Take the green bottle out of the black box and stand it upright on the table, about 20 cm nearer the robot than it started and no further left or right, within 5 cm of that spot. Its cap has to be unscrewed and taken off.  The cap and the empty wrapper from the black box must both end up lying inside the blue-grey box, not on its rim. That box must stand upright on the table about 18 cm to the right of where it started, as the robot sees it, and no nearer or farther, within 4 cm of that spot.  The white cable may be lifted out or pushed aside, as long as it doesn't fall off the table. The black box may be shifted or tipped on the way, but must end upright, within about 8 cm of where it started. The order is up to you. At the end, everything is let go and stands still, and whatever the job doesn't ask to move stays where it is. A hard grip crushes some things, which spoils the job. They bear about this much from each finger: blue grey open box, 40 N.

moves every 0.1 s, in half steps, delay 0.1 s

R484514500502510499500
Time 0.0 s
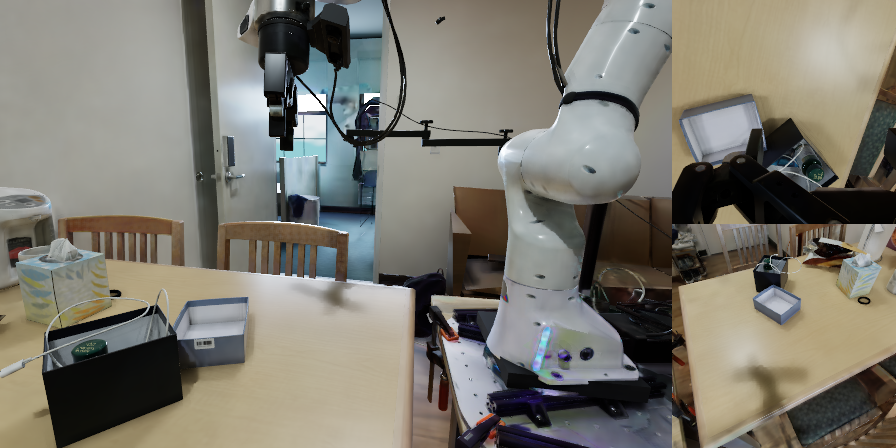C513 R481501384499598479500479402088e602424394

R470530501503518497500
R443556502507534497488
R421576504511544494488
R405592507514554492483
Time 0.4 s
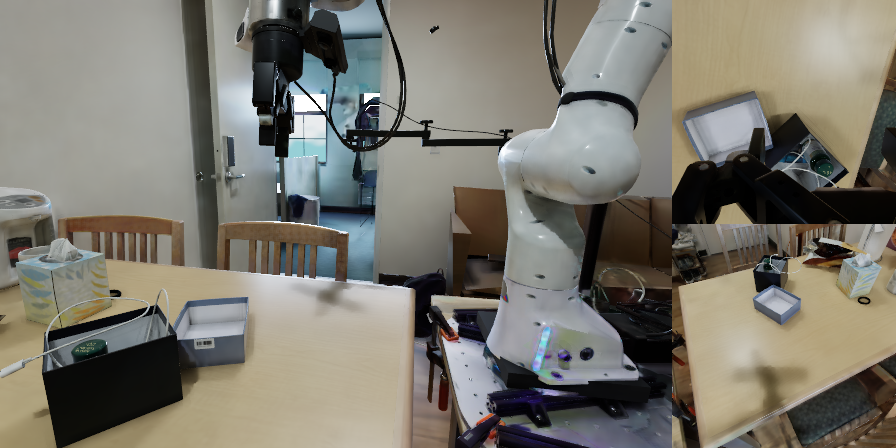C513 R477505384497598480490480403081e598424393

R397600509515558490492
R389600509515560490484
R384596509514562492492
R381594508514562492485
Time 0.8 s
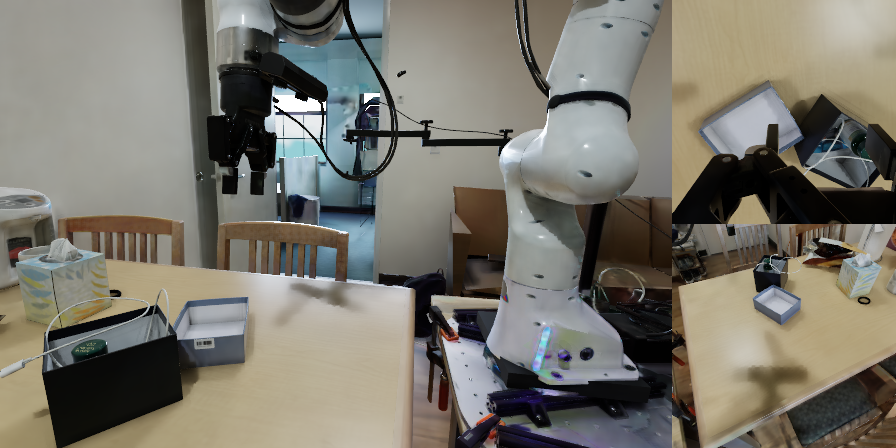C513 R465520384496599488463487408063e584423393

R379594510512562490492
R381592508512560490487
R383590507512560493493
R394578506511552494491
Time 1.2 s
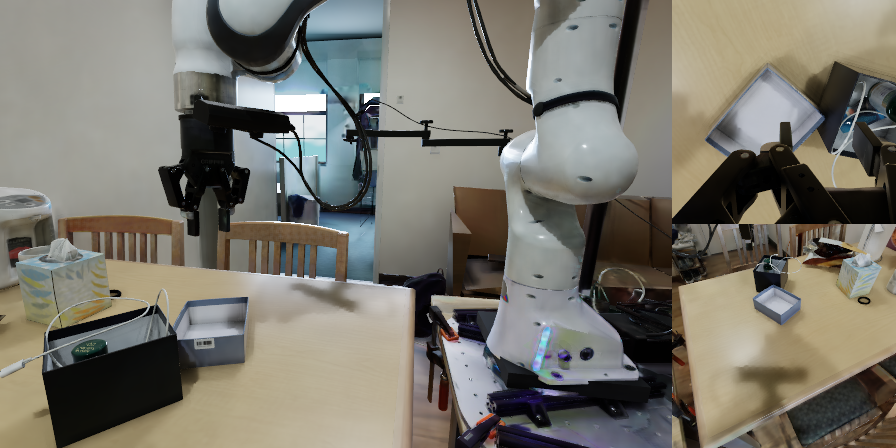C513 R450534385498600495436495423047e565426393

R408564504509544495500
R434538501507528497500
R456516500504516499500
R474500500504508499500
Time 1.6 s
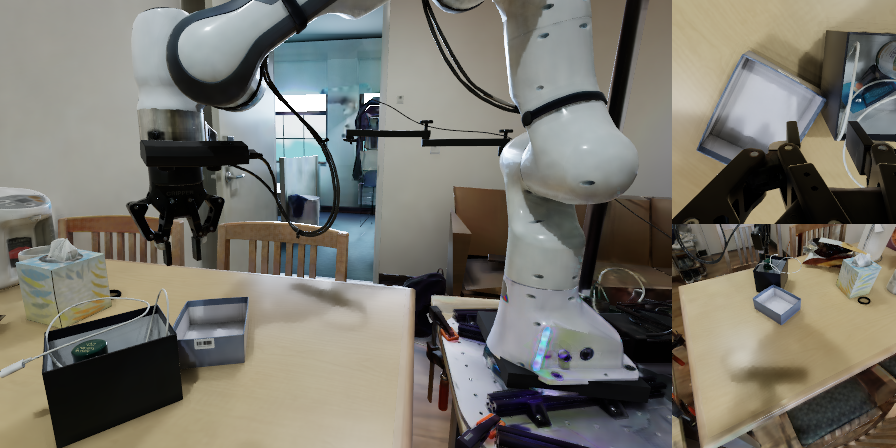C513 R440545386500600499422499437040e551432394

R484492503
R490490503
R494492502
R497496503
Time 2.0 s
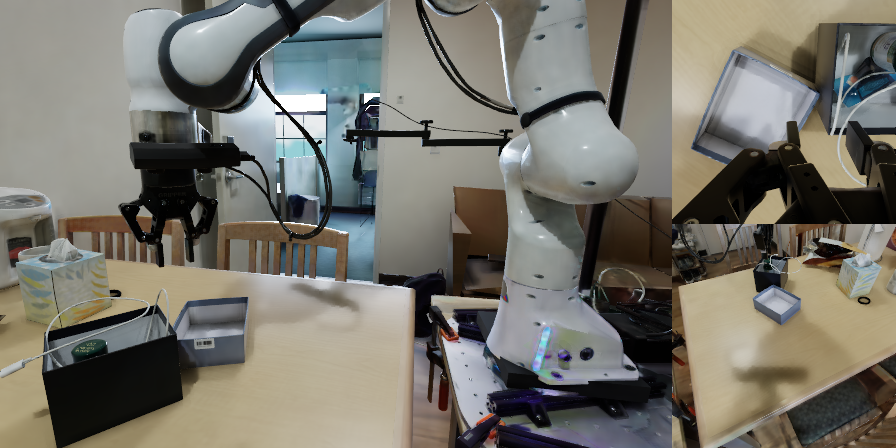C513 R437544386499600499421499438040e549433394

hold
hold
hold
hold
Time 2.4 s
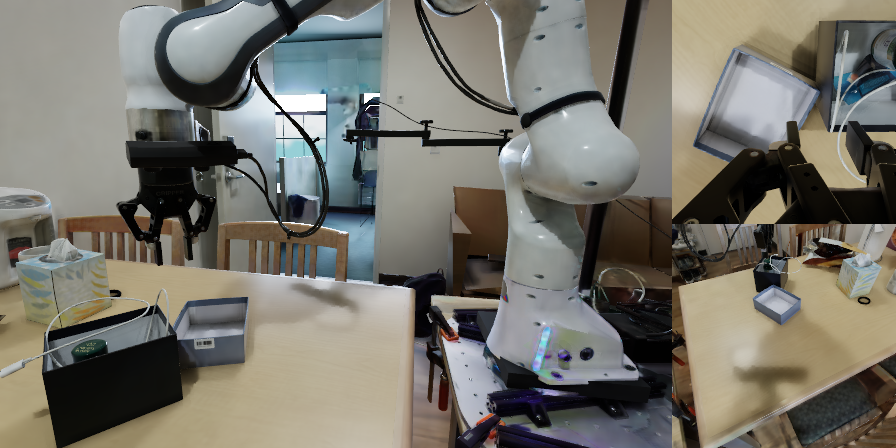C513 R437544386500600500421500439040e549433393

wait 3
R496512495
R492528493
R487546490
R481556489
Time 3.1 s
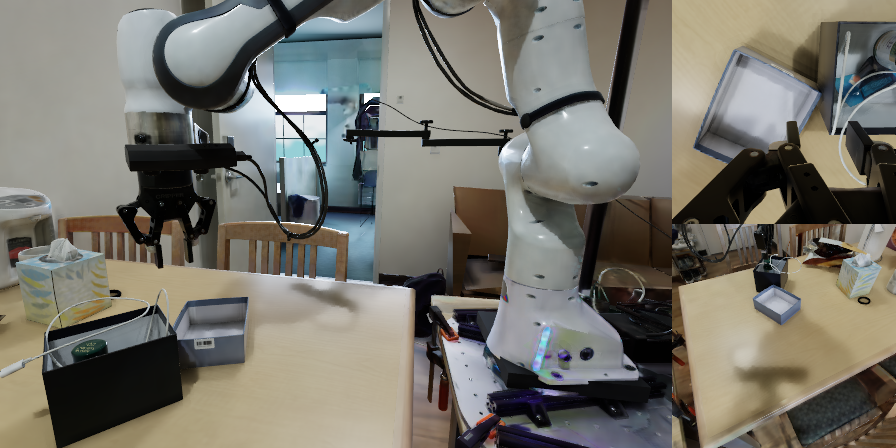C513 R437546385501600500421501439040e547434393

R479546494
R477542493
R478536495
R478532495
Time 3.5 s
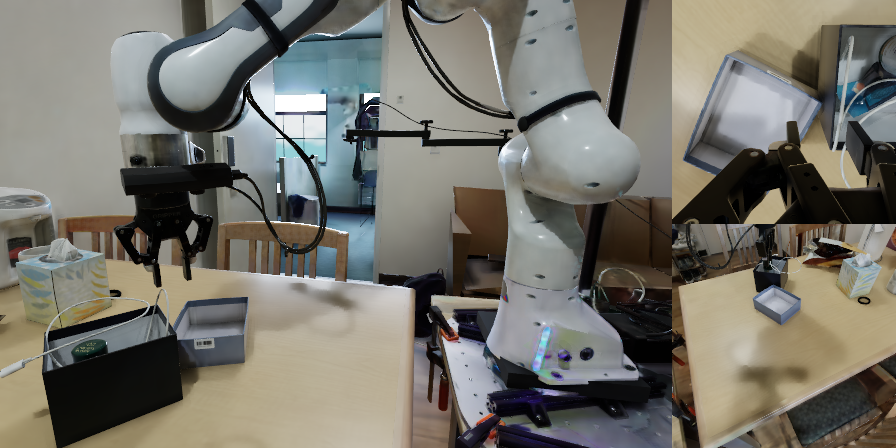C513 R436553384503600501421502439040e544436393

R481526495
R481524495
R483522495
R483520495
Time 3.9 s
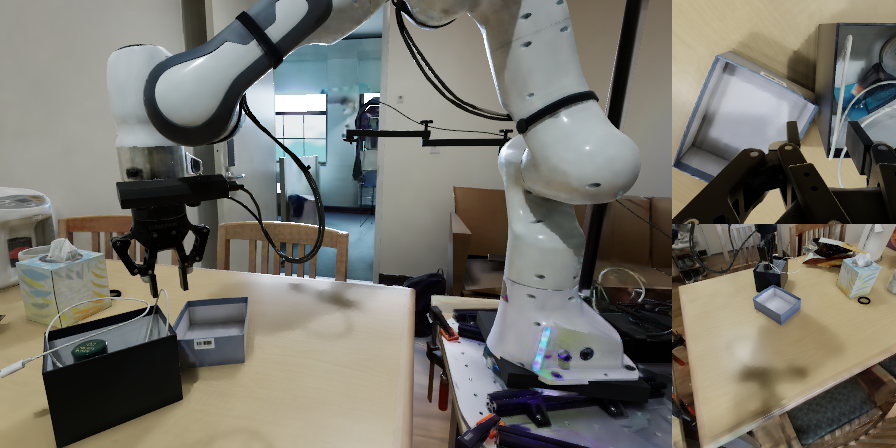C513 R435557384503600501421502439040e541438393

R483520495
R483520495
R485518497
R486512498498500504460
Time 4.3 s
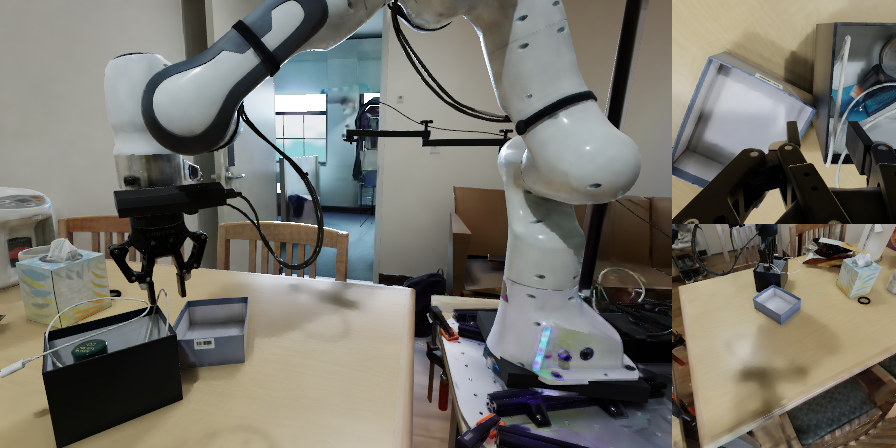C513 R434559383503600501421502439040e539439393

R487508500498500504460
R489504499499500506463
R489502499499500506472
R492500499499500506481
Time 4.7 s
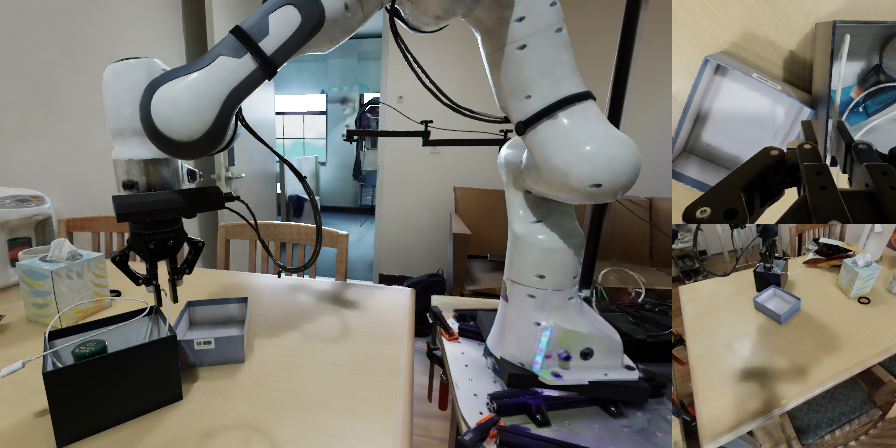C513 R434560383502600501421502439014e538440393

R494502499498500504490
hold
hold
hold
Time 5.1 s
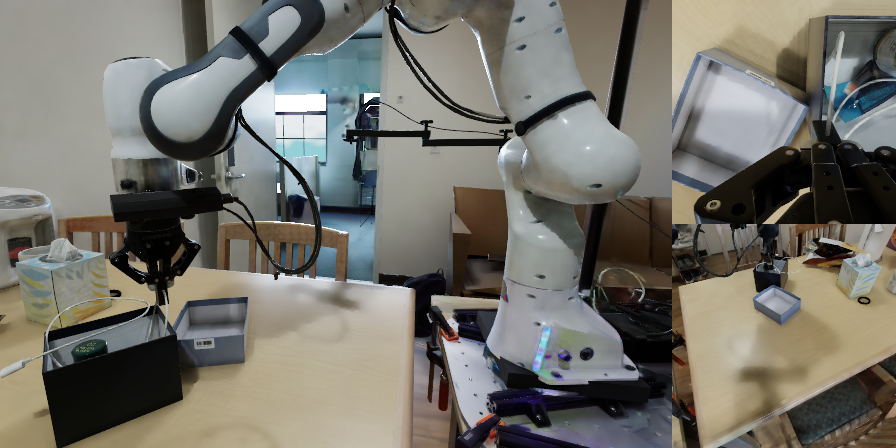C513 R432560383501600500421501439003e538440393

R504500499
R506500501
R504500499
R503498500
R503498500
R503496500
R503496500
R503496500
R503496500
R503496500
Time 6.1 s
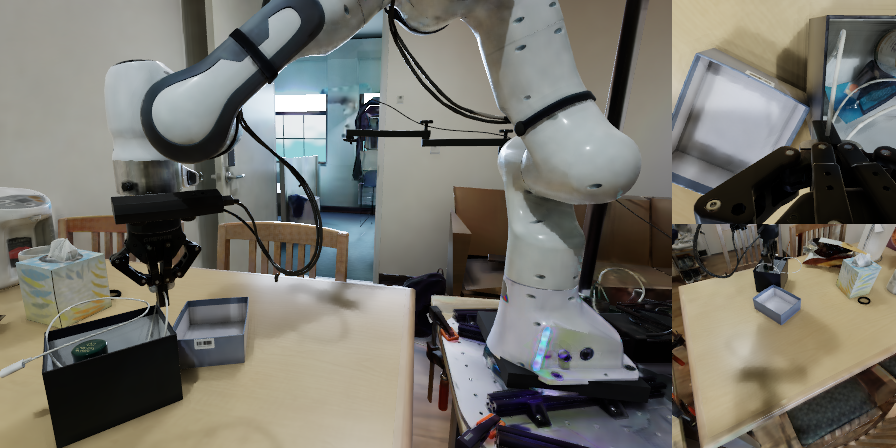C513 R432561383500600500421500439003e538440393

R502496499
R502496499
R502498499
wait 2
R497476500
R493452501
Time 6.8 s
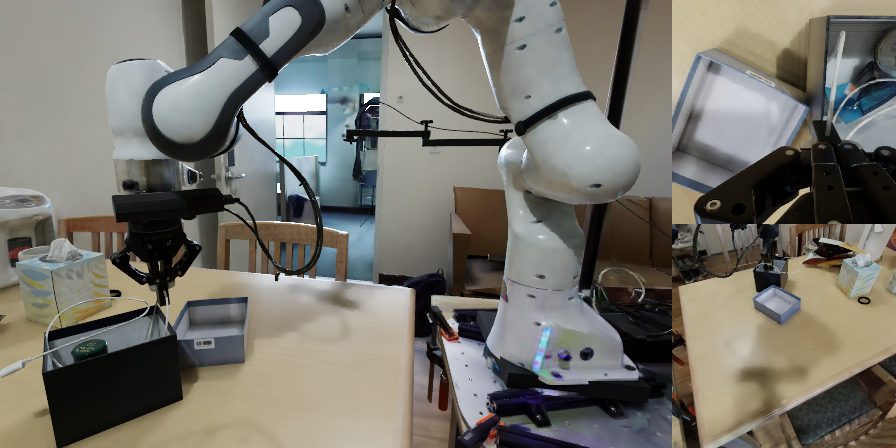C513 R432560383500600500421500439003e539440393

R486418501
R484394503
R477368503
R473356504
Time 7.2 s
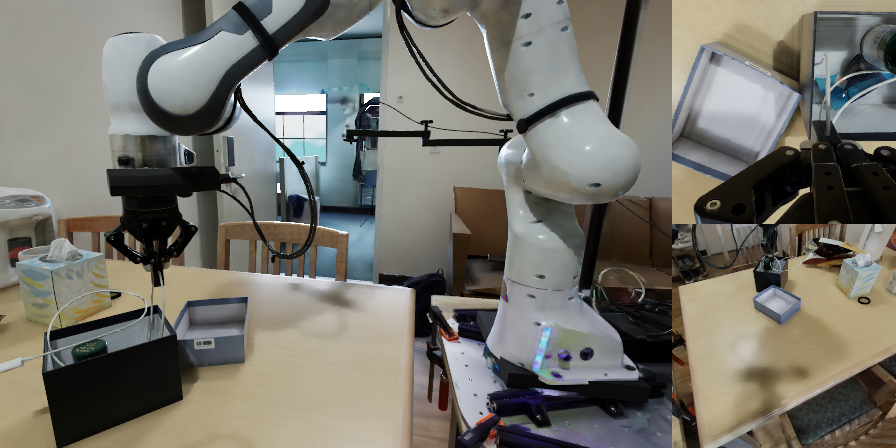C513 R431550383499600500421499439003e542438393

R467348506
R462346510
R446358525
R430370538
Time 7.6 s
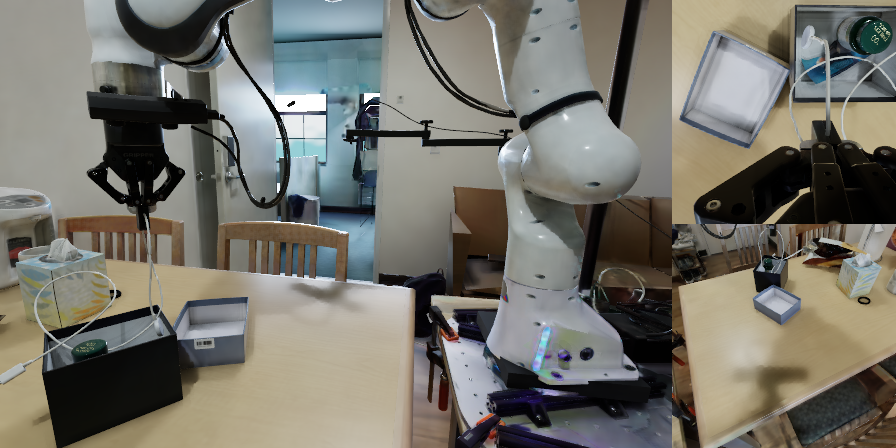C513 R427527384498600500421499439003e545435393

R406428562
R380486581
R373556584
R372606583501500494498
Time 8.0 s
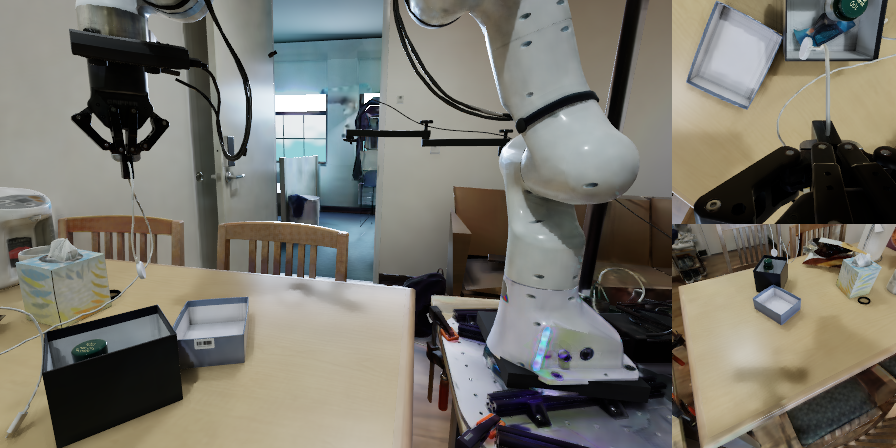C513 R418512393497600500421498438003e540439395

R398644559501500494498
R425660537
R445664521
R459660513
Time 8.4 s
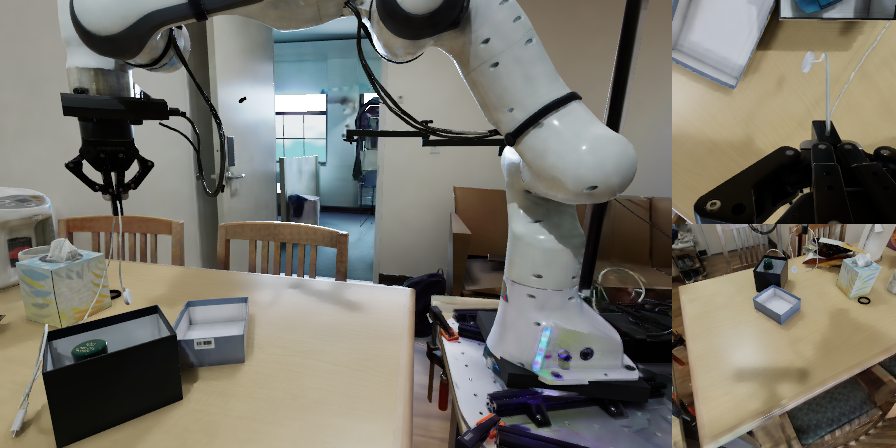C513 R406531402500600499421500438003e527452398

R471656515
R482654519
R493648523
R501642527
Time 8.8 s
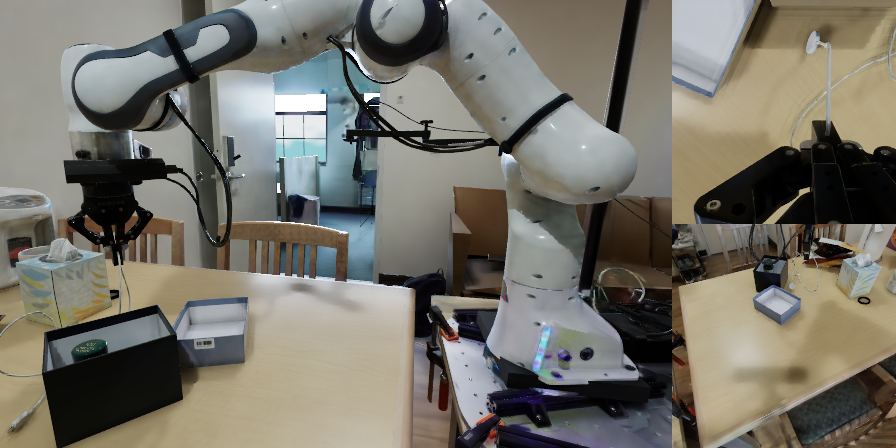C513 R403554404500600499421500438003e521459399

R505634529
R508628529
R507608525
R506590521
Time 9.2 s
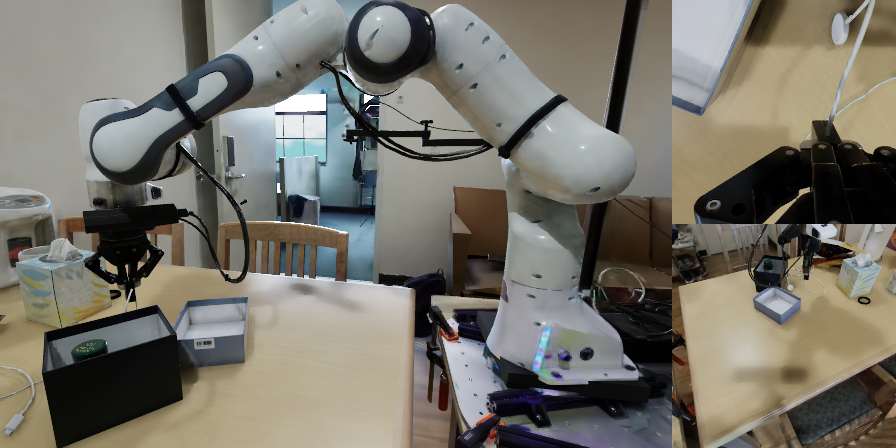C513 R405572408500600499421500438003e518464400

R504574515
R503564513
R499548508502500499538
R498534507502500499538
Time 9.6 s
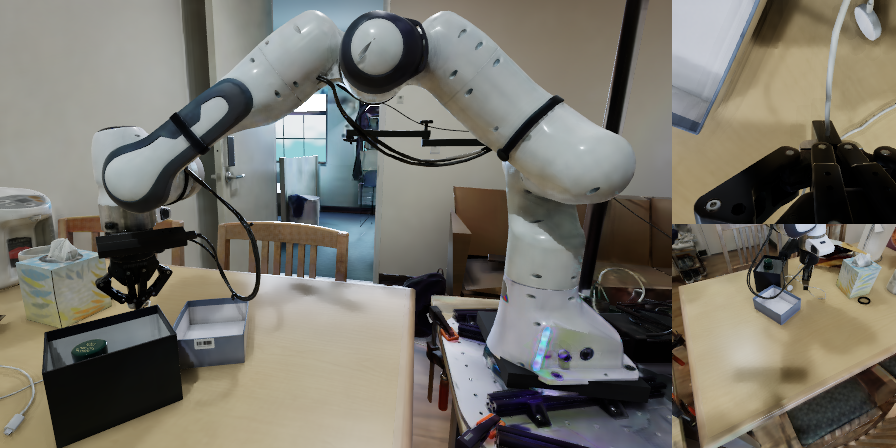C513 R407582410500600499421500438004e516467401

R494522505500500500535
R493516503501500502526
R491516502501500502517
R494516502503500500508
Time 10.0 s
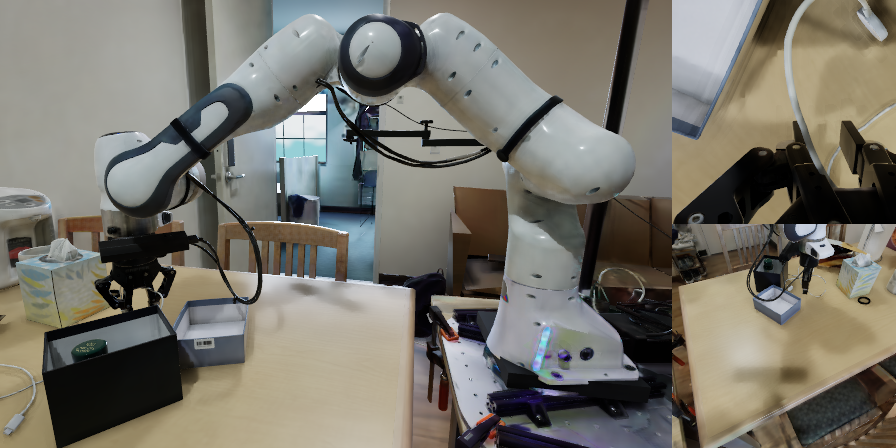C513 R407583410500600499421500438035e516468401

R494516502
R494514502
R493508501
R492502499
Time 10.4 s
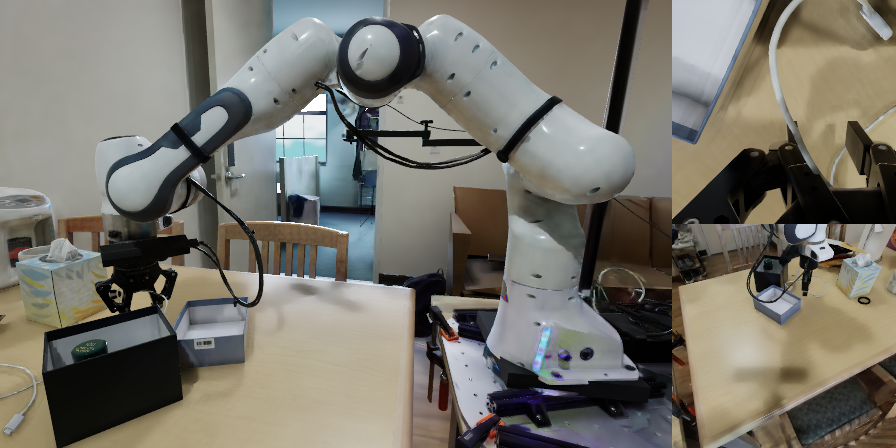C513 R407585411500600499421500439040e515469401

R493498498
R494496499
hold
hold
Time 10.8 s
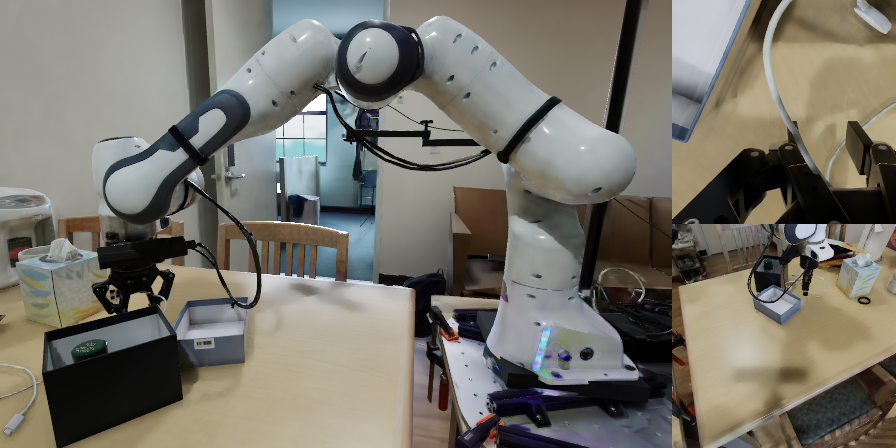C513 R406586410500600500421500438040e515470401

R504500502
R506500501
R506500501
R506500501
R506500501
R506500501
R504500499
hold
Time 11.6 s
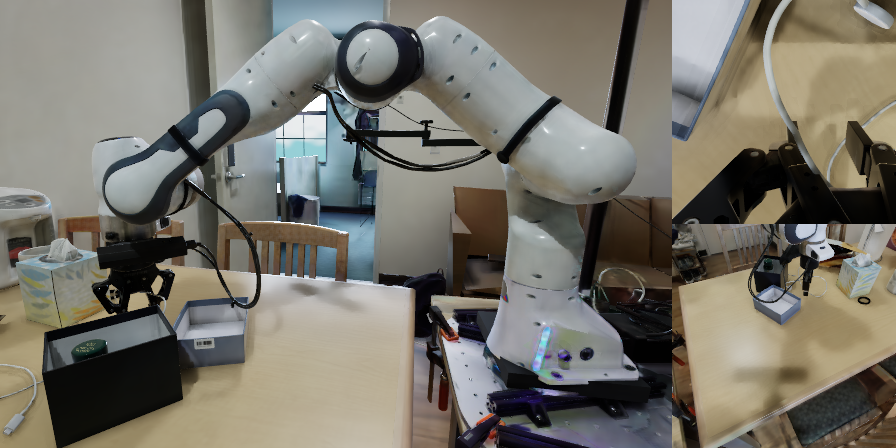C513 R406586410500600500421500438040e515470401

R503476500
R501454502
R500416500
R503382500
R506354498
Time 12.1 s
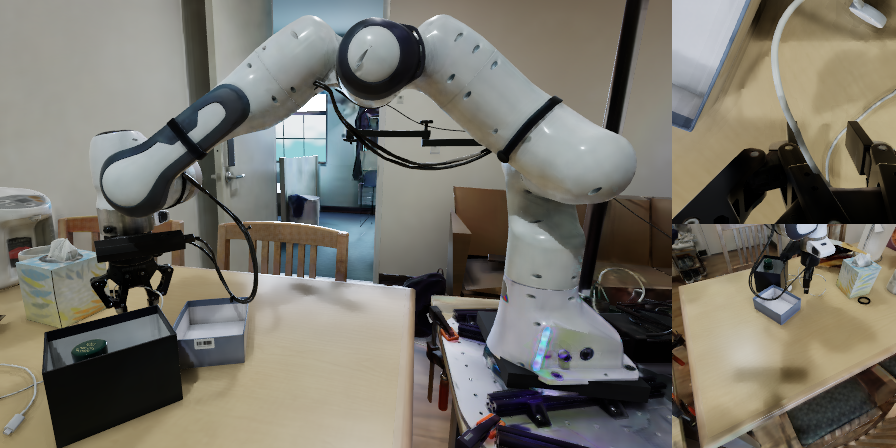C513 R405581410500600500421500438040e516468401

R509342495
R517350471
R525366444
R534410406499500498507
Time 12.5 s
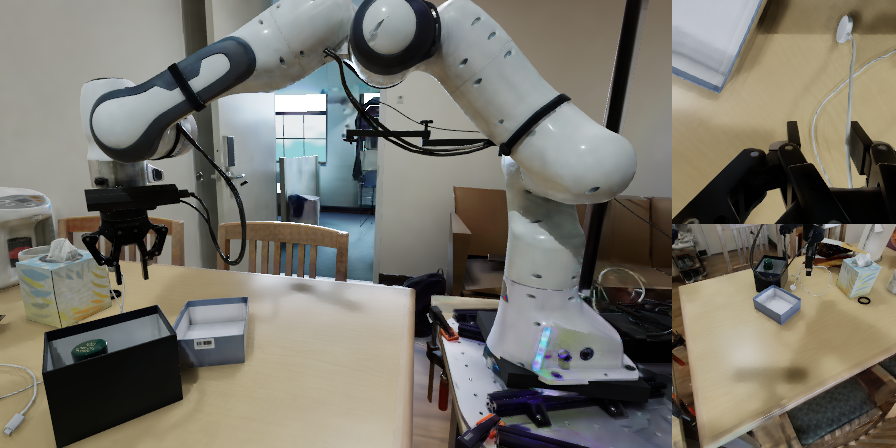C513 R405560409500600500421500438040e520460399

R543448378499500498507
R550484362499500498509
R555502358
R555508361498500501507
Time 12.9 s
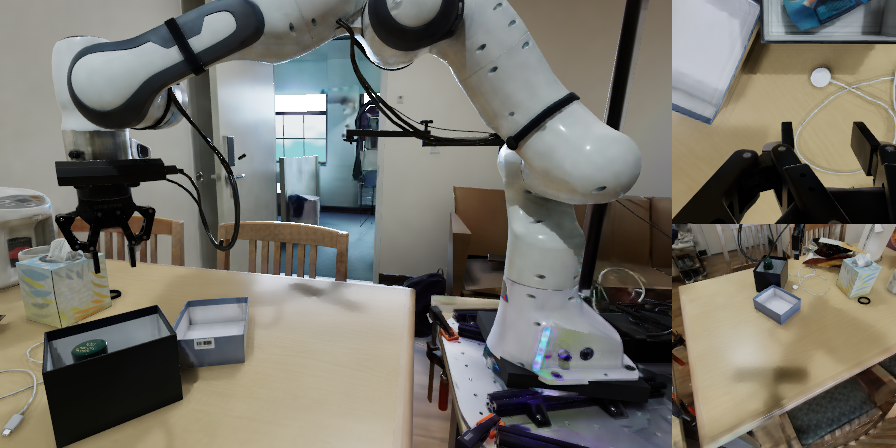C513 R408551392501600500421501438049e524454394

R551506366
R549504373501500504507
R547502377
R541500395501500504505
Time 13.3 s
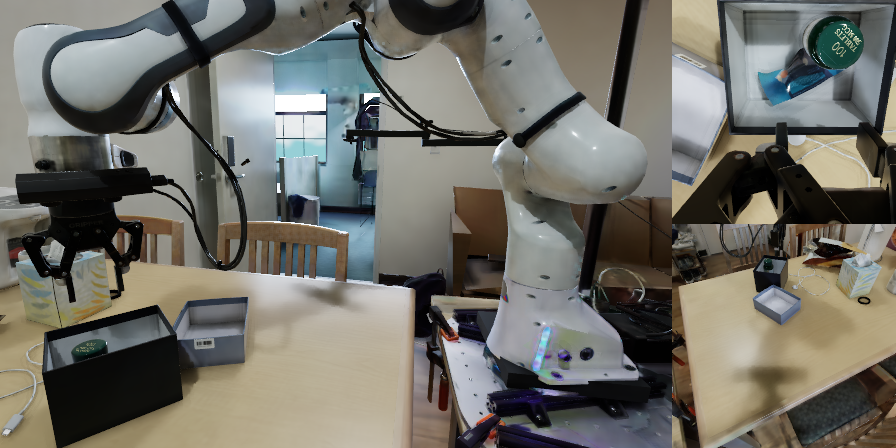C513 R414553371502600500421502439056e527451387

R535498413
R524496450
R515494480
R509492498
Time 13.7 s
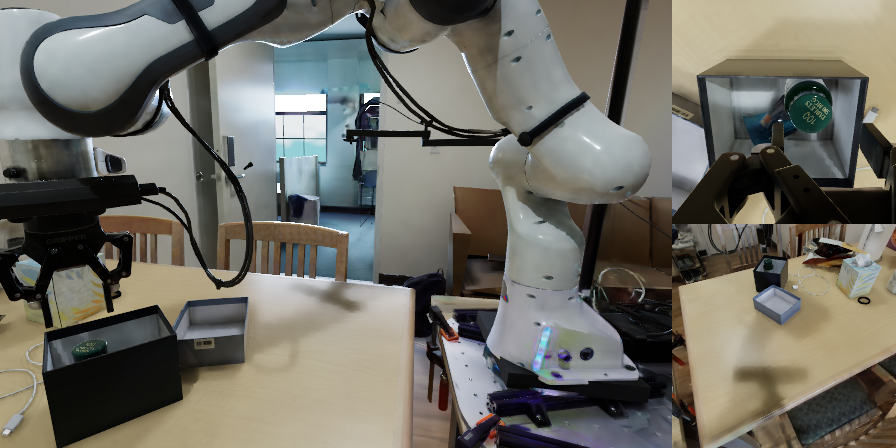C513 R419554357503600500421502439060e529450382

R507492505
R508492504
R507494502
R504498499
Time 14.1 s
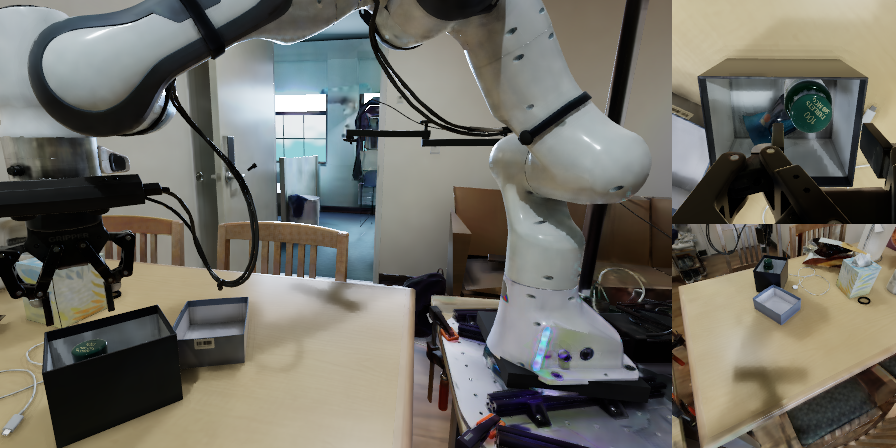C513 R419553357501600500421501439060e530449382

hold
R500502497
R497502497
R496502498
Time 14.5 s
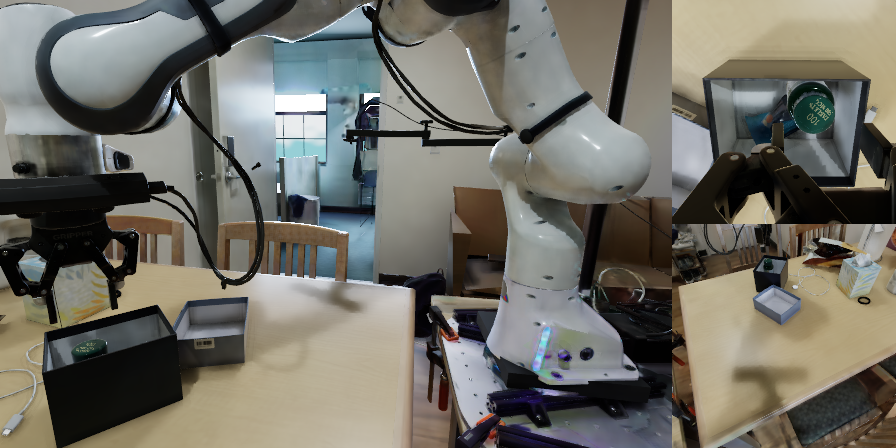C513 R420553357500600500421500439060e531448383

R496502498
R494502499
R494502499
R494502499
R496502498
R496502498
R496502498
R496502498
R494502499
R494500499
R497502500
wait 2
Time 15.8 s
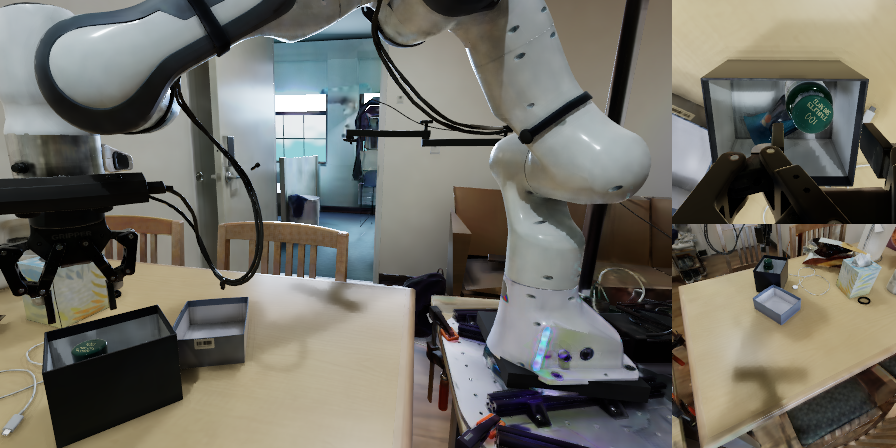C513 R420553357500600500421500439060e531448383

hold
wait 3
R498516501
R500534503
R498550504
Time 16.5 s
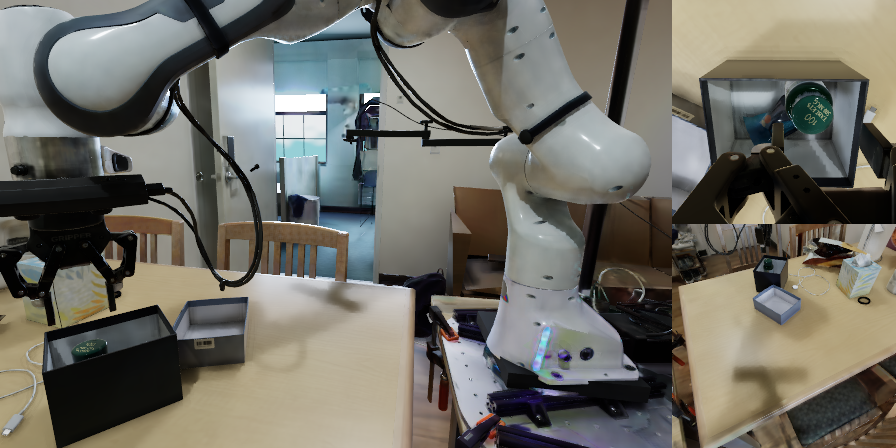C513 R420554357500600500421500439060e530449383

R495558504
R497552505
R498544504
R498534504
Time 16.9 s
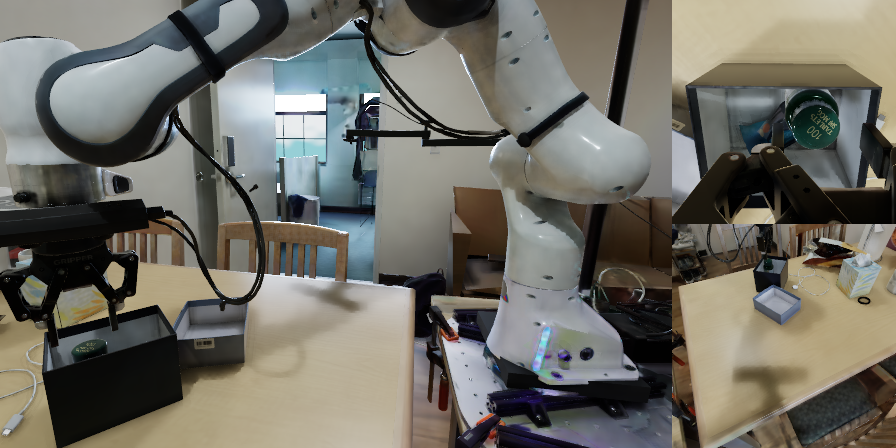C513 R419562357501600500421501439060e528451382

R501526504
R501516504
R501516504
R502516506
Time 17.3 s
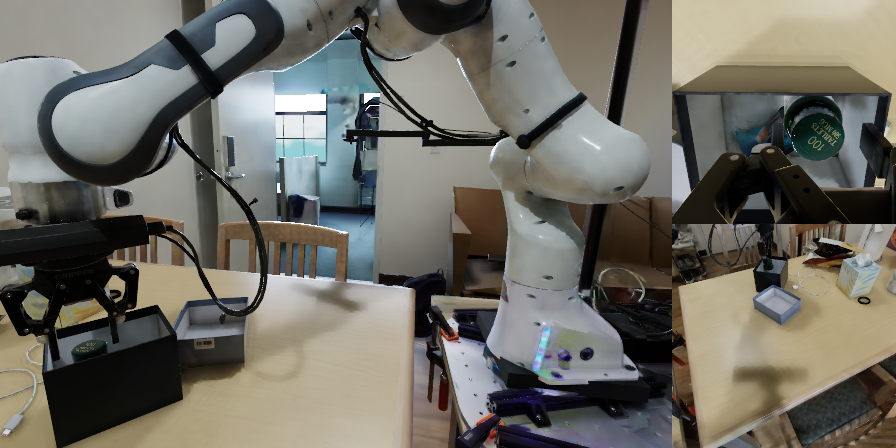C513 R419566357501600500421501439060e526453382

R502518506
R502522506
R502518506
R502512506500500503460
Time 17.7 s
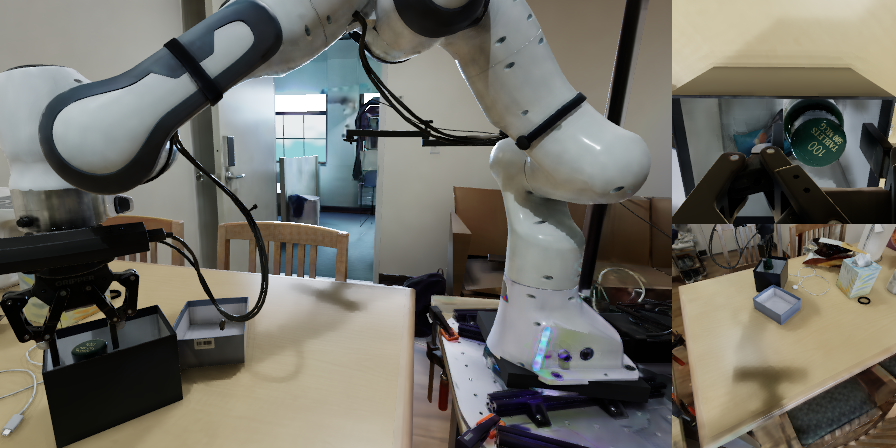C513 R419568357501600500421501439060e526454382

R502506506500500503460
R505502506501500502460
R505500506501500502460
R507500505501500502461
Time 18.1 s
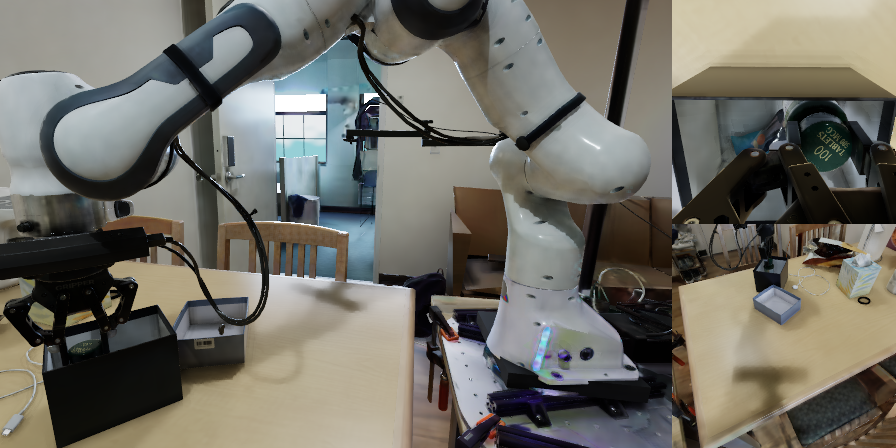C513 R418569357501600500421500439039e525455382

R507502505500500500461
R507502505500500500461
R508500504
R508500504
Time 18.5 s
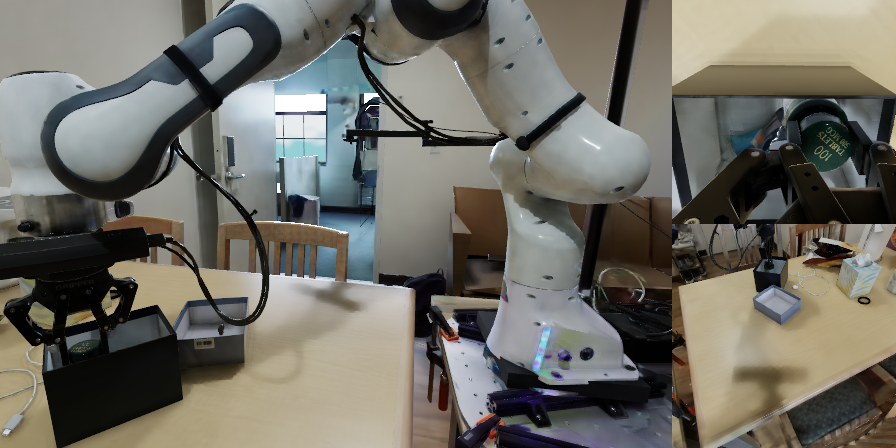C513 R418569357500600500421500439039e525454382

R508500504
R507500502
R506500501
R504500499
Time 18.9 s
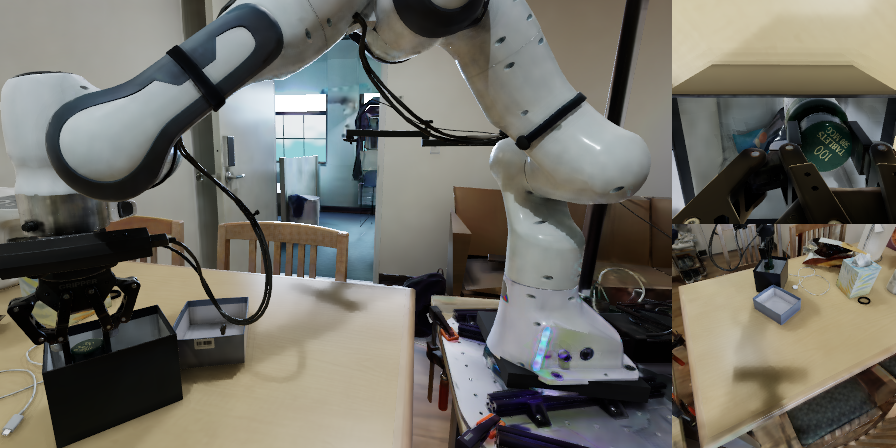C513 R419569358500600500421500439039e526454382

R503500497
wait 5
R502478499
R502454499
R502418499
R499384498
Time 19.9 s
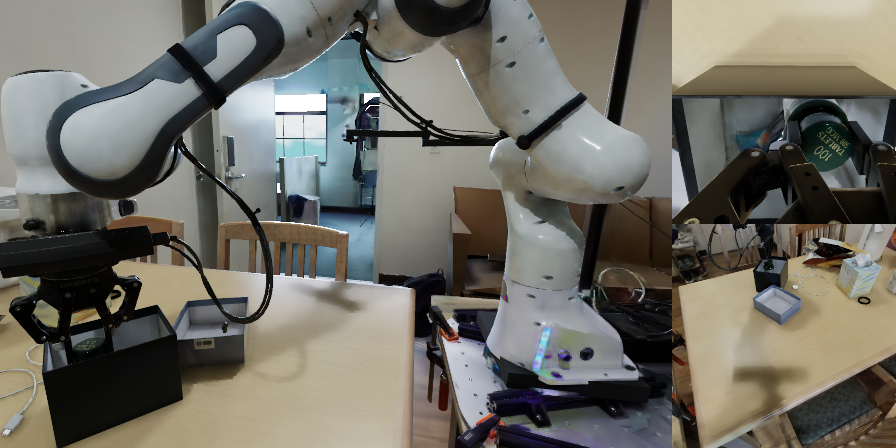C513 R419568358501600500421500439039e527453382

R497360497
R495348497
R497350497
R500356497
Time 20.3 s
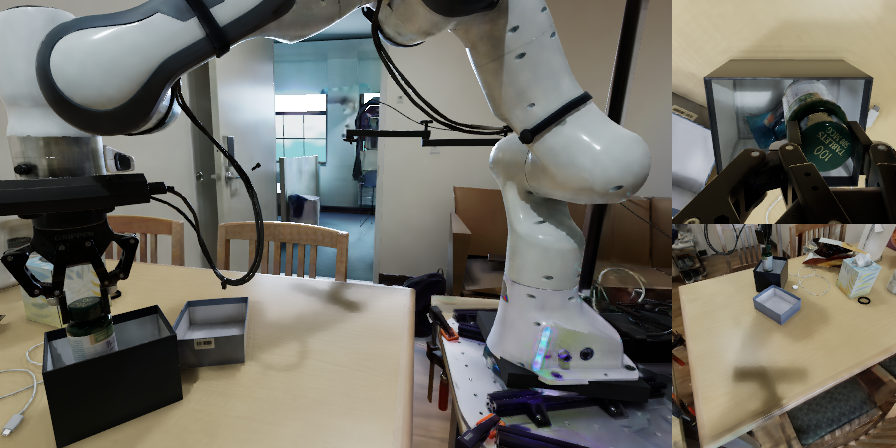C513 R420551358501600500421501439039e532447383

R534384491
R567410484
R606444479
R636468475
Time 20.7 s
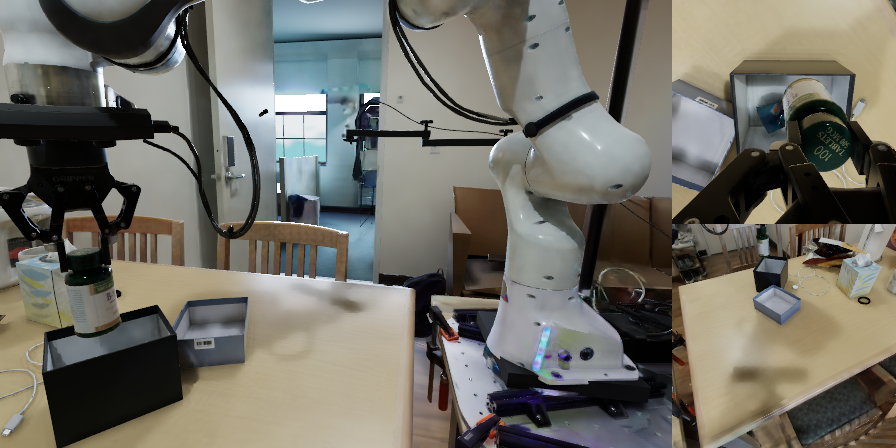C513 R425535356501600500421500438039e539441384

R652482475
R656486474
R656494474499504506490
R654498474499504508490
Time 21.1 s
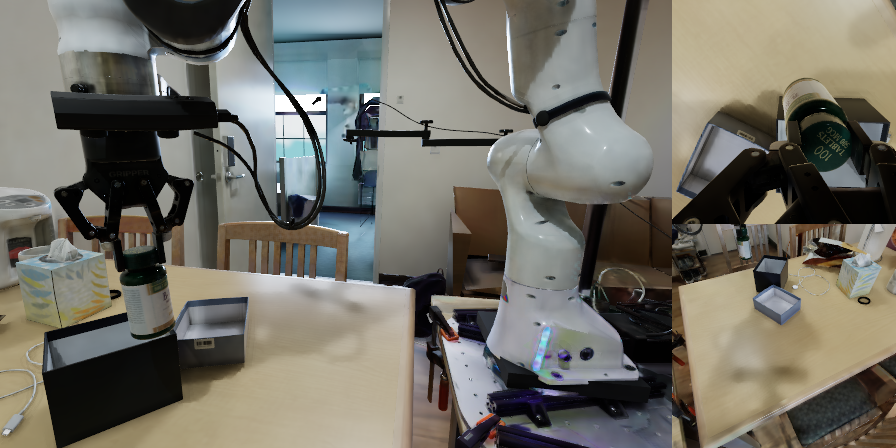C513 R446534352504600500422503437039e553432384

R633532477499504508490
R611562482499504508490
R570598488499504508490
R535620492499504508490
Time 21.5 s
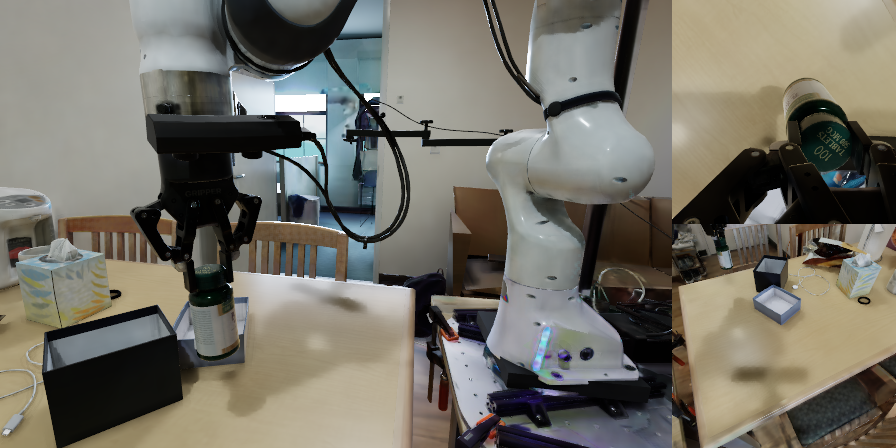C513 R466541349503600500422503437039e566426386

R505618493499504506490
R488610492499504506490
R477586488499504506490
R472568487499502506490
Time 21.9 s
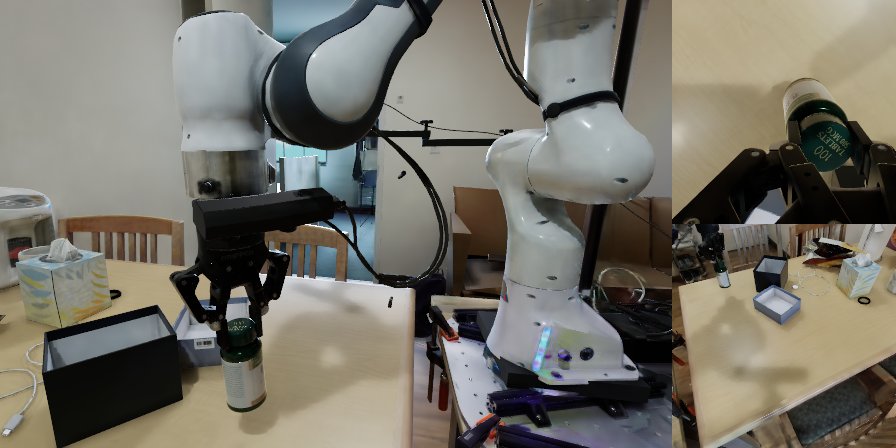C513 R472559350503600500422502438039e564427385

R470552488501502507490
R470542488501502507490
R471530490502502506490
R471520490502502506490
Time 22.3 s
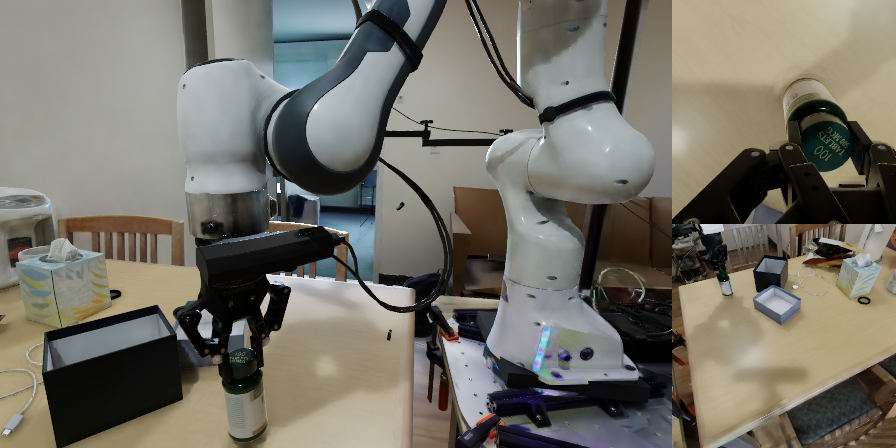C513 R472568349503600499421502438039e558430383

R471508490502500506490
R471500490501500507490
R471498490501500507490
R471498490502500506490
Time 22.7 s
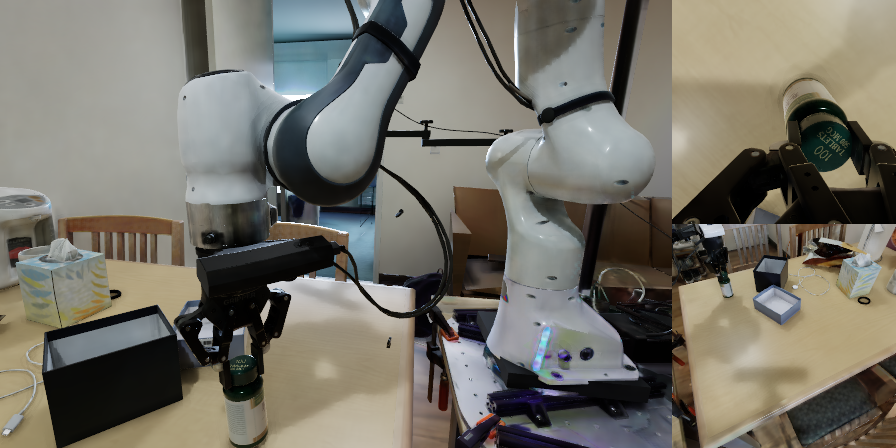C513 R472570350503600499421502438039e556430383

R471498490
R476498489
R480498491
R485500491
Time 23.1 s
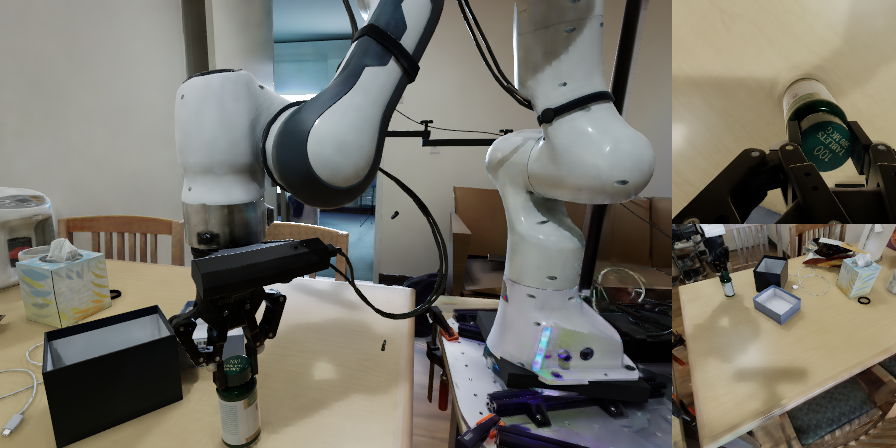C513 R470570349501600500421501438039e556431383

R493500495
hold
hold
R503498503
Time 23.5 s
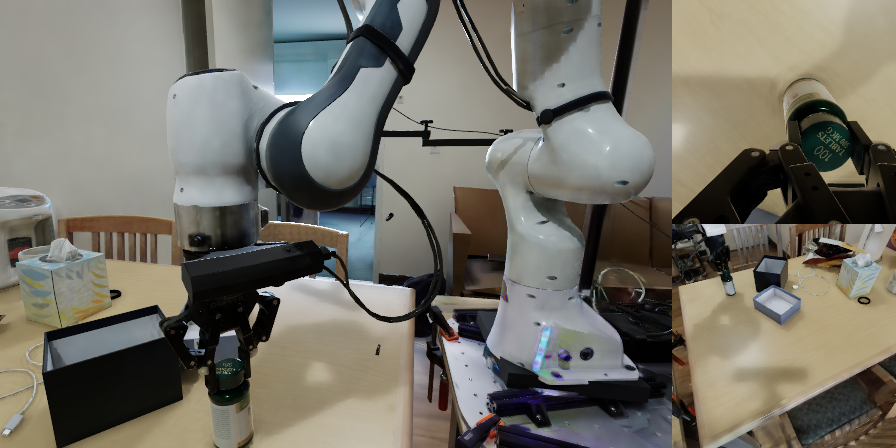C513 R468570348500600500421500438039e554431382

R503498503
R503498503
R503498503
R503498503
R503498503
R504498502
R504498502
R504498502
R504498502
R504498502
R504498502
R504498502
R504498502
R504498502
R504502502
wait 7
R501534502
R500538500
R500540500500456500490
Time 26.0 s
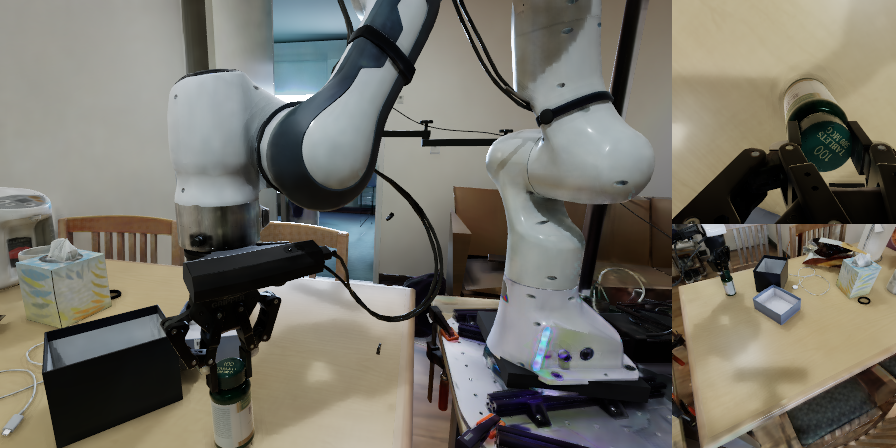C513 R469570348500600501421500438039e554431383

R500540500499412498490
R500542500499376498490
R500540503499358498490
R500540500497352500490
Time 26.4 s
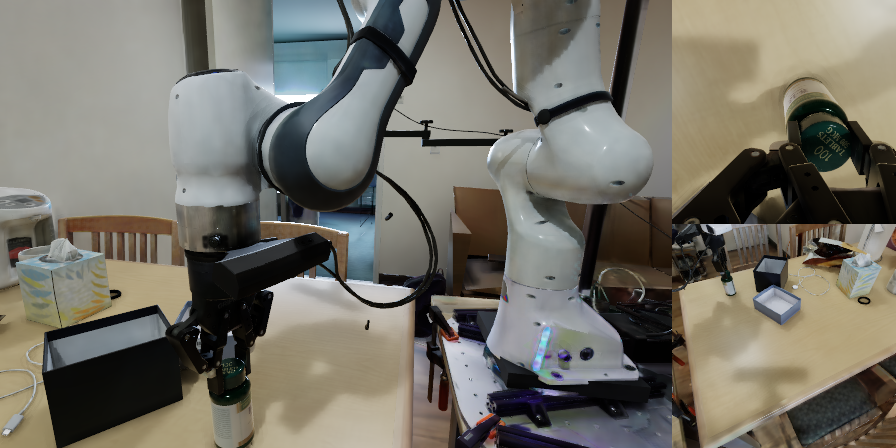C513 R469570348500600501453501412039e554431383

R499540498496348498490
R499540498496348498490
R497540497497346500490
R496542495497346500490
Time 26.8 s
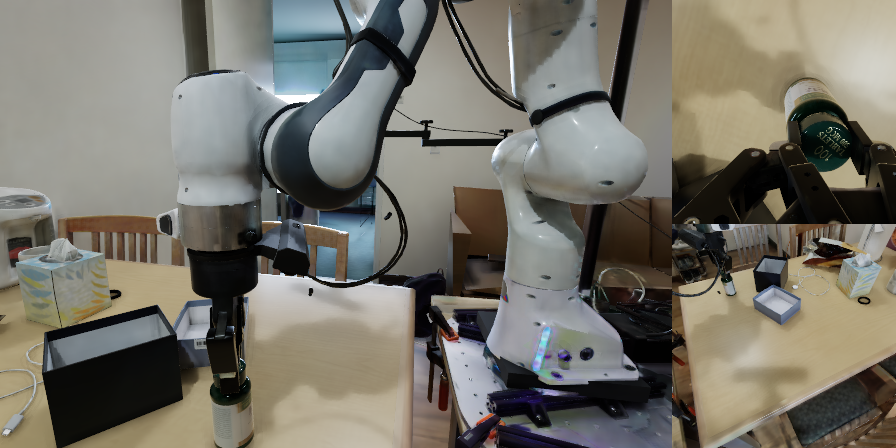C513 R469570349500600501527501404039e554431385

R497542493497346497490
R495544491497390497490
R497546493496436495490
R497542493496470495490
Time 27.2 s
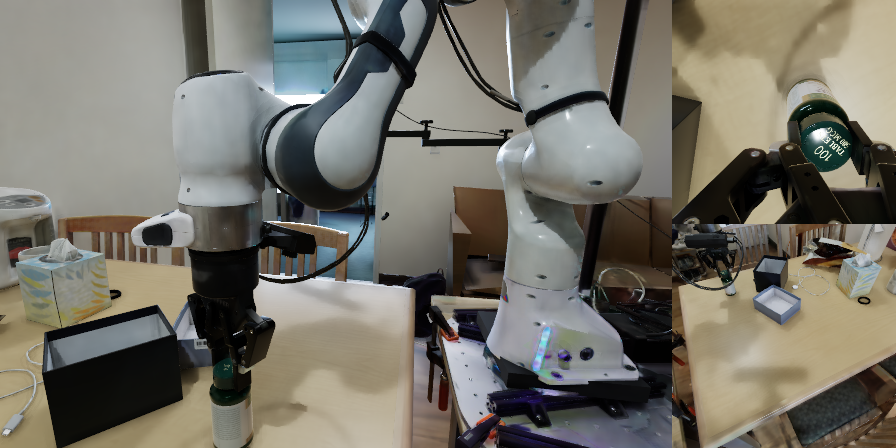C513 R469570349499600502581502441039e553431386

R497542493496484495490
R500500500500500500490
R500500500500500500490
hold
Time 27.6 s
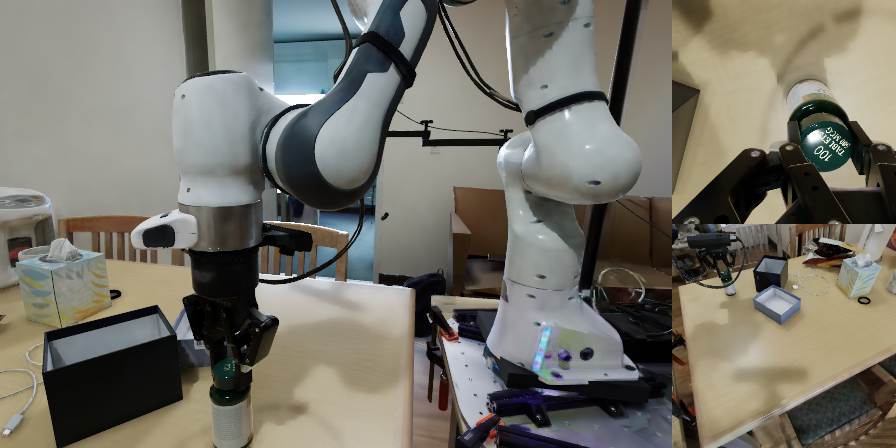C513 R469570349499600502585502448039e554431387

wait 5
R500486500
R500470500
R499456498
R497444497
R495452494
R497466493
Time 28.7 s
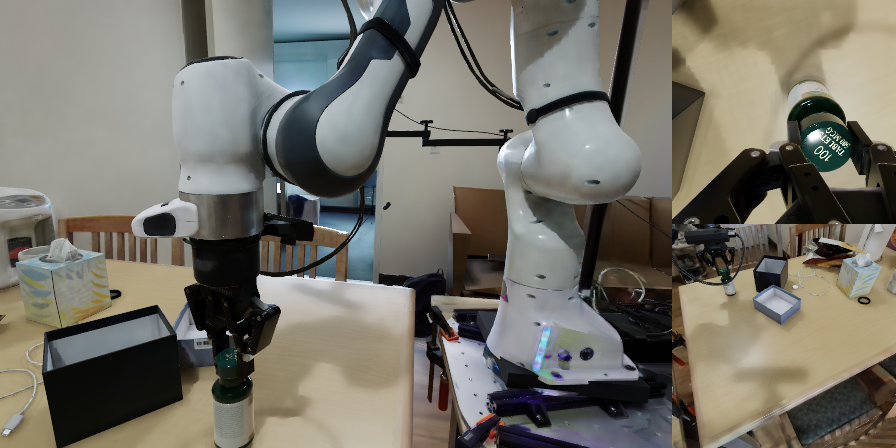C513 R470566350499600503585503447039e556430387

R495480491
R495490491
R495494491
R495494491
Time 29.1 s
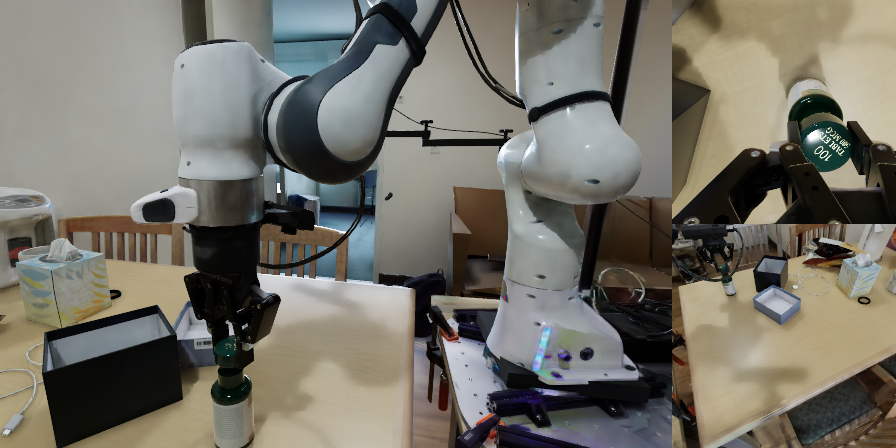C513 R470563350499600504585503447039e559429387

R495494494
R493494495
R493494495
R495496497
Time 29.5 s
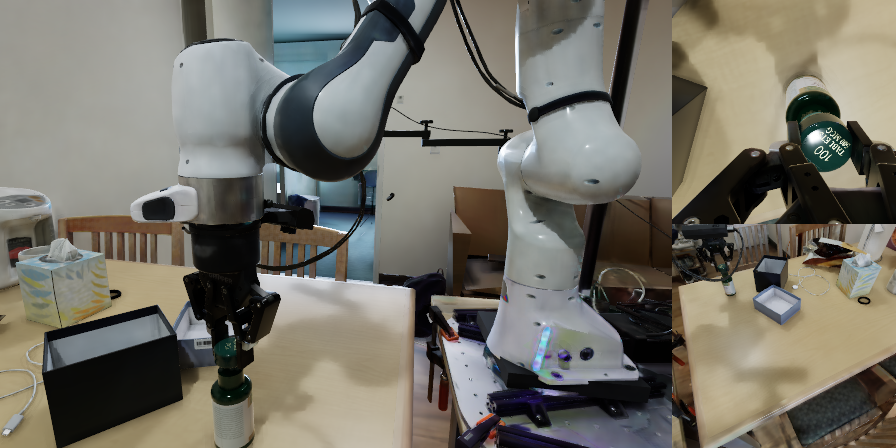C513 R470563349499600502585502447039e559429387

R496498498
hold
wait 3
R499492521
R497484541
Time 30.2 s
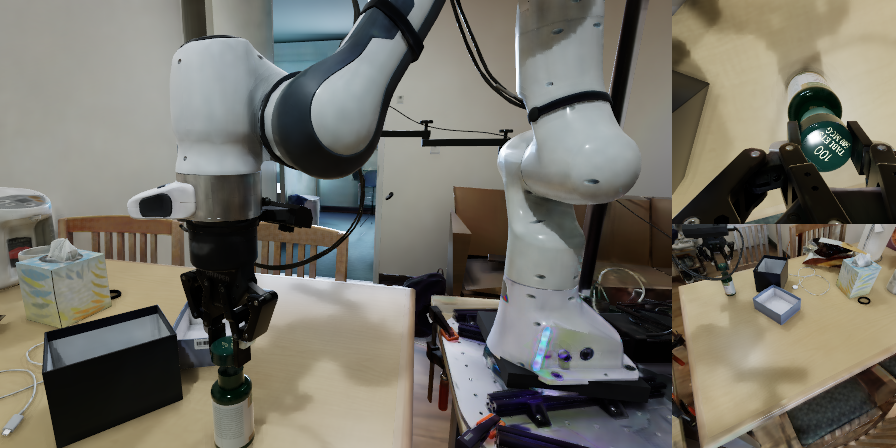C513 R469562349499600502585502448039e559429387

R487474580500510500490
R481466610500520500490
R470472635500542500490
R465482644500558500490
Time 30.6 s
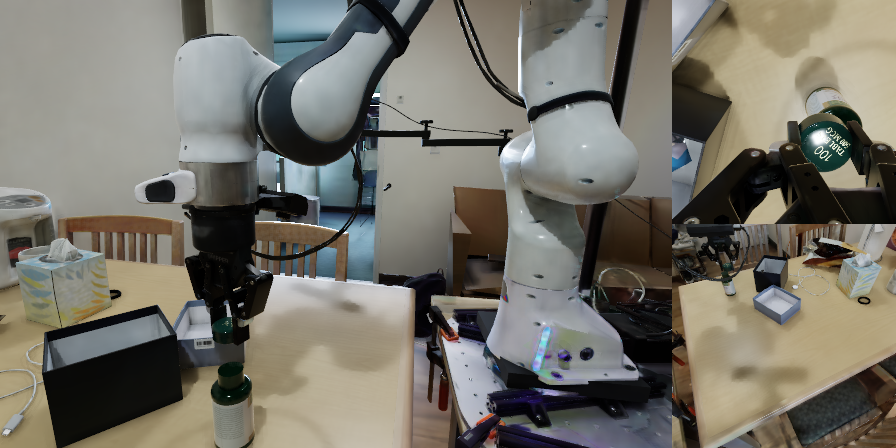C513 R466559360499600501582501442039e560428389

R460492645500570500490
R454500640499576498490
R450504635499580498490
R444510632499582498490
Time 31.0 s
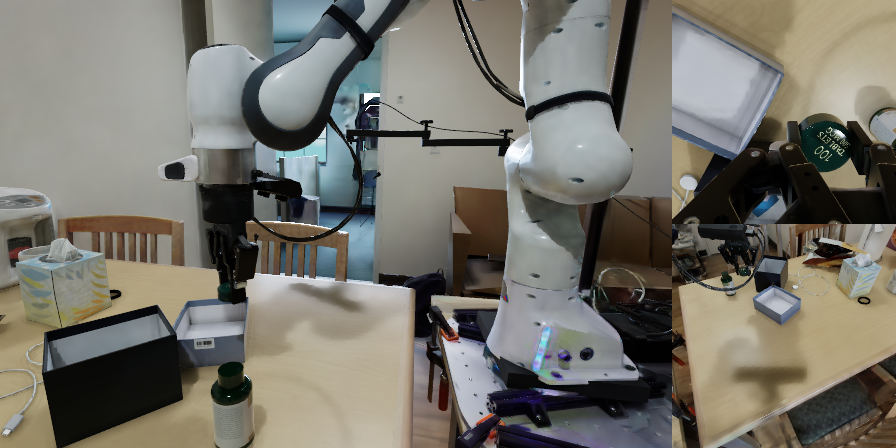C513 R461556383499600501559501420039e561428393

R446540615497576497490
R451568599497568497490
R463604563497546497490
R469630535499528498490
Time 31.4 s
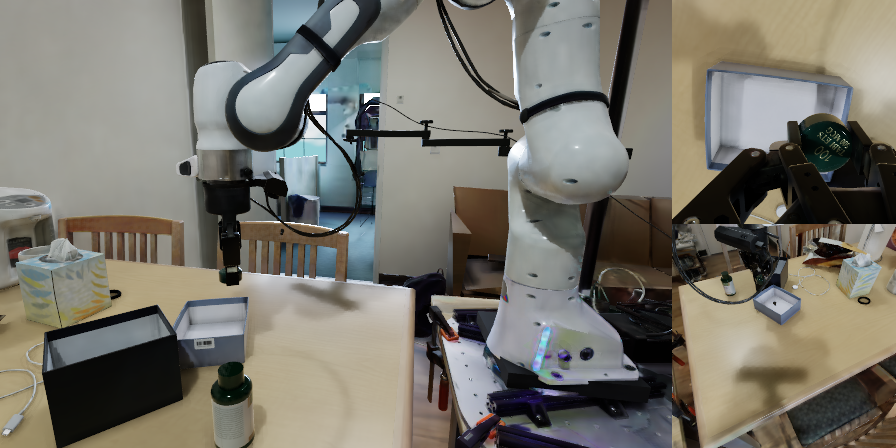C513 R455559401500600500528500404039e555430397

R475638510500514500490
R478634502501510502490
R480612501503506503490
R481592502505504503490
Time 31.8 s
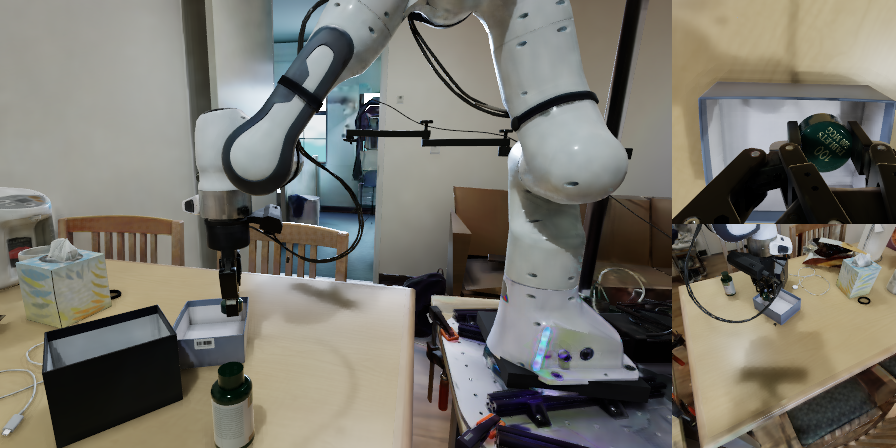C513 R454576404502600498521497402039e545436400

R483572504505504503490
R483558504505504503490
R484544505505504503490
R485534504505502503490
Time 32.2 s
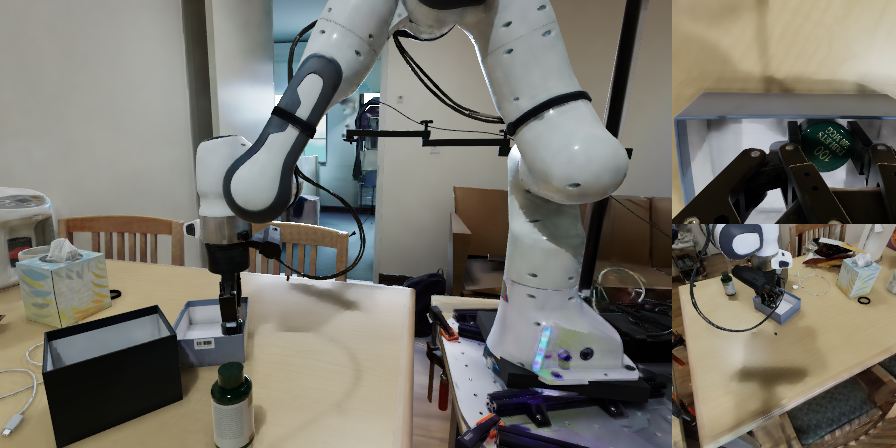C513 R453585404502600497520497402039e538440402

R487526506505502503515
R488520504505502503515
R488516504505502503515
R490516503507502502510
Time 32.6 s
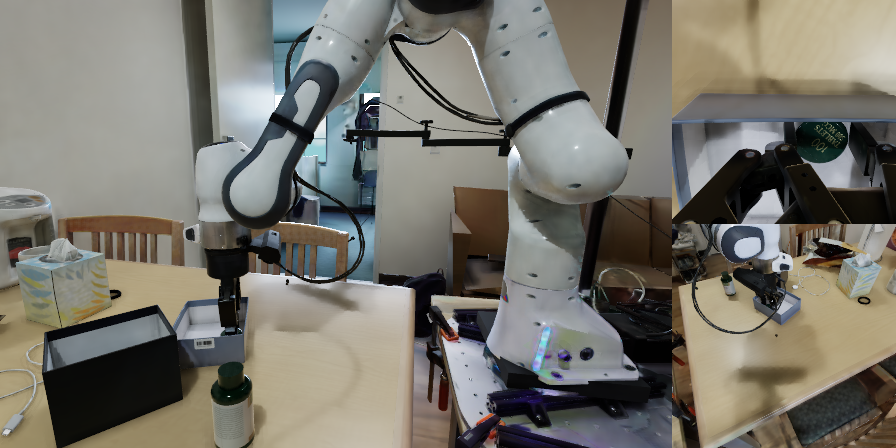C513 R453587404502600497520497402049e537442402

R490516503507502502500
R491516502505502503500
R494512499
R497506503
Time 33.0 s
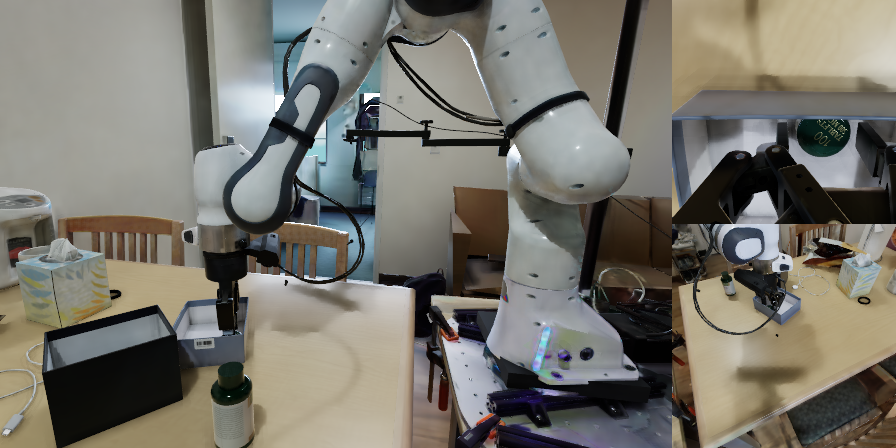C513 R452589404501600499520499402054e536442402

R500502503
hold
R500496500
R502496499
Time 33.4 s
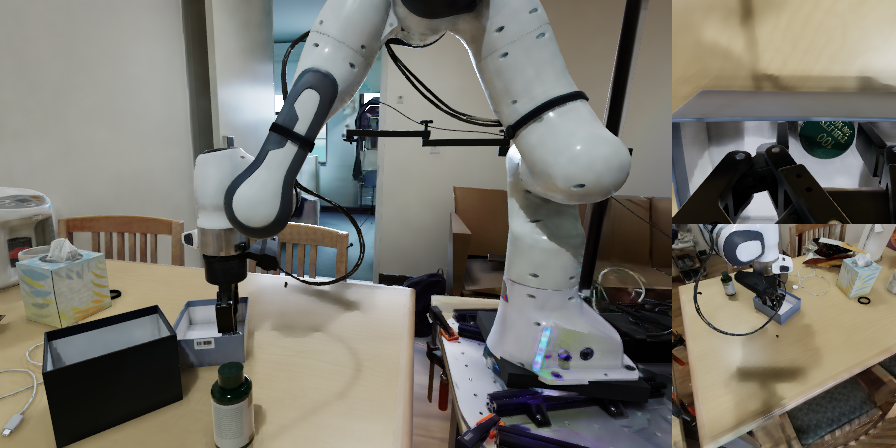C513 R451589404500600500519500402054e535443401

R502496499
R502496499
R502496499
R502496499
R502496499
R502498499
R502498499
R502498499
R502498499
R503498500
R503498500
R503498500
R503498500
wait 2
R504498499
R504500499
R504500499
R504500499
hold
R503478500
R502456499
R502420499
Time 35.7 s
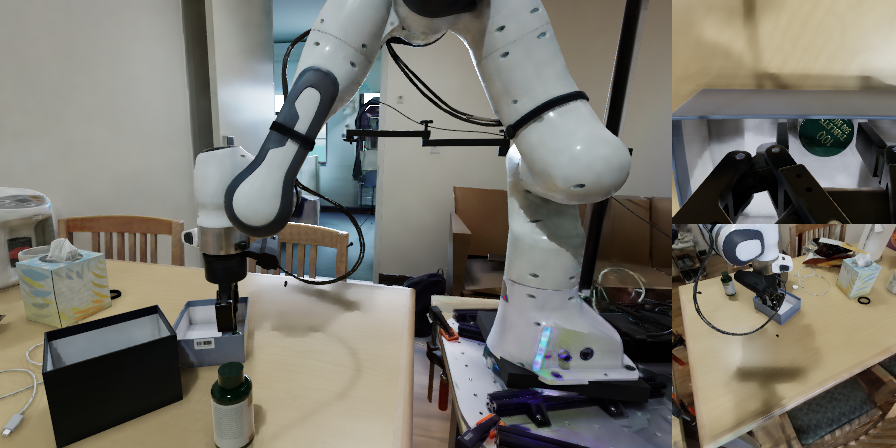C513 R451588404500600500519500402054e536442401

R504394499499496498500
R504368499499474498500
R507354499497452497500
R502356493497434497500
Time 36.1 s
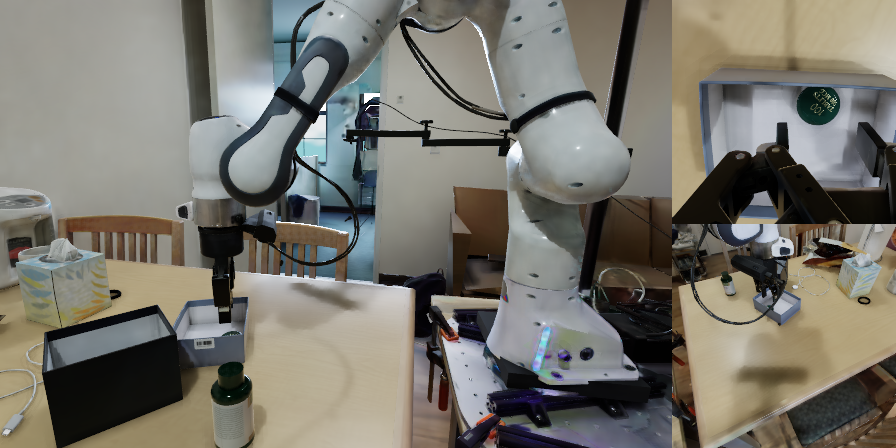C513 R451574404500600501525501403054e544437400

R494364487496424498500
R470402465500418497505
R450436448506414495505
R427478428509412492508
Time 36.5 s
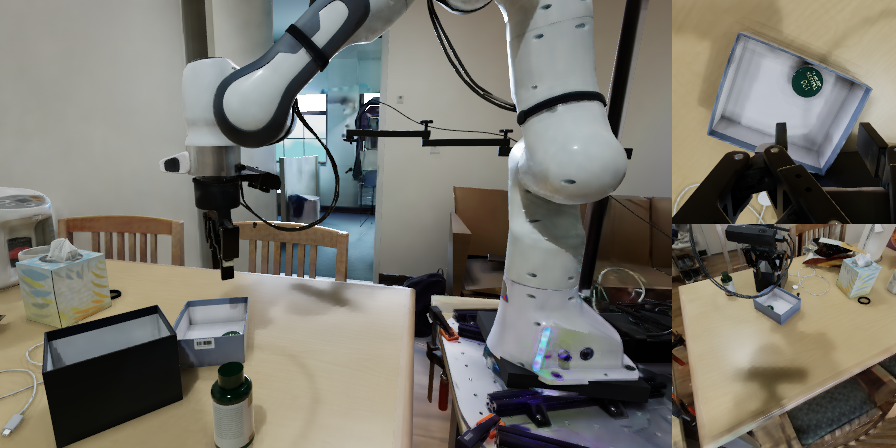C513 R450554402500600503558502419057e553431398

R409508416514412492500
R394528406514410492508
R382538405515410490505
R378542406515412490508
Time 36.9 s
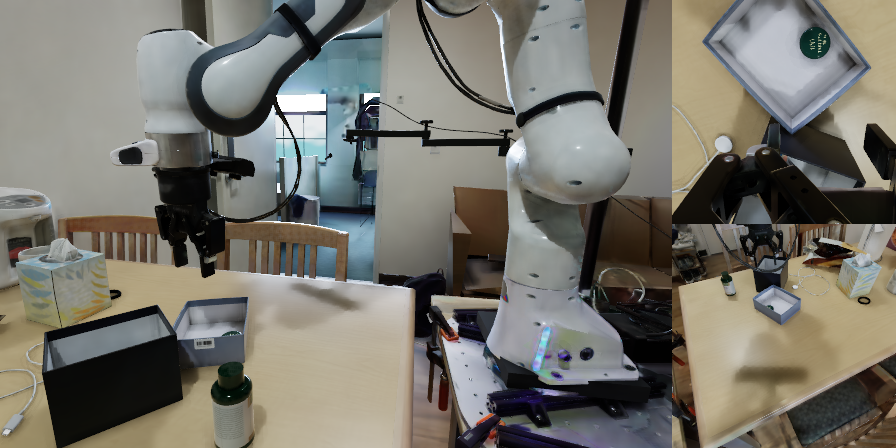C513 R441551389499599511587506452067e549433395

R378540409515414490505
R388538421514426492506
R399534432511436491500
R426528459505458493500
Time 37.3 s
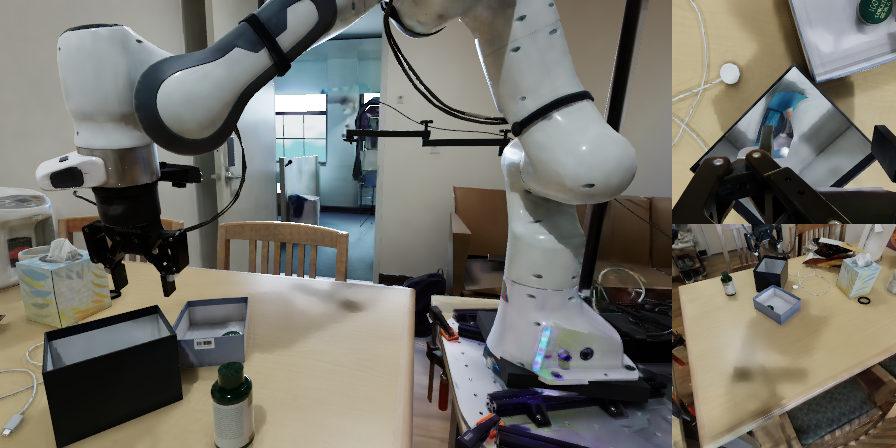C513 R428554376496598518599506491075e537441392

R448522480502474496500
R465516495499486496500
R474512500500492497500
R479510499500494497500
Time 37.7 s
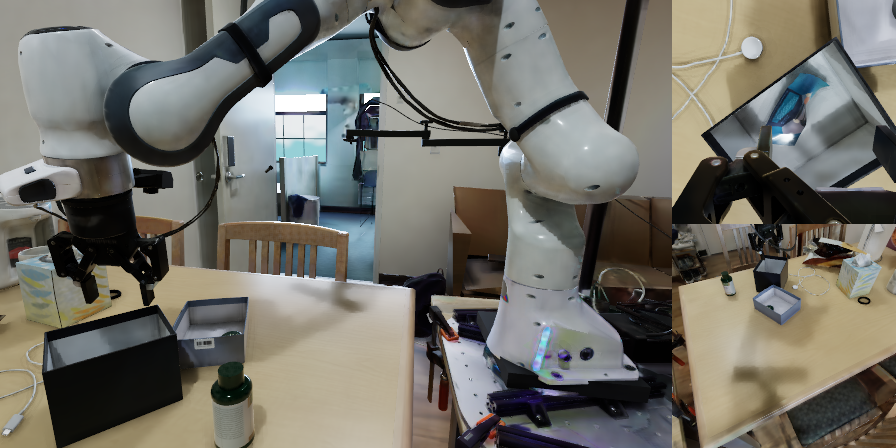C513 R423556372494598520600505504076e532445391

R482512499
R483514498
R487512497
R492508496
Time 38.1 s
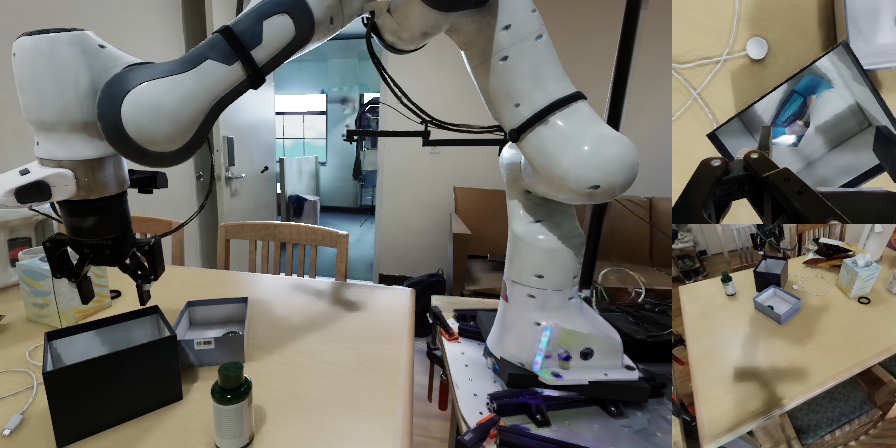C513 R421557372495598520600504506076e531447391

R497502497
R500496497
R503494497
R503494500
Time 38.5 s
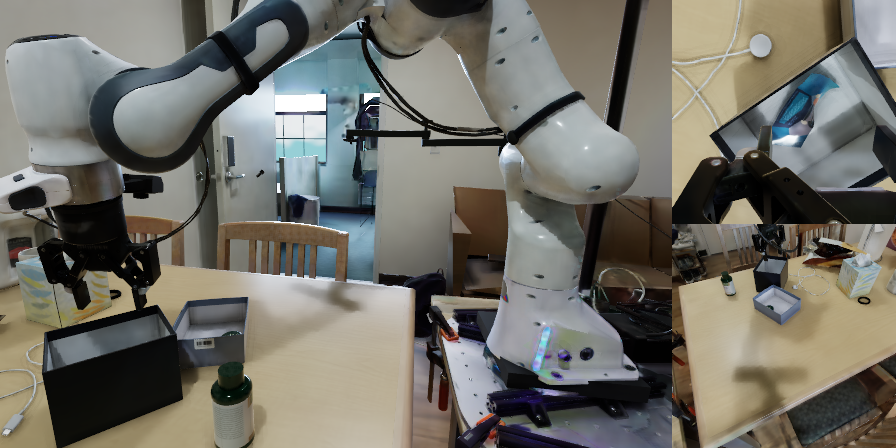C513 R420558372495598519600504506076e529448391

R504496502
R505498503
R505498503
R505498503
R505498503
R505498503
R505498503
R505498503
R505498503
R505498503
R504498502
hold
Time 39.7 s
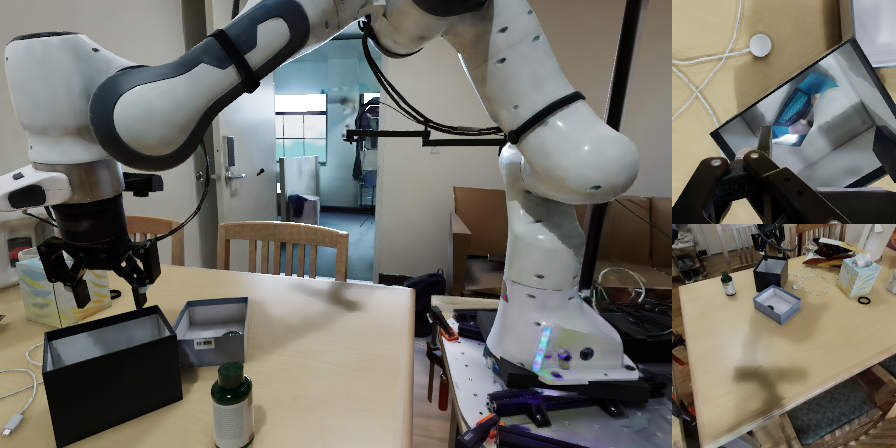C513 R420557372495598520600504506076e530448391

hold
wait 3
R494524499
R491546502504500502500
R488572502504500502494
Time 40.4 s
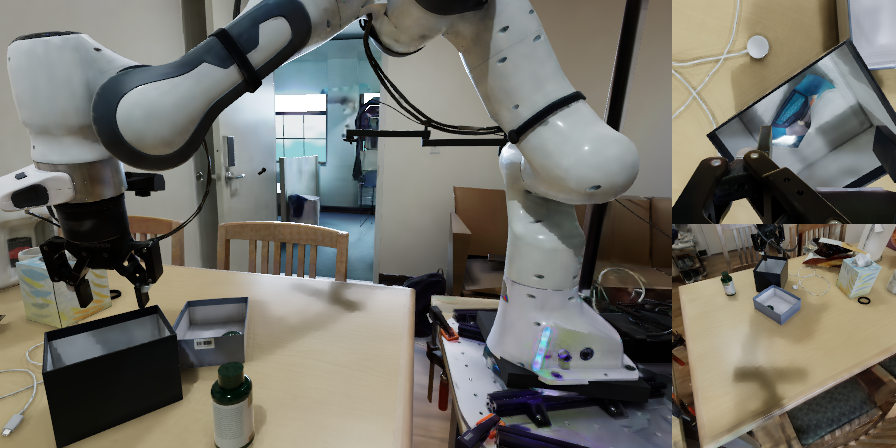C513 R421558372496598520600503507076e530448391

R482594497504498505494
R481608492501498504495
R481614489
R481608489
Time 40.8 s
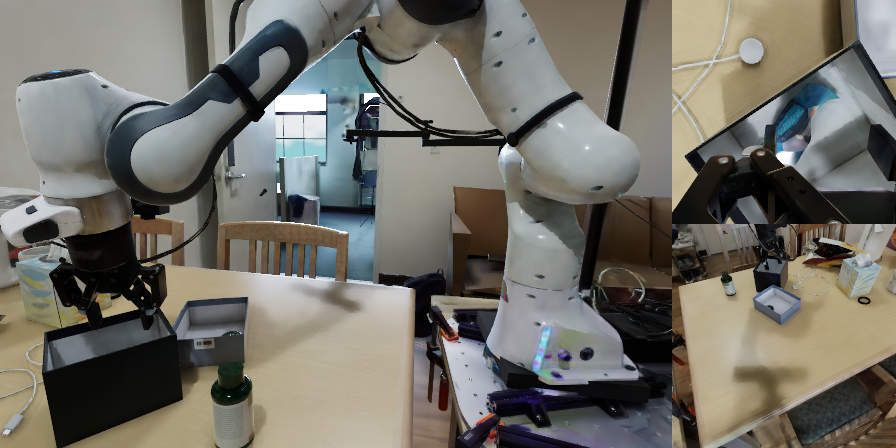C513 R422569374495597522600503507070e527451391

R481596489
R480576488
R480564488
R480560488
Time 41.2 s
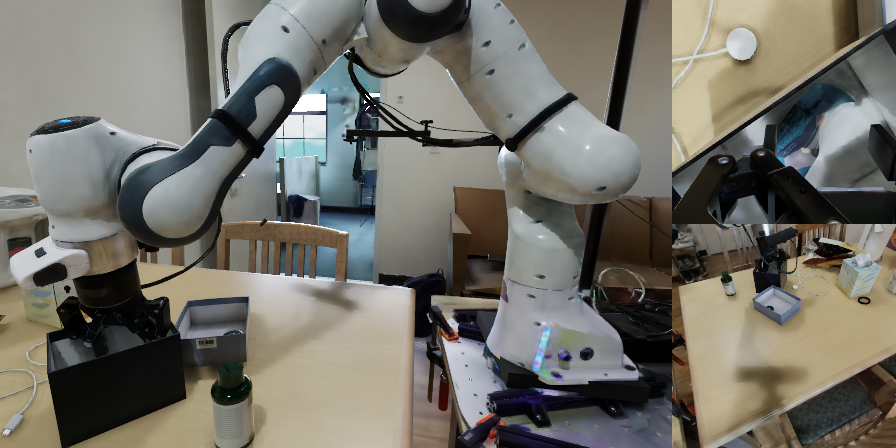C513 R422580374495597522600503508070e523456390

R478552489
R478544489
R477538490
R476534489
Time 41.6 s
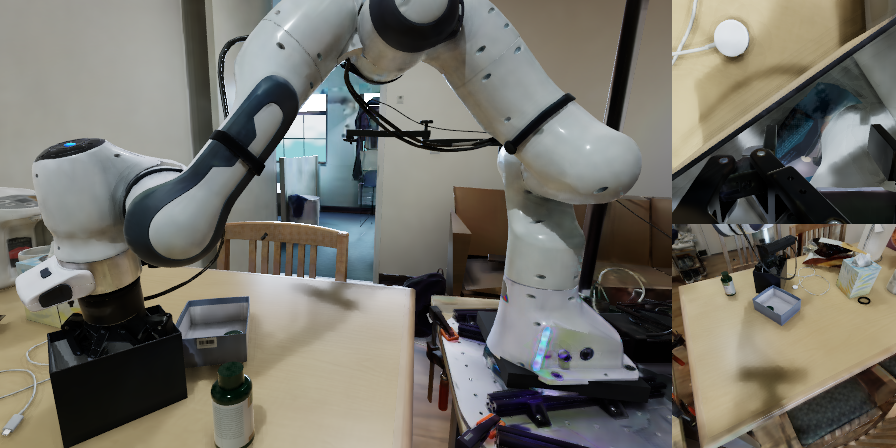C513 R422586373496597522600503508070e521459390

R476534489
R476534489
R476532489
R476530489
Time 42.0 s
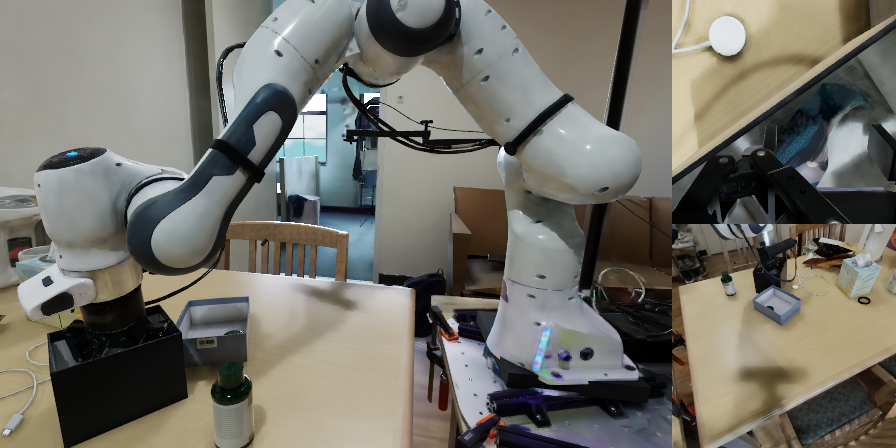C513 R422589373496597522600503508070e520460390

R476524489
R476520489
R476516489
R476516489
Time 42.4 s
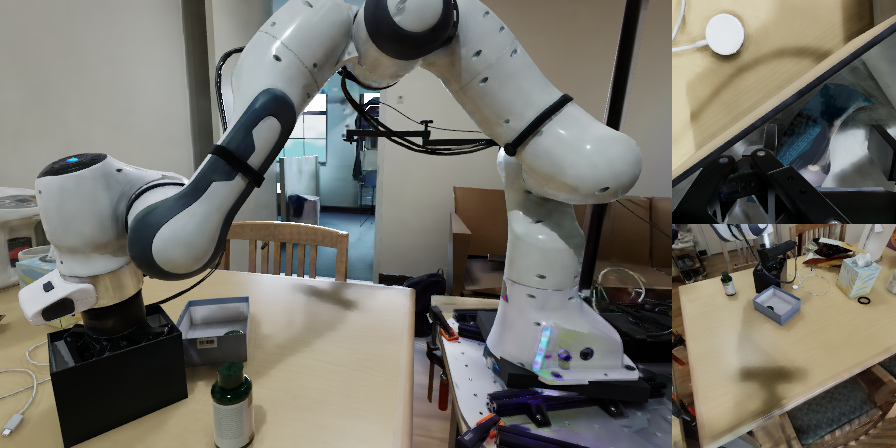C513 R422590373495597522600503508070e520461390

R480516491
R485512494
R490508498
R494502499
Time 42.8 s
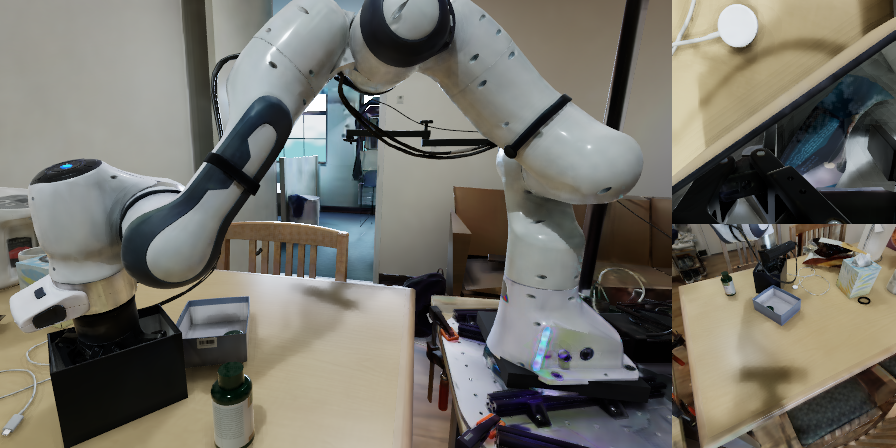C513 R420592372494597522600505508070e518463389

hold
R503504500
R504504502
R504502502
R504502502
R504502502
R504502502
R504502502
R504498502
R505494503
R509494505502502499500
R515494509
R519494511502504499495
R524494511502504499495
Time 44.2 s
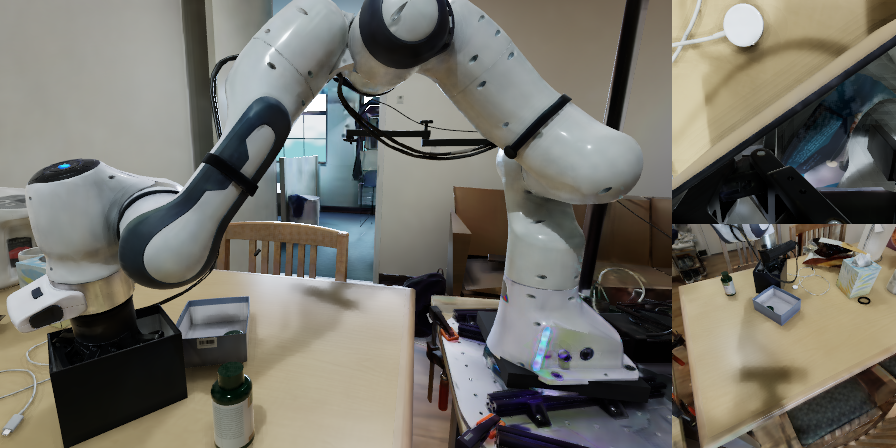C513 R419592372493597522600505507069e518463389

R524494511502504499490
R523496510502502499494
R523496510
R519498508
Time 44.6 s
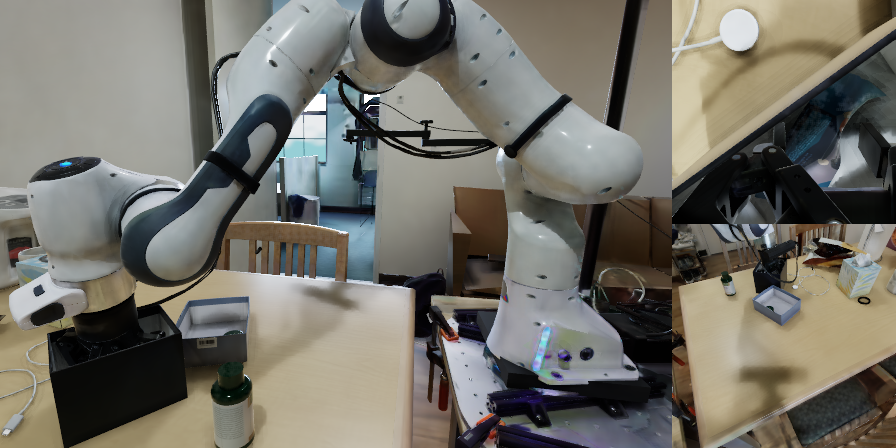C513 R419591372494597522600505506058e519463389

R519498508
R519498508
R519498508
R519498508
R519498508
R519498508
R519498508502500499472
R519498508502500499472
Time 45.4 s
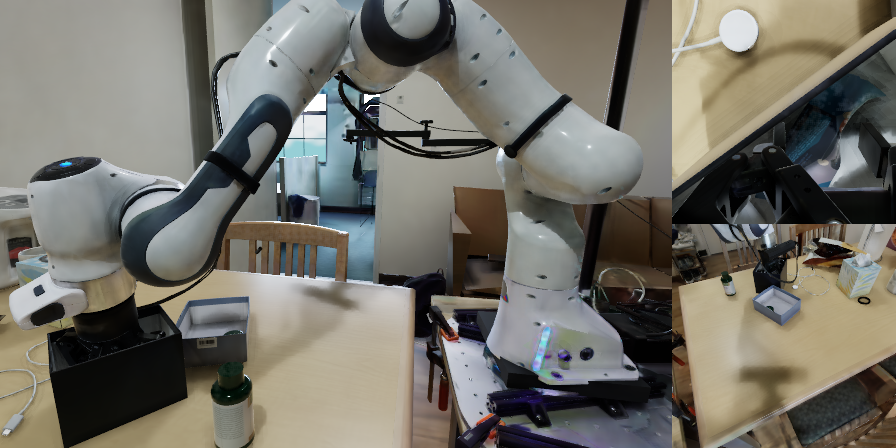C513 R419591372494597522600505505057e519463389

R519500508502500499475
R519500508500500497478
R519500508500500497478
R519500508500500497478
R519500508
R519500508
R519500508
R519500508
R519500508
R519500508
R519500508
R519500508
R519500508
R518500506
R518500506
R518500506
R517484502
R516466497
R516442495
R514416492
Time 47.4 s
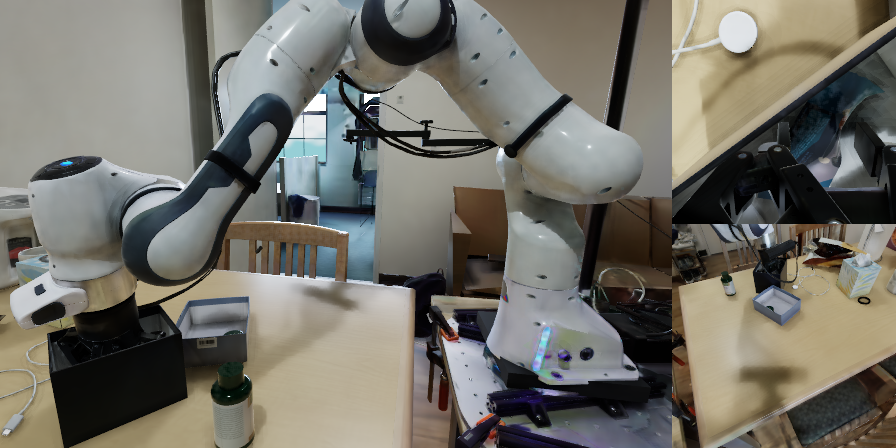C513 R420591373493597522600506505052e519462389

R515380490
R519356485
R522342485
R526338487499496496490
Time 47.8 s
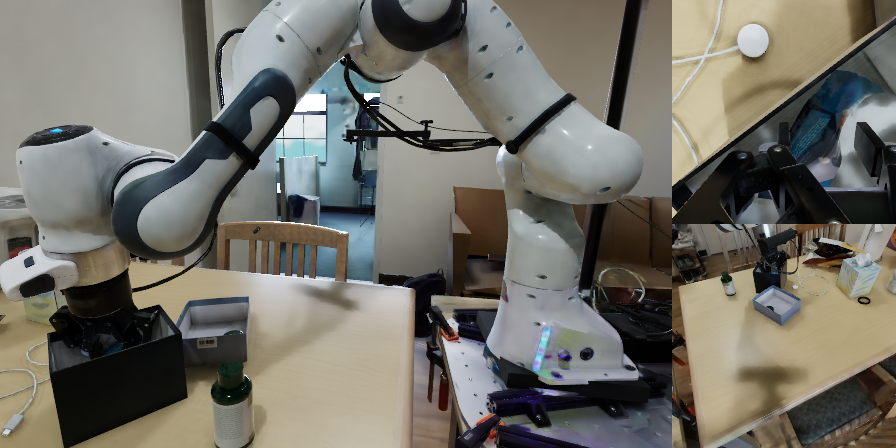C513 R418579372493597524600507504052e522457388

R531342493498496494490
R536348500498496494490
R552386535495492494490
R564420569495488494490
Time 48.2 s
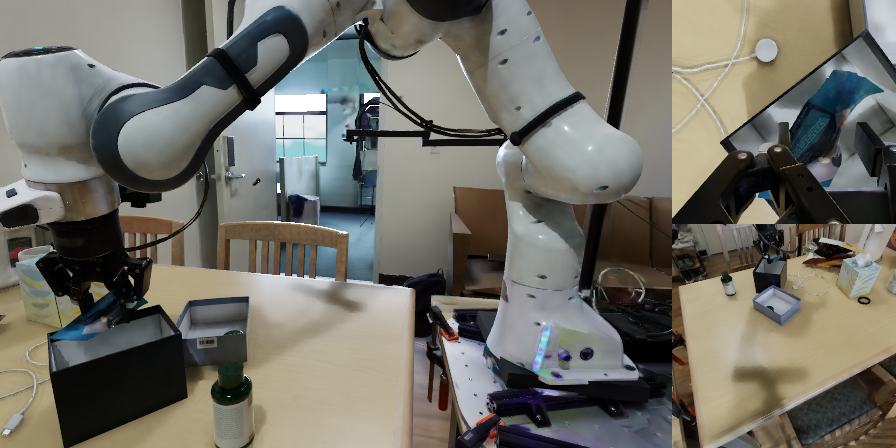C513 R419559371492597524600507504052e529449389

R579464601495486494490
R583492616496484495490
R584508614495482497490
R583512610496482498490
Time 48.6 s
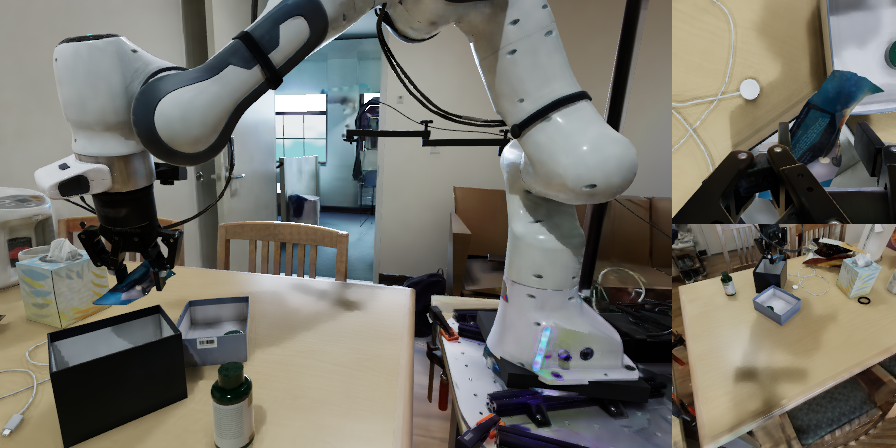C513 R426555387493597524600505508052e536442393

R581510607496482498490
R580506605497484500490
R570500590497484500490
R560494575496486501490
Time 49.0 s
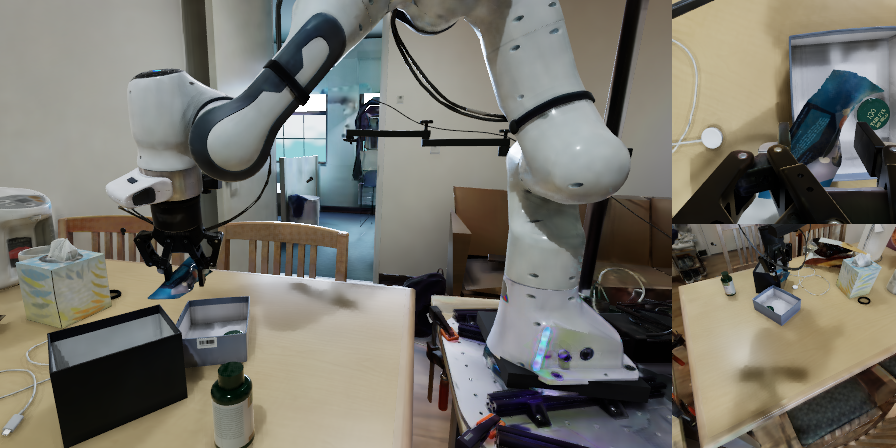C513 R435561405493597523599504514051e541438399

R542486543497488503480
R528478516497490503480
R519474498498492501480
R512474490498494501490
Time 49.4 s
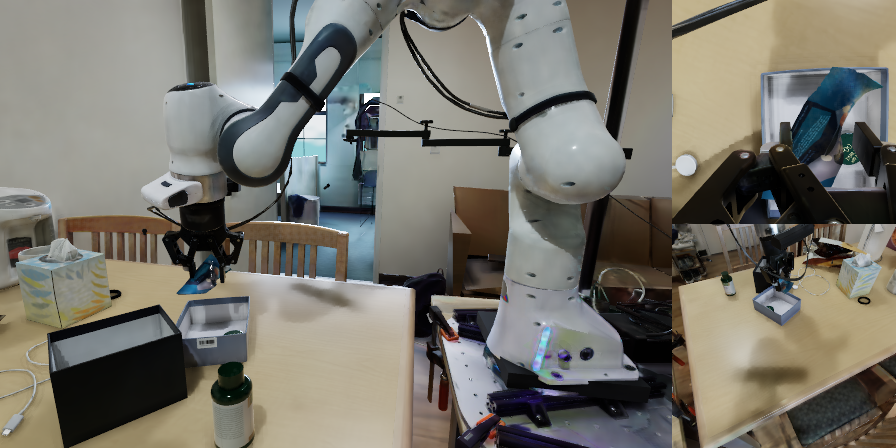C513 R440563413492597523599504516050e545436401

R510474490498494501490
R508476491497494500490
R508478491
R508484494
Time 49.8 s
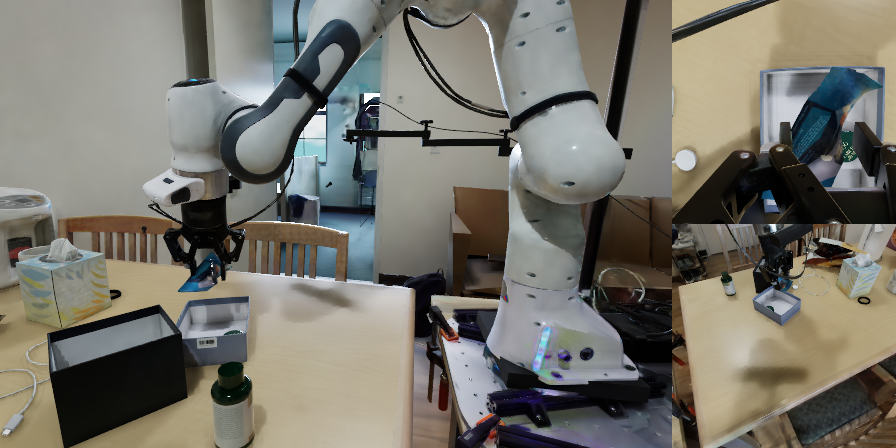C513 R440561412491597522598505518050e546435400

R506492498
R506500501
R503504503
R500504503
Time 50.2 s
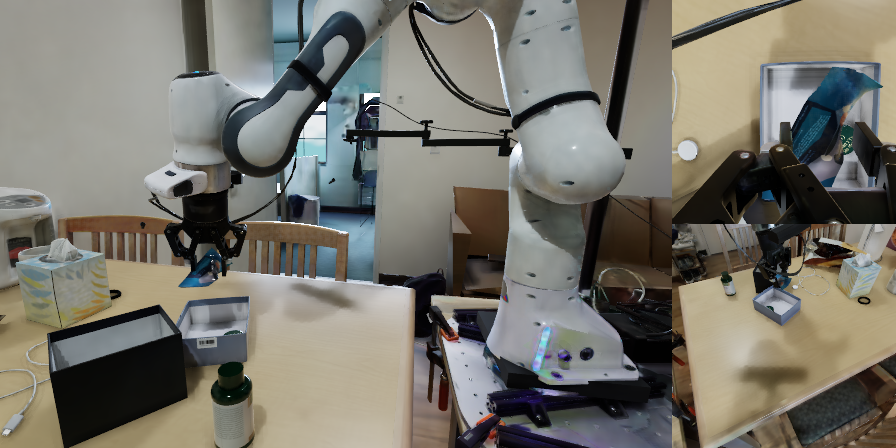C513 R441559412491597521598505520050e548434400

R500504503
hold
hold
R496502498
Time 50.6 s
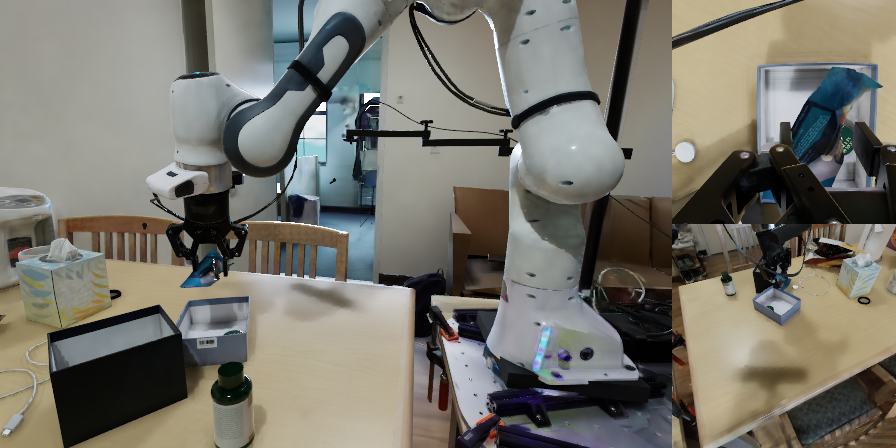C513 R442560412491597521598505519050e548434400

R494502499
R494502499
R494502499
R493502501
R493502501
R494502499
R496502501
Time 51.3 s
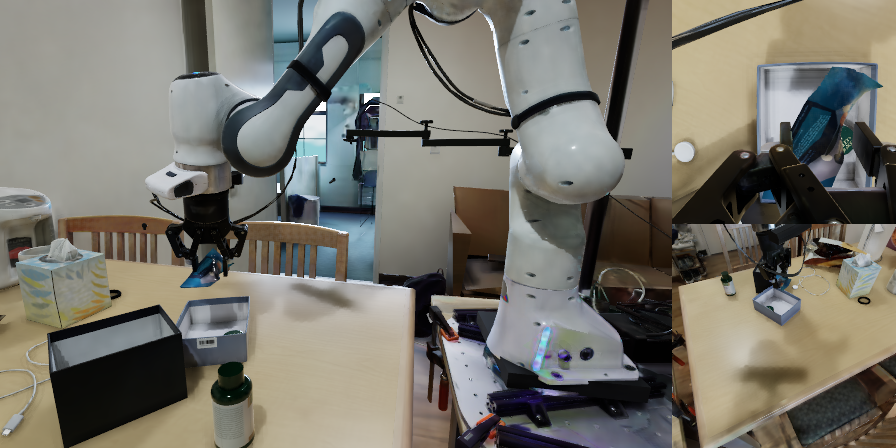C513 R442560412491597521598504519050e548434400

hold
hold
hold
hold
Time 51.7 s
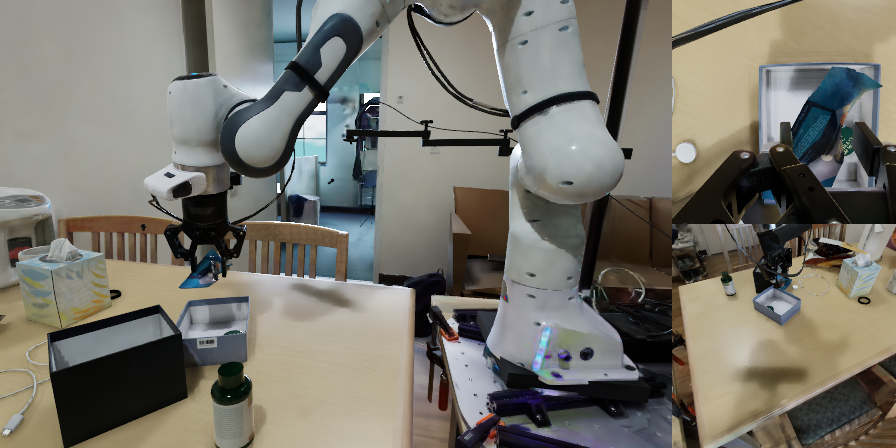C513 R441560412492597521598504519049e547435400

hold
R502522496501492502490
R502546493501484502490
R501570489501476502490
R500588487500472503490
R500588490500478503490
R499580496501486504490
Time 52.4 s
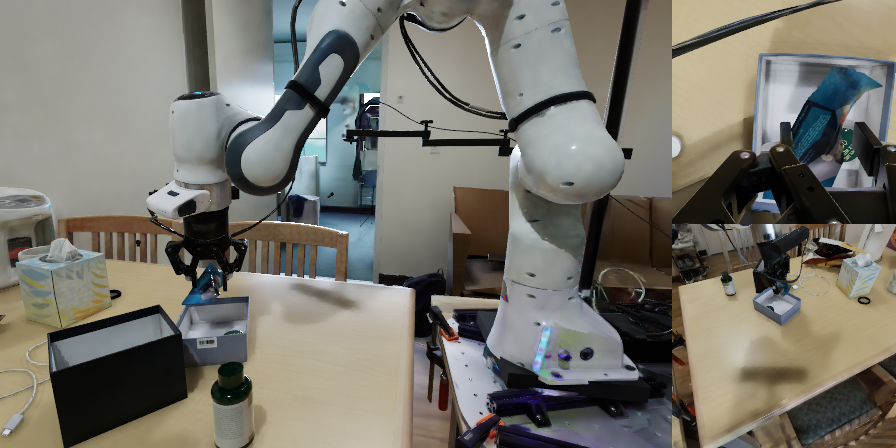C513 R441569410491598520596503528049e543437401

R498552501501492504490
R497544503502496506490
R496536501502498506490
R494534499502498506490
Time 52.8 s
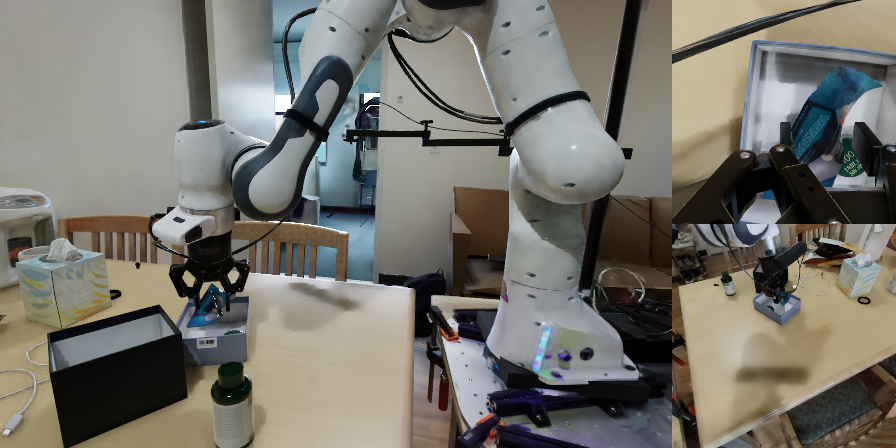C513 R442578410491598519595502531049e538441403

R493528498502498506490
R493524498502500506490
R490522498502500506490
R490520498502500506490
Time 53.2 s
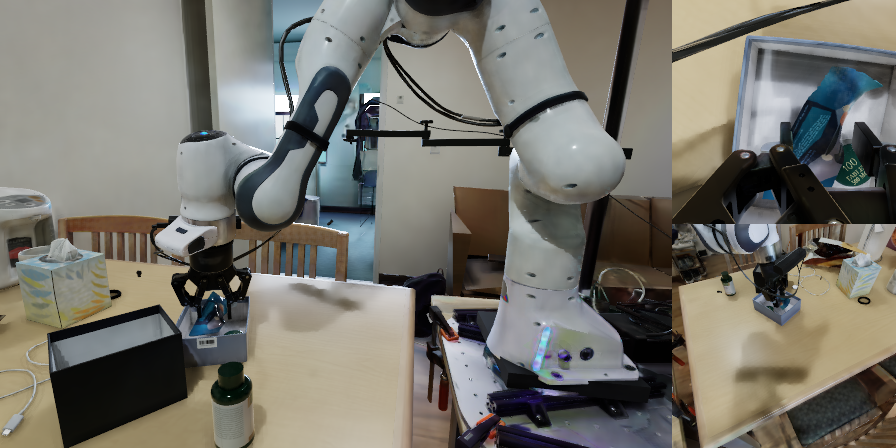C513 R443582410491598519595502532049e536442403

R490522498502500506490
R490522498503500507490
R490522498502500509490
R490516498501500507514
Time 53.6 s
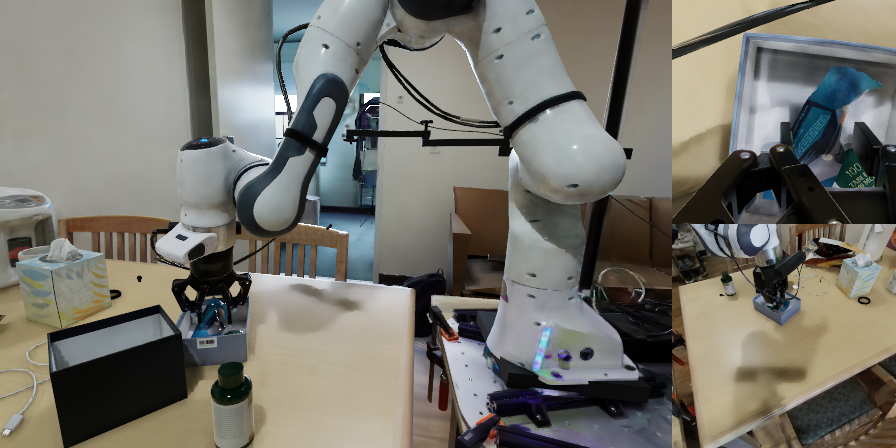C513 R442585410491598519595502532049e535444403

R493510498502500506513
R492504499502500506513
R492502499502500506506
R493500498502500506500
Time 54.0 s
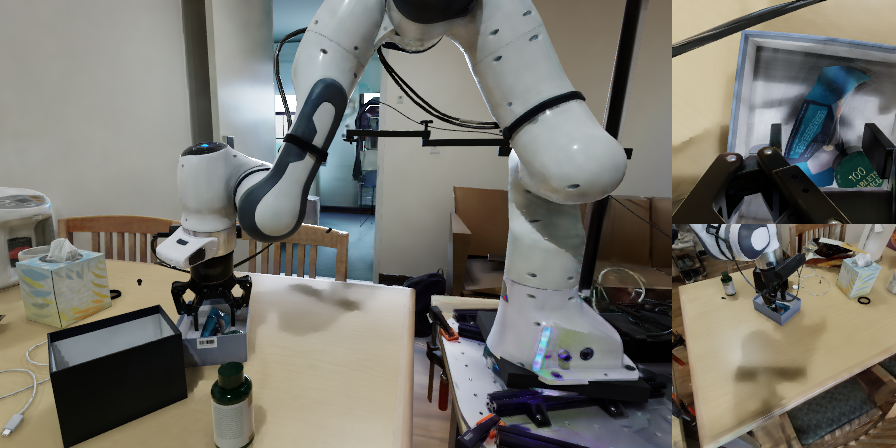C513 R442586410491598519595502532062e534445403

R493502498502500506500
R495502497
R497502497
hold
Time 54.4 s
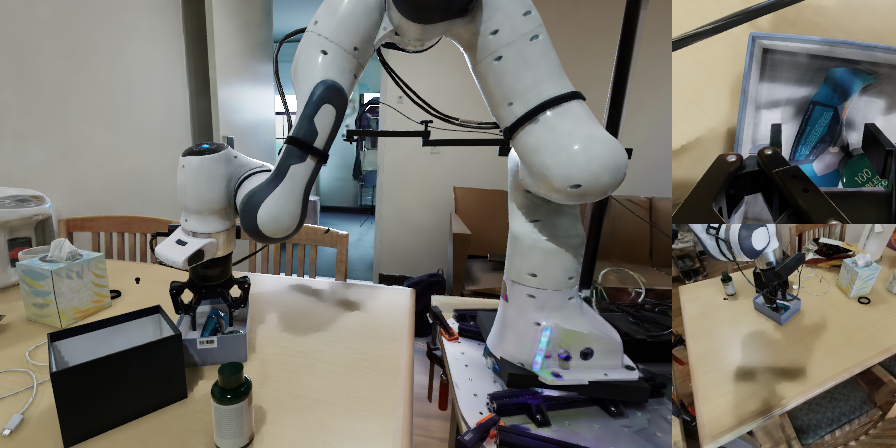C513 R441586410489597520594504532062e534445403

hold
R504500502
R506500501
R504500499
R504500499
hold
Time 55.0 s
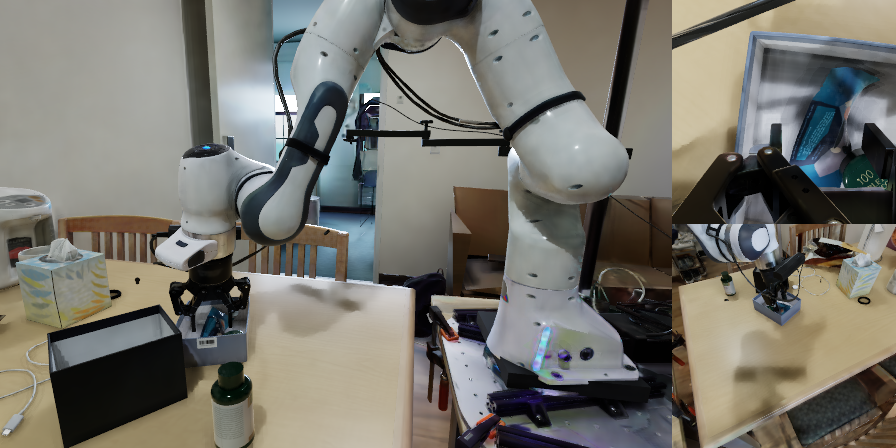C513 R441587410488597520595505532062e533445403

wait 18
R503496516491506495500
R502494532482510491500
R504492546474514487500
R502490557471514483500
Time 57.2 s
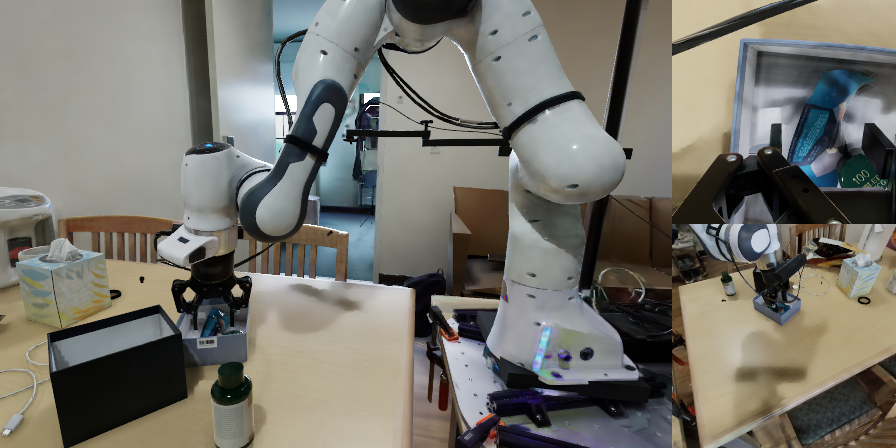C513 R442586412490598516596505528062e534445405

R499490560471512483506
R497494554472510484506
R498500561480506488500
R498508568485500491500
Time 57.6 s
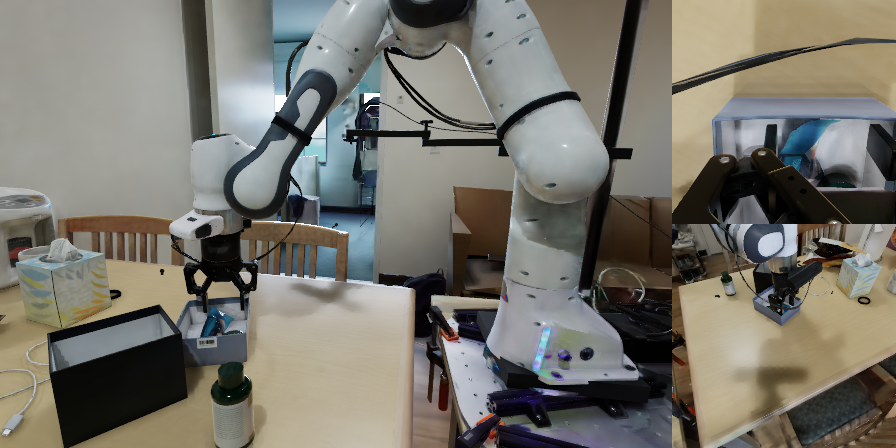C513 R444583423497600505598502520069e537444413

R503514577489498493500
R504516584491496495500
R505516589492496496500
R504514592492496496500
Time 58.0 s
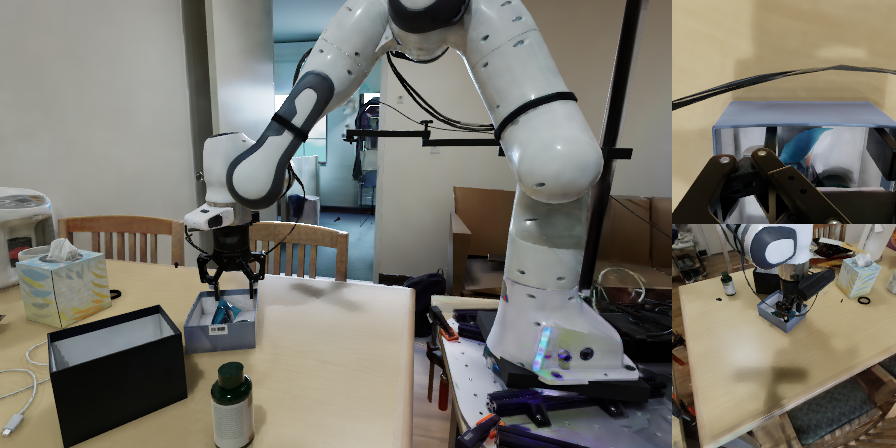C513 R446583435499600503598501519068e538445418

R504514592492496496500
R504514594492496496500
R504514594493496498500
R504514597493496498500
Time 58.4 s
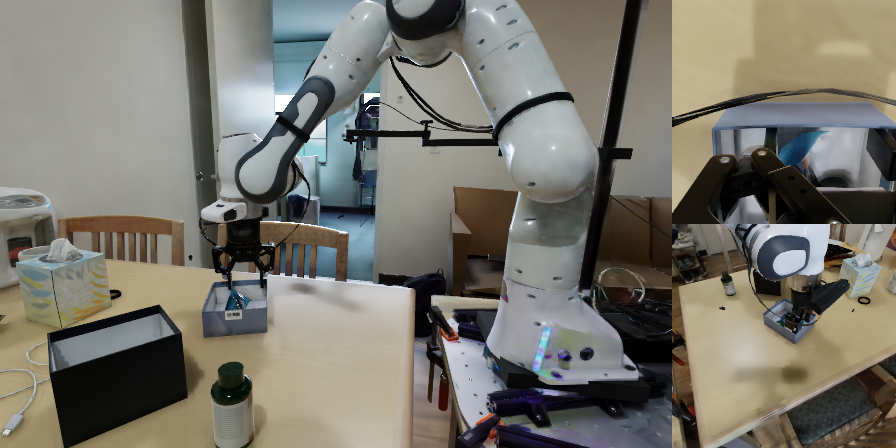C513 R449583450499600503598501519068e540446423

R503516590493496498500
R501516581492496496500
R494516553492496496500
R489516527492498496500
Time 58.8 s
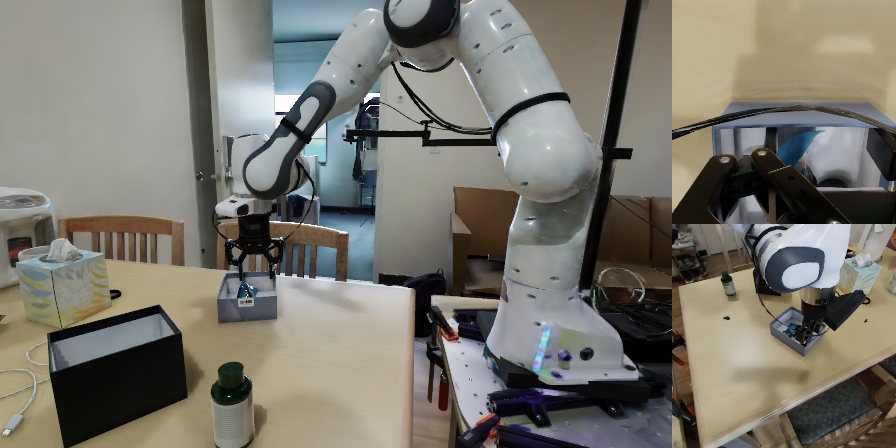C513 R452583464499600503598501519068e541447428

R486516508493496498500
R486514498493496498500
R487514497493496498500
R487514497493496498500
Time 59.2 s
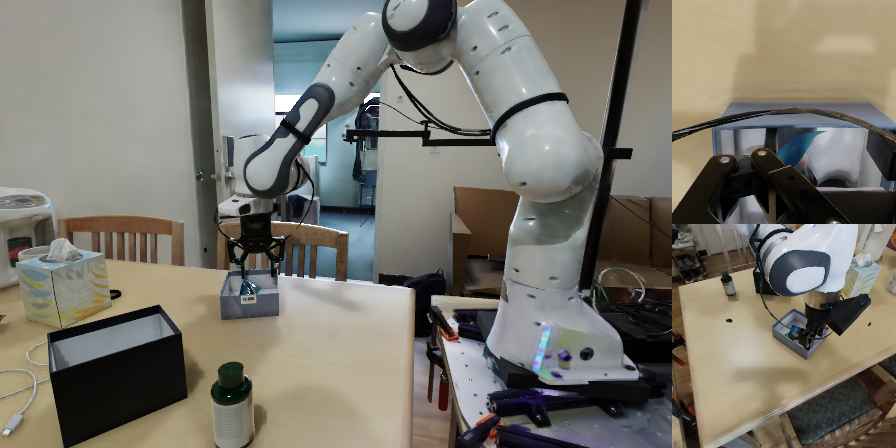C513 R452583466499600503598500519068e541448429

R487512497495498497500
R489510499
R492506499
hold
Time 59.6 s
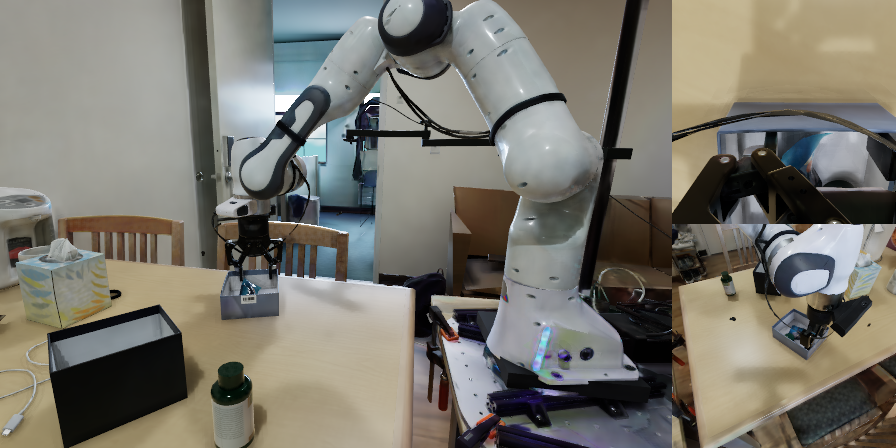C513 R450585466500600500598500520068e539450430

hold
R504496502
R504496502
R506496501
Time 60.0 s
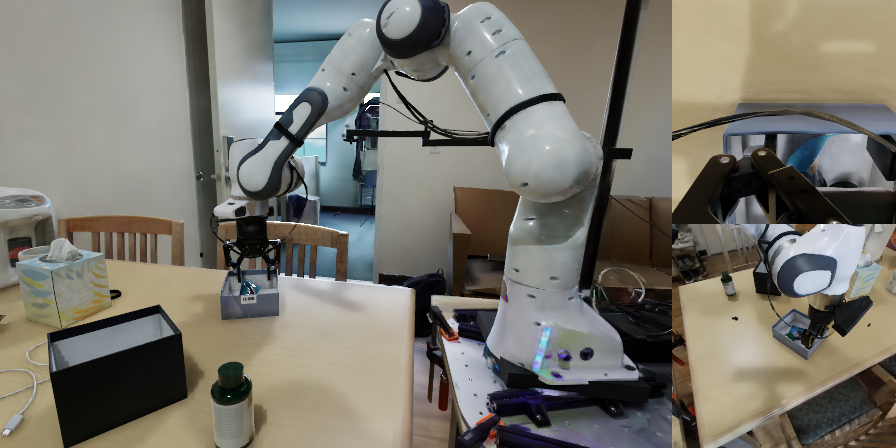C513 R450585466501600500598499520068e539451430

R506496501
R506496501
R506496501
R504496499
R504496499
R504496499
R504496499
R503496497
R503498497
R503500497
R503500497
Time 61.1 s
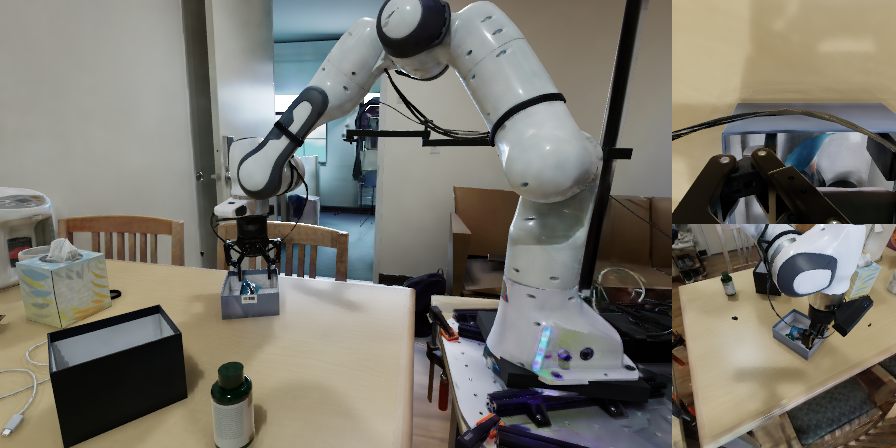C513 R450585466501600500598499520068e539451430

R504486492
R505470483
R503440482
R505416481
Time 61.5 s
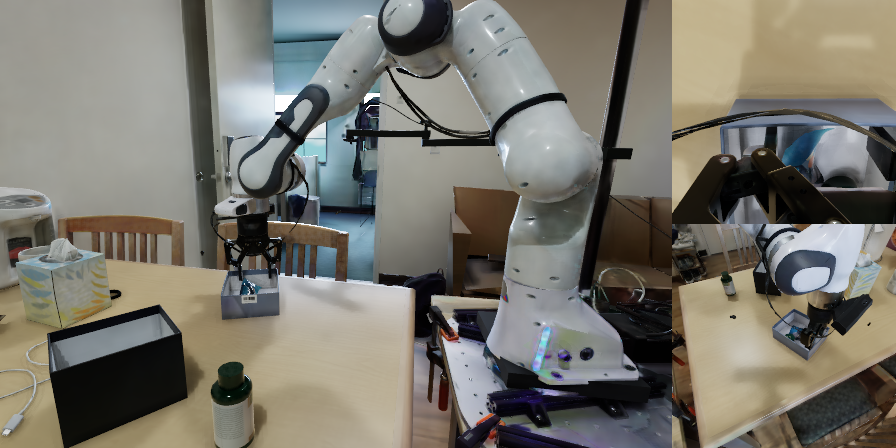C513 R450583465501600500598499520068e540449429

R503386482
R506366482
R506360482
R507360484
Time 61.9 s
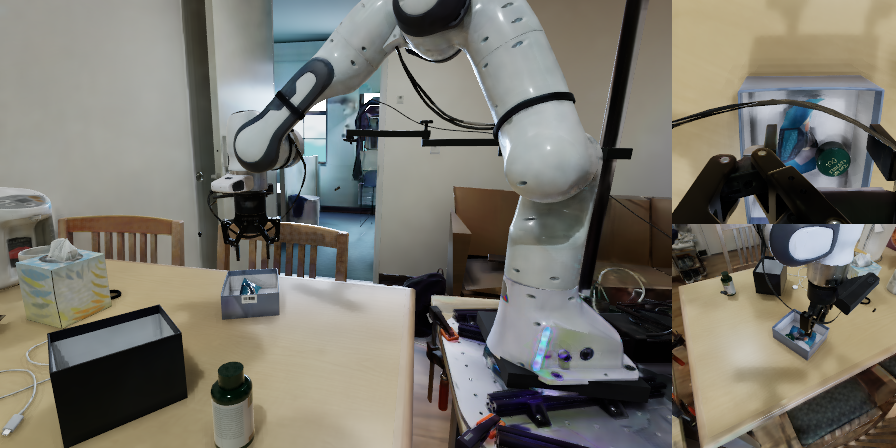C513 R450567463501600501598499519068e545442424

R510384487
R508406491
R505446496
R501478502
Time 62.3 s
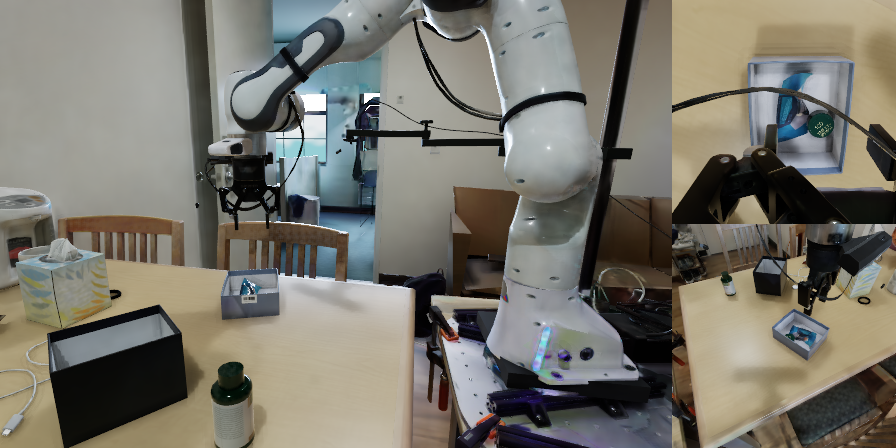C513 R451548461501600501598499519068e552436418

hold
R498508504
R497510505
R495508504
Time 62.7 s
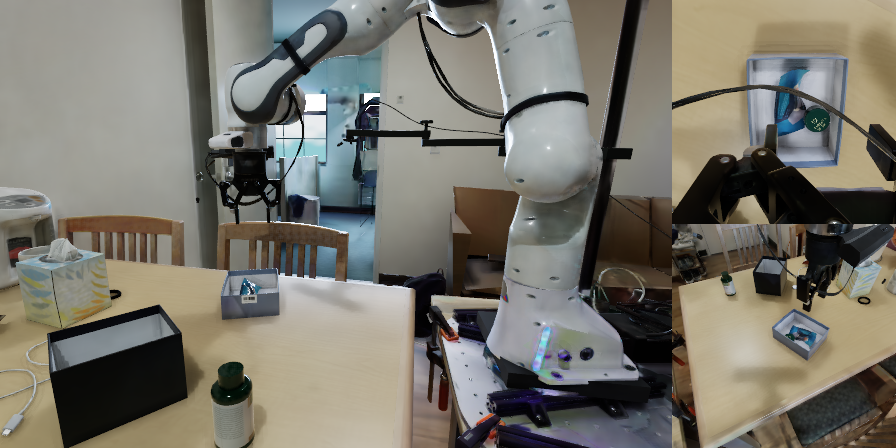C513 R452546460501600501598499519068e553435417

R494506505
R493506503
R493506503
R491504502
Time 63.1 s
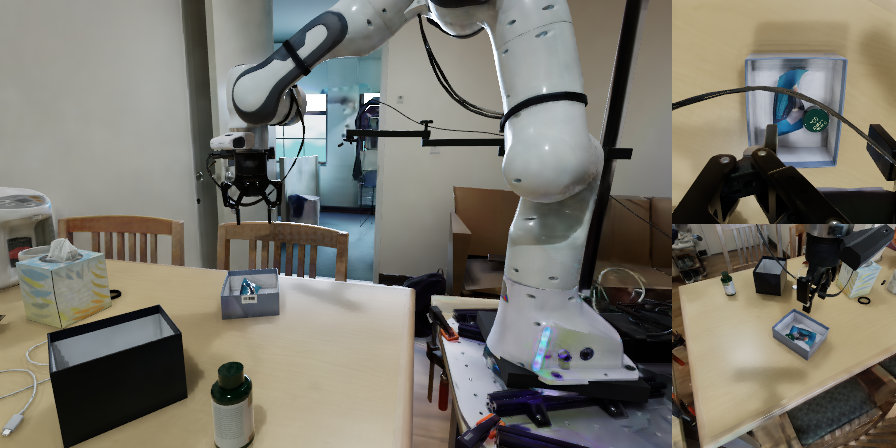C513 R452547461501600500598499520068e553435417

R491500502
R491498502
R494498502
R497498503
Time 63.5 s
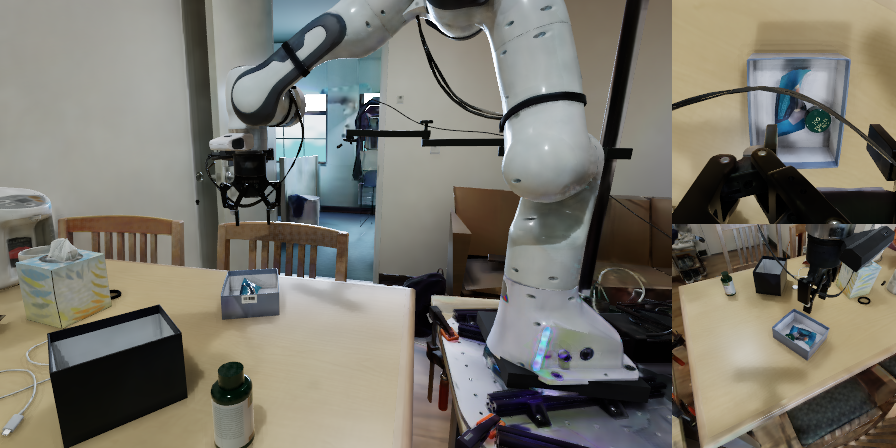C513 R451547461501600500598499520068e553435418

hold
hold
hold
hold
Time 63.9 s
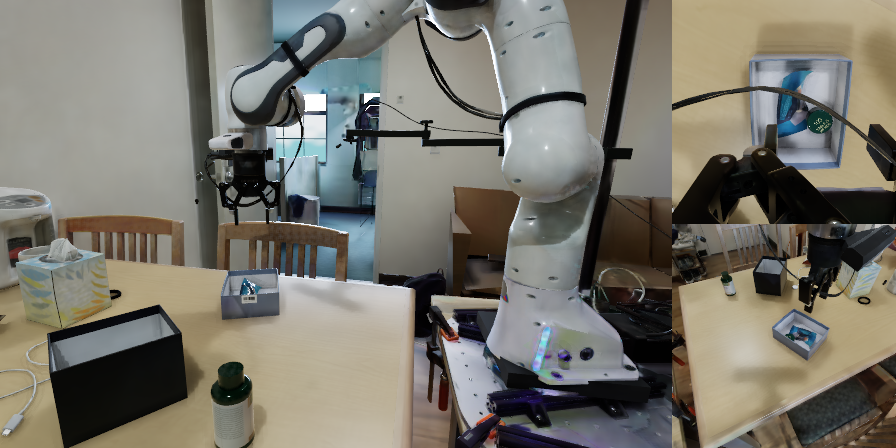C513 R451547461500600500598500520068e552435418

hold
hold
hold
hold
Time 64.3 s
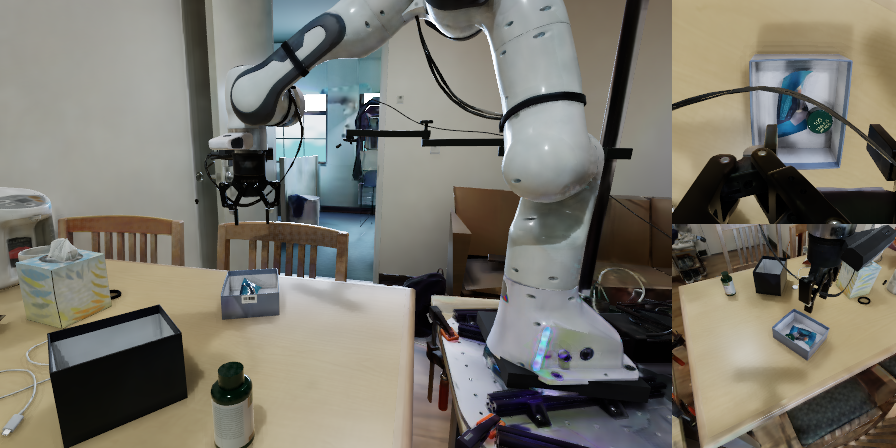C513 R451547461500600500598500520068e552435418

hold
hold
hold
hold
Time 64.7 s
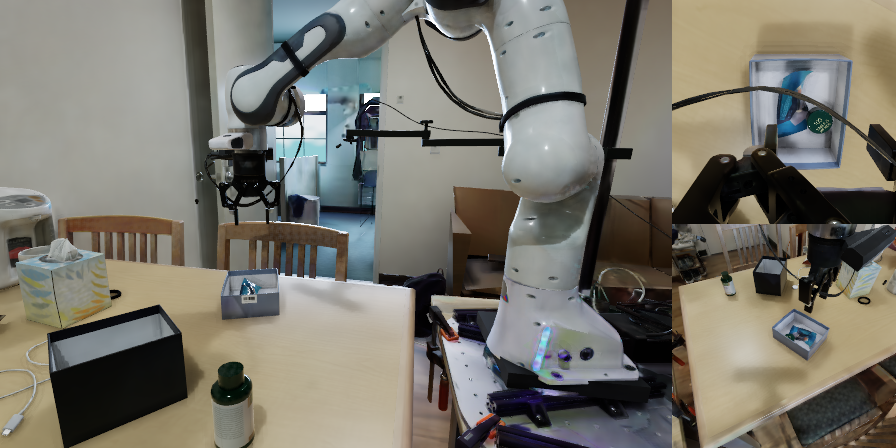C513 R451547461500600500598500520068e552435418

hold
hold
hold
hold
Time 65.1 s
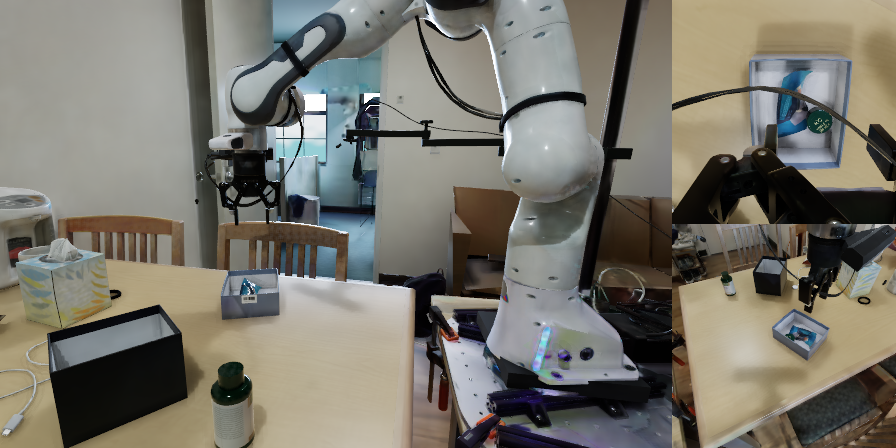C513 R451547461500600500598500520068e552435418

done
